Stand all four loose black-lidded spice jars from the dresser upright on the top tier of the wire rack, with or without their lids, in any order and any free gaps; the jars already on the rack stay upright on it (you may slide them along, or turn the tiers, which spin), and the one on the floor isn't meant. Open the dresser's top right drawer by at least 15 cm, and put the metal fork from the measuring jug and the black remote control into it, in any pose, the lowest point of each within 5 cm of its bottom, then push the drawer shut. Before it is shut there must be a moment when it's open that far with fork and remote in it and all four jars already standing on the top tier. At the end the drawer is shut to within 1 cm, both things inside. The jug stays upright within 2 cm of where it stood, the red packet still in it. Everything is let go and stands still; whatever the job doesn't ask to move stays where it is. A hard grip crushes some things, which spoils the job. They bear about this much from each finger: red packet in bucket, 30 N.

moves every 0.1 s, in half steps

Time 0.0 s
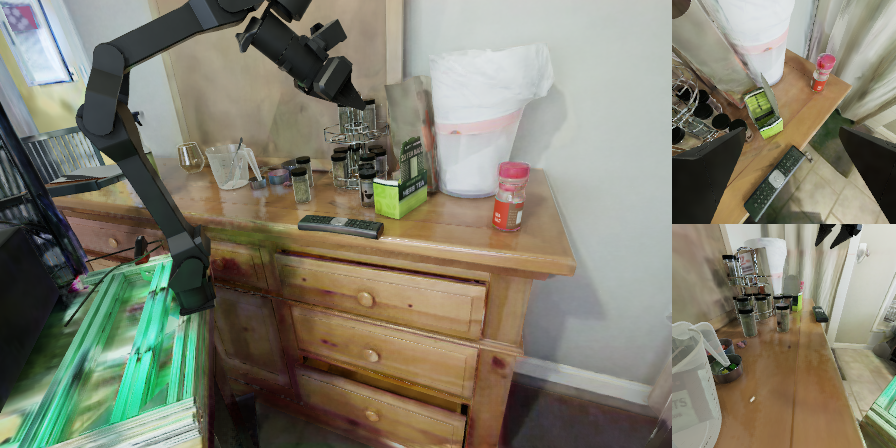C527 R508525412570567524532501405087

R499506511500498500500
R491520537500490500500
R478540574500478500500
R461558603500468500500
R440576626500462500500
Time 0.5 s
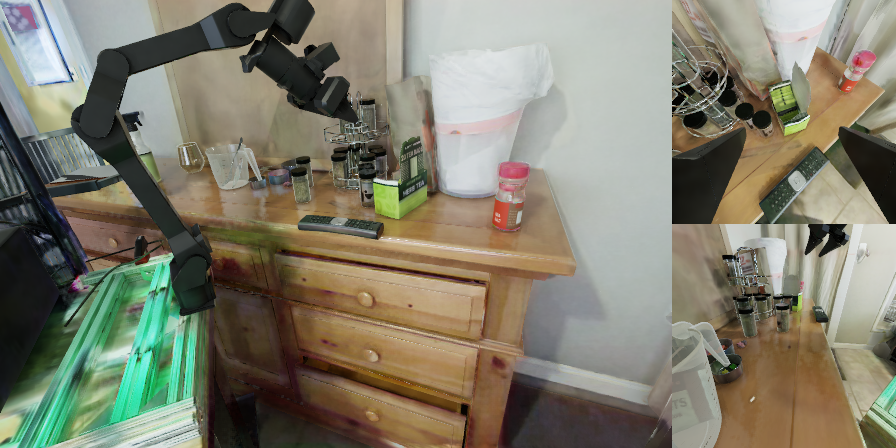C527 R502534428565567536548500412086

R419588631501458498500
R401594626501456498500
R389594610502456499500
R385588589500460500500
R391576566500464500500
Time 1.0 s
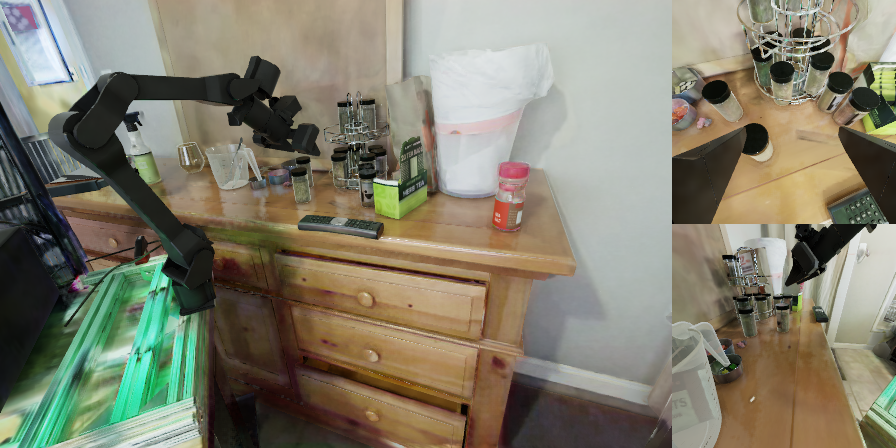C527 R475557456548566557576501435086

R414560542500474500500
R448536522502484499500
R479514508501494498500
R496502501
hold
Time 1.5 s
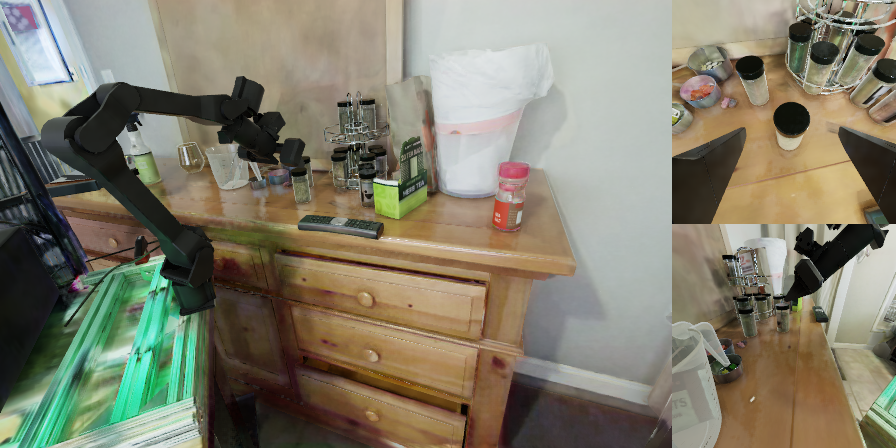C527 R466563460543566562582500443086

hold
hold
R504506507500500500487
R507514511500500500487
R510518514500500500485
R512522513500500500494
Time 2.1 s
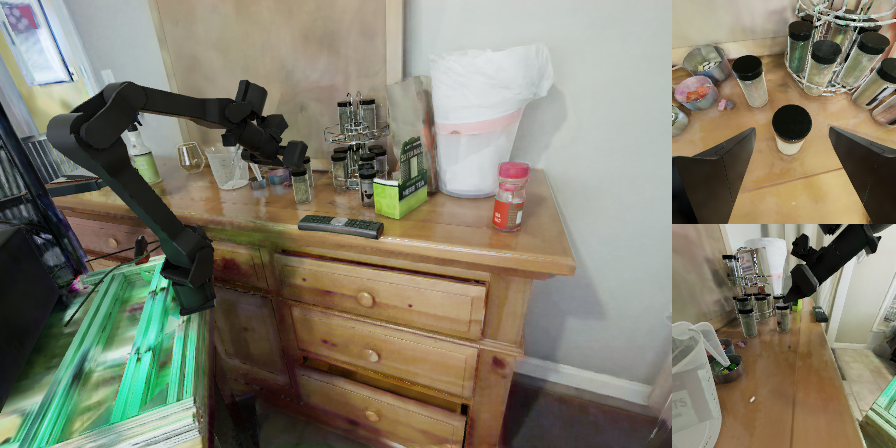C527 R468566462543565562582500443062

R510522514500500500489
R509520512
R510520514498498501495
R510520514
R510518514
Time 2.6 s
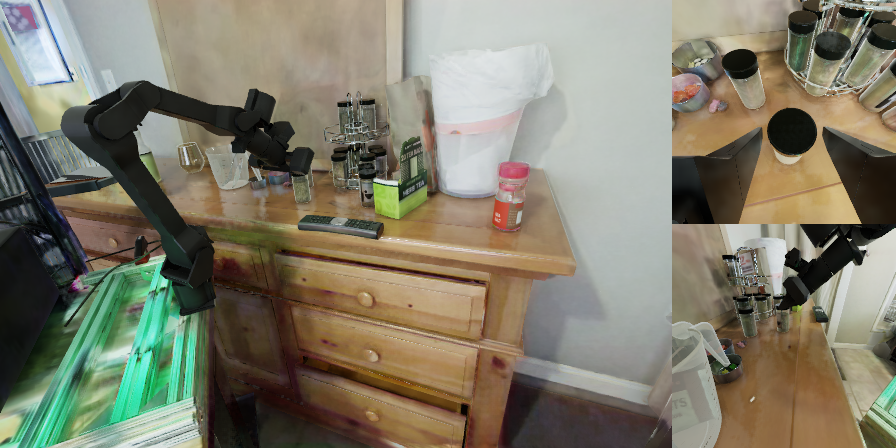C527 R470570465543566562582500443056

R510518514
R506512509500500500477
R503506503500500500477
R500500500500500500490
R500502500500500500493
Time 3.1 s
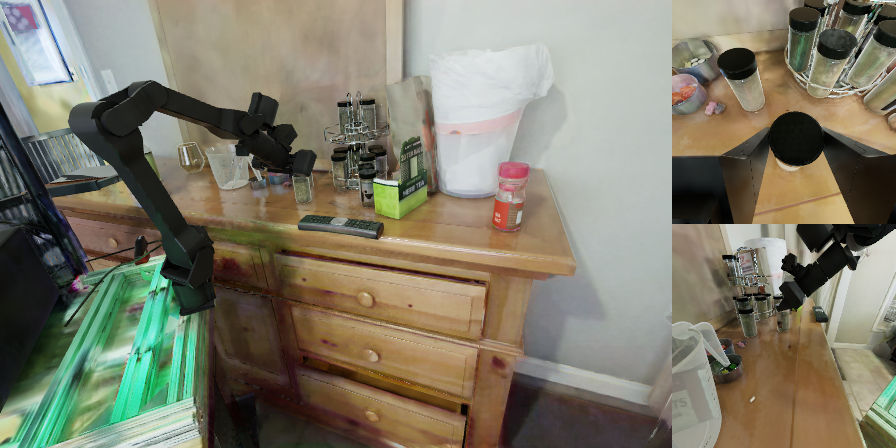C527 R471572467543565562582500443041

R500502500500500500493
R500502500500500500493
R498476499
R498450499
R499410498
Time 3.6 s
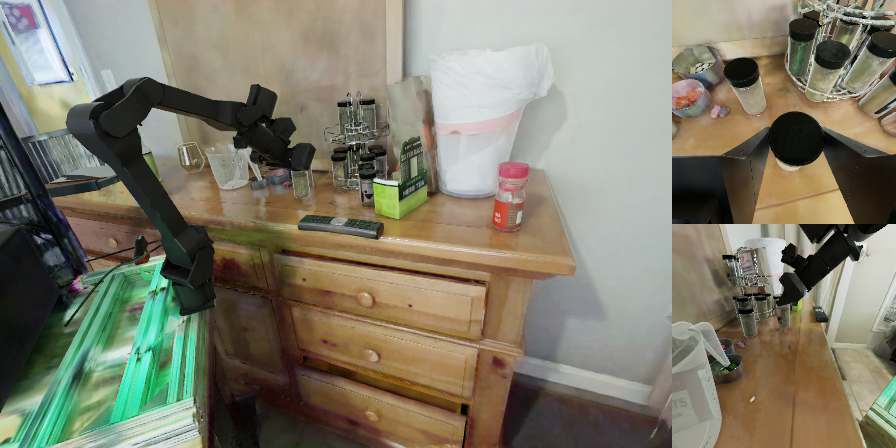C527 R471566466543566562582500443041

R499388498
R513382511
R527388524
R541398539
R547400545
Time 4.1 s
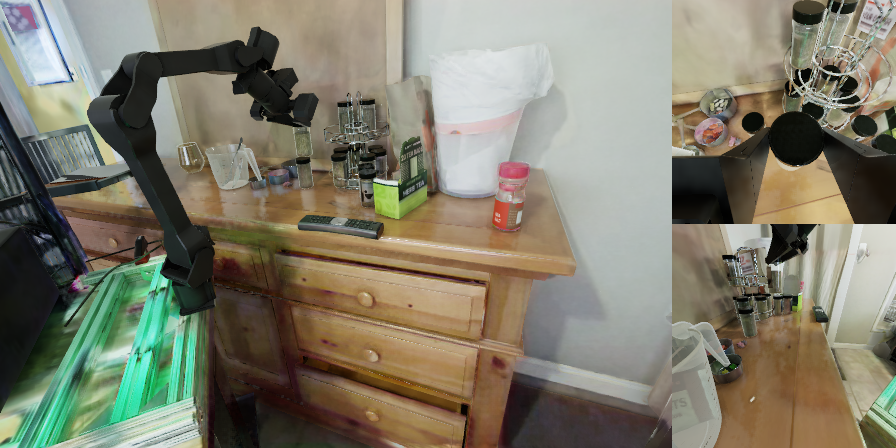C527 R478539472543566562582500443041

R551414544
R550422540
R541454529
R529476517
R517492510
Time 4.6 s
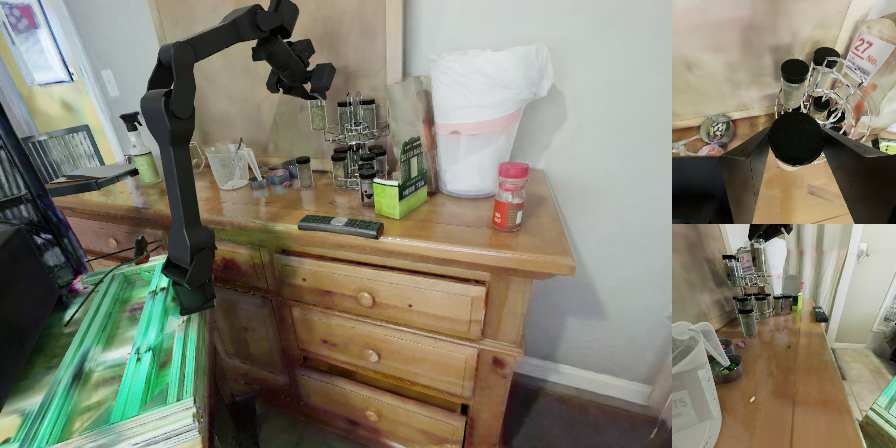C527 R488527480543566562582500443041

R517494508
R517496508
R514498507
R512498507
R512496507
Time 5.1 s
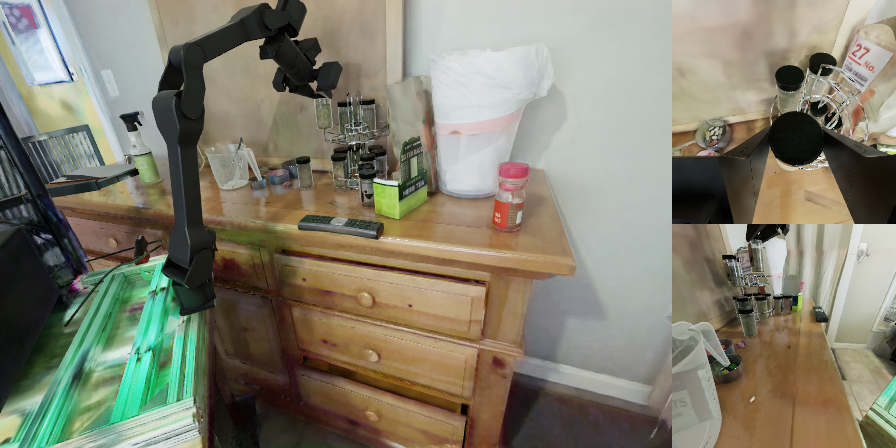C527 R491527482543566562582500443041

R514496507
R512496505
R508498506
R507496504
R509496504
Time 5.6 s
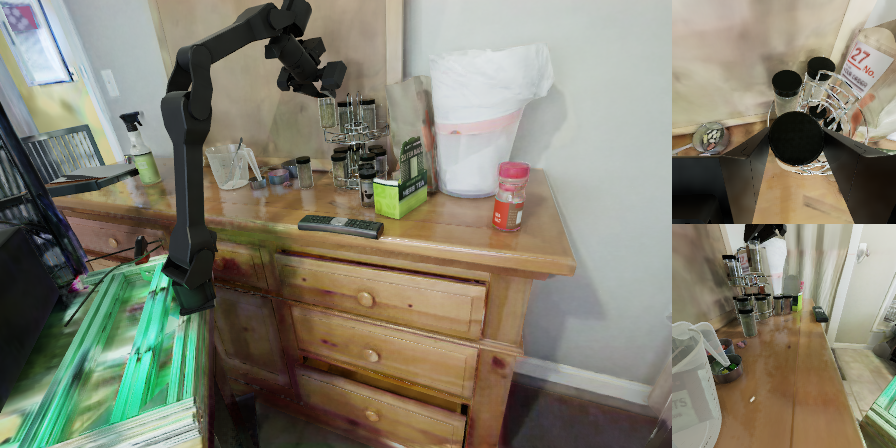C527 R494527483543566562582501443041

R509496504
R508498506
R505498505
R505496503
R507494502
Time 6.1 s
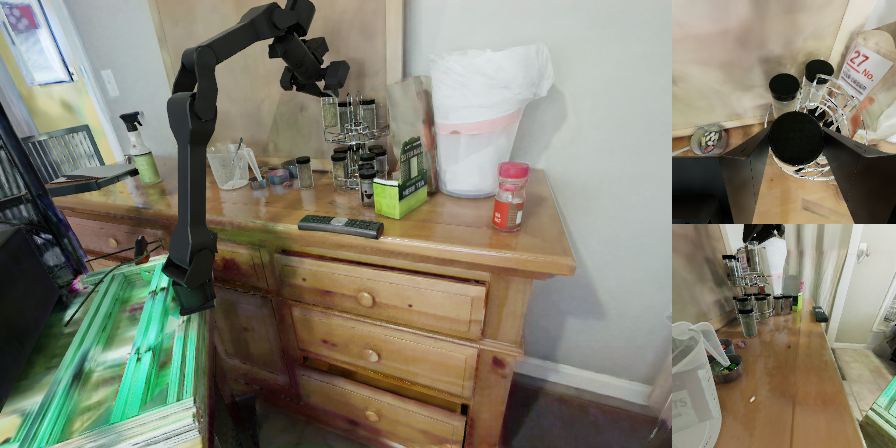C527 R496526484543566562582501443041

R507492502
R507494502
R507494502
R505494505
R505494505
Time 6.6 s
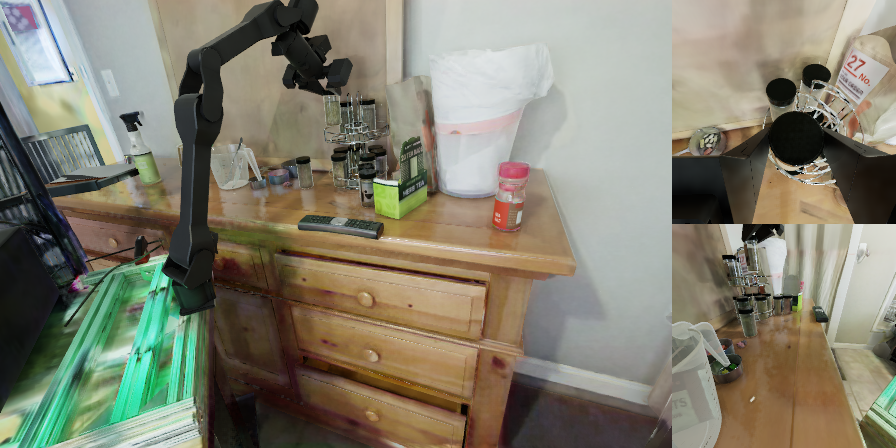C527 R497526484543566562582501443041

R505492505
R505494503
hold
hold
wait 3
R501510502499502498490
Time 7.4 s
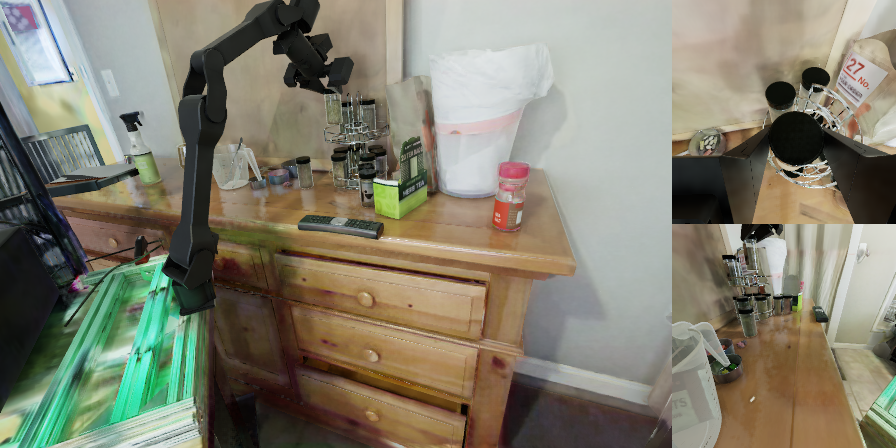C527 R498525485543566562582501443041

R499518502
R497526503
R498522501
R499522498
R500524500
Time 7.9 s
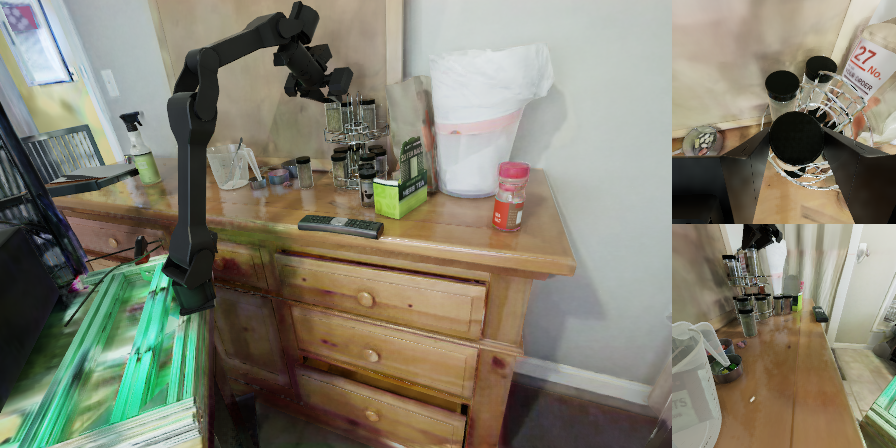C527 R497531485543566562582500443041

R500526500
R500524500
R500518500
R500514500
R500510500
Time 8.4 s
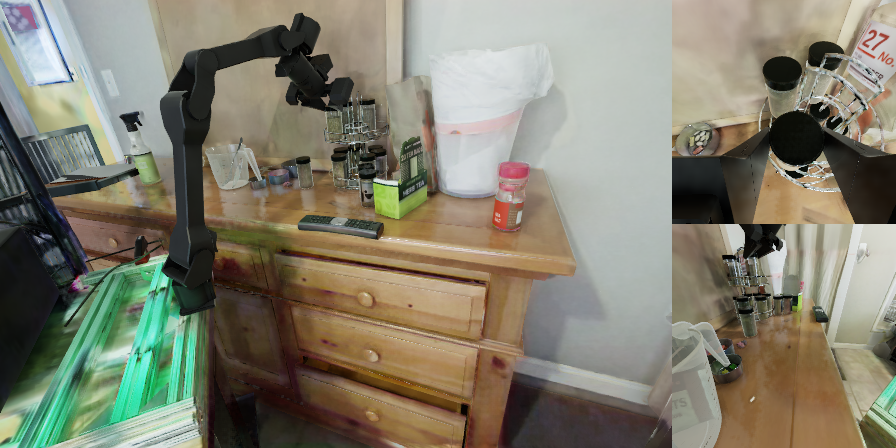C527 R497536485543566562582500443041

R500508500
R501508502502502499490
R501508504501504502490
R499506511501514502490
R498504517501522502490
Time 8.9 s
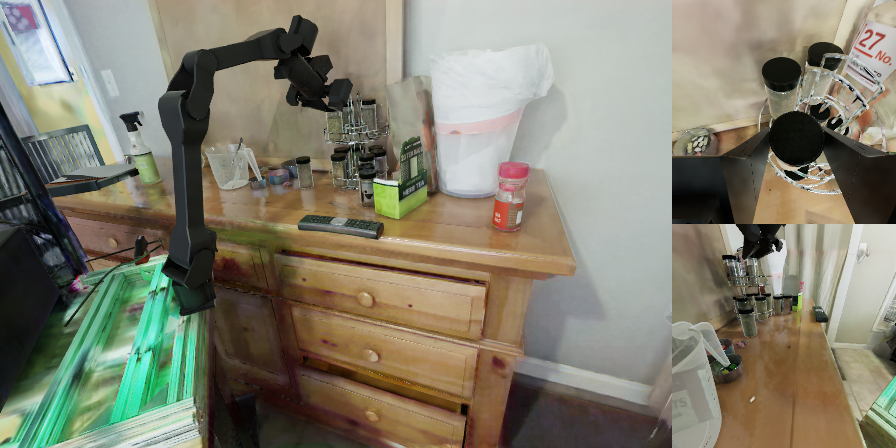C527 R498536487548565560578500438040

R499506521501526502490
R502504522501526502504
R505504519499524502500
R505502517498522501490
R506502513498518501490
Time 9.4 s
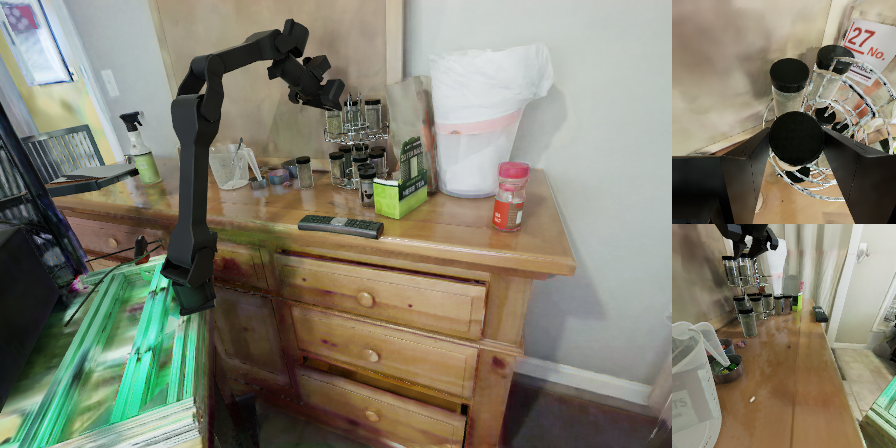C527 R498536492558565549564500423041

R503500512501514502490
R502500506501508502514
R502502501500502500512
R500504500498500501508
hold
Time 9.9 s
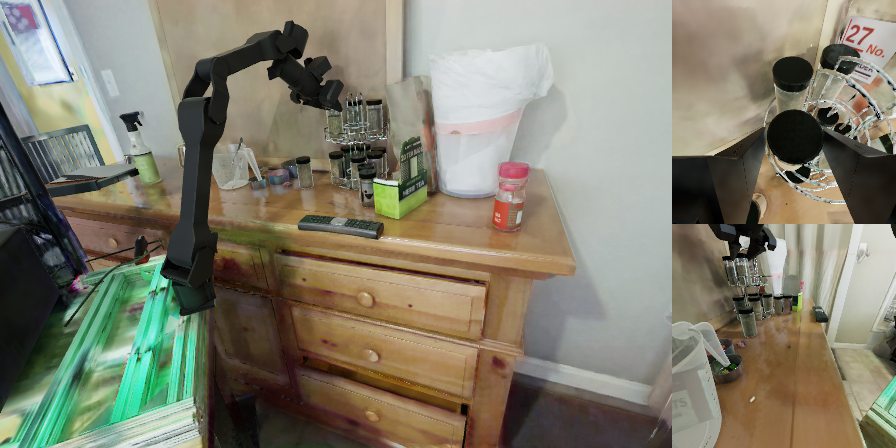C527 R498537493560565546560500420049

hold
hold
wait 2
R492490492
R482480486
R470464473
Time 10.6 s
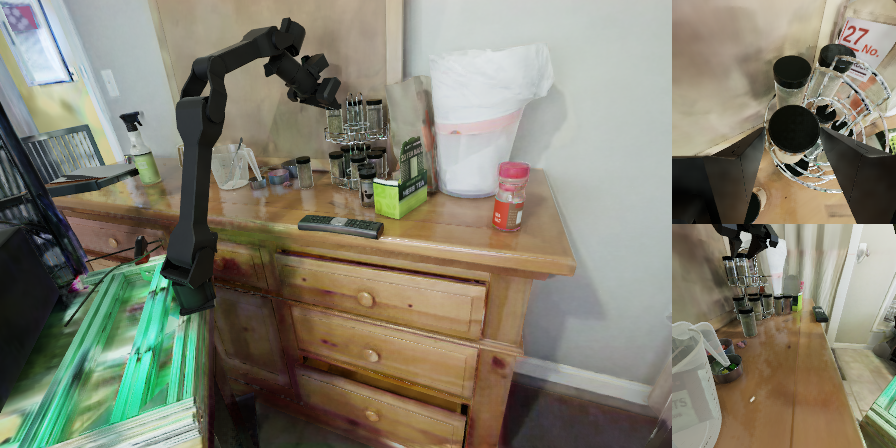C527 R496534491560566546561500420051

R460454465
R467462468502500499506
R477474475502500499506
R490490486
R497496495
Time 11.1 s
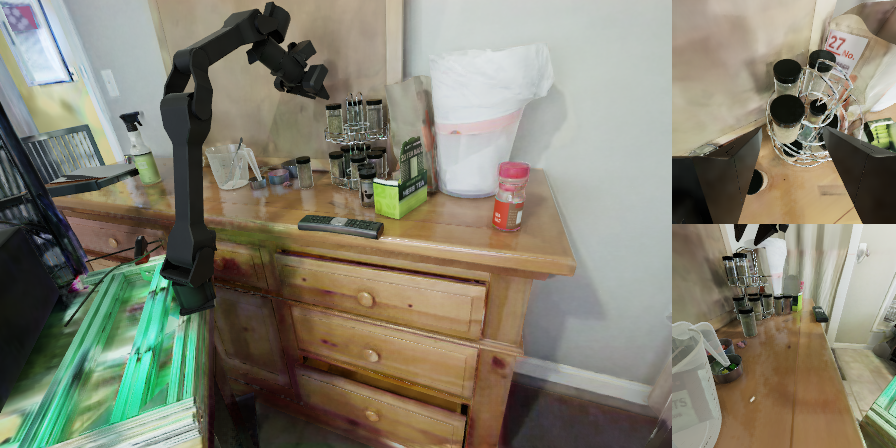C527 R490527485560565546561500420057

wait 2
R501502502
R496512507498496501500
R487524514498490501500
R480536518500484500500
R474546519500482500500
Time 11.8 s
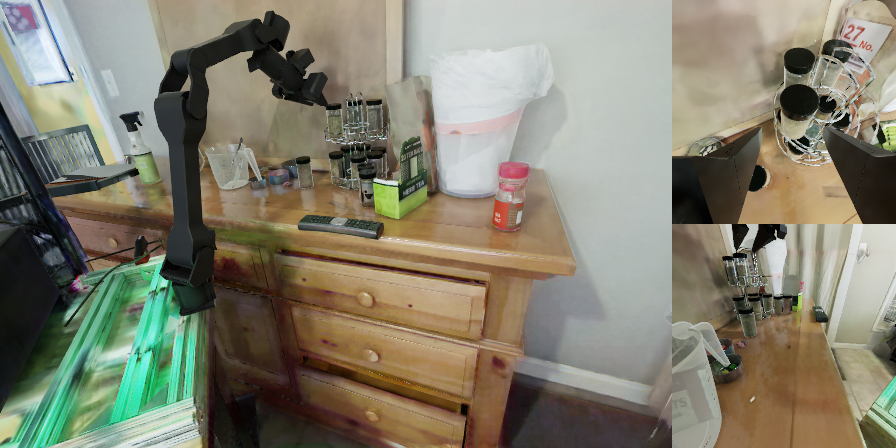C527 R487533488556566550566500425057

R468554519500480500500
R460562515500476500500
R457568511500474500500
R454572506500476500500
R452572500499476498500
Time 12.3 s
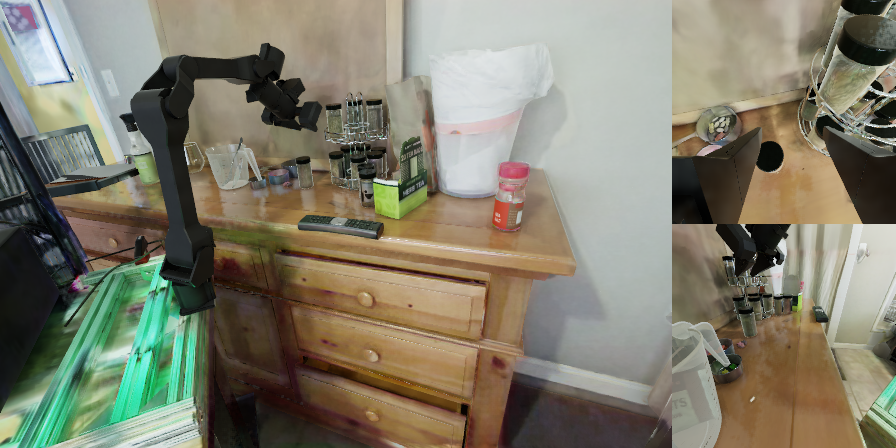C527 R477550490545566560580500439057

R455568493501478498500
R460560490502480499500
R464552489502484499500
R473538491501486498500
R482524494500492500500
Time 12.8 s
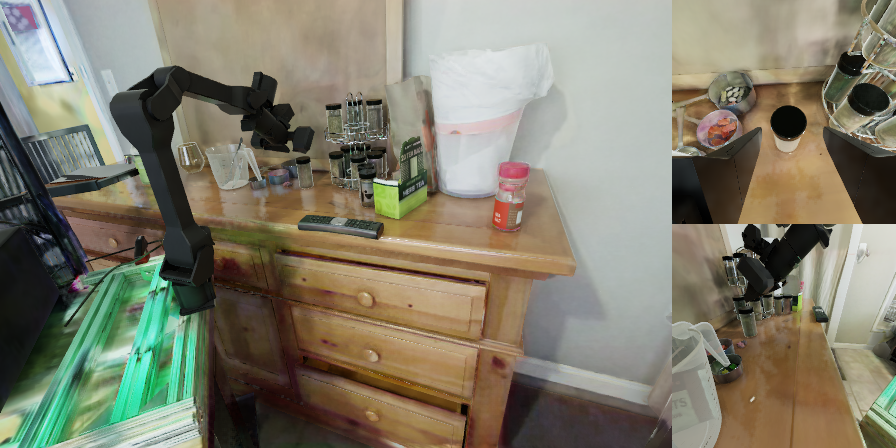C527 R468563488537565566588500452057

R493508498
hold
hold
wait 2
R502506506
R507514511
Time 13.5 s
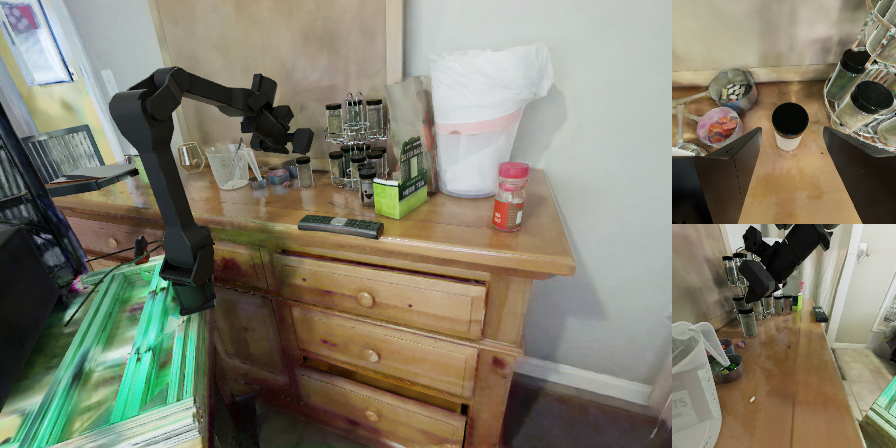C527 R468564488536565566588500452057

R508518516
R507520517
R507518517
R508518516
R509518518
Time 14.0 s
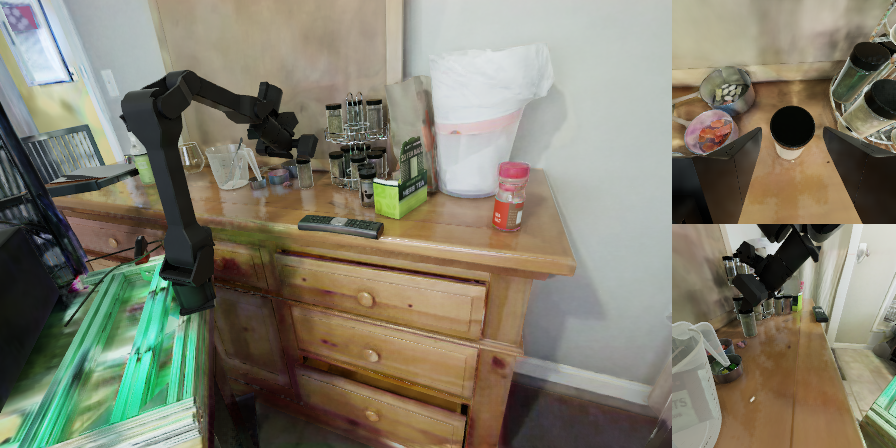C527 R470569492536566566588500452057

R509518518
R508518516
R508516514
R505510509502498499476
R501502504502498499476
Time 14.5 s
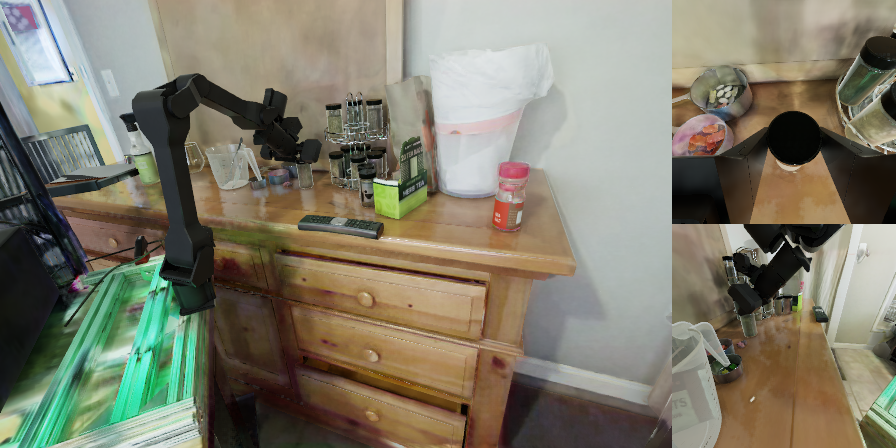C527 R471572495536565567588501453042

R500502500500500500489
R500500500500500500493
R500500500500500500493
R500500500499500498493
R502476499
R499452498
R498416501
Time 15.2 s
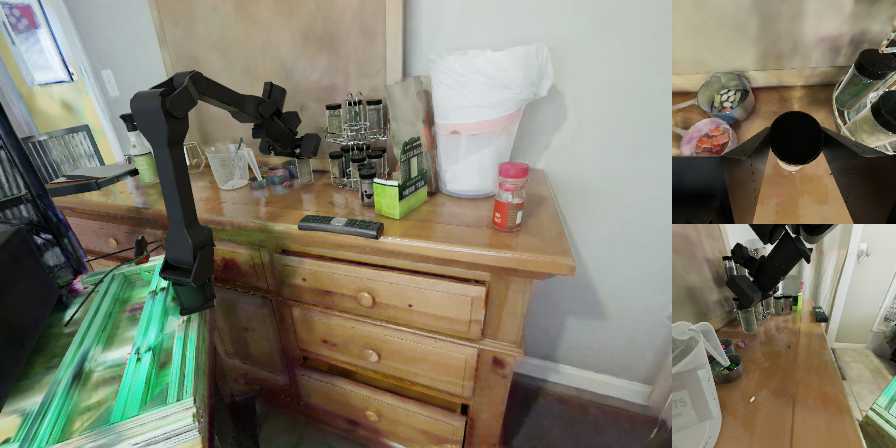C527 R471566495536565567588500453040

R499396498
R505394478
R510402458
R524420436500498500490
R527432422
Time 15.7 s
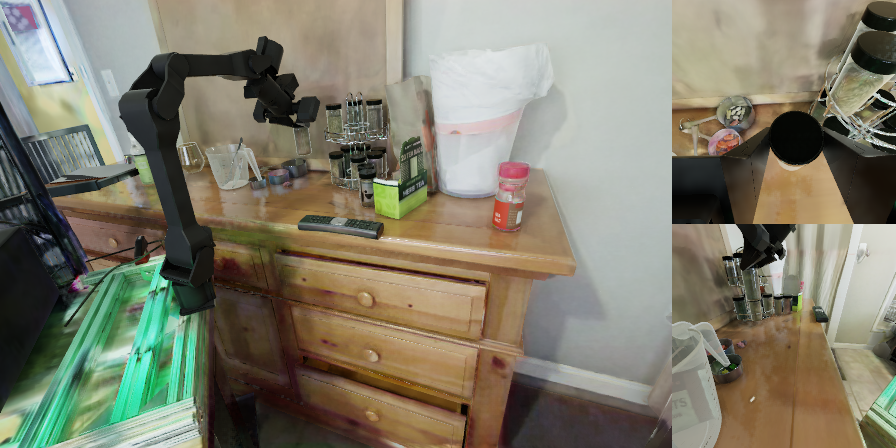C527 R475543486535565567588500453040

R542436423499496498504
R552434430
R558436447
R558442462500498500500
R545464490
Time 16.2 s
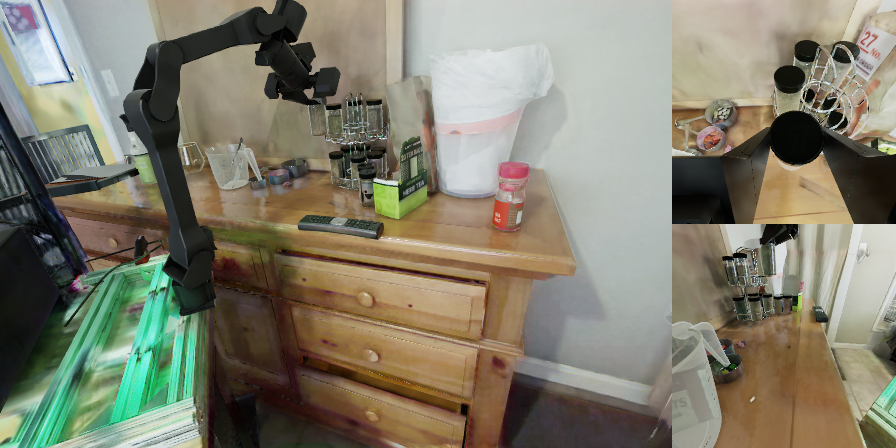C527 R488528472534565568589500455040

R529480507
R514492513
R515496510
R517496510
R512498507
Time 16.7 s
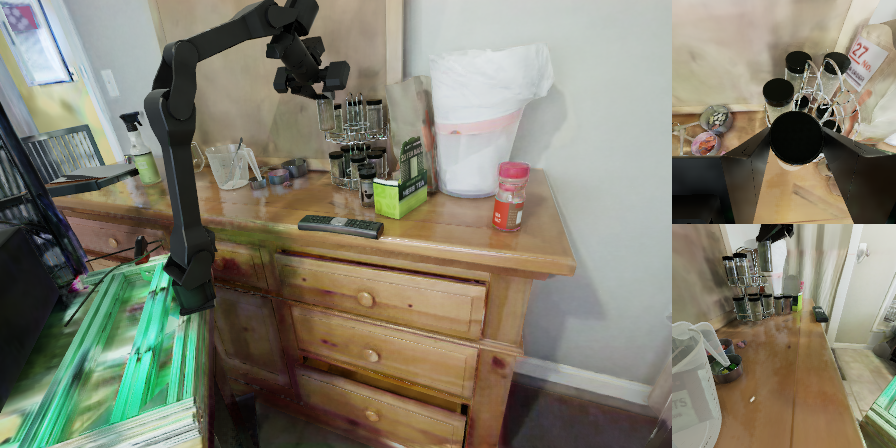C527 R493527474534566567589500455040

R512498507
R515498509499498498500
R515498509
R512496507
R510496508
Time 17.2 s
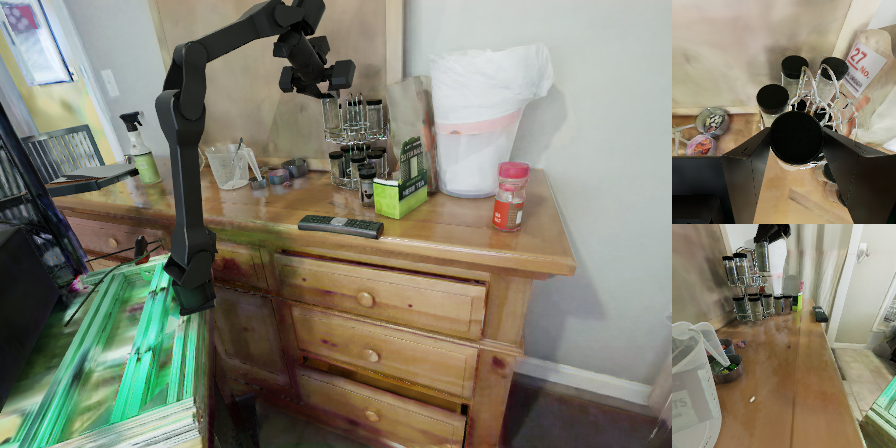C527 R496526476534566568590500456040

R510496506
R510496506
R507498504
R515490510
R526480514
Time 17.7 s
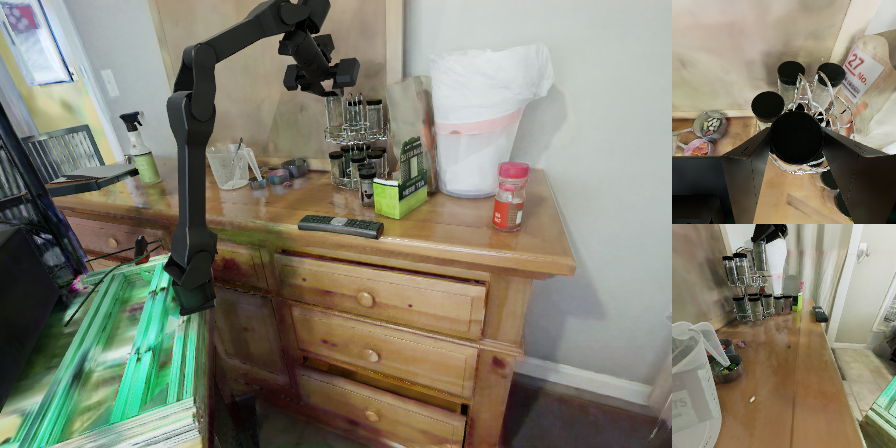C527 R499525478534566568590500456040

R519482509502500499490
R507494502502500499504
hold
hold
R500496500
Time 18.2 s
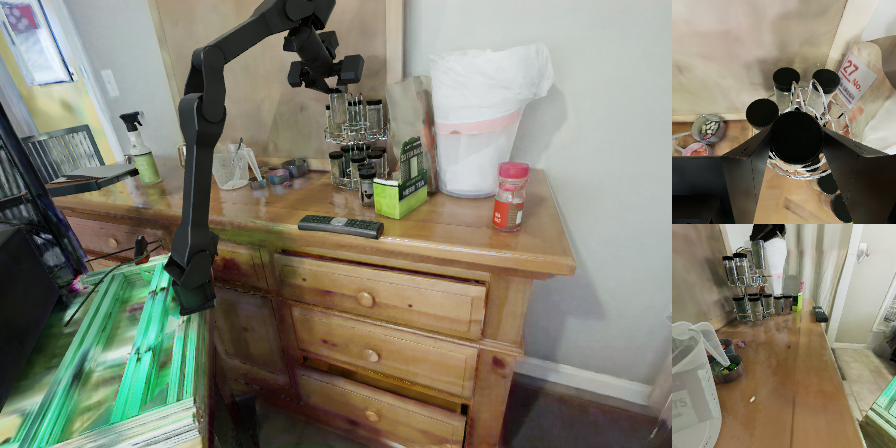C527 R501524479534565568590500455040

hold
R498498501500500500490
hold
R500500500500500500504
hold
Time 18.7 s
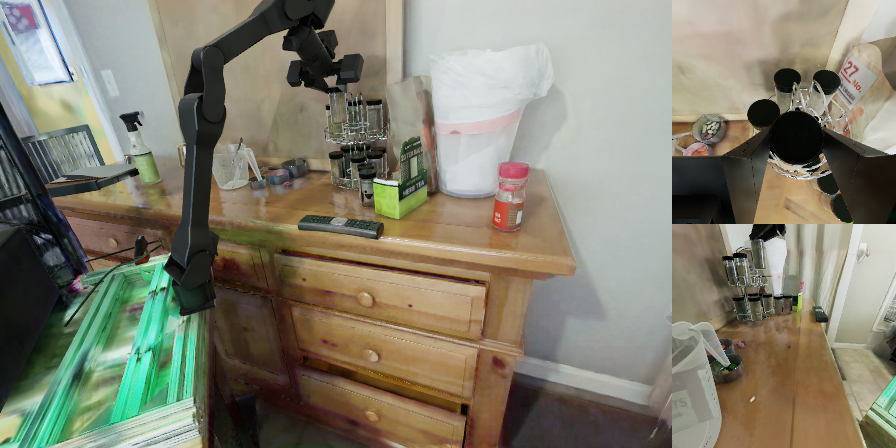C527 R501524479533565568590500456040

hold
R500510500
R501520502
R501526502
R499524502
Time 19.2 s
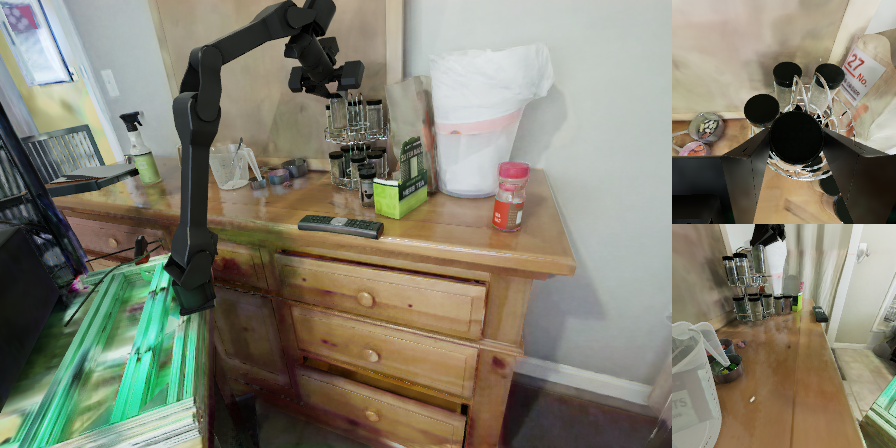C527 R501528479533566568590500456040

R500522500
R498522501
R499524498
R500524500
R500522500
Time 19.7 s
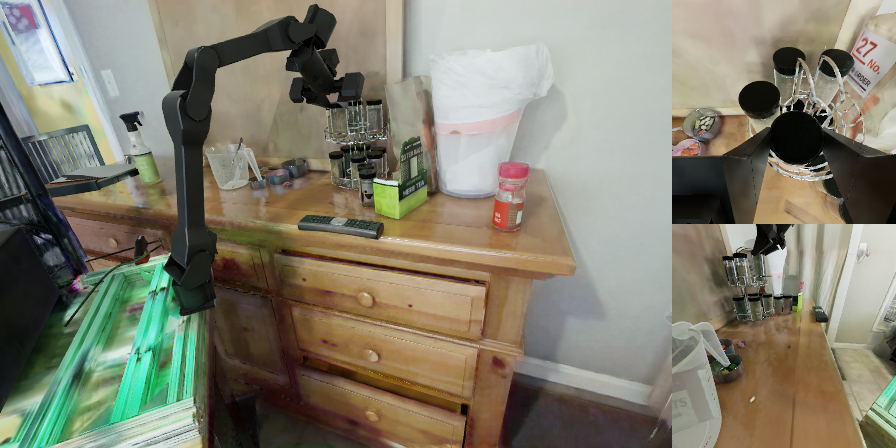C527 R501534479533565568590500456040

R502520499
R500514500
R500512500
R498508501
R498510501
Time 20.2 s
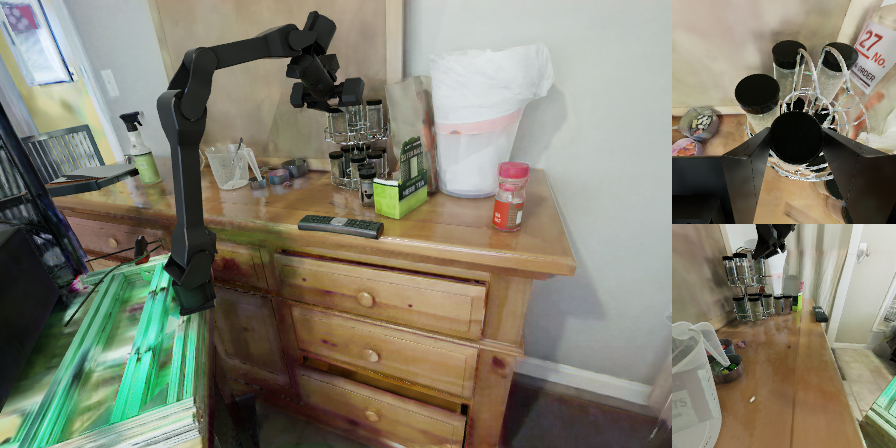C527 R501536479534564568590500456040

R497508505500510500500
R494506510499518502500
R492506517499526502500
R492506517501530502500
R491506519501532502500
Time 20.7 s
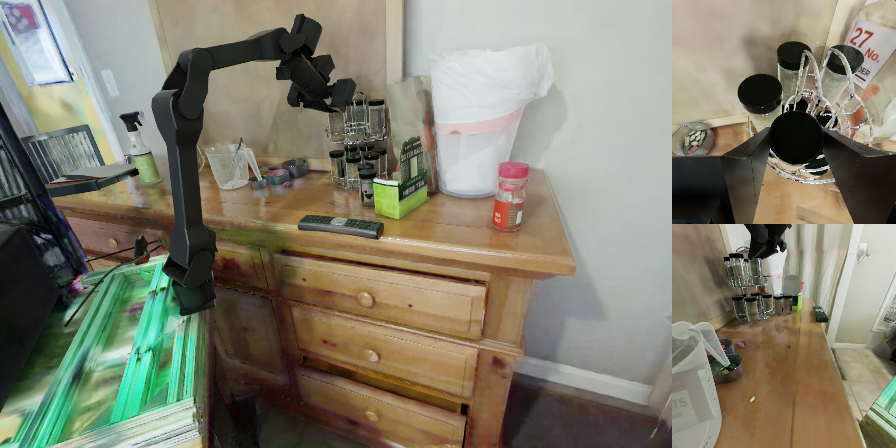C527 R499536482546564561580500440040

R493506520501532502500
R497506519499530502500
R497506519499530504500
R498504517499526502500
R498502515501522502500
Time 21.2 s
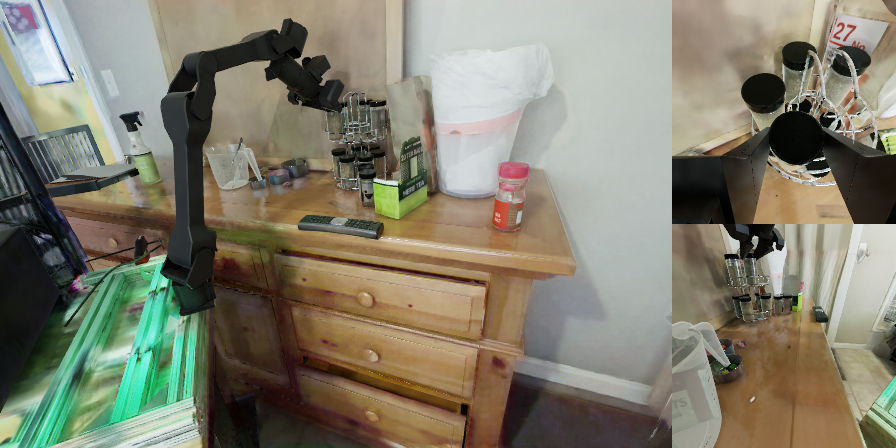C527 R498536487560564548562500422040

R499502513501518502500
R499502513501516502500
R500502506498508501514
R501502502498502501512
R500502500500500500508
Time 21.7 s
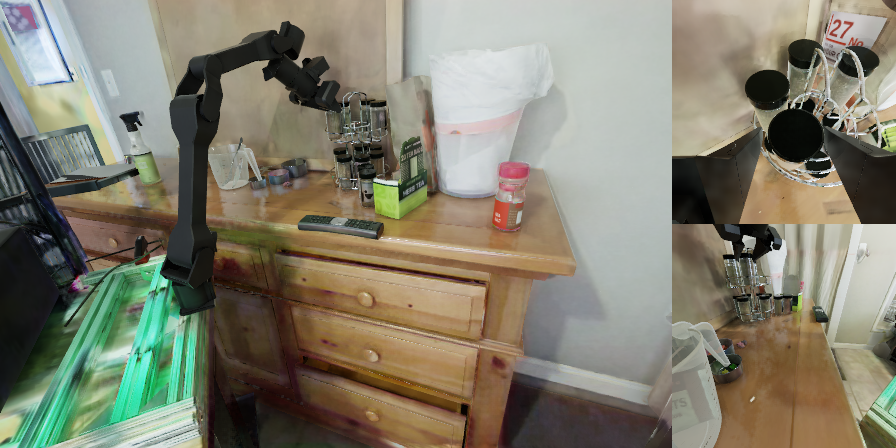C527 R498537489563565542556500417052

hold
hold
hold
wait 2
R485482490
R468466480
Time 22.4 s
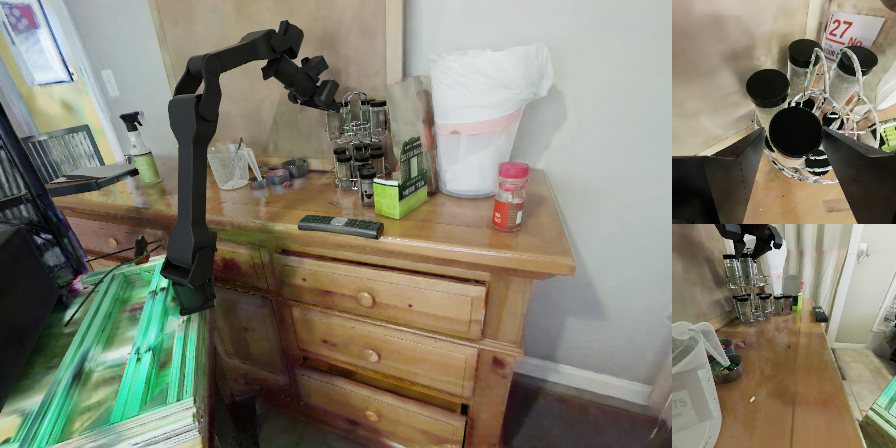C527 R496535488563565543556500417051

R462448450500490500500
R465438424498482501500
R479450429498480501505
R488466445498484499505
R493488475500492500500
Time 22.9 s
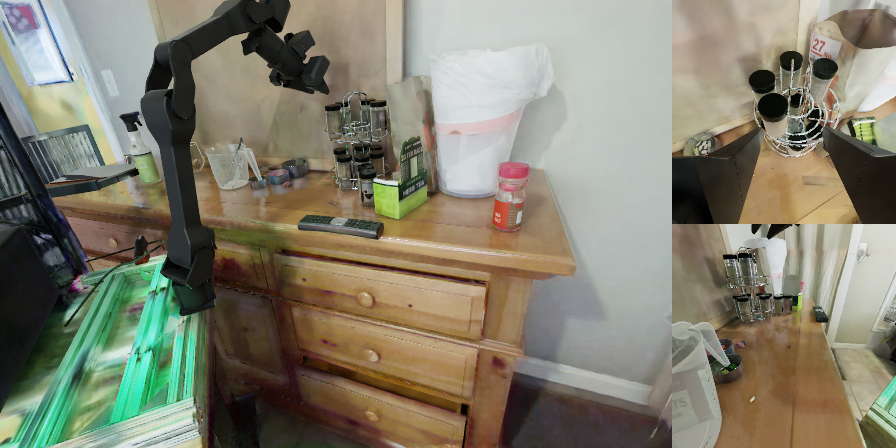C527 R490523474557565550566500424056

R498498492
hold
hold
hold
R502506501
R513516494498498501500
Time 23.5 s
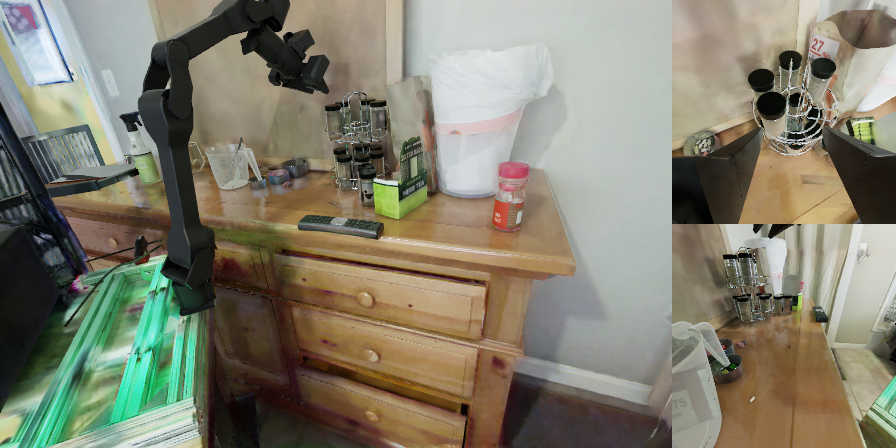C527 R490523473557565550566500425056

R528530488496496501500
R540544479
R548558471496494501500
R551568459498492501500
R551574451498492501500
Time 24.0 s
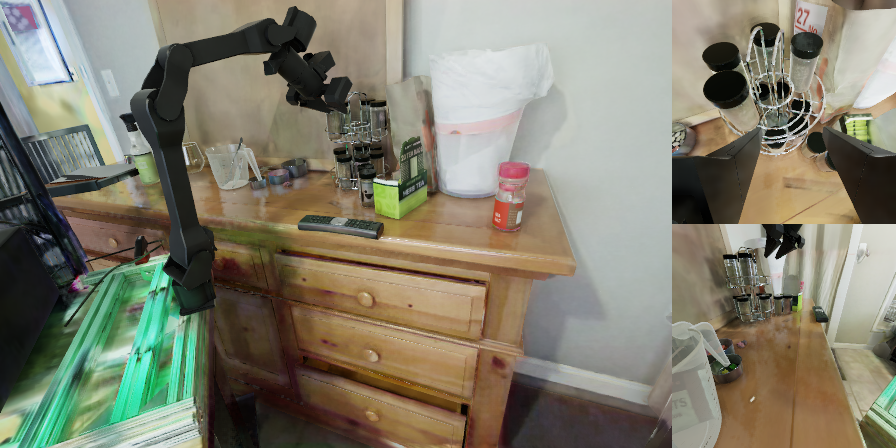C527 R501537465554567551569500428056

R549580443498494501500
R541582437500492500500
R533580435501492498500
R524576436501492498500
R515566440501494498500
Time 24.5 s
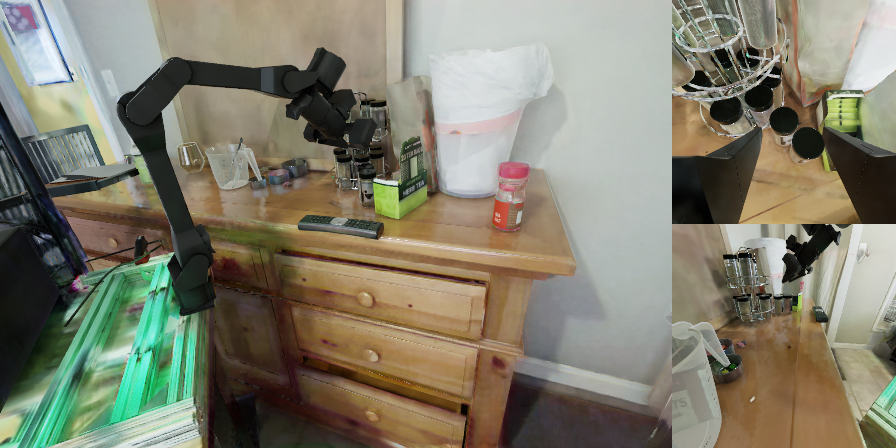C527 R510556449551567554573500432056

R509556450
R506540461501496498500
R502524477
R499510490
hold
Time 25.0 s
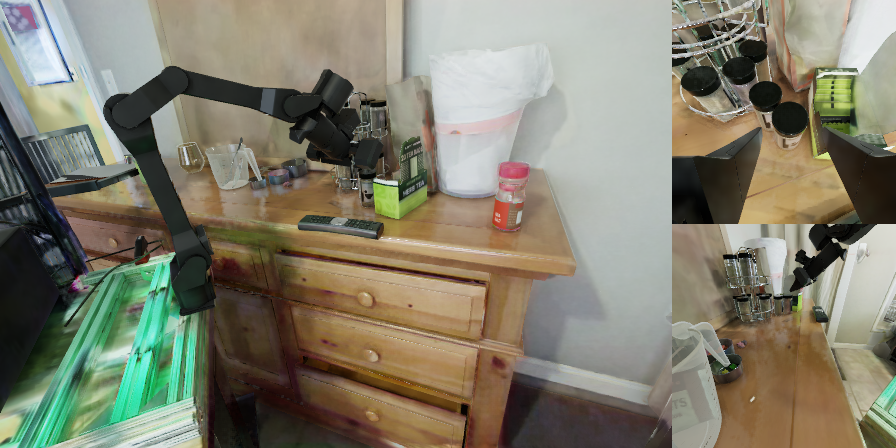C527 R511563442550566556575499434056

hold
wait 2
R503508505
R509514510
R512518513
R512520513
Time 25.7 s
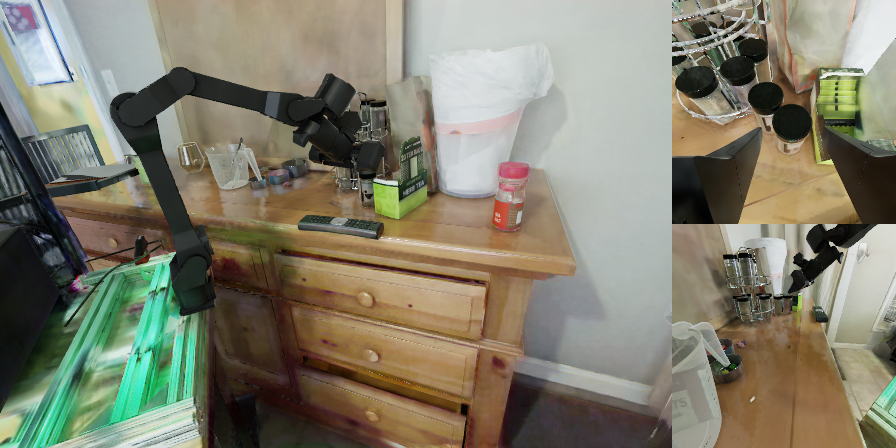C527 R512566444550565557575500434056

R512518513
R512518513
R512518513
R514518513
R513518511
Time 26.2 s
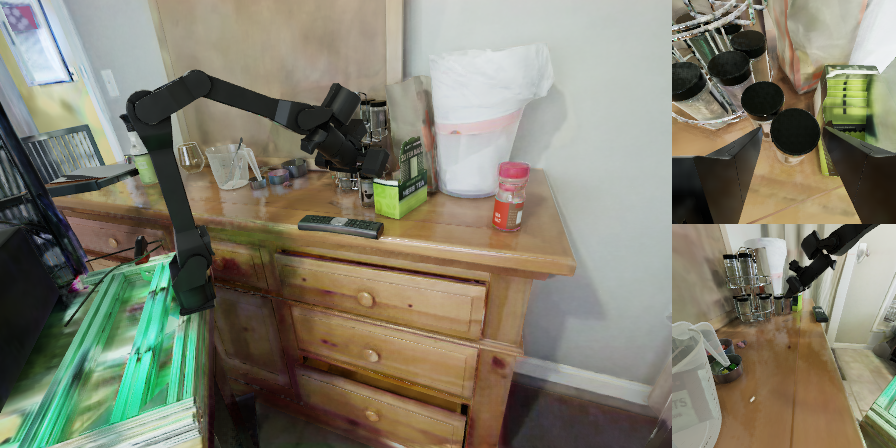C527 R515571448550565557575500434056

R511518511
R506510507500500500477
R504502501500500500477
R500500500500500500490
R502500499500502500493
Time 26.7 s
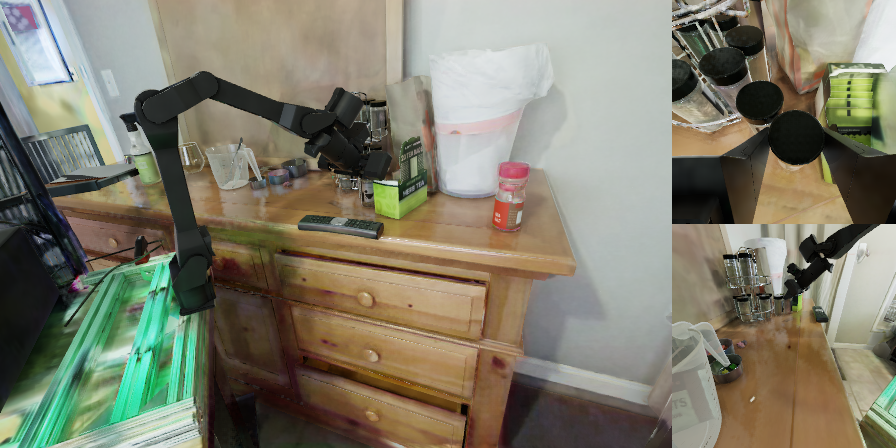C527 R516572449550566556575500434041

R502502499500502500493
R500500500500500500493
R498476492
R494454485
R489422474
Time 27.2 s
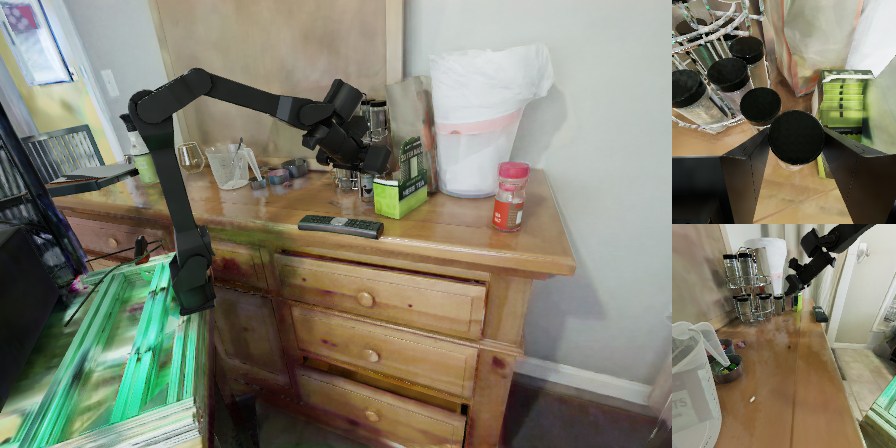C527 R515566447550566556575500433041

R487402466
R479396483500496500490
R469398502500490500490
R455410535500482500504
R449420557499478498500
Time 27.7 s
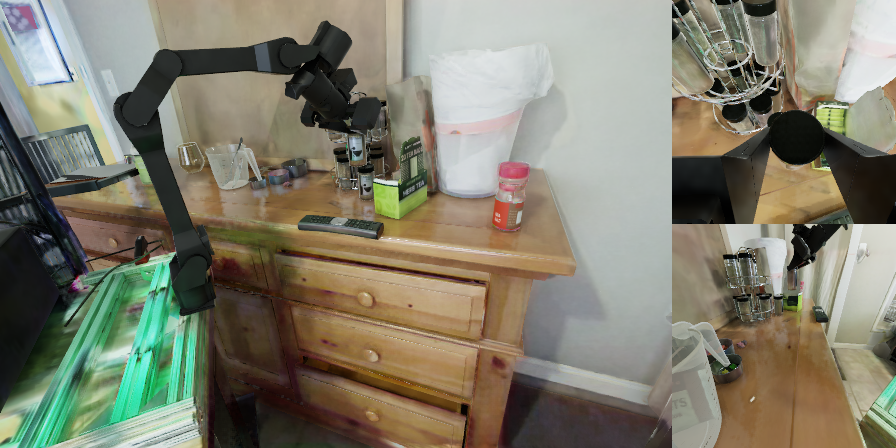C527 R508542448545566560580500440040

R446426568500476500500
R447426566500478500500
R468438558500484500500
R487450553502488499500
R502474539500494500500
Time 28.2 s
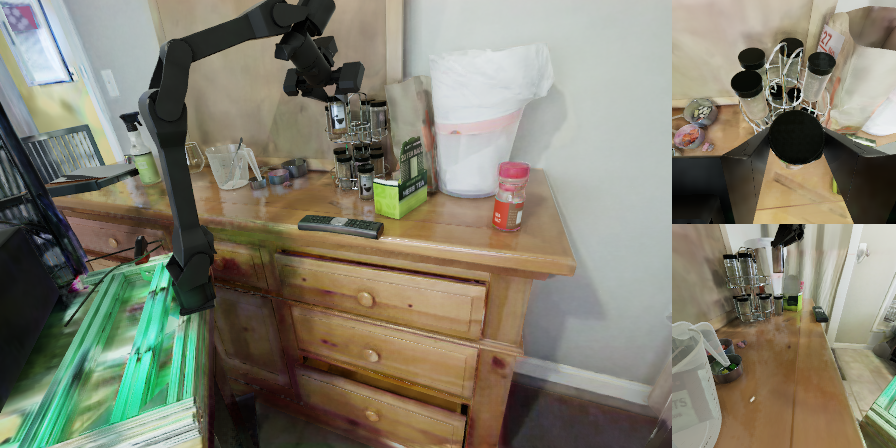C527 R500527463536565567588500453040

R506488530
R506498513
R506498513
R507500517500498500500
R506498515
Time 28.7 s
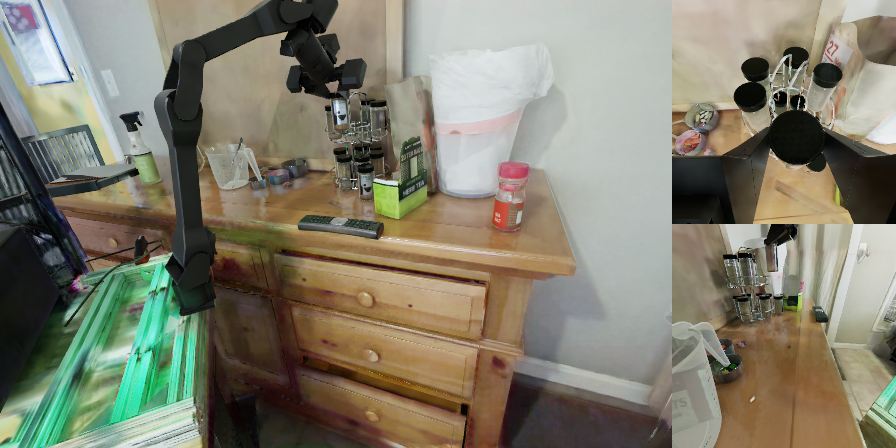C527 R502527468535566567589500454040

R504498514
R504498514
R504498514
R505498509
R504498507500498500500
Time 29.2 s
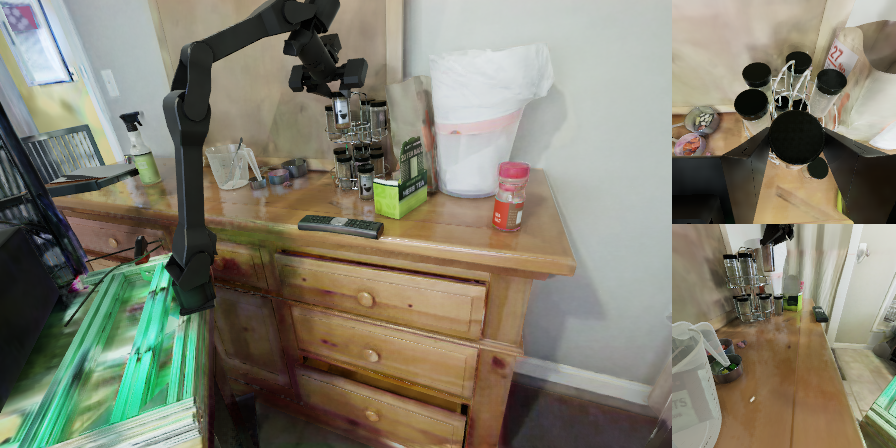C527 R503526471534566567589500455040

R502500508
R503500510
R505498509
R505498509
R507492517
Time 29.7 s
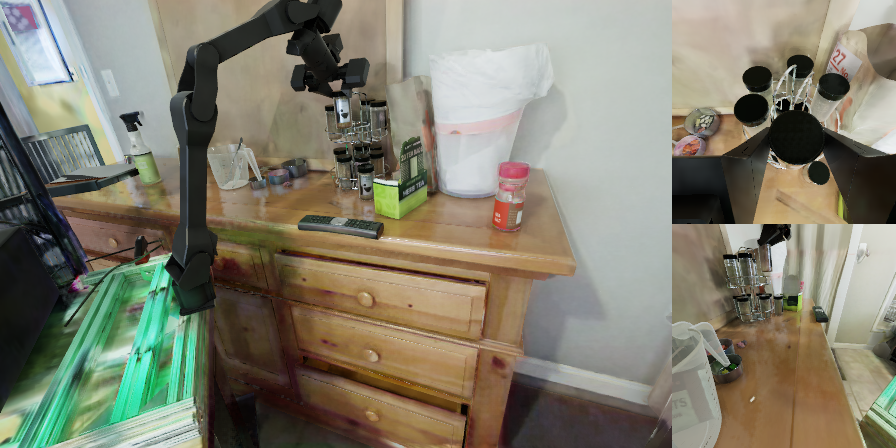C527 R504526473533566568590500456040

R509484525
R505488517
R501496504
hold
R500500500502500499490
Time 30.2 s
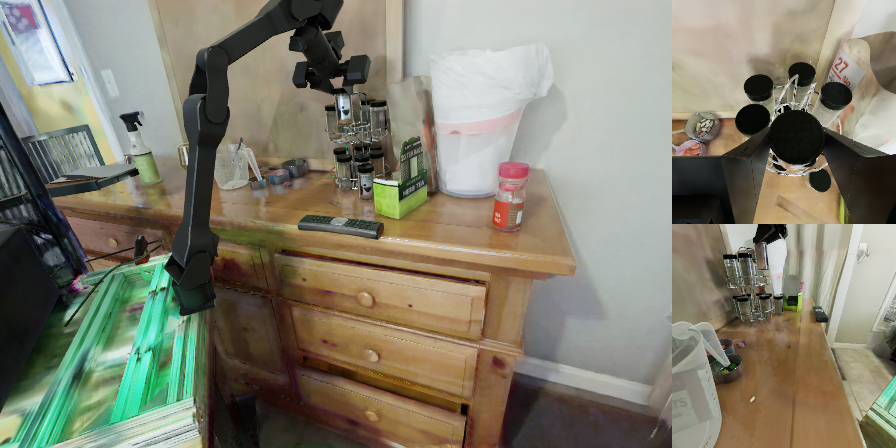C527 R504525476533566567590500456040

R500500500502500499504
hold
hold
hold
hold
hold
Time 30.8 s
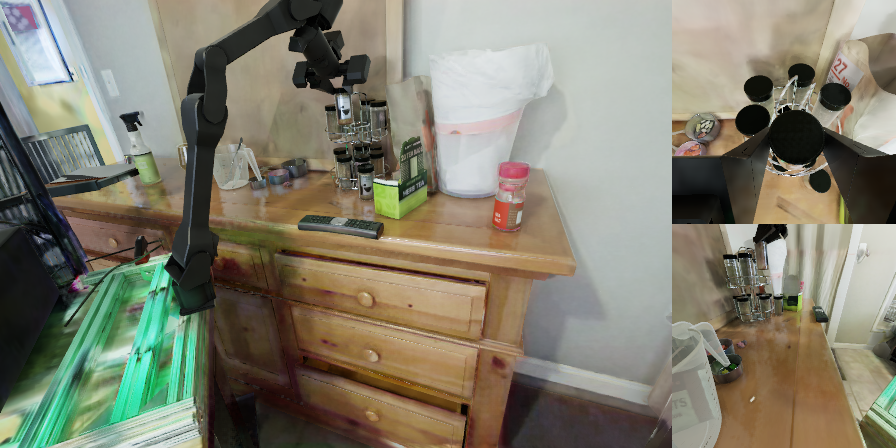C527 R504525476534565568590500456040

hold
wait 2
R500508500
R500520500
R500526500
R500526500
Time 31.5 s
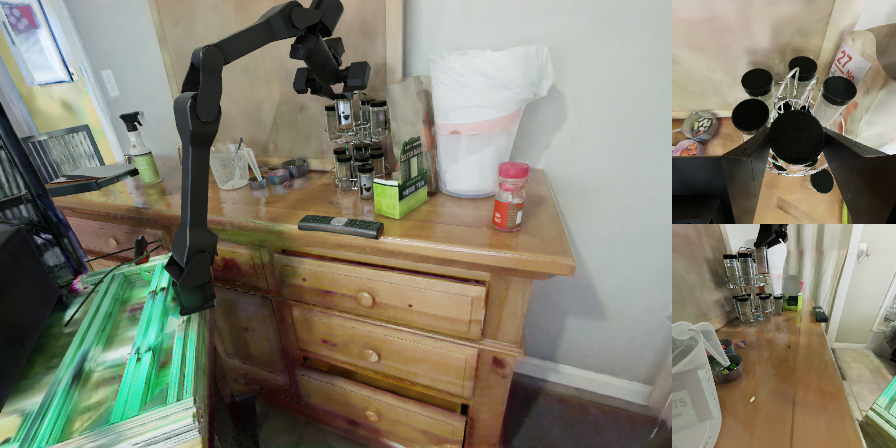C527 R504529476534565568590500456040

R500526500
R502526499
R502528499
R500526500
R500522500
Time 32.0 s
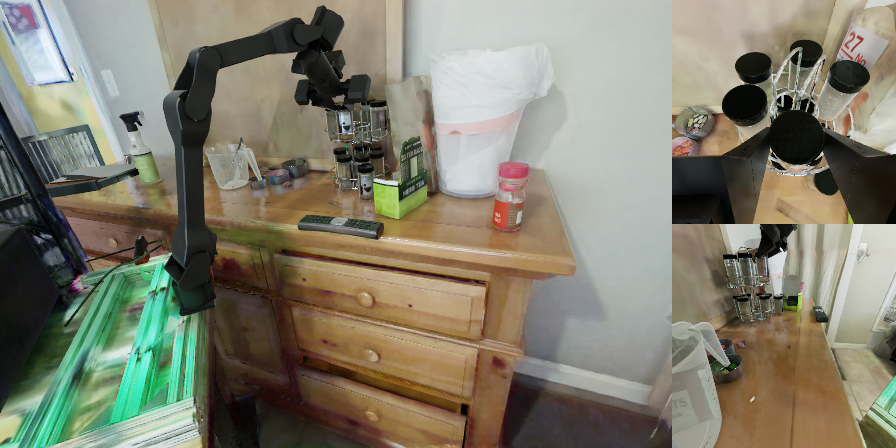C527 R504535476534565568590500456040

R500514500
R500510500
R500510500
R499508502500504500500
R495508505500508500500
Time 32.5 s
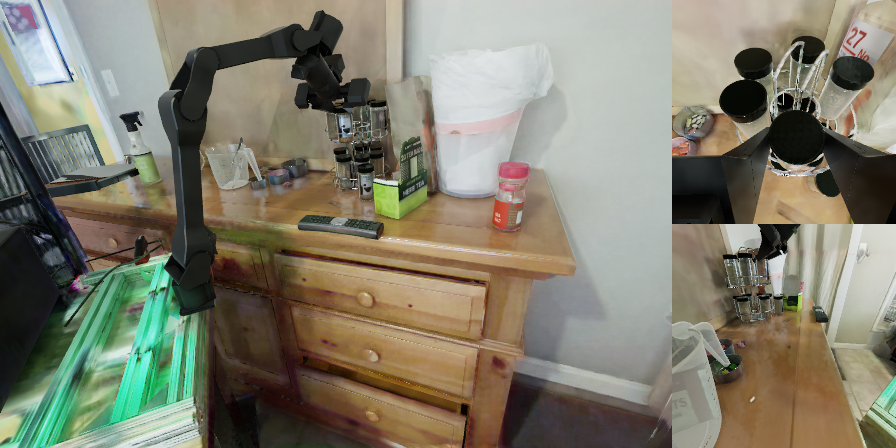C527 R504536476535564568589500455040

R490508511499516502500
R487506512499522502500
R485506514501526502500
R486506516501526502500
R486506518499526504500
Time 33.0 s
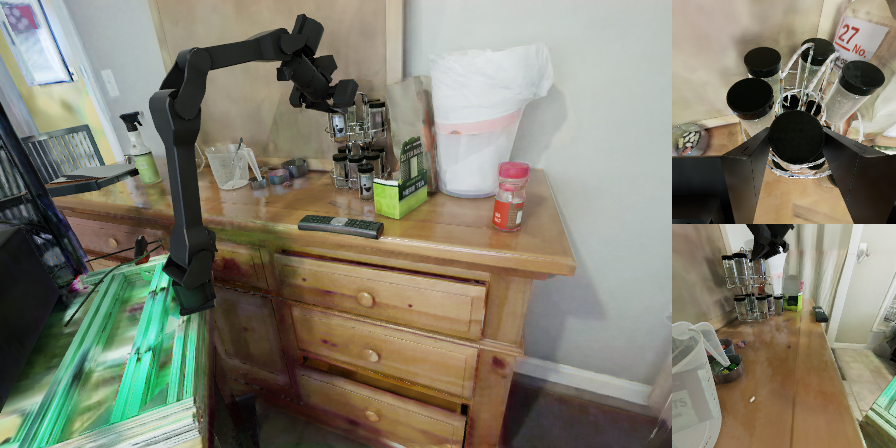C527 R500536480548564560578500438040

R488506518499526502500
R492504517501524502500
R494504516501522502500
R497502513499518502500
R499502511498514501500
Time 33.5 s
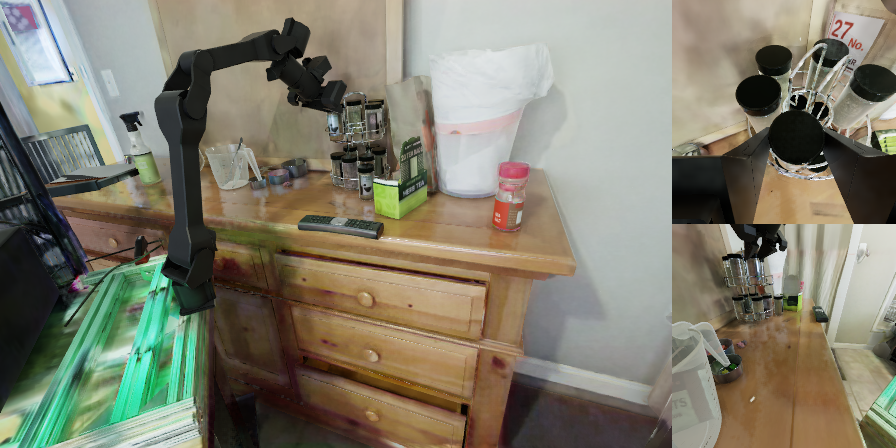C527 R498536484557565550566500425040

R500504506498508501514
R499504502500502500512
R500504500500500500508
hold
hold
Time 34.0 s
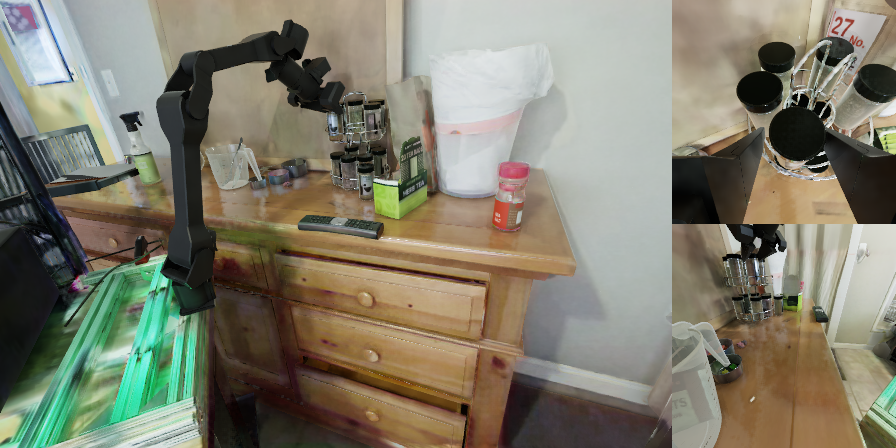C527 R498537485558565549564500423051

hold
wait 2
R486482487
R473466476
R467448447
R470440425501498498500
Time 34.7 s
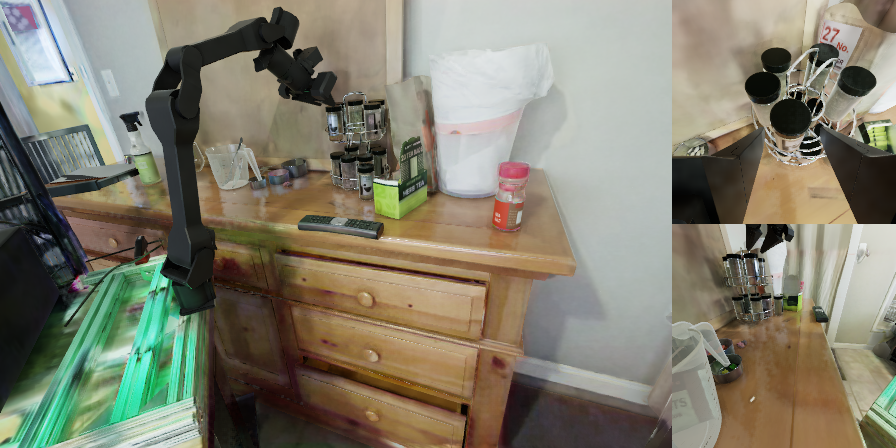C527 R493529478558565549564500424051

R476438409503496495500
R480440408503494495500
R482442408503494495505
R480442408503494495505
R485454427503494497500
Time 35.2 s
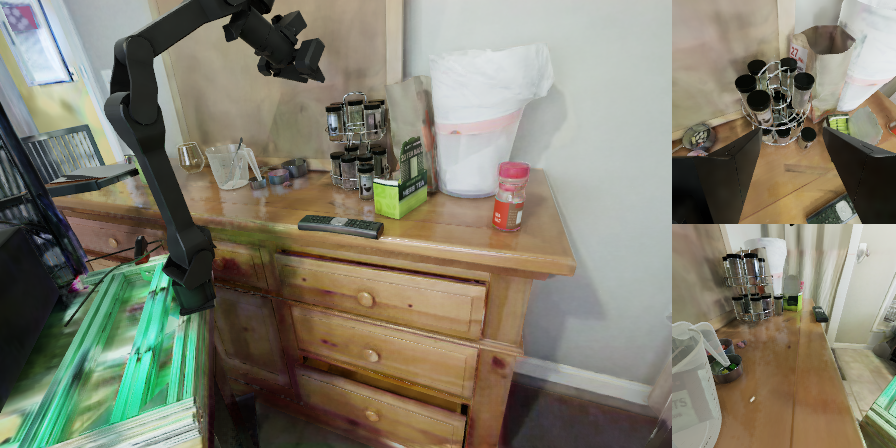C527 R488514455558561554568500427056

R488466447
R495486474
R498494492
hold
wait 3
R507510502
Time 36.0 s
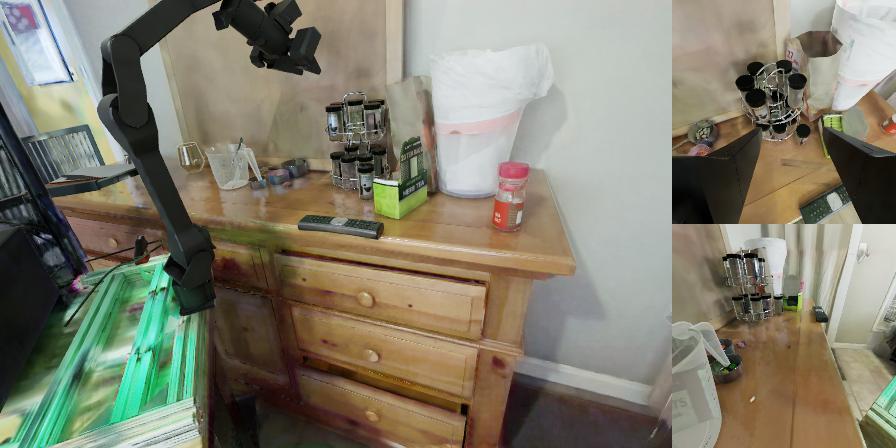C527 R487511450557560556569501428056

R520528513498498499500
R540552525496494499500
R556578531494490502500
R566602530495490503500
R568620523495488503500
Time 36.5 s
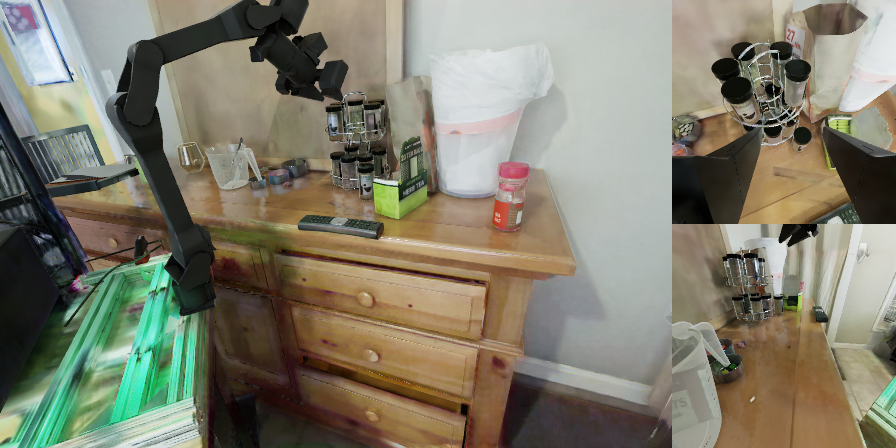C527 R499529456553563556573499432056

R564630514497488503500
R554632502497488503500
R542622495499488502500
R530606488498490501500
R519582487500492500500
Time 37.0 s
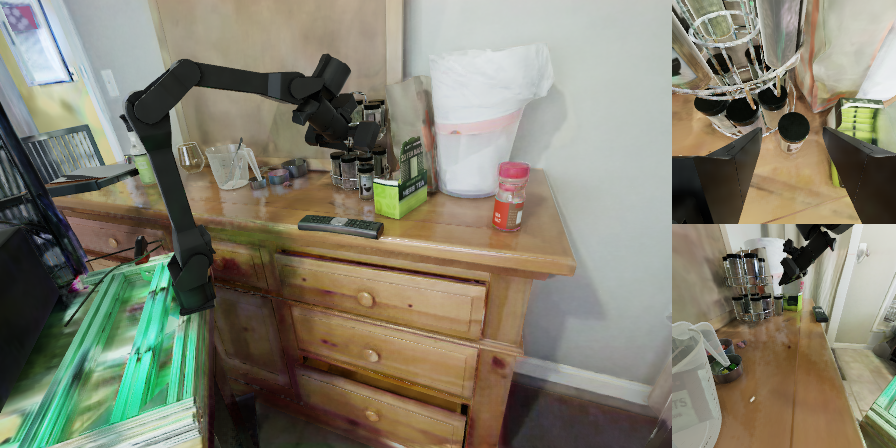C527 R510559455546565560579500439056

R510550491
R503520495
hold
hold
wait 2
R503506505
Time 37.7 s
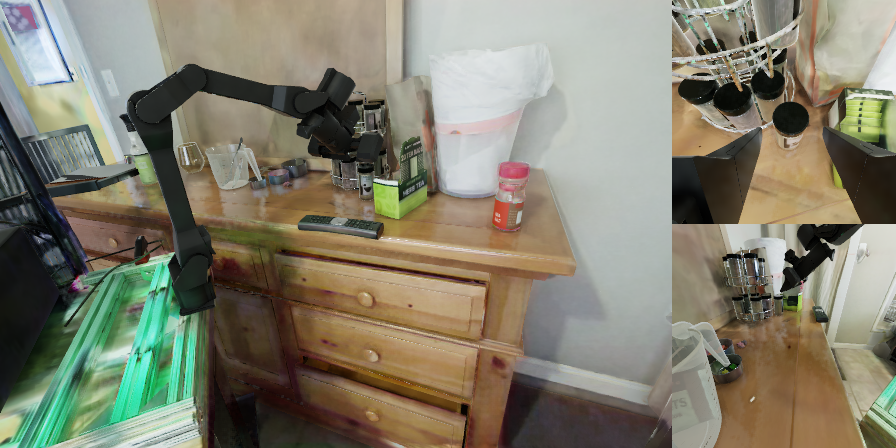C527 R511563454545565561580500440056

R507514513
R510518516
R512520513
R512518513
R512520515
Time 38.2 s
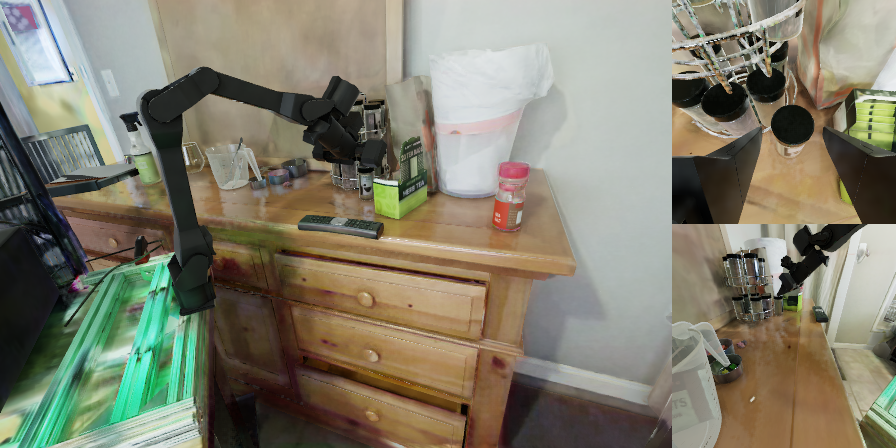C527 R513568457545565561580500440056

R512520515
R512518513
R510518514
R512516513
R506510509500500500477
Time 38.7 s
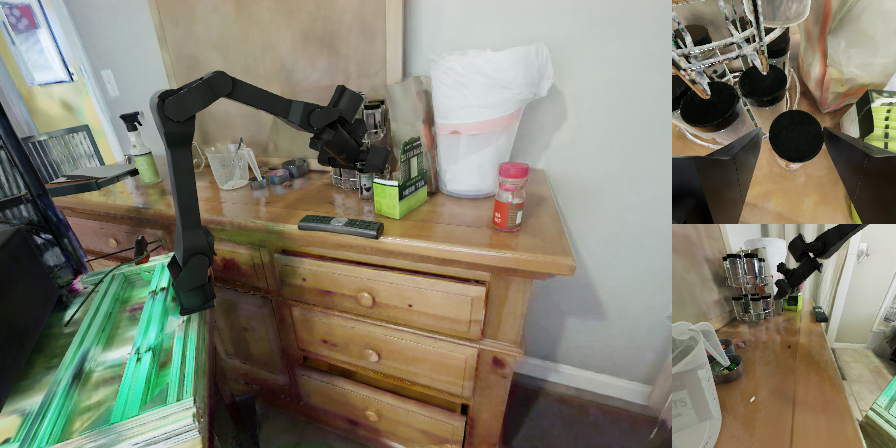C527 R515572461545565561580500440050

R503502503500500500477
R502500501500500500489
R500500500500500500493
R502498499500502500493
R502500499500502500493
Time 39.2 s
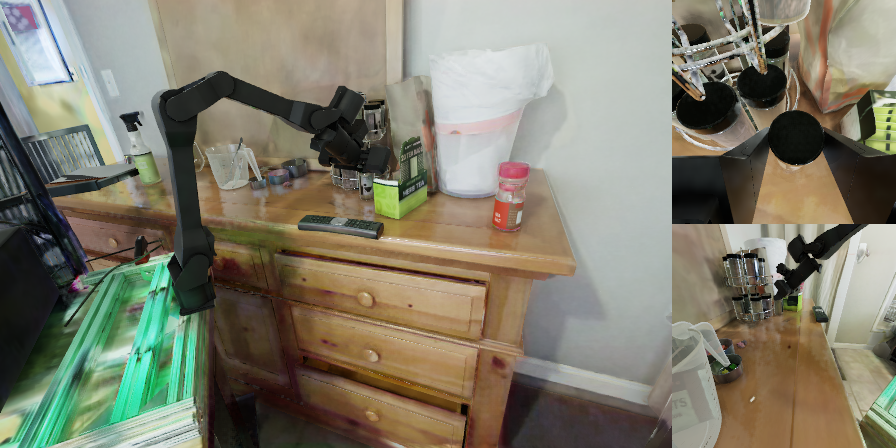C527 R516572461545565561580500440041

R496480485
R490462472
R485438450
R482422439
R479410437
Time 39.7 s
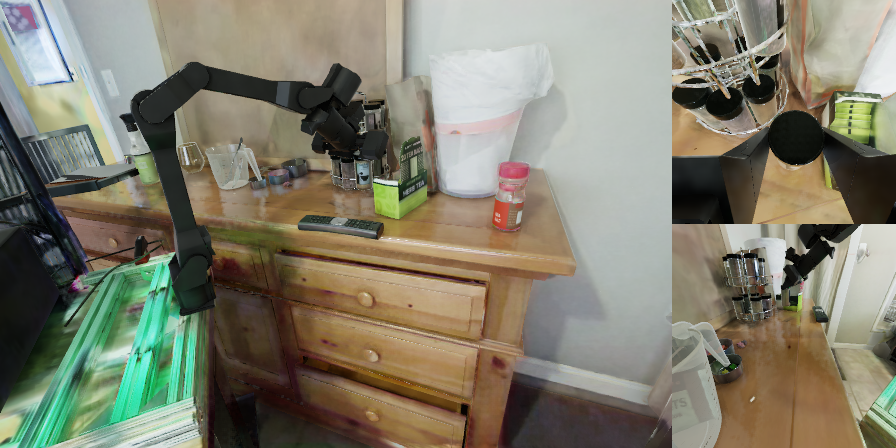C527 R513559451546565561580501440041

R480406441
R488404485498506501490
R495402528500512500490
R498402554502514499490
R502406555502514499504
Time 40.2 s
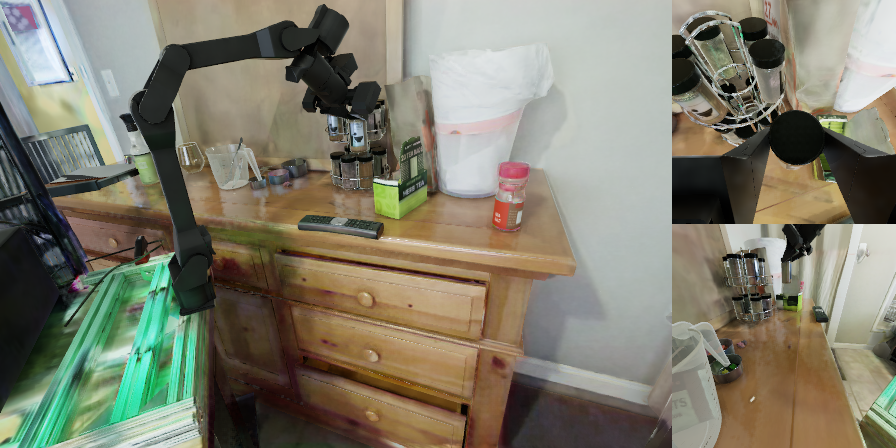C527 R511535453550565557575500434040

R501430551500510500500
R500450548500506500500
R499478535501504502490
R499490527
R500498515500502500504
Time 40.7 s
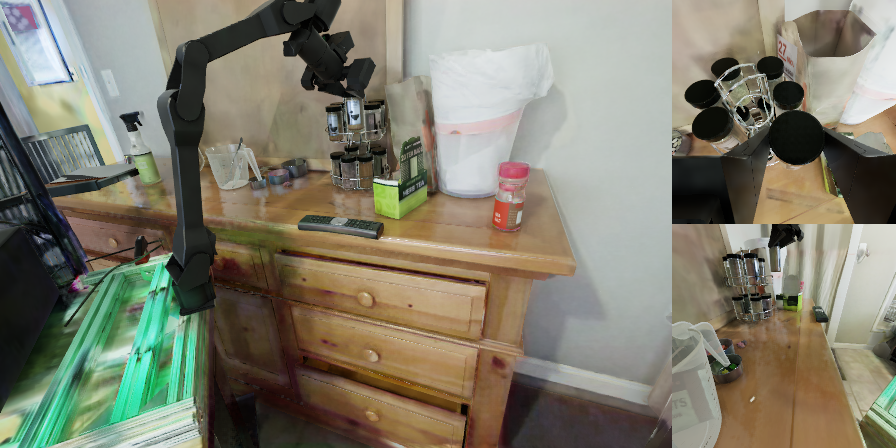C527 R511526463552565556573501432040

R500500515
R498500517
R500500515500500500490
R501498512
R501498512
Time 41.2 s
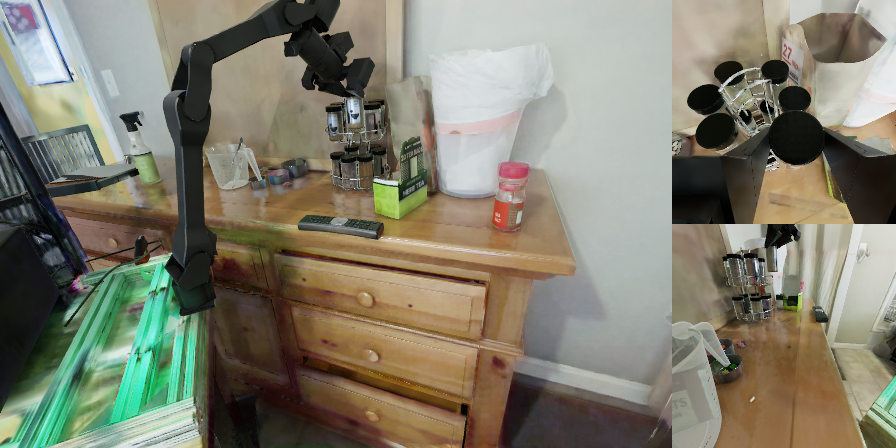C527 R511526466552565555573500432040

R500500515500502500504
R499498511
R500500508
R500498508
R501500510500502500490
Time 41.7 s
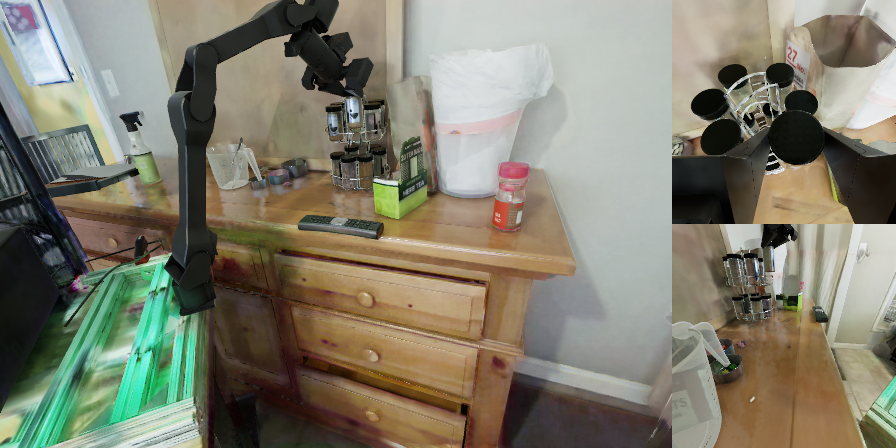C527 R511526469552565555572500431040

R501500510
R500498508500502500504
R500492515
R500484525
R499488519500500500490
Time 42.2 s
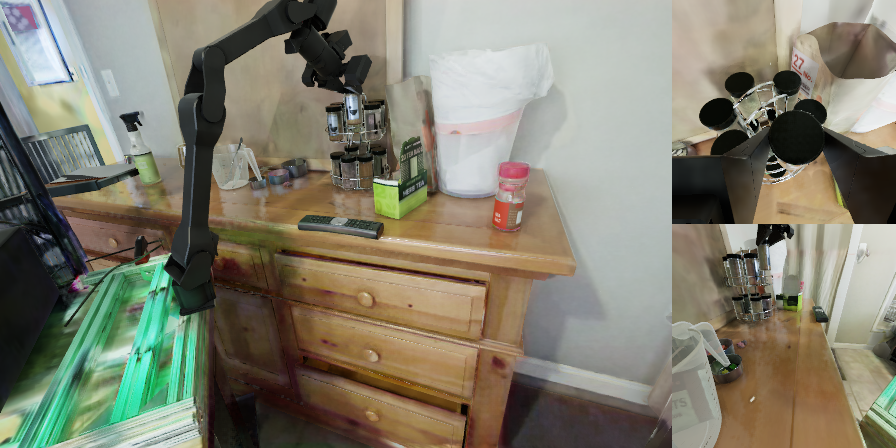C527 R511525473553565555572500431040

R500496506
hold
R502502499500500500504
hold
hold
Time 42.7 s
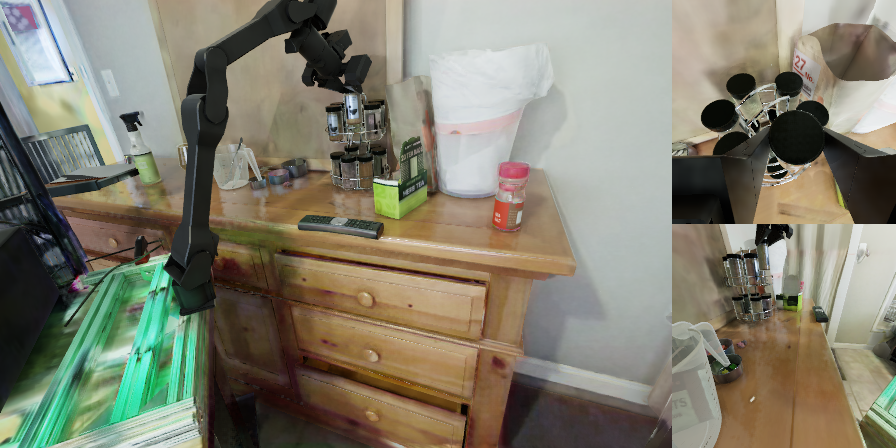C527 R511525474553565555572500431040

hold
R498498501500500500490
hold
R500500500500500500504
hold
hold
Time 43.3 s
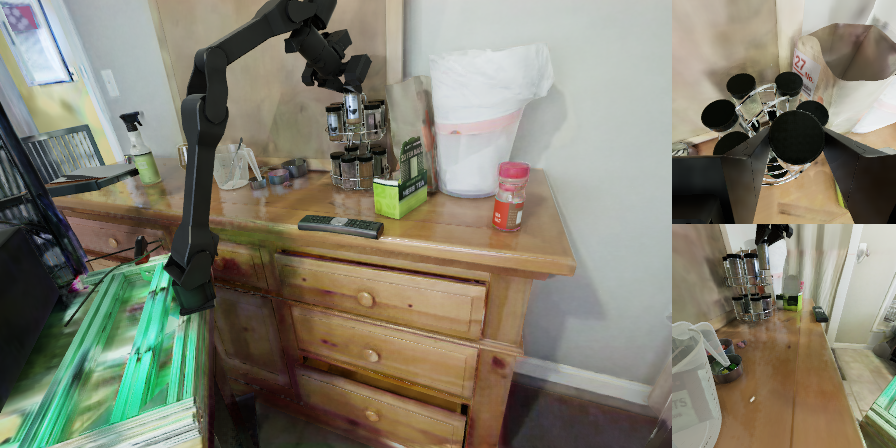C527 R511525474553565554572500431040

R500500500500500500490
hold
R500508500
R500518500500500500504
R501524502
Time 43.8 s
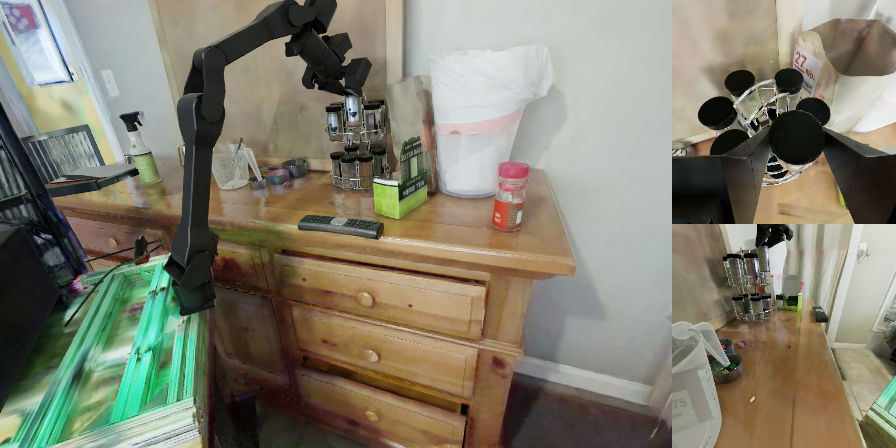C527 R511527474552565554572500431040

R502524499
R500524500
R500522500500500500490
R501522502
R500522500500500500504
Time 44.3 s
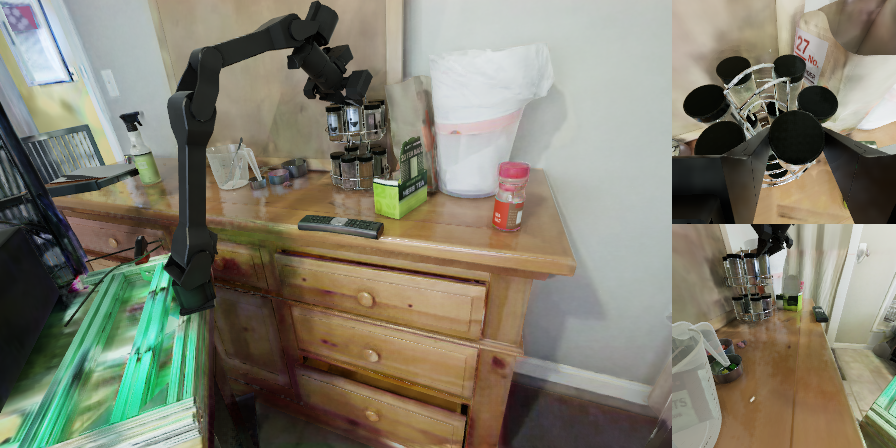C527 R511533474552566554572500431040

R500522500
R500520500
R500514500502500499490
R500510500
R502504499500500500514
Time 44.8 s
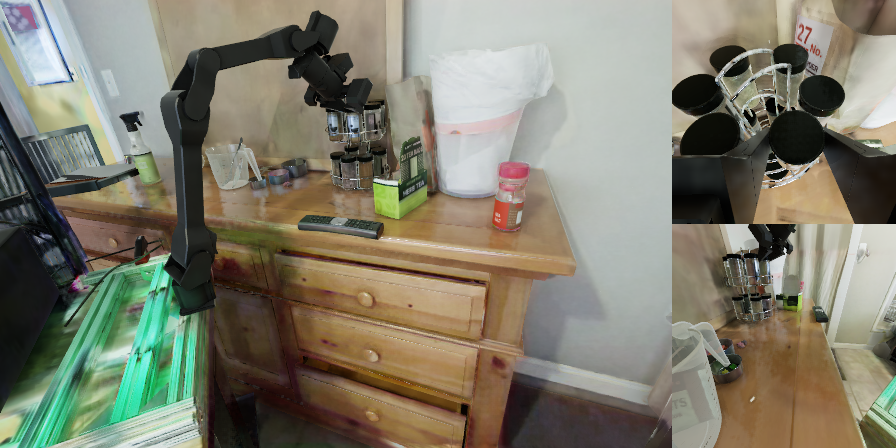C527 R511536474553565555572500431041

R500502500500500500513
R500500500500500500509
hold
hold
hold
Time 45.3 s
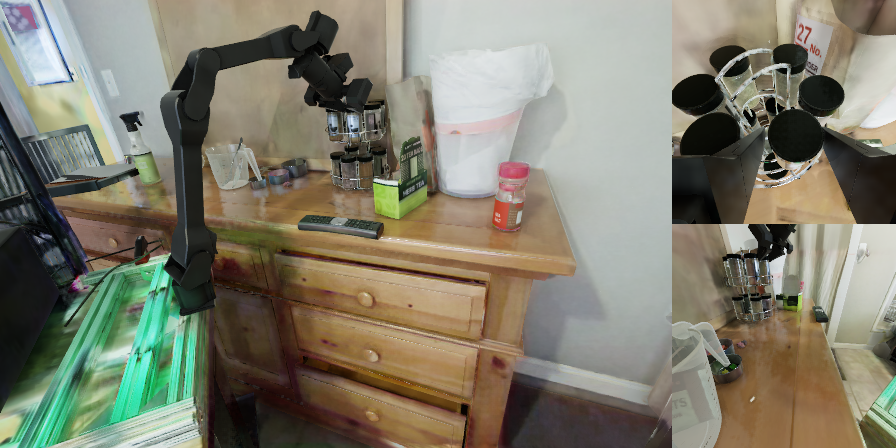C527 R511536474553565555572500431051

hold
R492490492
R485480483
R471466470
R463454460
R468462465500500500506
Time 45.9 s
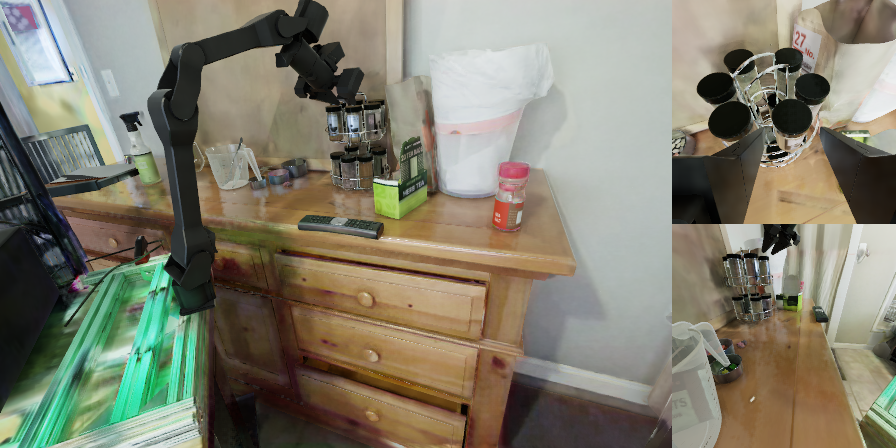C527 R505530468553565555572500431052

R477474475500500500506
R489490489
R497496497
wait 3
R503502495501502502500
R514510482506510507500
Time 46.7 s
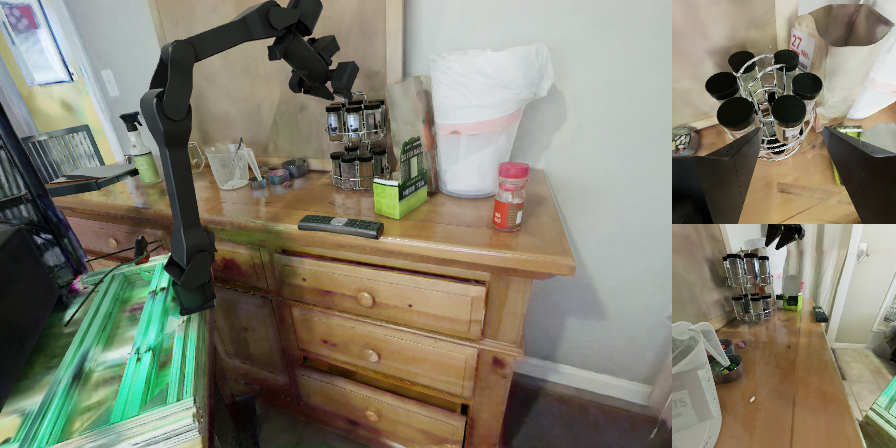C527 R504528465553565554571501430057

R528518466511520511500
R542528449517530516500
R552538430522540521500
R557550412527548524500
R557556396533554524500
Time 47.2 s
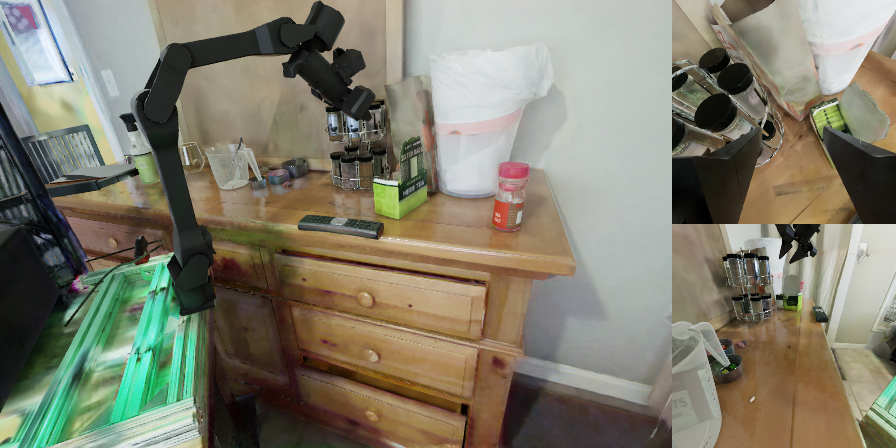C527 R516537448559565547542524413057

R553564380538558525500
R544570368542562526500
R533576359544566526500
R519582352548568525500
R502582352549568522500
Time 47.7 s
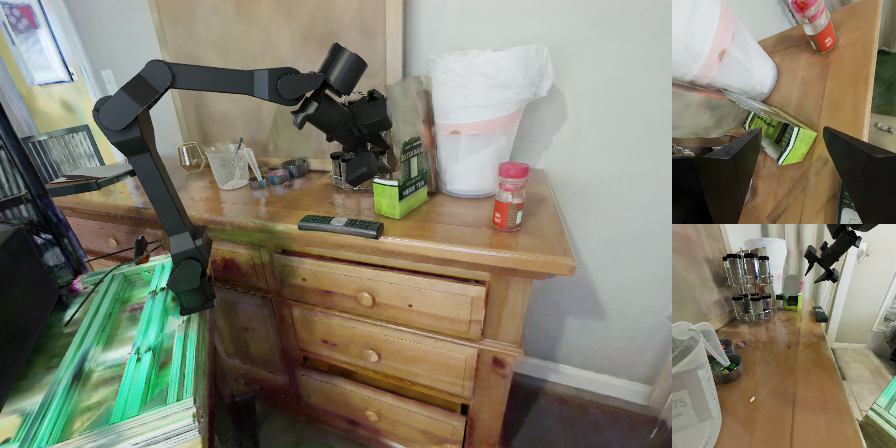C527 R524555413569564534483560422057

R485586359551568520500
R471582367550566516500
R461580378549562512500
R452576391548560510500
R448572406545554507500
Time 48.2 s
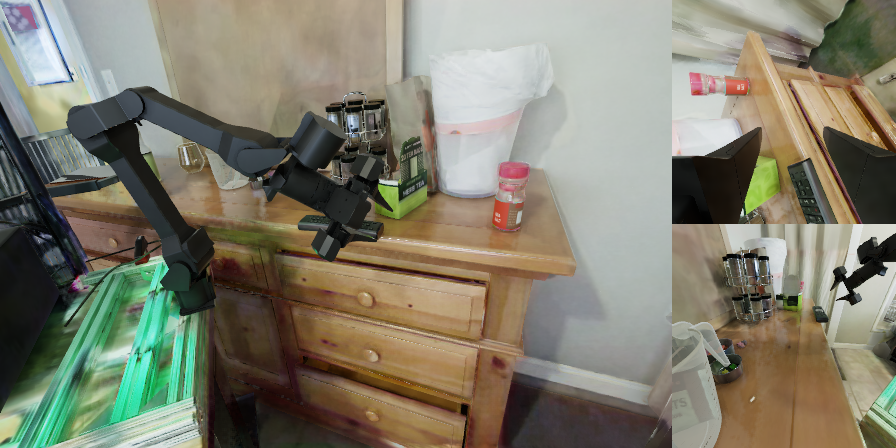C527 R515575381577561518444578474057

R446562423538548504500
R451552439534542503500
R459542455528534503500
R469530469521524501500
R481518482512514499500
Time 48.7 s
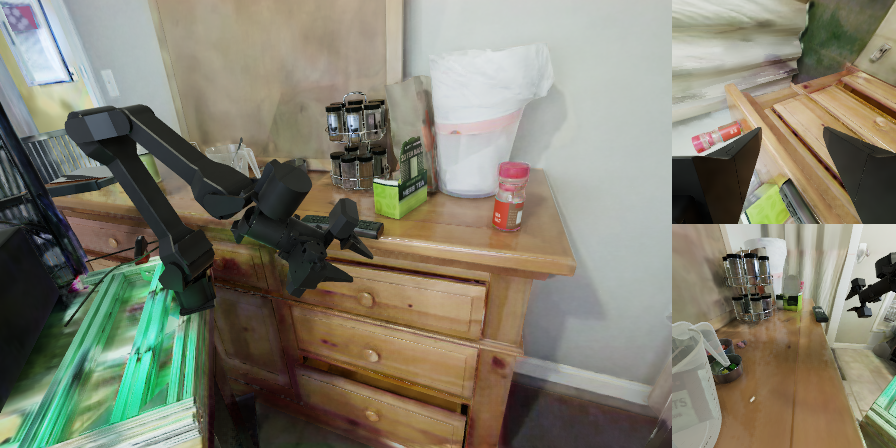C527 R505586369580560509440579511057

R492506492504506499500
hold
hold
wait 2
R503504503502500499500
R511514511506498500500
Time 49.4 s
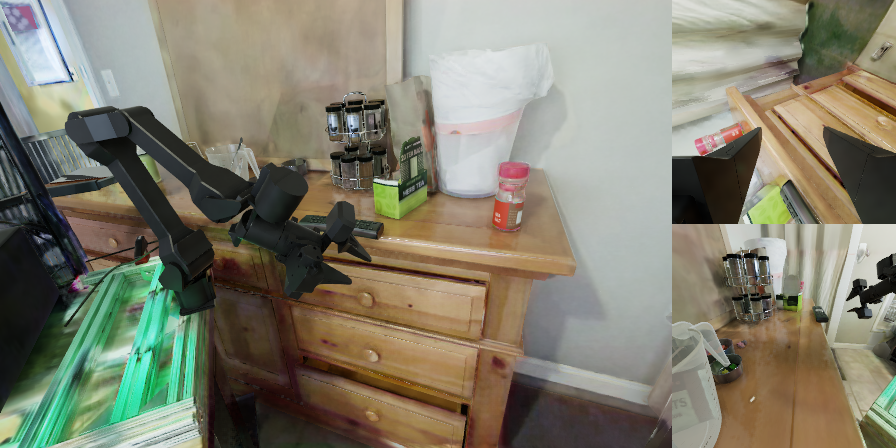C527 R505586369580559509440579513057

R520532522511498503500
R528548534516496506500
R531562548519494507500
R528572559521494509500
R523582570523494510500
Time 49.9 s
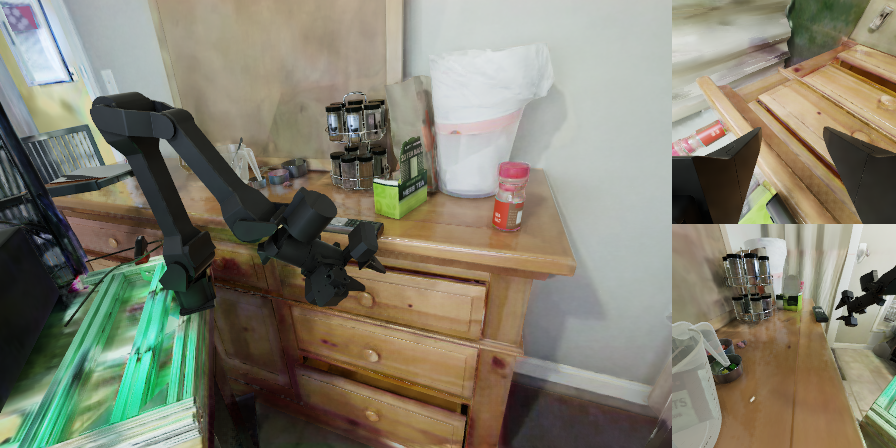C527 R511600380576561521435573522057

R514588575524494512500
R502592578524494514500
R490590579524494514500
R477586578523494515500
R470576572519496516500
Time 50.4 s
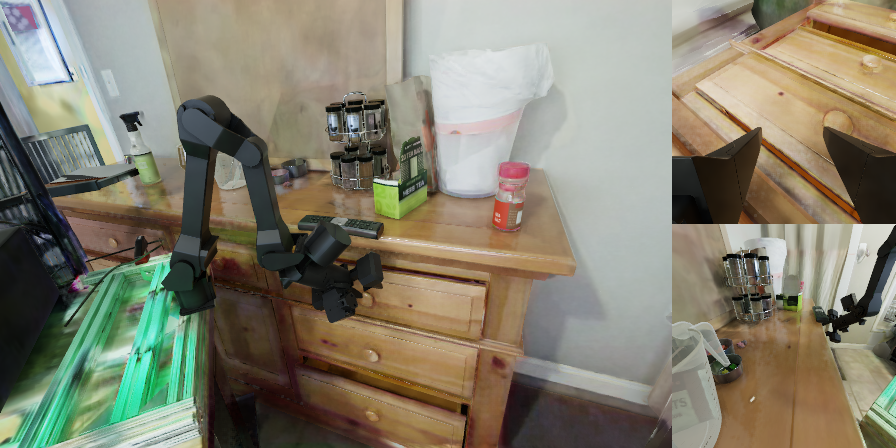C527 R510622399567564537426559532057

R466566561516496514500
R467554546514498513500
R472540534511498510500
R481524522506498507500
R492510508
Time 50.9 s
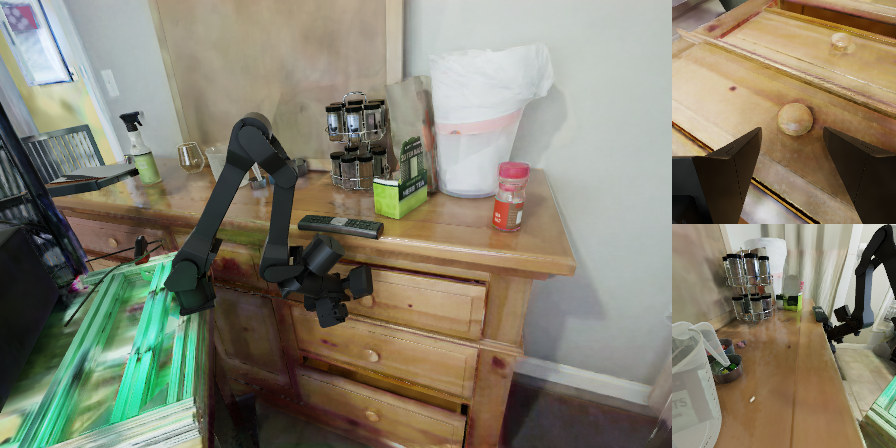C527 R504632408562566543421550536057

R496504501
hold
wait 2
R503508505
R509514510502498499500
R514518513502498499505
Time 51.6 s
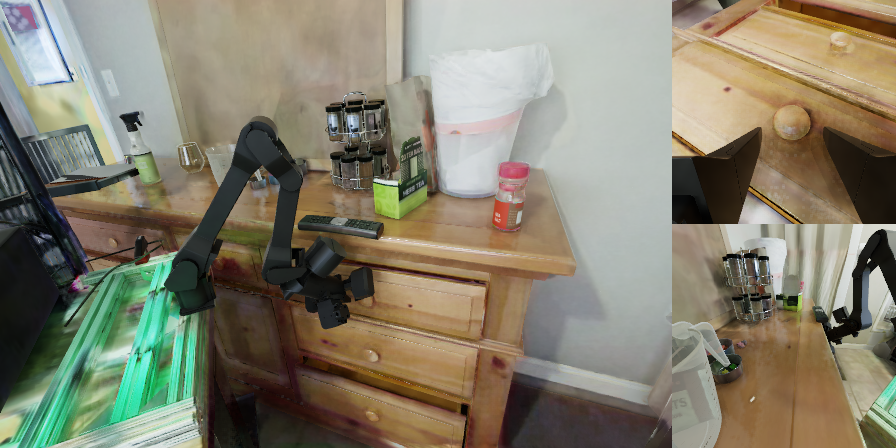C527 R504635409561566544421550535057

R516518512502500499505
R518516512502500499500
R517516510502500499500
R516514512503498497500
R513516511
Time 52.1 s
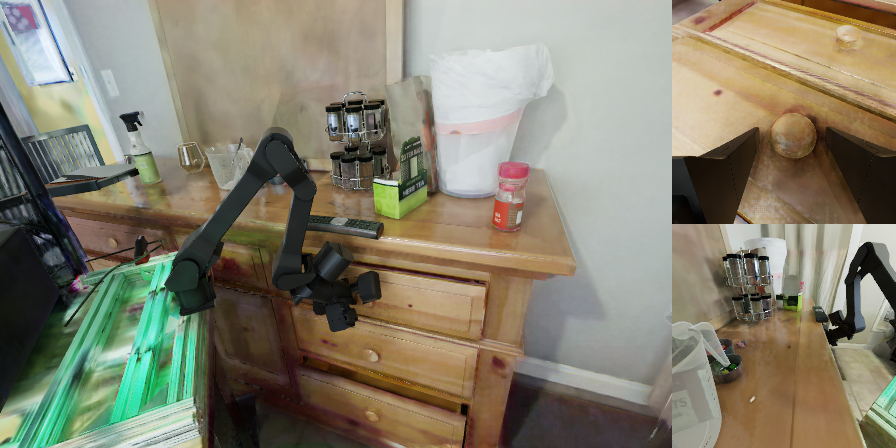C527 R508639412561564546421550535062

R508510506502500499468
R505504503500500500468
R500500500500500500482
R498502499501500502492
R498502501501500502492
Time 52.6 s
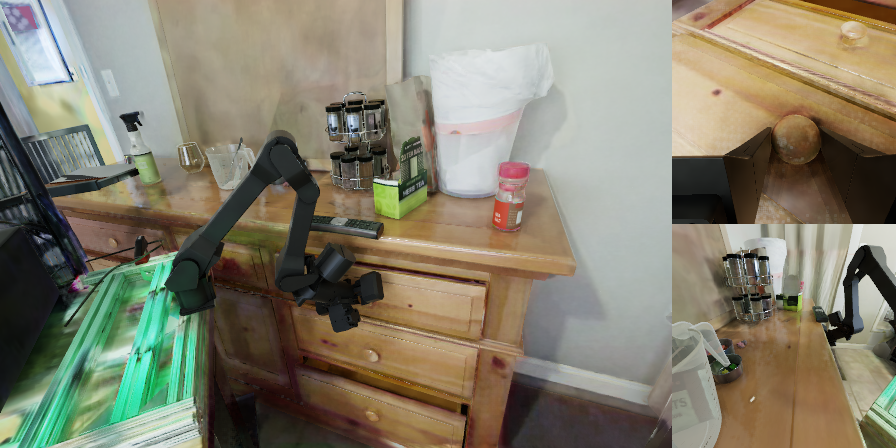C527 R509639413562564546421551536038

R498502501500500500492
R495502489495502503490
R491502482491506505490
R489502474489508505490
R486502473489508505490
R488500472491506505490
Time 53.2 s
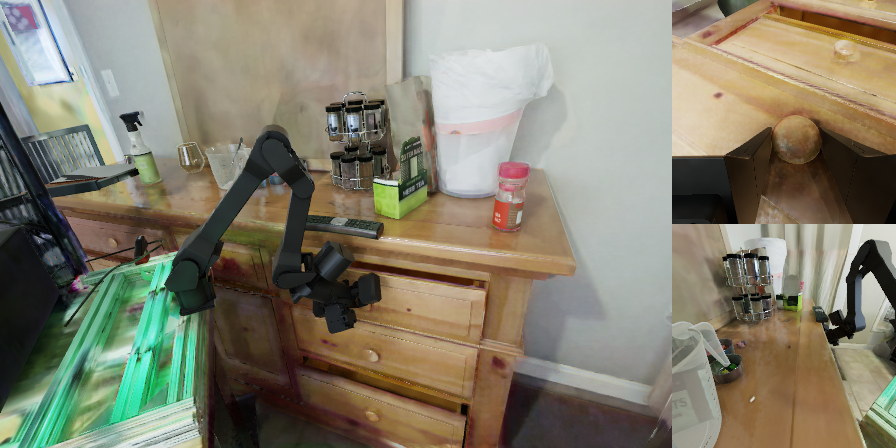C527 R508639409561568539421551535038

R489500474493506504490
R489500474493506504490
R488502472495504503490
R488502472494504502490
R488500472494504502490
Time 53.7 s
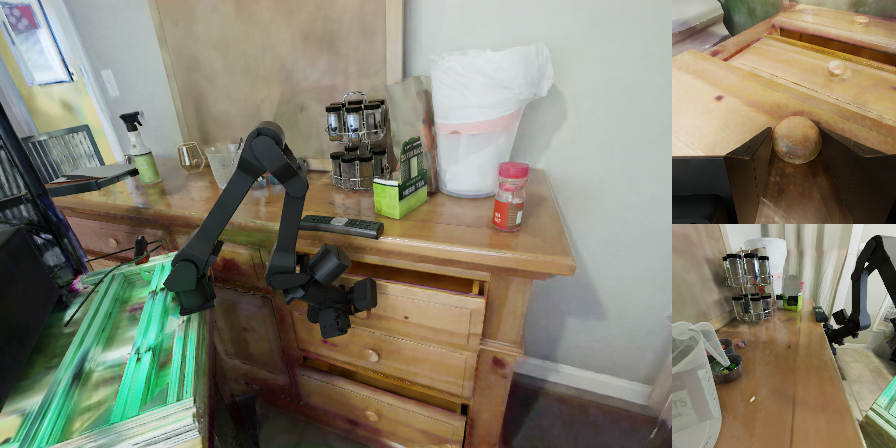C527 R505639402561572534421551535038

R489500474495504503490
R488502472495504503490
R489502474
R488500472496504501490
R488500472494504502490
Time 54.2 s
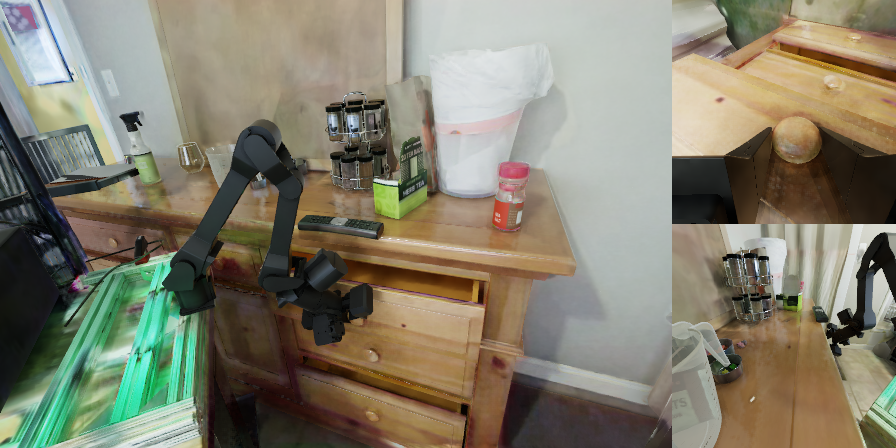C527 R502640396560574530421550535038

R486502473495504503490
R488500472494504502490
R488500472494504502490
R488502472495504503490
R488500472495506503490
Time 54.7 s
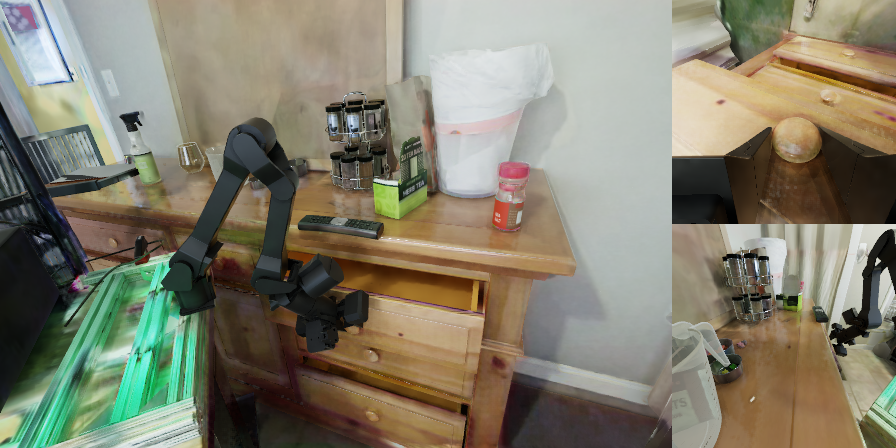C527 R499640390560576525421550534038

R488500472494504502490
R486502473494504502490
R488500472494504502490
R488500472495504503490
R488500472495506503490
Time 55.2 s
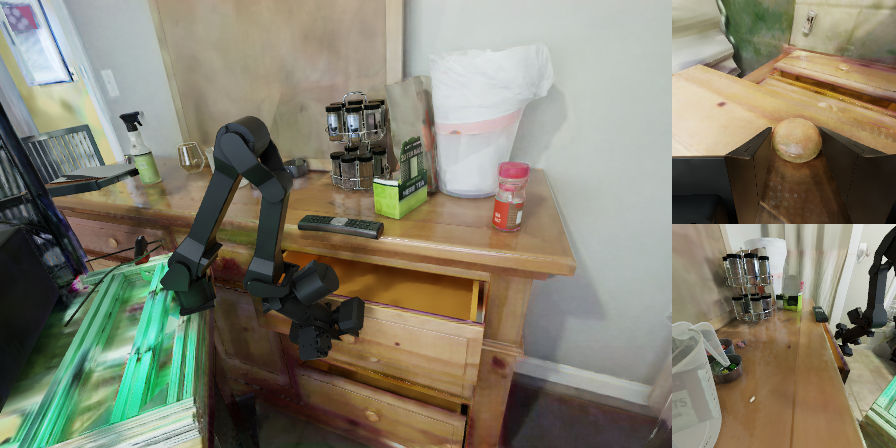C527 R497640383559579520421551534038

R489500474494504502490
R488500472494504502490
R488500470495506503490
R488500472495506503490
R490500472494504502490
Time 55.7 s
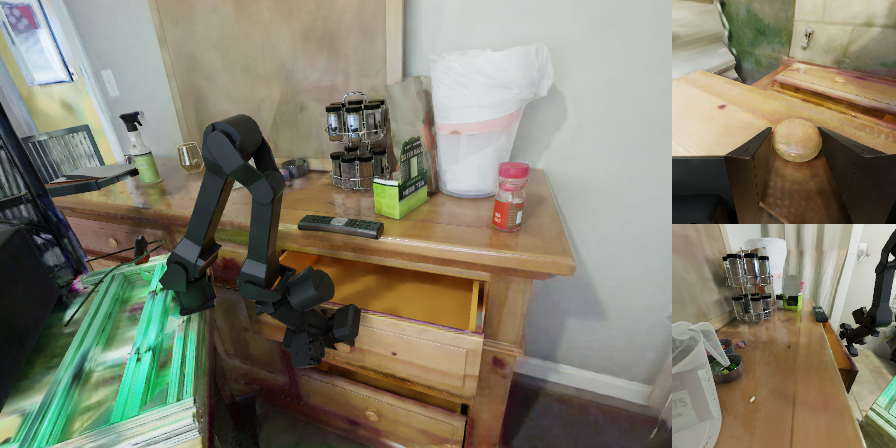C527 R494640377558580515421550534038

R489502474494504502490
R489500474496504501490
R488500472496504501490
R488500470495504503490
R488500470495504503490
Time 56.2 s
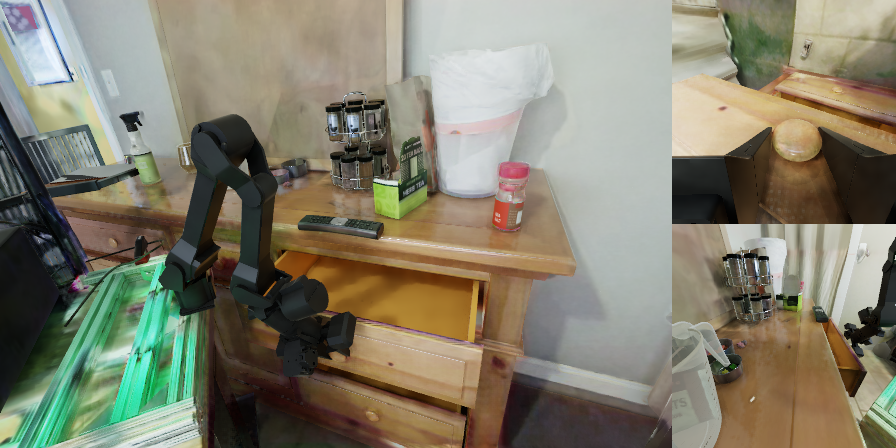C527 R491640371557582510421551534038

R488500472
R489500474498504501490
R489500474496504501490
R488500472
R488500470496504501490
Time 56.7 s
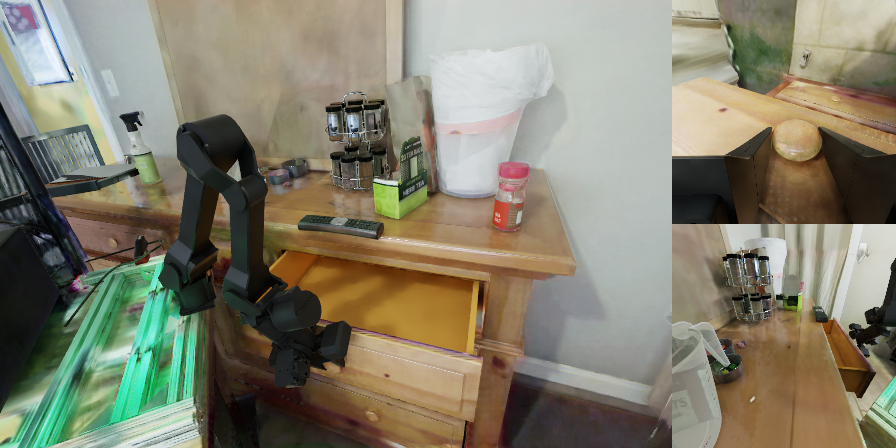C527 R488640365556583507421551534038

R486500473
R489500474497504503490
R487500474
R487500474497502503490
R492500484498502501519
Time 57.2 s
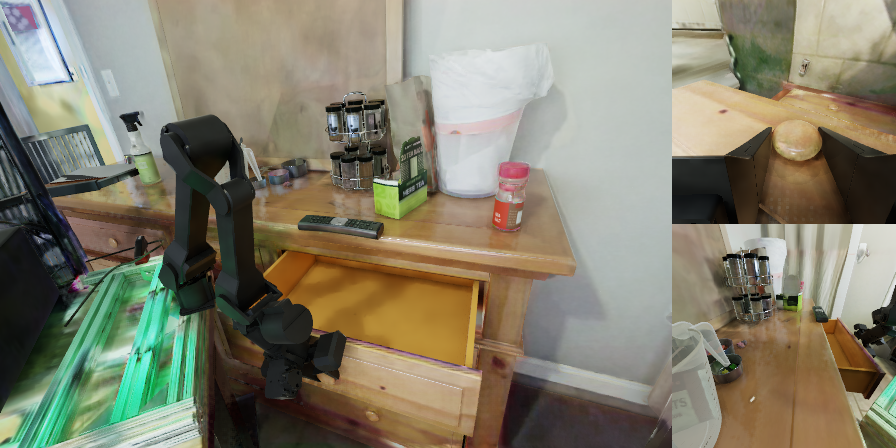C527 R486640359555584504421550535040

R498500494498502501519
R500500500500502500514
hold
hold
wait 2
R486482495
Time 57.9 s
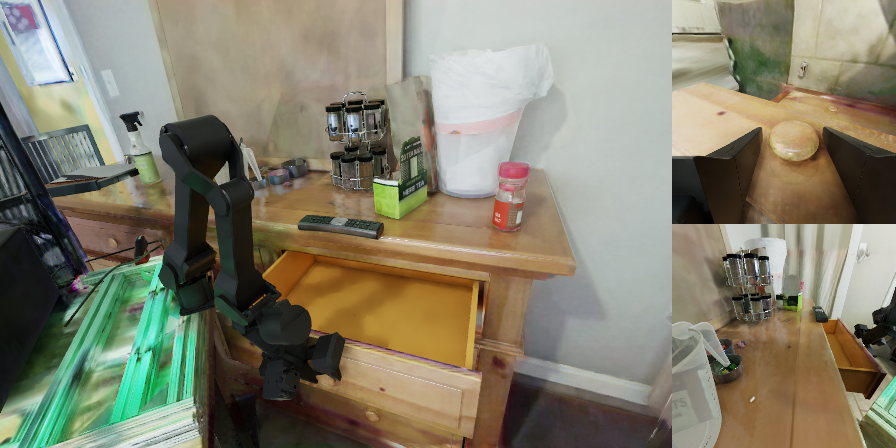C527 R485640358555584503421550536056

R473464491
R473436501495490503500
R481414513489480505500
R492404523485472506500
R499404527484470508500
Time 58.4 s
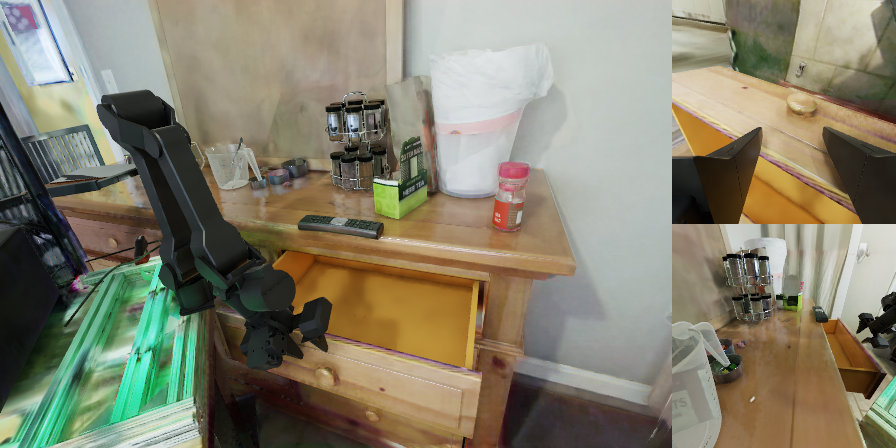C527 R480621360551586505415549521056

R507400527483470507505
R505402528483470507505
R503402528483468507506
R503402528481468507500
R503400528481470507500
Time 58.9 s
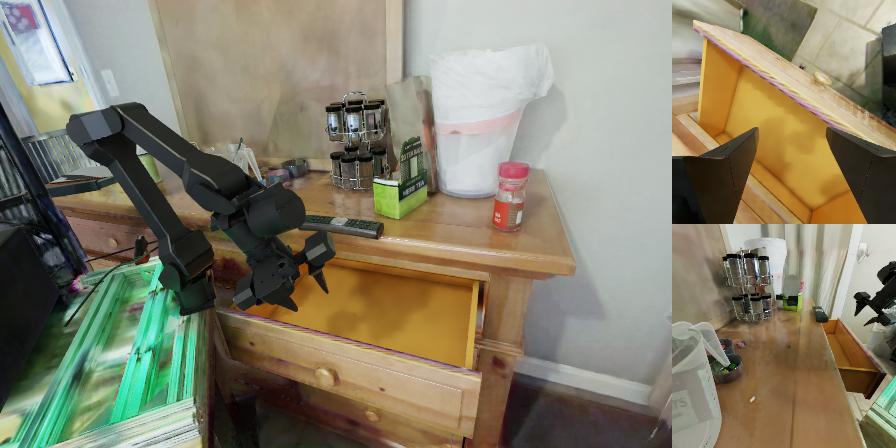C527 R482596368544589505411545490062

R503400528483468507500
R501402529484468508505
R503402528483470507505
R503424520487476506500
R502446514491482505500
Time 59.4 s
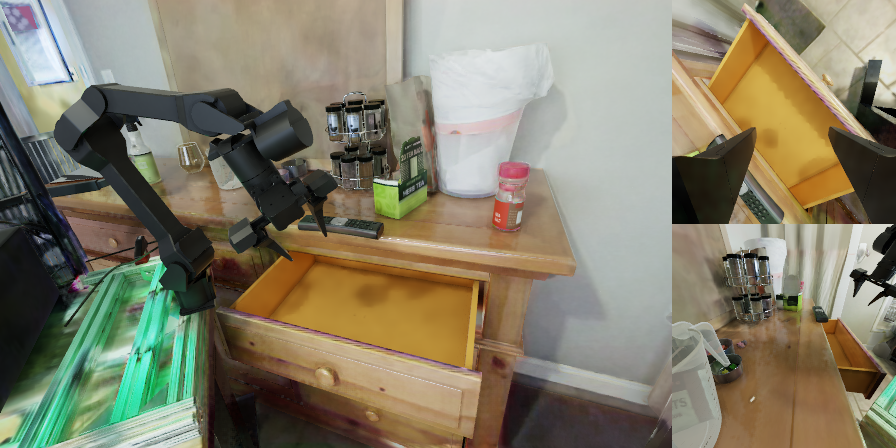C527 R483574373538592504415537463067

R500476508495492503500
R501492504
hold
hold
hold
R501502504498496501500
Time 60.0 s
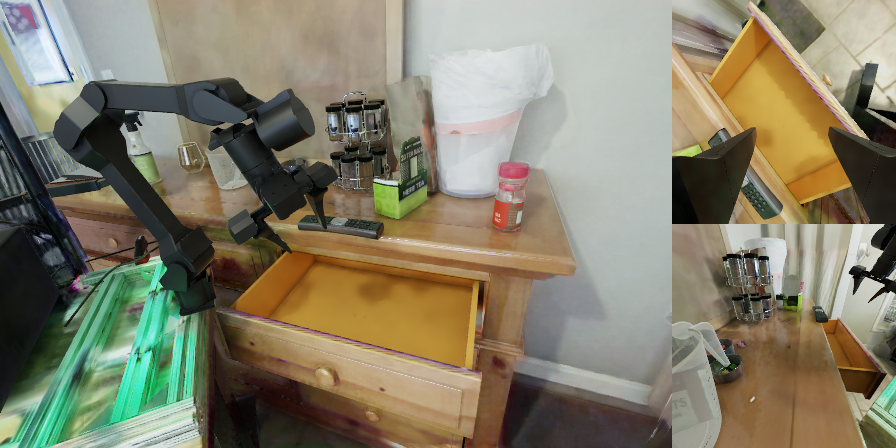C527 R483572374537593503415535460067

R509502518497490503500
R516504537494480508500
R523504554489472511500
R525506570485466512500
R525508585481460513500
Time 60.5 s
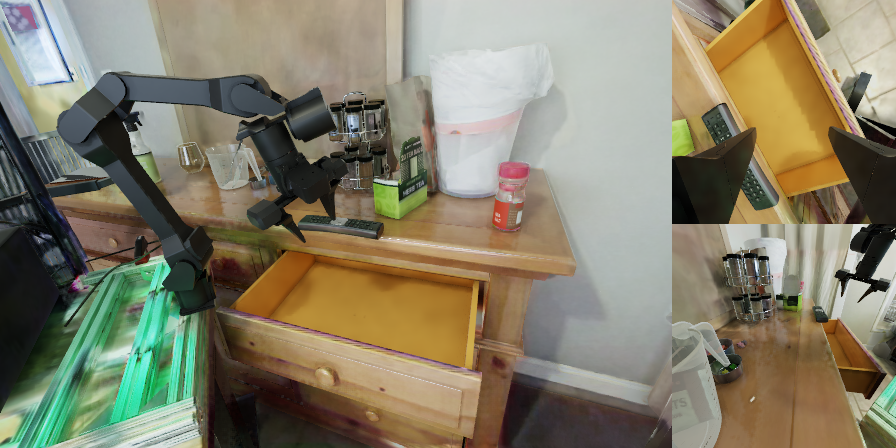C527 R488574387529596502425524439067

R519510596478458512500
R513510602477456508500
R504510602477458506500
R499510598478460504500
R494510586482466501500
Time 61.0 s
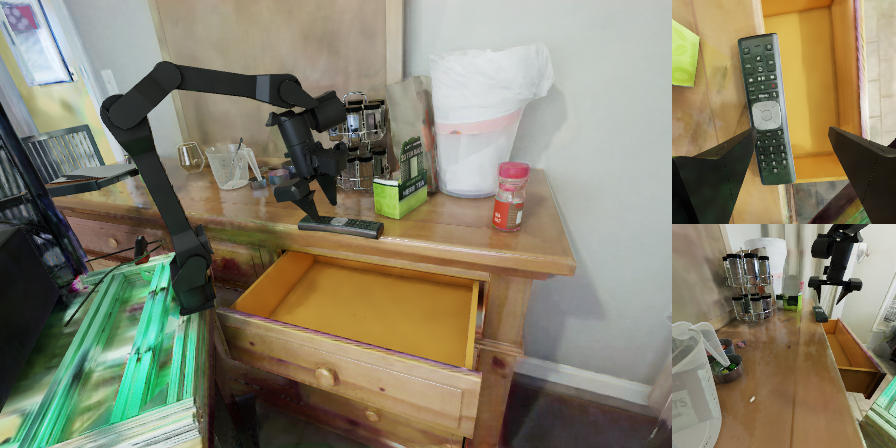C527 R489577412524597493452505413067

R493508566485474500500
R494504541492484500500
R498500515496494499500
hold
hold
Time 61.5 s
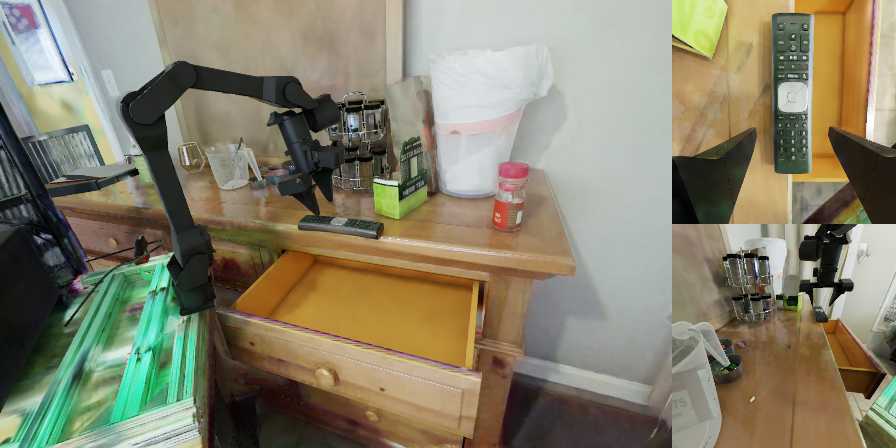C527 R488578419525596490460500408067

hold
hold
R502510499
R505518497
R505524497
R505524497
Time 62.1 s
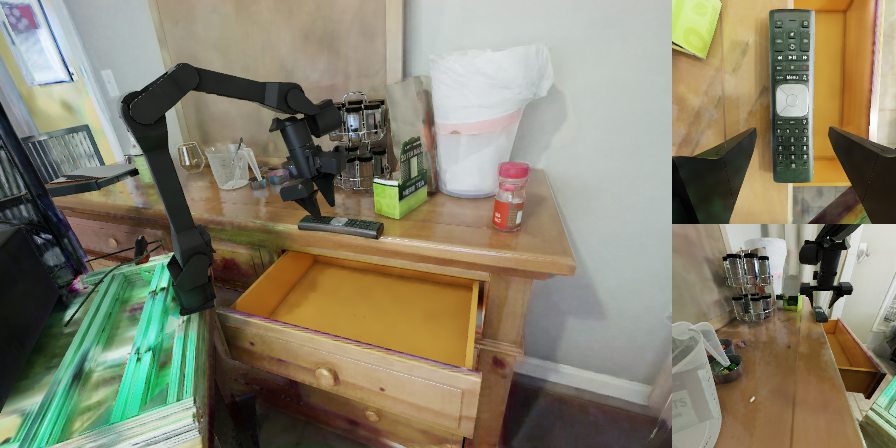C527 R489581418525596490460500408067

R505526497
R505524497
R508524498
R508526498
R506524498
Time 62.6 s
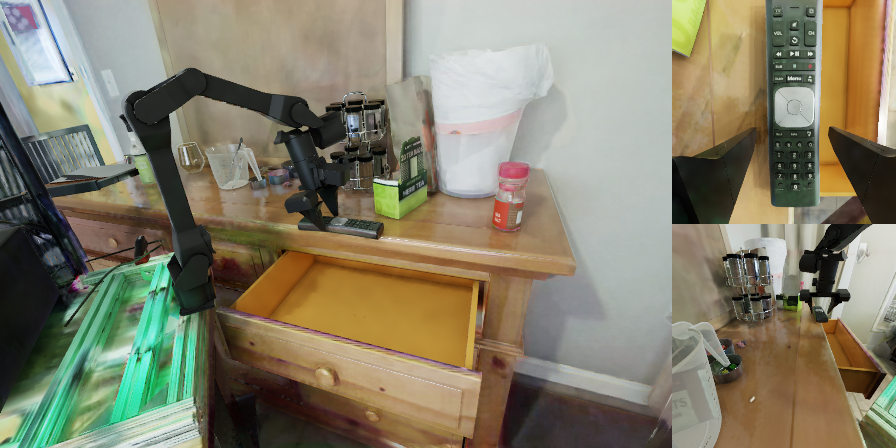C527 R490587418525596490460500408067

R506524498
R504514499500498500470
R500506500500498500470
R500500500500500500483
R500498500500500500494
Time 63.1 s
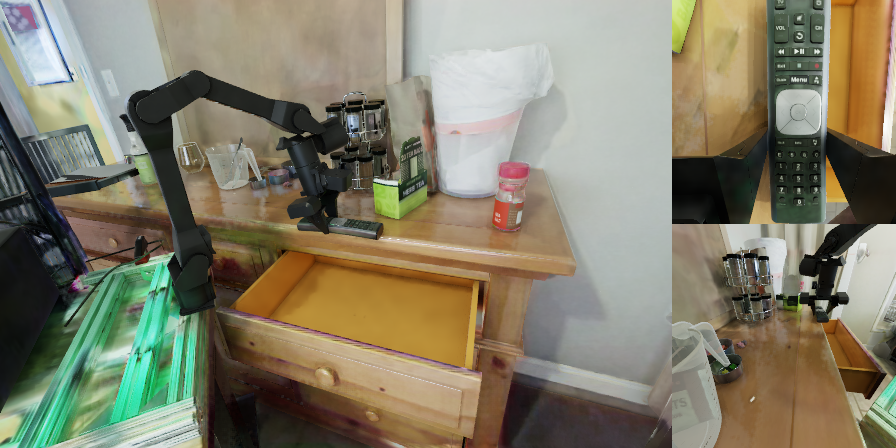C527 R491590417525596490461500408044

R500498500500500500494
R500500500500500500494
R499484498500500500504
R499468496
R503458472498490494500
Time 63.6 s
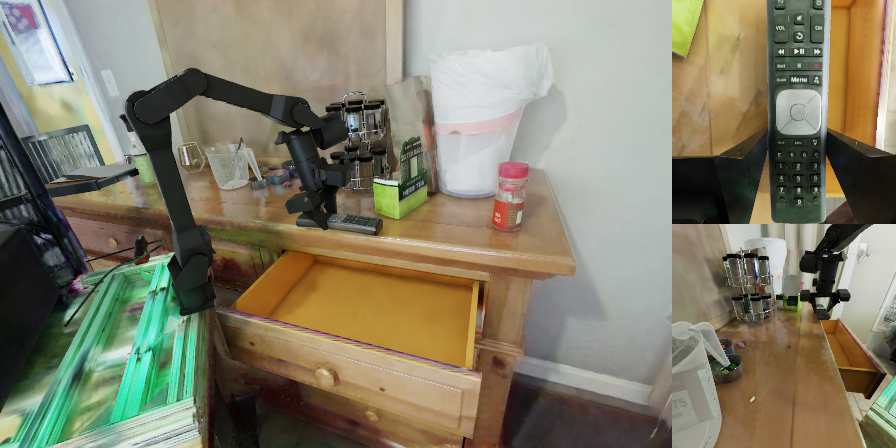C527 R491586416525596490461500408044

R507456448497480490500
R509456431495474489500
R510454429495472489500
R506464445497478490500
R504474460498484494500
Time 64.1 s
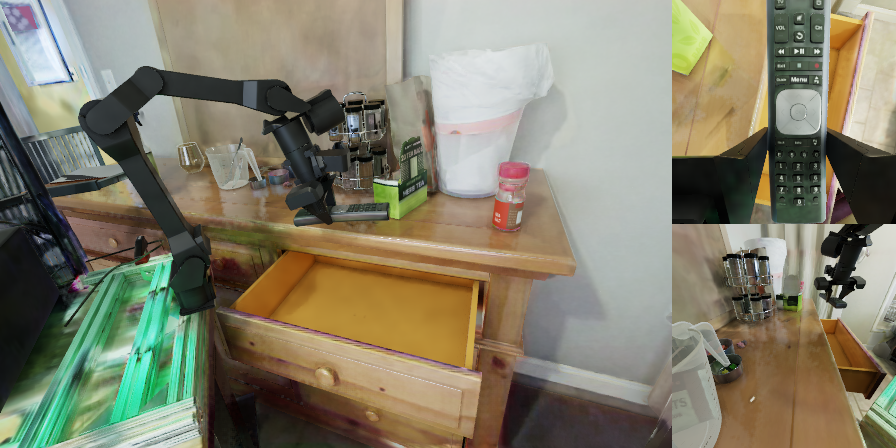C527 R493576402534594494480501402044

R501488481499492496500
R500496494
hold
hold
hold
R505508495
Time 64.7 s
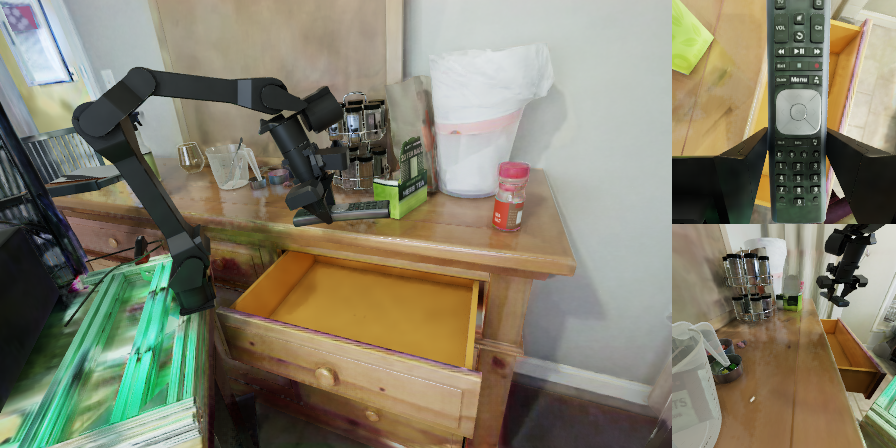C527 R493575400536593495483501401044

R518526483500496500500
R532550465500492500500
R538570448499488498500
R535580437498486494500
R529580430498484492500
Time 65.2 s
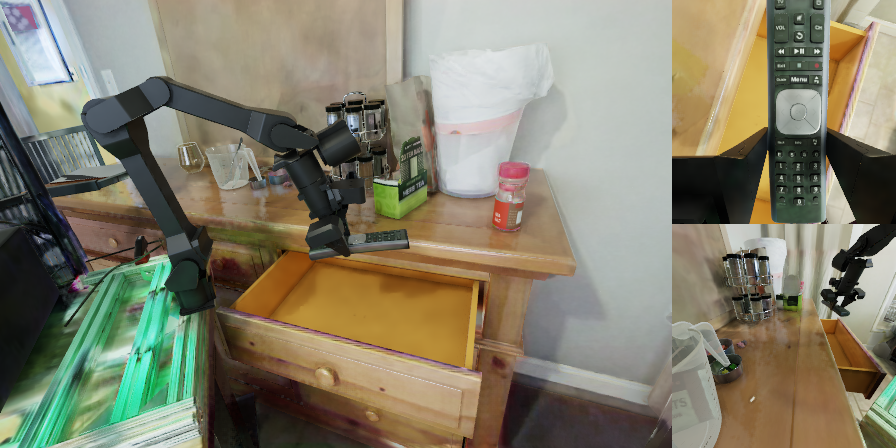C527 R500590388538592497491501400044

R519572431498486492500
R510556444497488495500
R503536466497492497500
R501514487
hold
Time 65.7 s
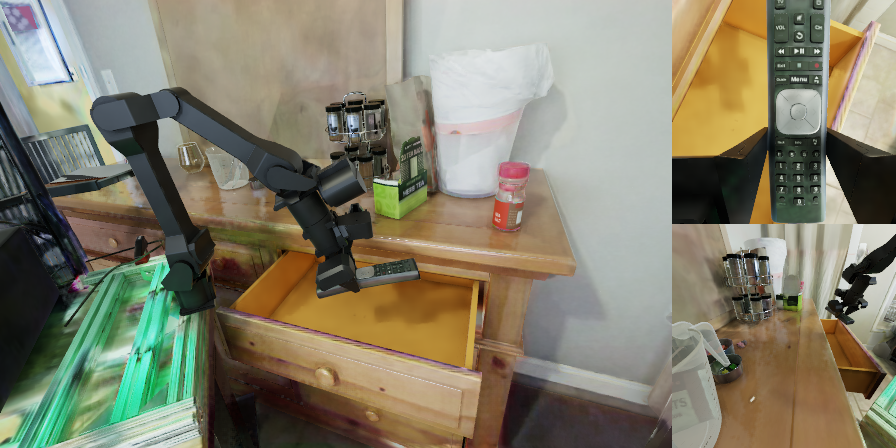C527 R502600378541591499498499400044

hold
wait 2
R500512506501494502500
R500544523497478505500
R492588541492458510500
R478622558491440515500
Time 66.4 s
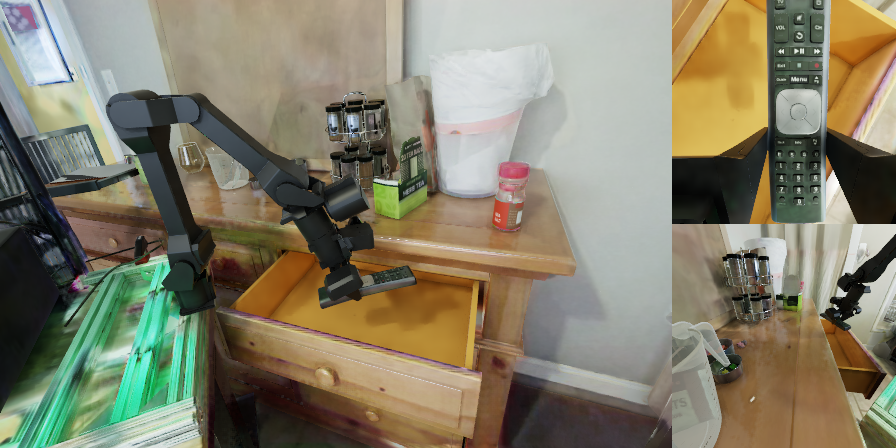C527 R501611384537593504518497402044

R457638565492428517500
R437638566491422515500
R422626558493424512500
R417604547495430512500
R426578534496446509500
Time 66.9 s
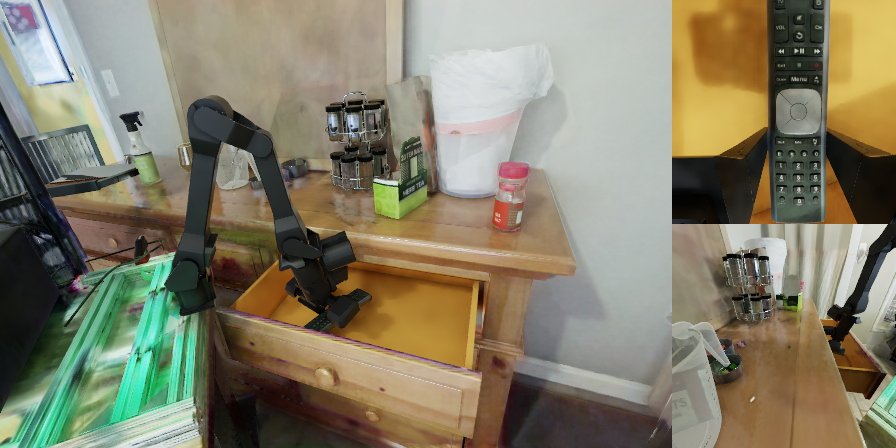C527 R483641398518597517573498431044

R452544521499466504500
R479518508501486502500
R494504500
hold
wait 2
R500508500
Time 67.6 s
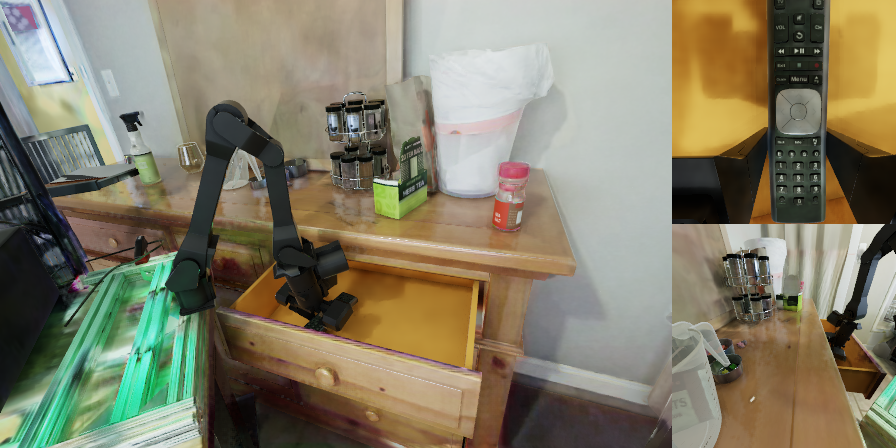C527 R479645399515597519579500439044

R500516500
R500522500
R500522500
R500516500
R502512499
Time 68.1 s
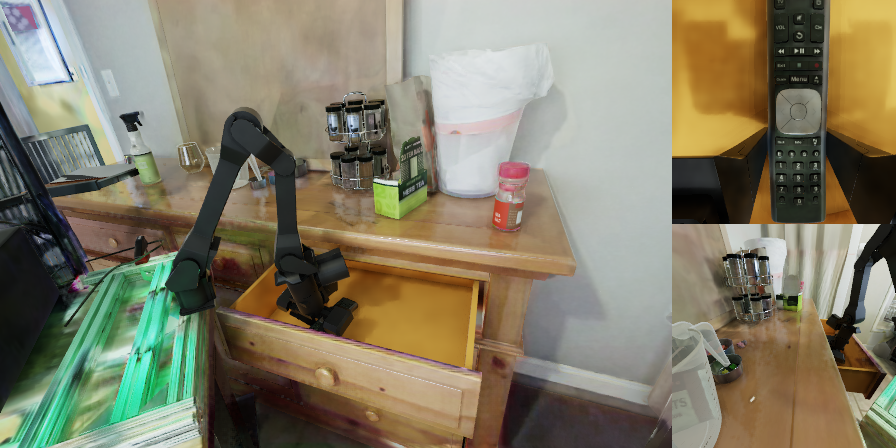C527 R479650399515597519579500439044

R500506500500500500521
R500502500500500500521
R500500500500500500513
hold
hold
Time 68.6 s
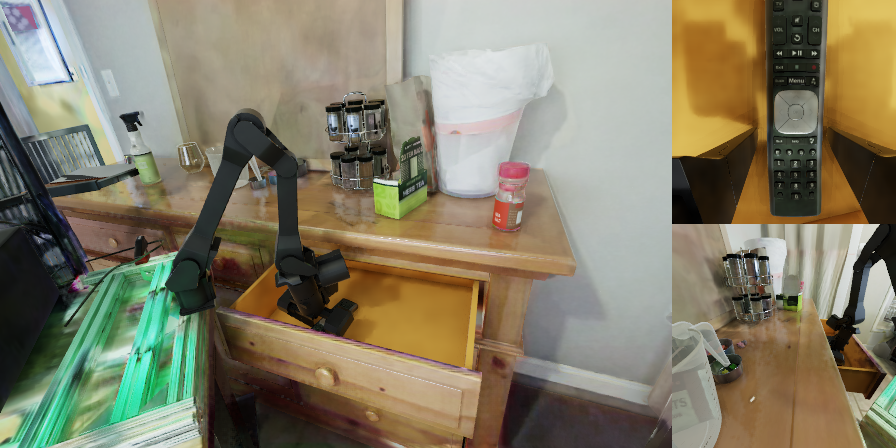C527 R479650399515597519579500439064

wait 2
R498478501
R498456501
R493426498
R486406495
R480398493501500502491
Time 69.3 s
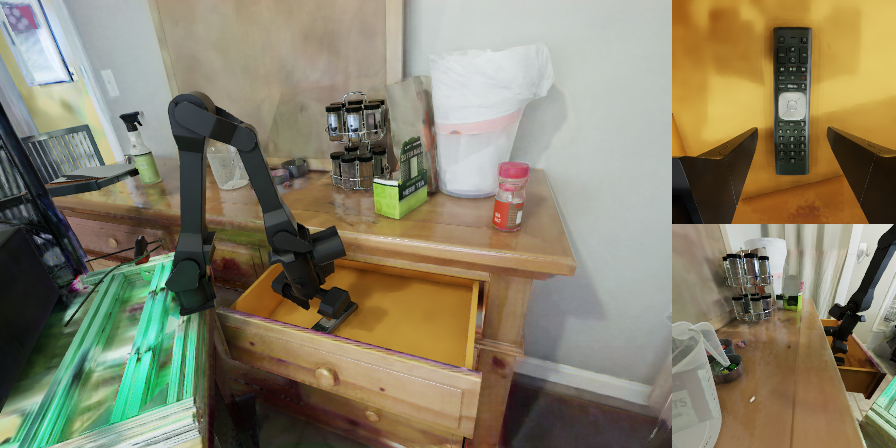C527 R478634399515597519579500439060

R475398492499500502491
R477398492500500500494
R478398494
R478398494500500500493
R480398493
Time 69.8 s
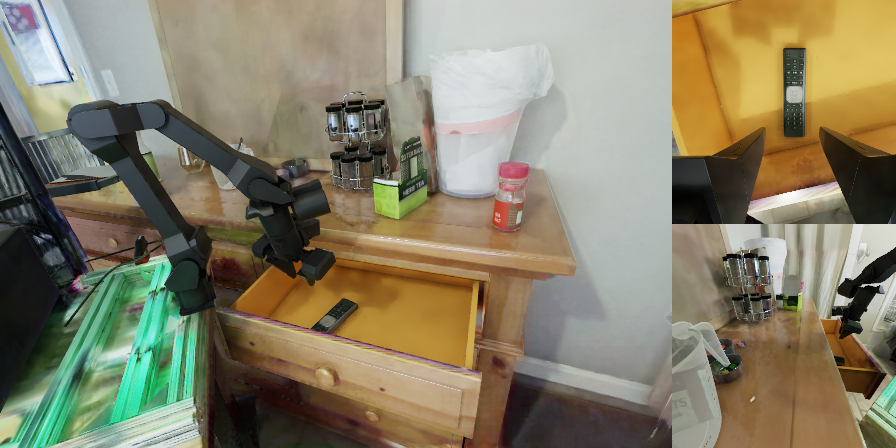C527 R473608397515597519579500439046

R484420494500500500494
R488444495
R493472498
R498490501
hold
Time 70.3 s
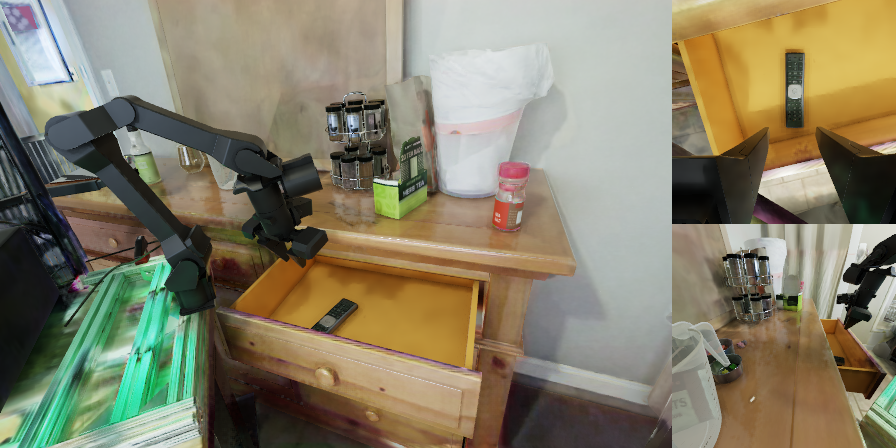C527 R471598396515597519579500439043

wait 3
R502498501
R513490511499500498500
R525480524497500497500
R537468540497498495500
R548458557498498492500
R552450577499498490500
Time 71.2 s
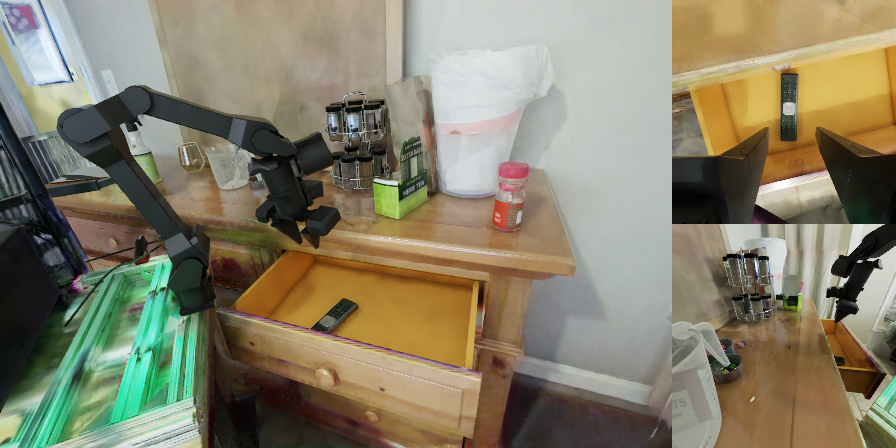C527 R479591406519597518580495441043

R551444600501498489500
R546438620503498487500
R538436641505498486500
R520434662509496485500
R498432679513496486500
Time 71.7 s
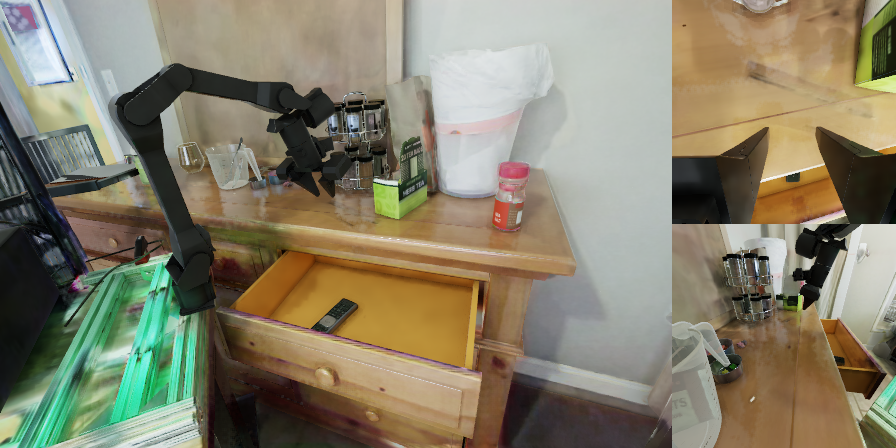C527 R488576441529593522581488443043

R472434690517496487500
R444436695522498490500
R415440694525496493500
R390442685528496495500
R369446669529496499500
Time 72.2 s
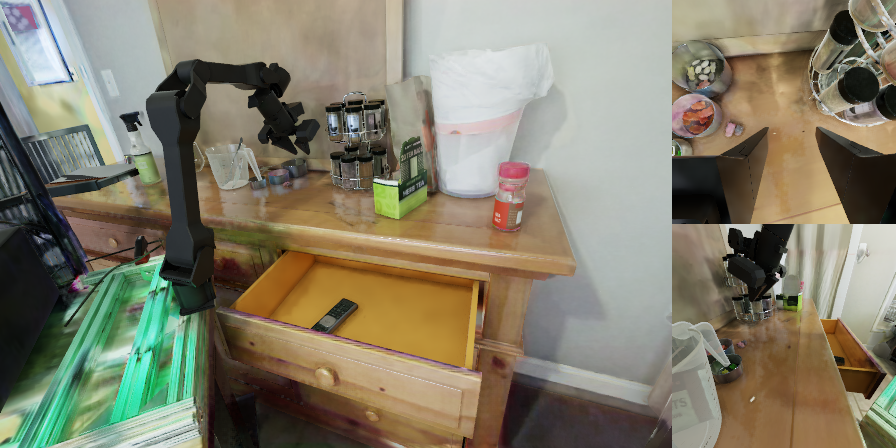C527 R468562489535584541583493444043

R352452651527496501500
R342458629526496505500
R341464604525496508500
R348468582523494508500
R365476561521496509500
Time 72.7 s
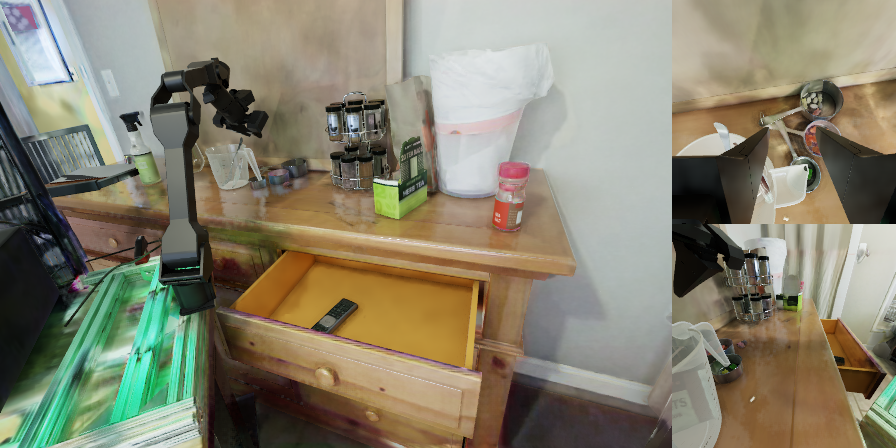C527 R430553517529575560585509448043

R387482542517496508500
R416486526512498507500
R452492515507500504500
R483498505
hold
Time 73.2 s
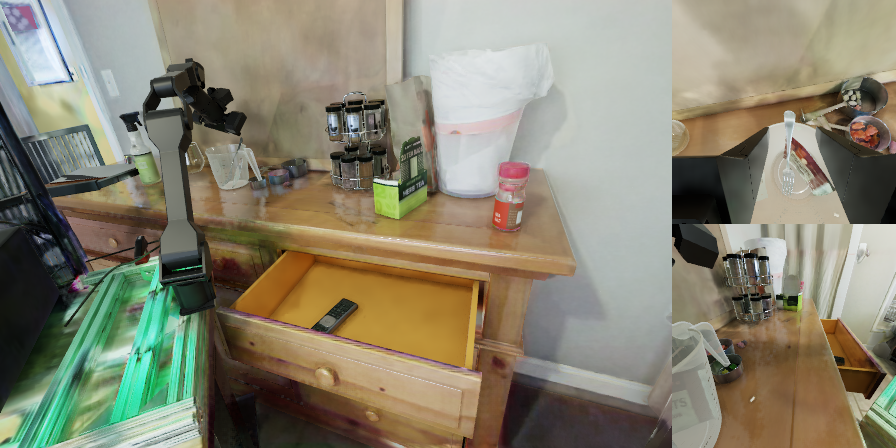C527 R415551522526571566585516450043

hold
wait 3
R500506506
R502512514499498498500
R505516517499498498494
R507514517499498498494
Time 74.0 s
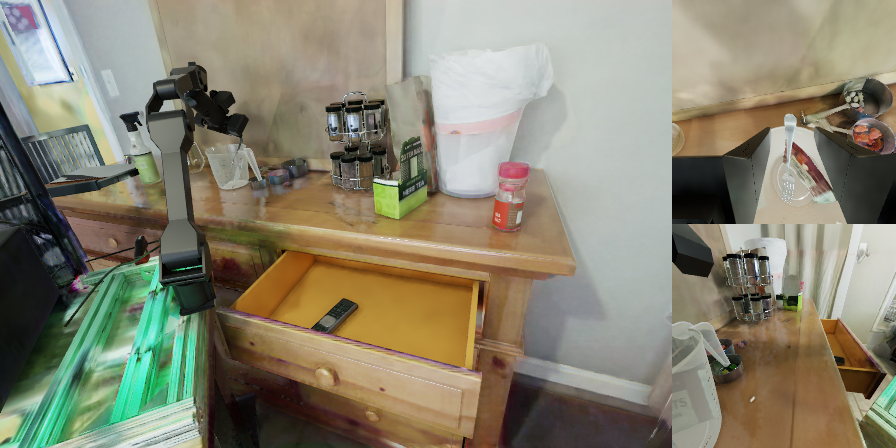C527 R415553525526571566585515450037

R504514515
R505516517
R505516517
R507516517
R506514515
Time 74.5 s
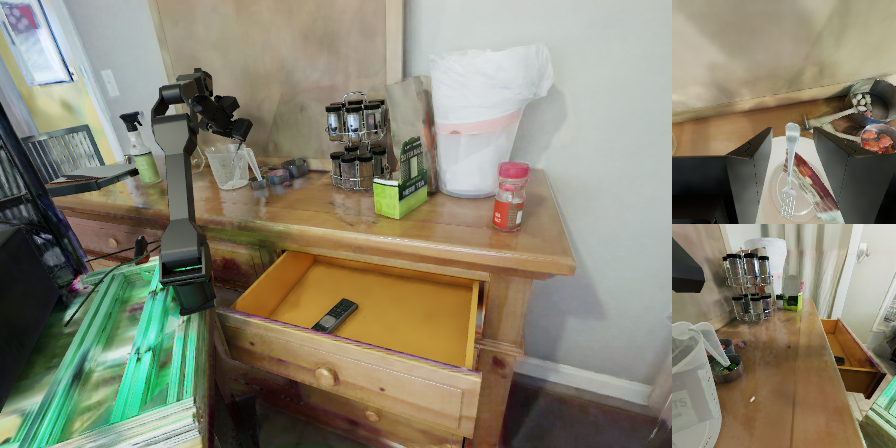C527 R417558529526571565586514450038

R504514515
R503510510500498500468
R501504504500498500468
R500498500500500500483
hold
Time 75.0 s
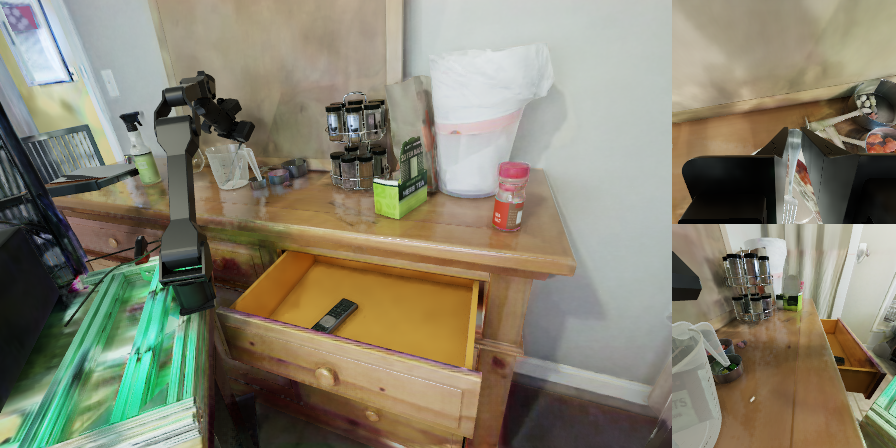C527 R417559530526571566586514451008

hold
hold
R499478498505494497500
R498458494511490493500
R495438489515486488500
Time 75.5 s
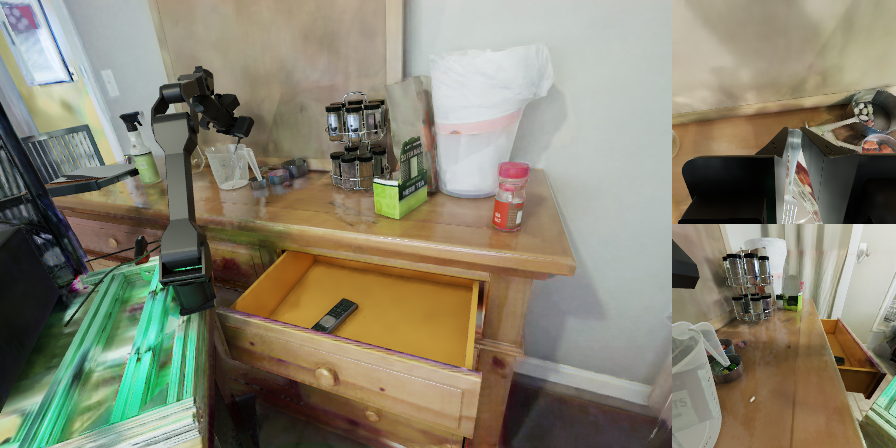C527 R417554530525567570588514455008

R494426485519482487500
R494422485519480485500
R492422486519480485500
R494422485517480487500
R494422485515478488500
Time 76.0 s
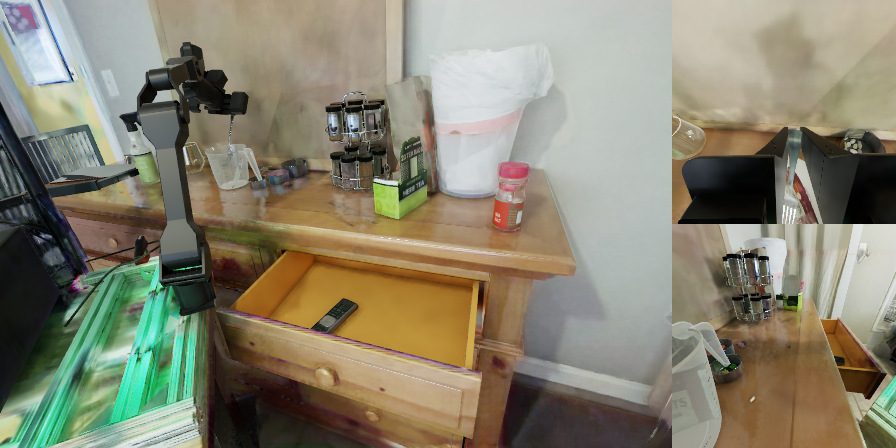C527 R416534527519552583596509473008

R501414481514472490500
R505408480511466493500
R506424482507470496500
R504446484505478497500
R500478494501490498500
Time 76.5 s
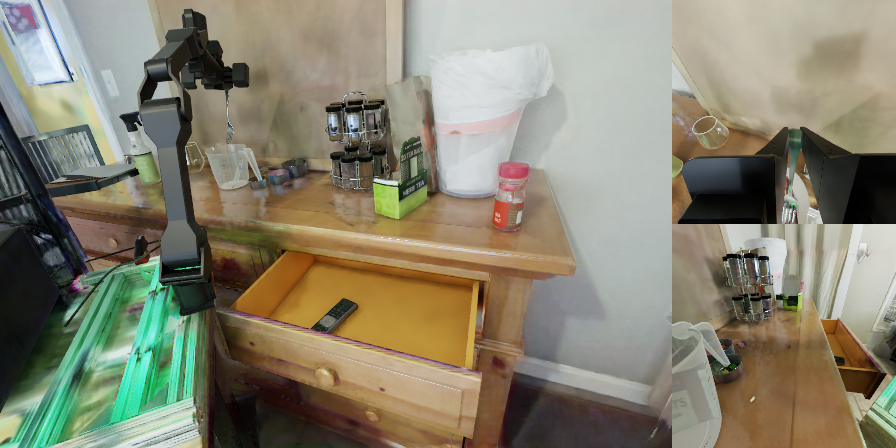C527 R417517523501545589600506496008

R499492498
hold
hold
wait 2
R508502498500502500500
R527502493498508501500
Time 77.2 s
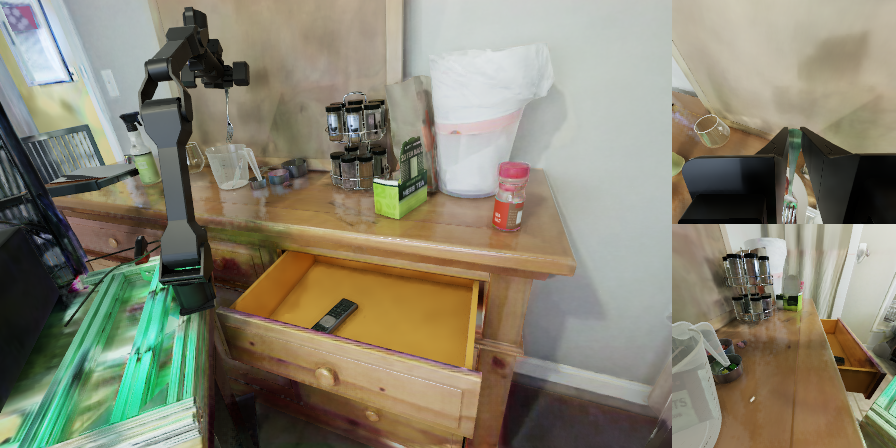C527 R418517523501546589600505496008

R558504485496514501500
R590506474495522503500
R615508459495528503500
R634514444491534505500
R650516425491540505500
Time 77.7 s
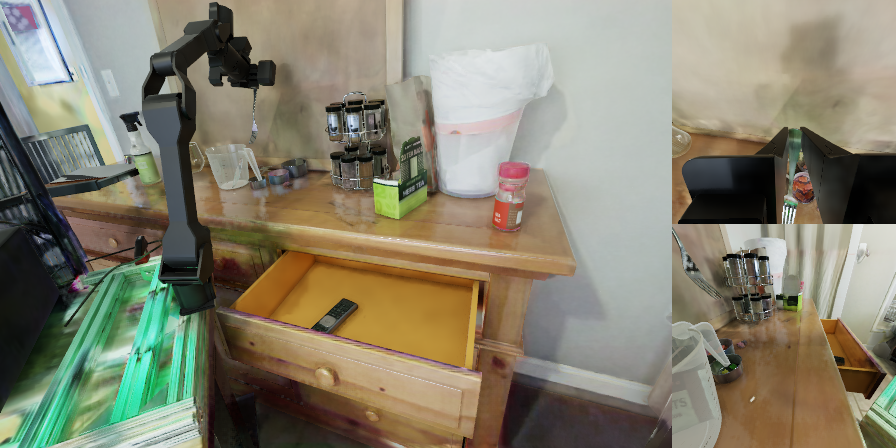C527 R445518513520551584596507473008

R659518406489546505500
R664524384489550505500
R663524359489554507500
R654530339488558509500
R639532320489560511500
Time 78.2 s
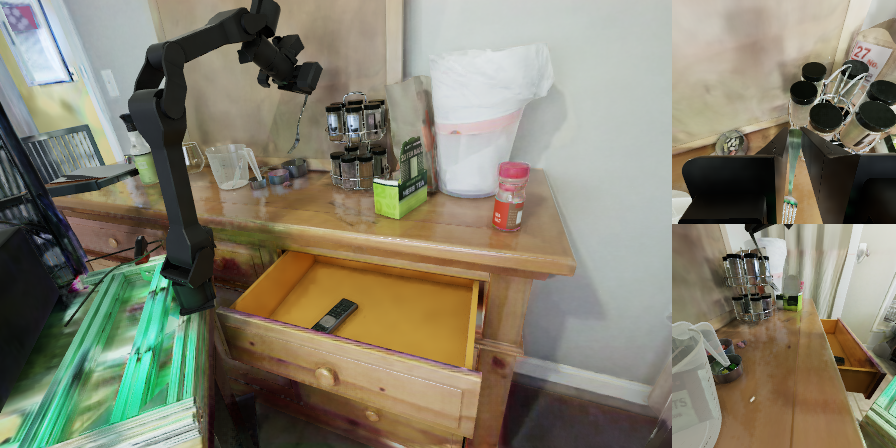C527 R485524479551560561573508432008

R620538305489564511500
R596542292490564511500
R571546285491566513500
R544548283491566515500
R518550286493566514500
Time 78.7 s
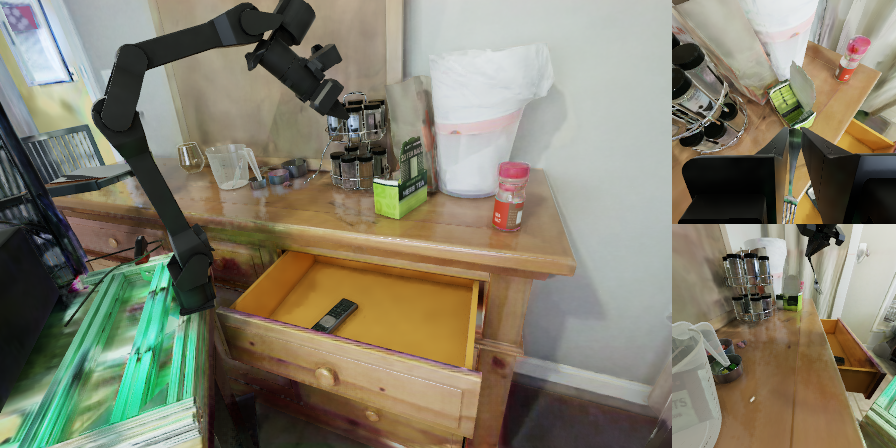C527 R505534425568570520523506403008

R493552295493566512500
R471554307495564514500
R451554323495562514500
R437554341497560513500
R426554362497556513500
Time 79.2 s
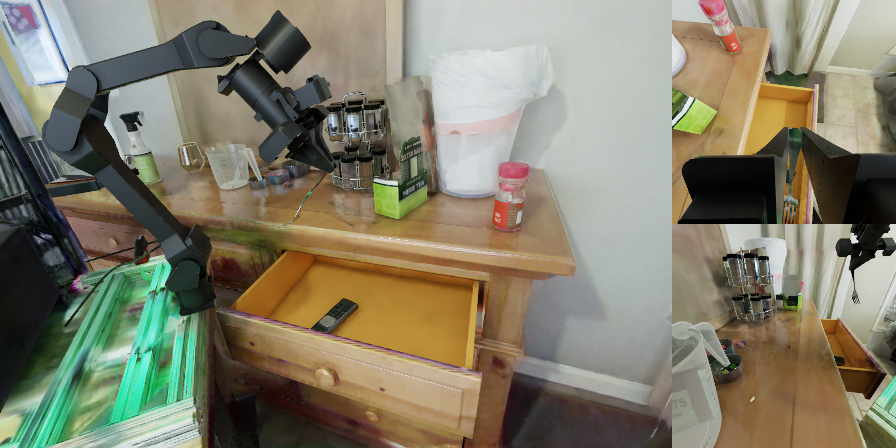C527 R494547380560578481468501405008

R421552380499552511500
R418548402501548510500
R421544420501544510500
R427538437500538508500
R437534450500532506500
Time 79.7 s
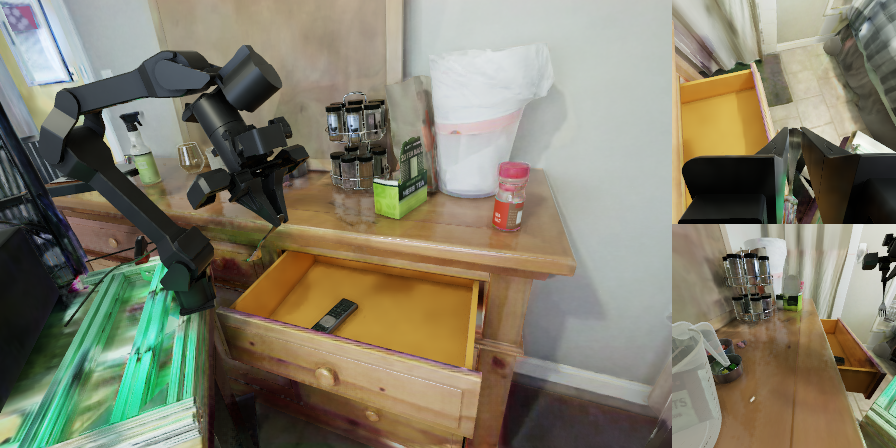C527 R475557358542582461435497424008

R449528464500526506500
R463520477501518504500
R478510487501510502500
R491506496
hold
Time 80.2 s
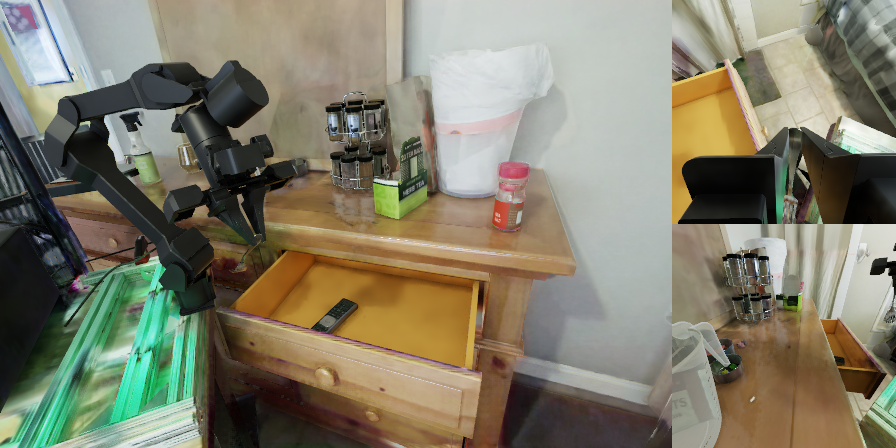C527 R468560354536583456427496432008

hold
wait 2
R506500500
R521506501503502497500
R543510499509506494500
R566520501514510490500
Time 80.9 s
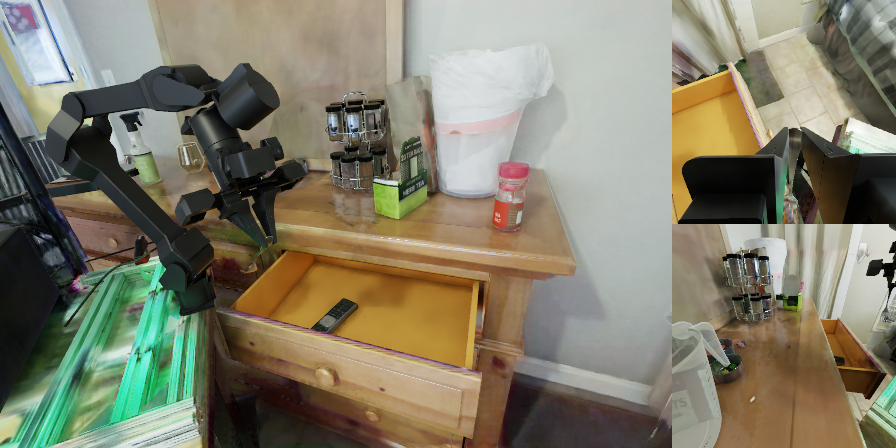C527 R474562354536583458425500434008

R586530504517512487500
R602540508519512485500
R613552511523514486500
R619566518527516485500
R620580524529518484500
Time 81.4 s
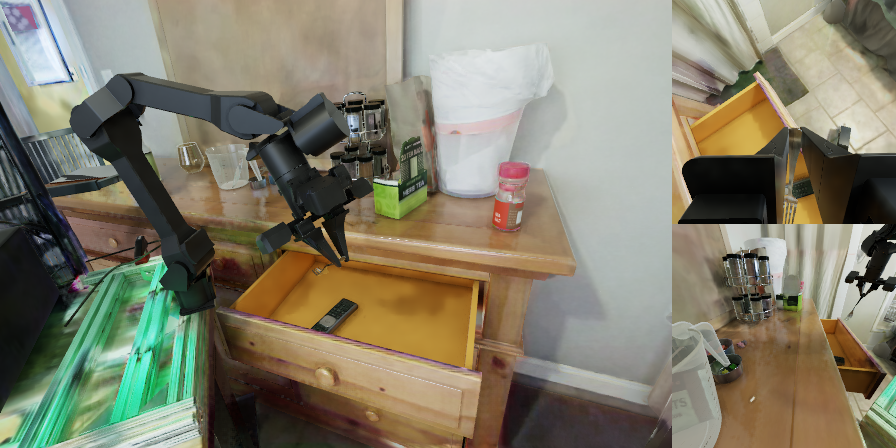C527 R501575357542585469418521446008

R620594530529520486500
R613606536532520487500
R604616543534520489500
R591622548534520489500
R578624552533520491500
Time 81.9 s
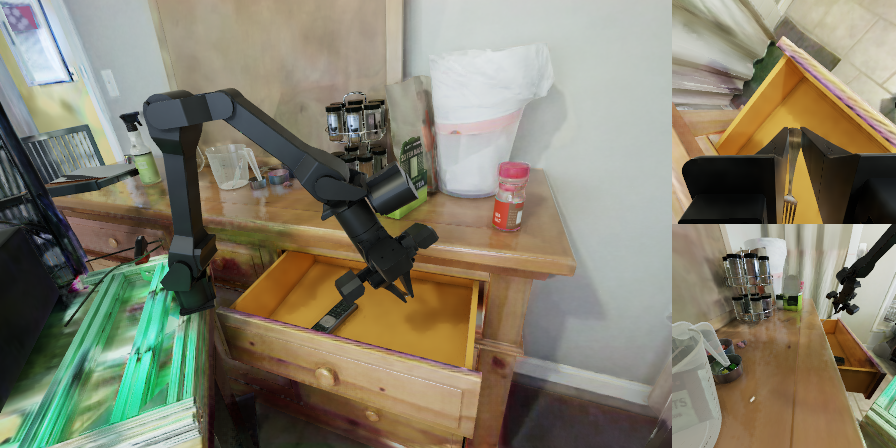C527 R526604367546587485414541470008

R562626554531518494500
R547624552530518494500
R532616549528518495500
R521606546526516497500
R511592541523512500500
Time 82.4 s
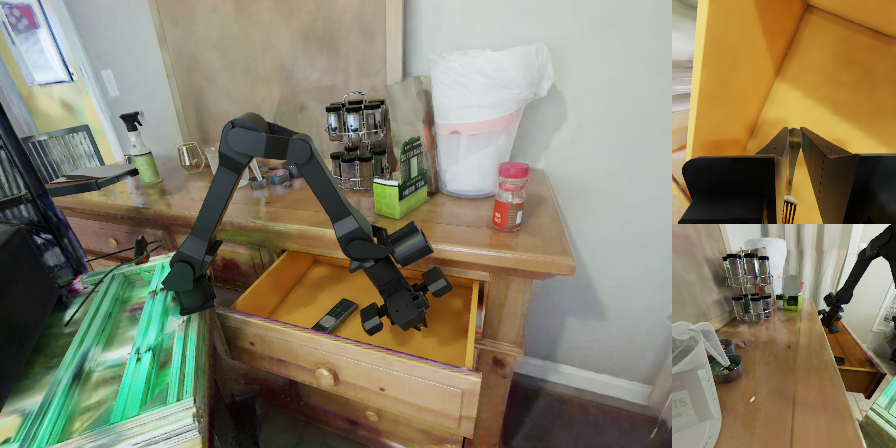C527 R535633379548588498412548495008

R505574534518510499500
R502552524512508499500
R500530515508504500500
R500512506
R501504502
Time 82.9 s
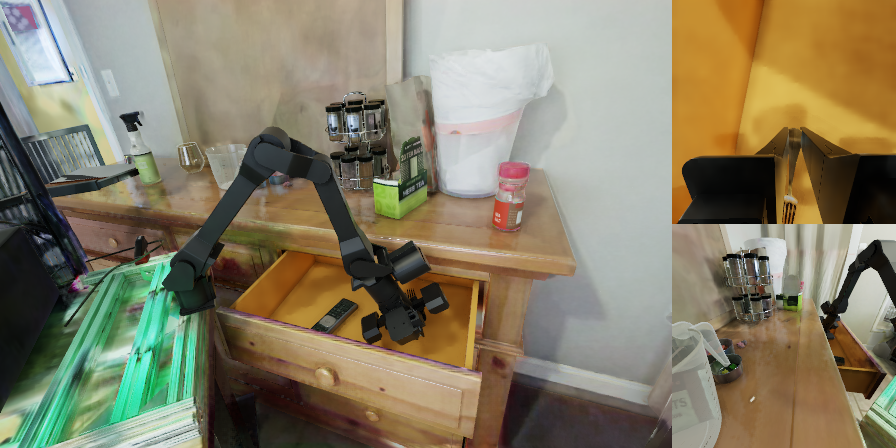C527 R535643383548587502413548503008

hold
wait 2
R500508500
R500516500
R500522500
R502520499
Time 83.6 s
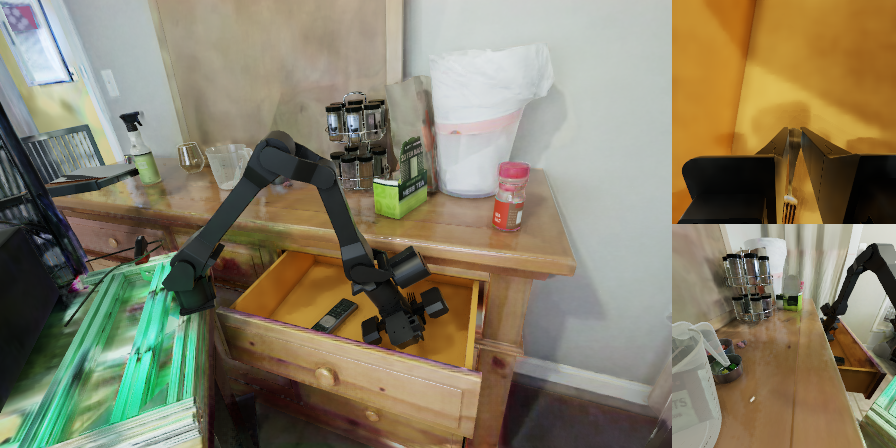C527 R535646383548587502413548503008

R502516499
R502510499
R501504502500500500518
R501502502500500500518
R502500499500500500513
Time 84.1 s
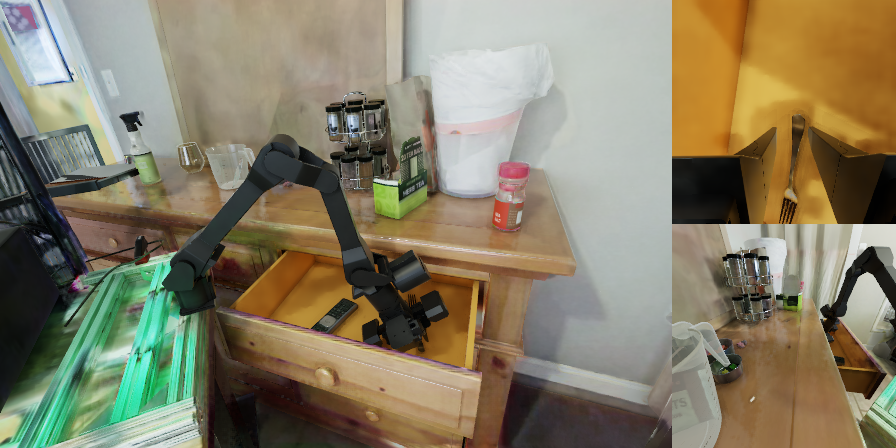C527 R535648383548587502413548503028

hold
hold
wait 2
R500478500
R498454499498498499500
R502424483489496489500
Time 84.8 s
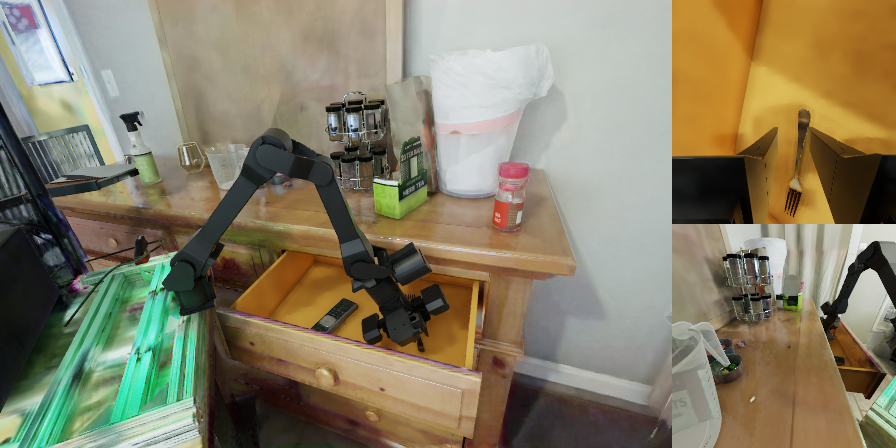C527 R535642383549587502413549502026

R503410466480492478500
R505404457476490473494
R506404459476490473494
R506404459474490474500
R508402459474490474500
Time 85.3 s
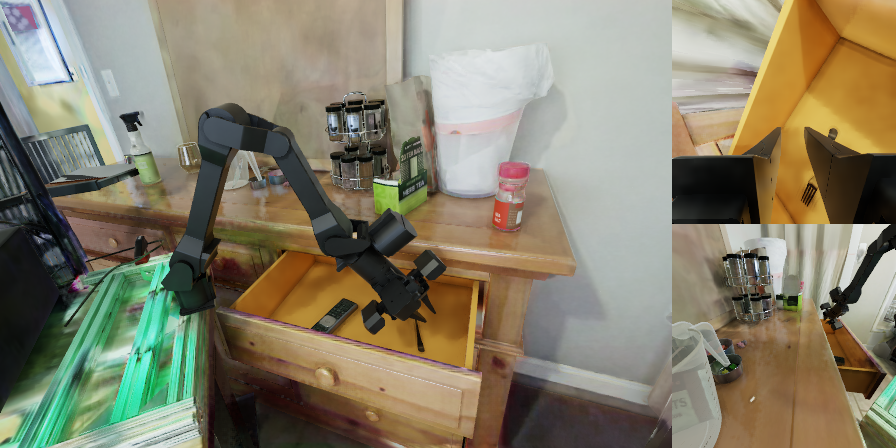C527 R537618373568573491427566483021

R506402459474490474494
R506402459476490473494
R506402459476490473500
R504404462476490473500
R505402464474490474495
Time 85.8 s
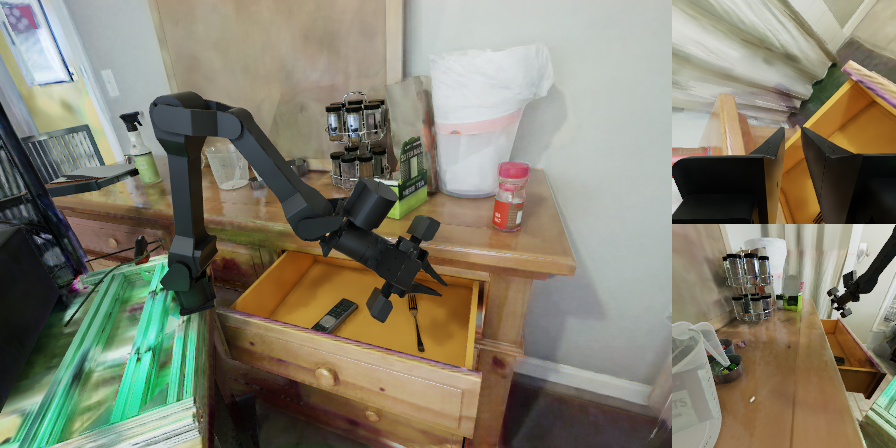C527 R539594363583553485445575462013

R504404462474490474495
R504424470480492480500
R503446479486494485500
R501474489494498493500
R501492496
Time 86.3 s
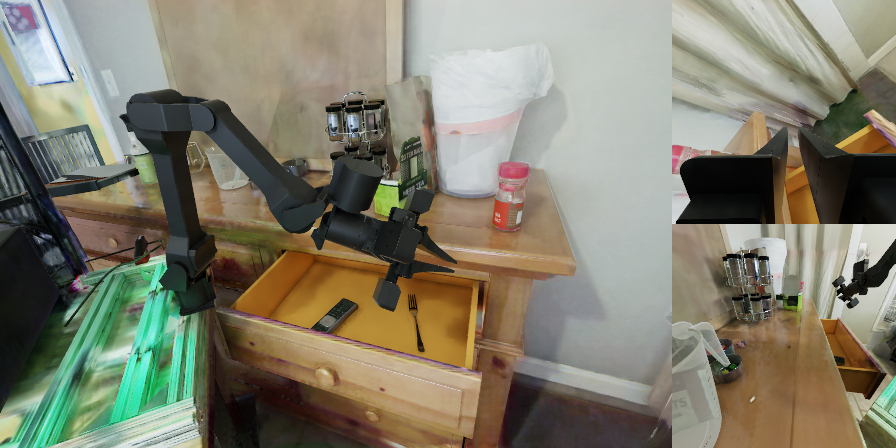C527 R540580357590539483458576450010

R500498500
hold
hold
R491522490505502505500
R460584465517510518500
R411660439536520534500
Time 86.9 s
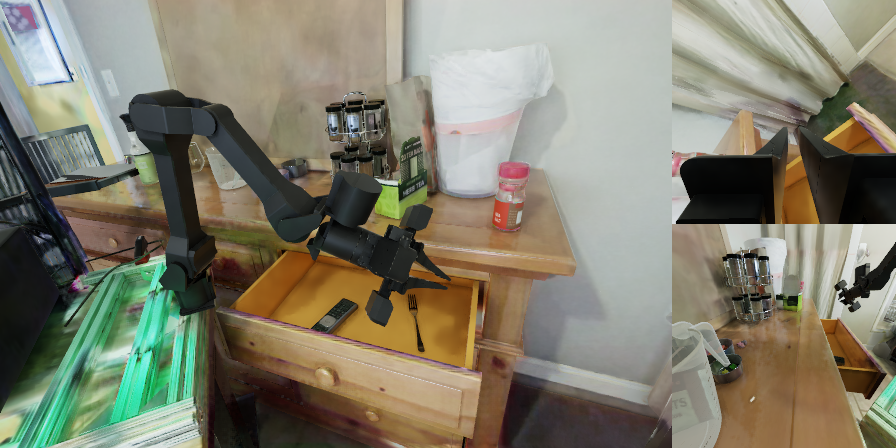C527 R534590352586548483450576459010

R358710434554530546500
R316720456567538548500
R297694492574544545500
R306650525572546537500
R344600544559540528500
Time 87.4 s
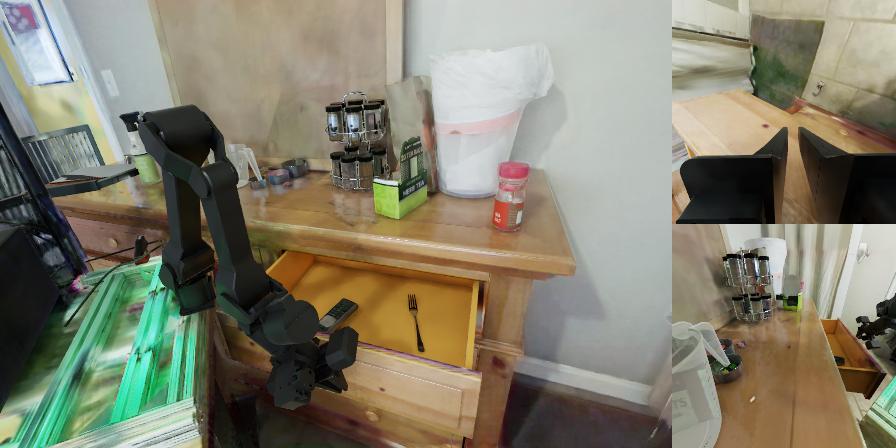C527 R489635348557582496421557523010

R404554536538526517500
R463520516516510506500
R495502503
hold
hold
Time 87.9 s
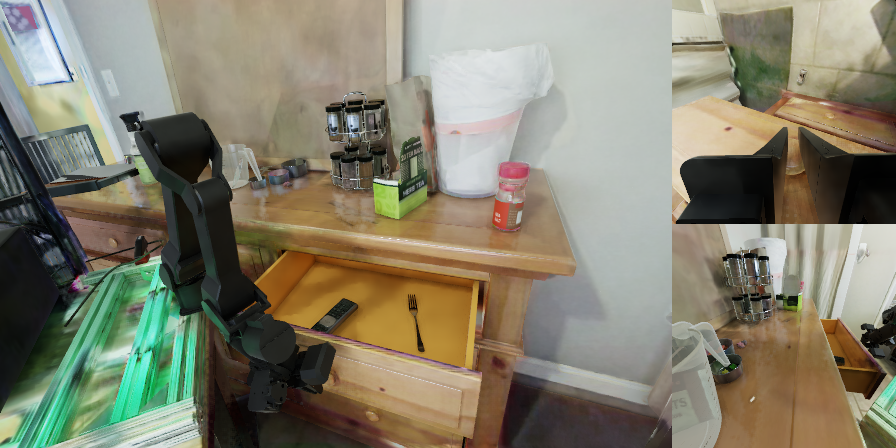C527 R481639352553585501421550536010

hold
R503500510
R510500520502500499500
R511500524504498499500
R512500524
R511500524
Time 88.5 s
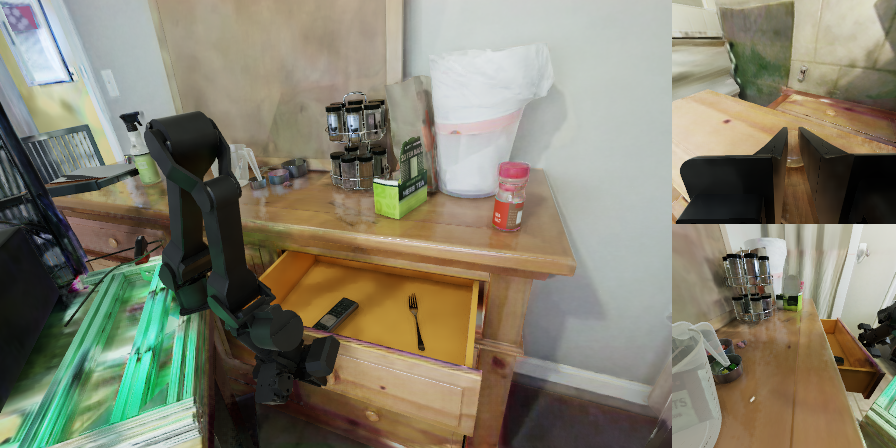C527 R483639356554584502421550535010

R512500528504498499500
R509500527
R511500526503498497500
R510500528
R510500528504498499500
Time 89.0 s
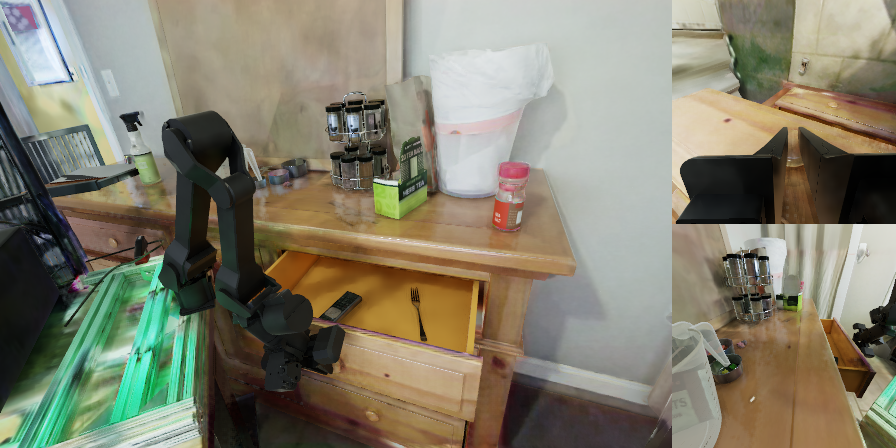C527 R486639362555583504421550535010

R511500526
R511502526504498499500
R511502526
R511500526504498499500
R509500527504498499500
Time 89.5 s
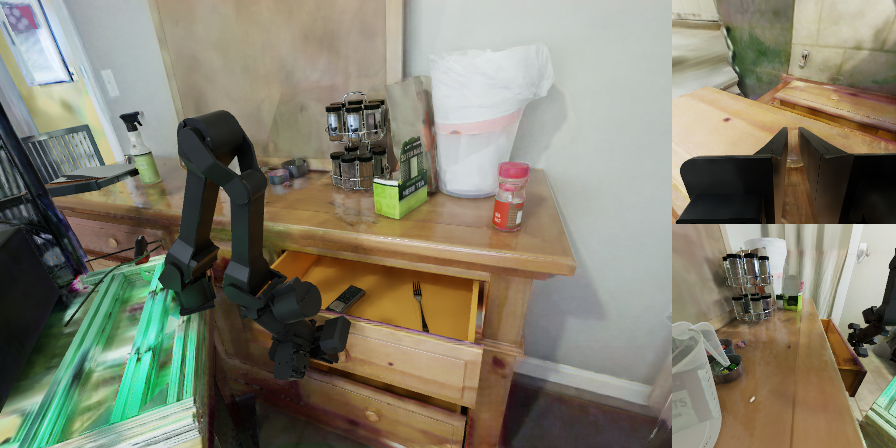C527 R489639368556583507421550535010

R511500526506498498500
R512500528506496498500
R512500528505496497500
R512500528505496497500
R511500526506496498500
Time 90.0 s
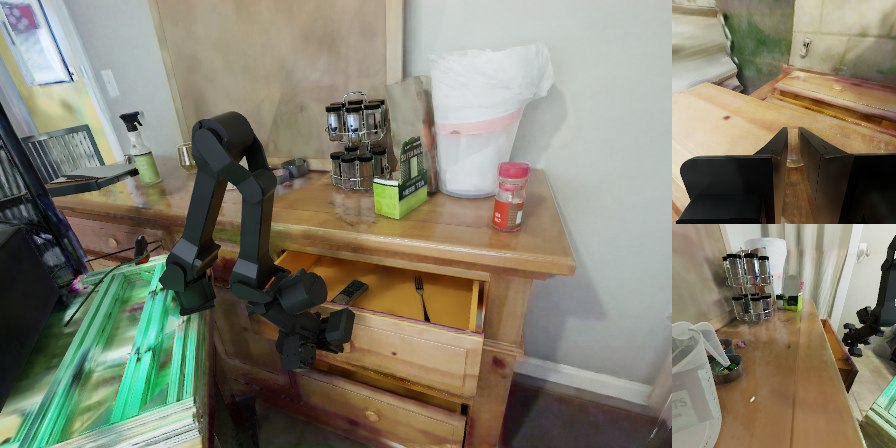C527 R491639374557581511421550536010

R511500526506496498500
R511500526506496498500
R514500527507496496500
R513500526507496496500
R512500528506496498500
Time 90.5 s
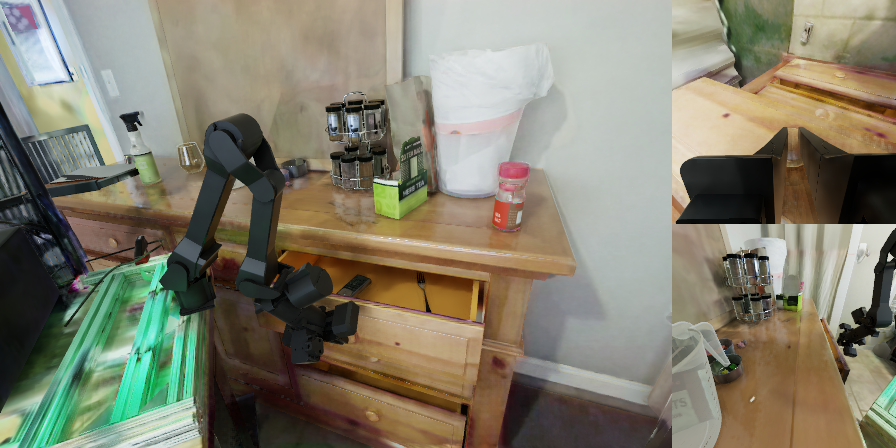C527 R494639381558580517421550536010

R511498526506496498500
R511500526505496497500
R511500526505496497500
R514500527506496498500
R514500527506496498500
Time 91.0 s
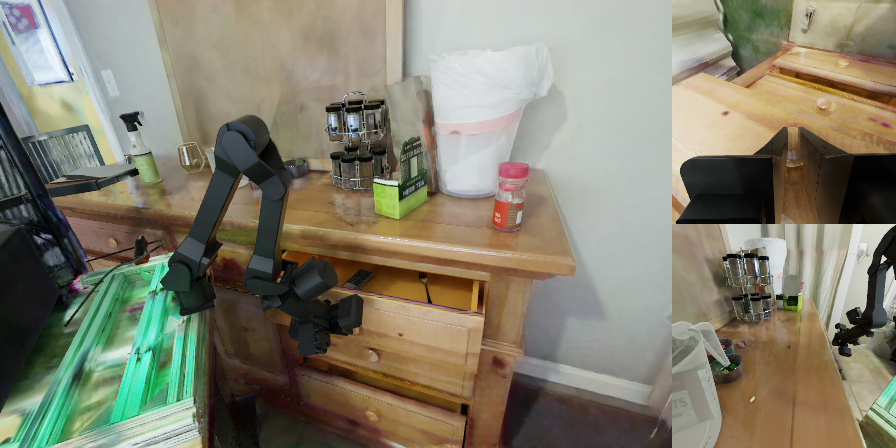C527 R497639387559578522421550536010

R512498528505496497500
R511500526505496497500
R513500526506496498500
R514498527506496498500
R513498526
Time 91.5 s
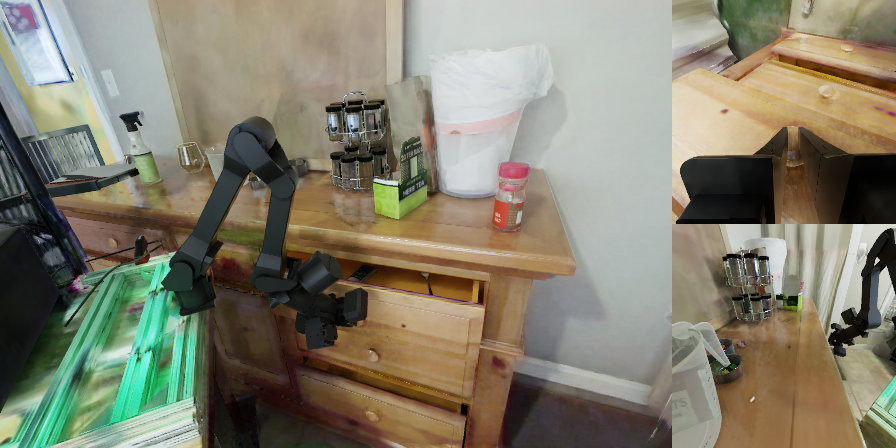C527 R500639393559576526421550536010

R511500526503498497500
R511500526505496497500
R512500528505496497500
R514498527506496498500
R514498527506496498500
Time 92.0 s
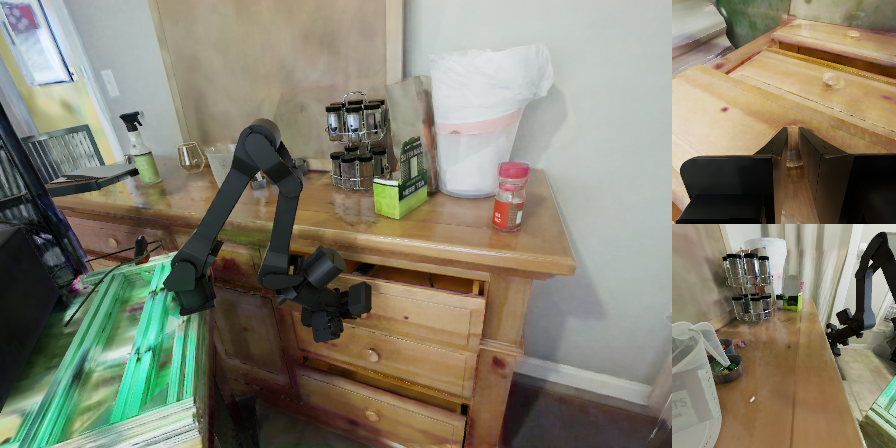C527 R502639399560574531421550536010

R513498526505496497500
R511498526507496496500
R514498527507496496500
R514498527507494496500
R512498528507494496500
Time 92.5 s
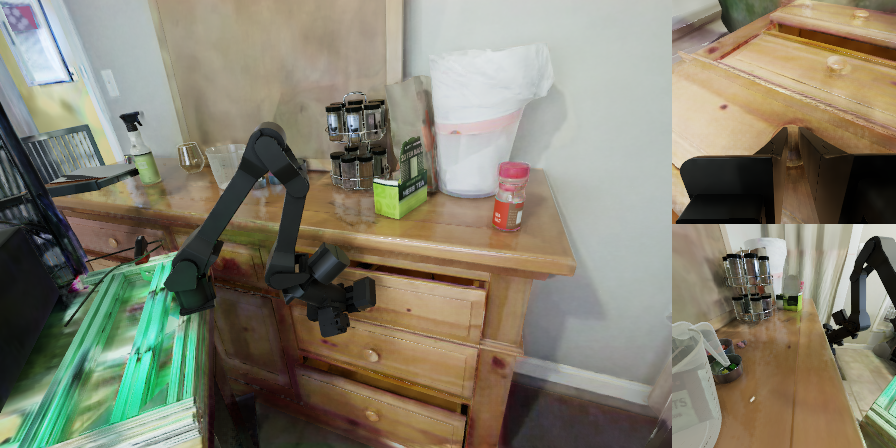C527 R505639405561570536421550536010

R511500524508494498500
R510500520506496498500
R506498515506496498500
R502498508
hold
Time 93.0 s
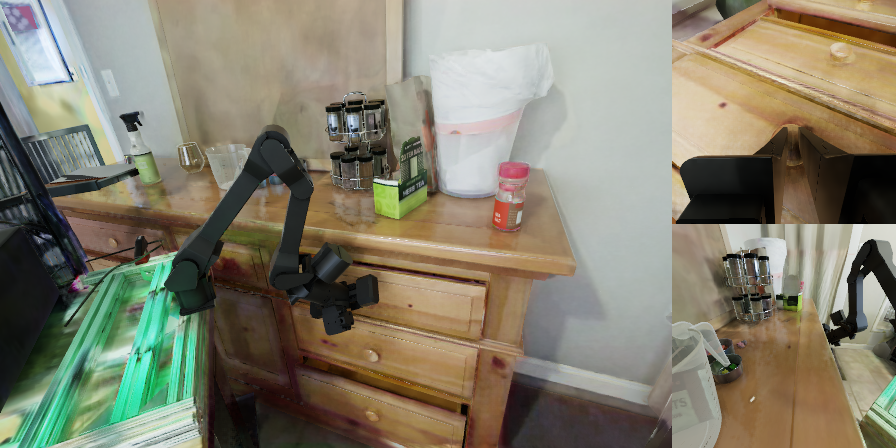C527 R506639408561568540421550536010

R494486487496502501516
R488472472492504502516
R480458456489508505536
R473452445485510506527
R477458452487508506532
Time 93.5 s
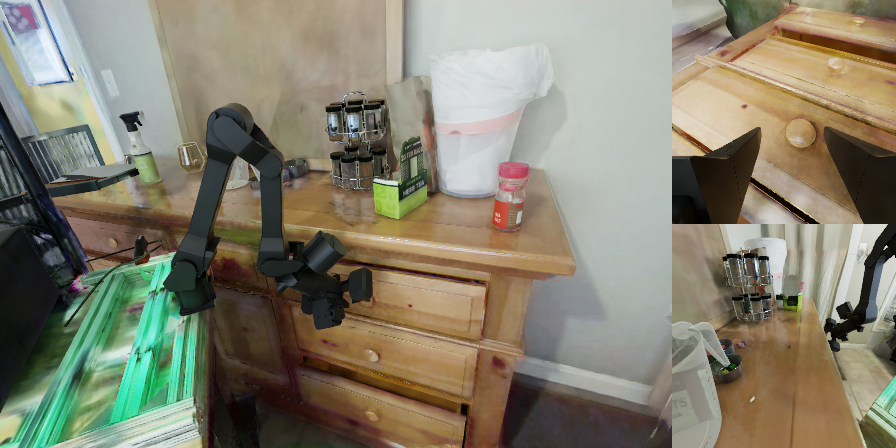C527 R502630400560573532421550536060

R482468463491506505512
R491482482496502501508
R498494494
hold
hold
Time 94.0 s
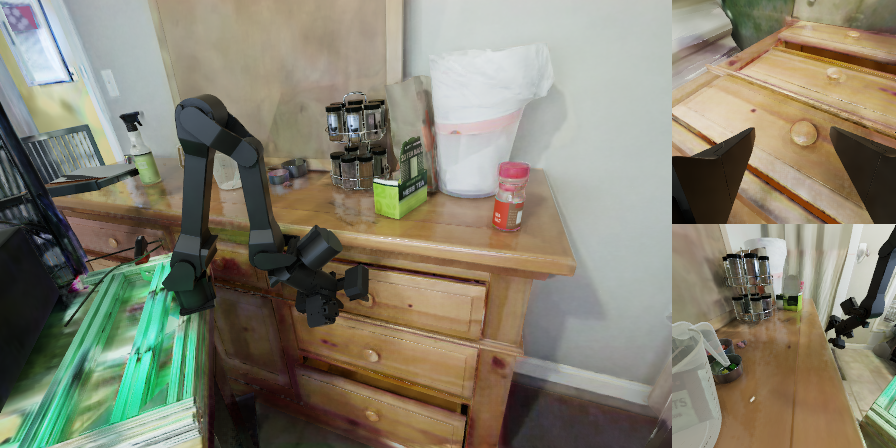C527 R501627396560574529421550536069

hold
hold
hold
hold
hold
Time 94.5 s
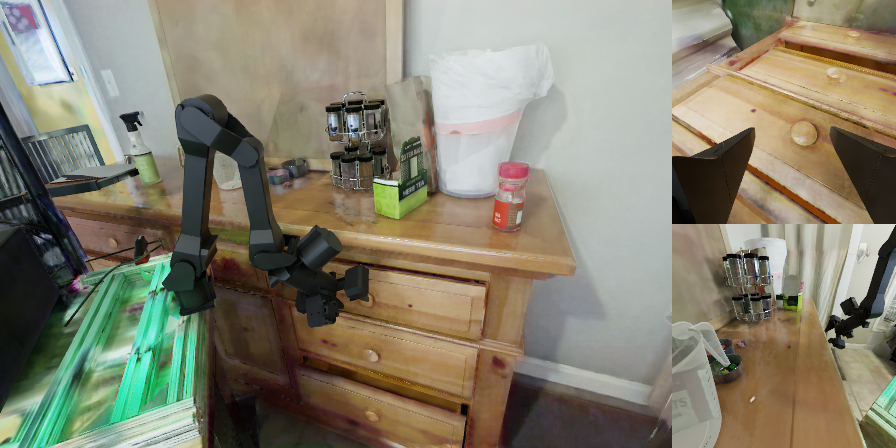C527 R501627396560574529421550536069

hold
hold
hold
hold
hold
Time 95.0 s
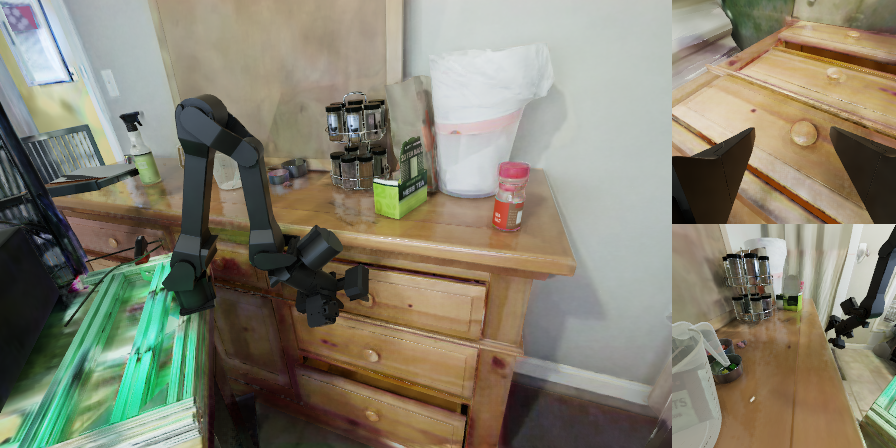C527 R501627396560574529421550536069

done
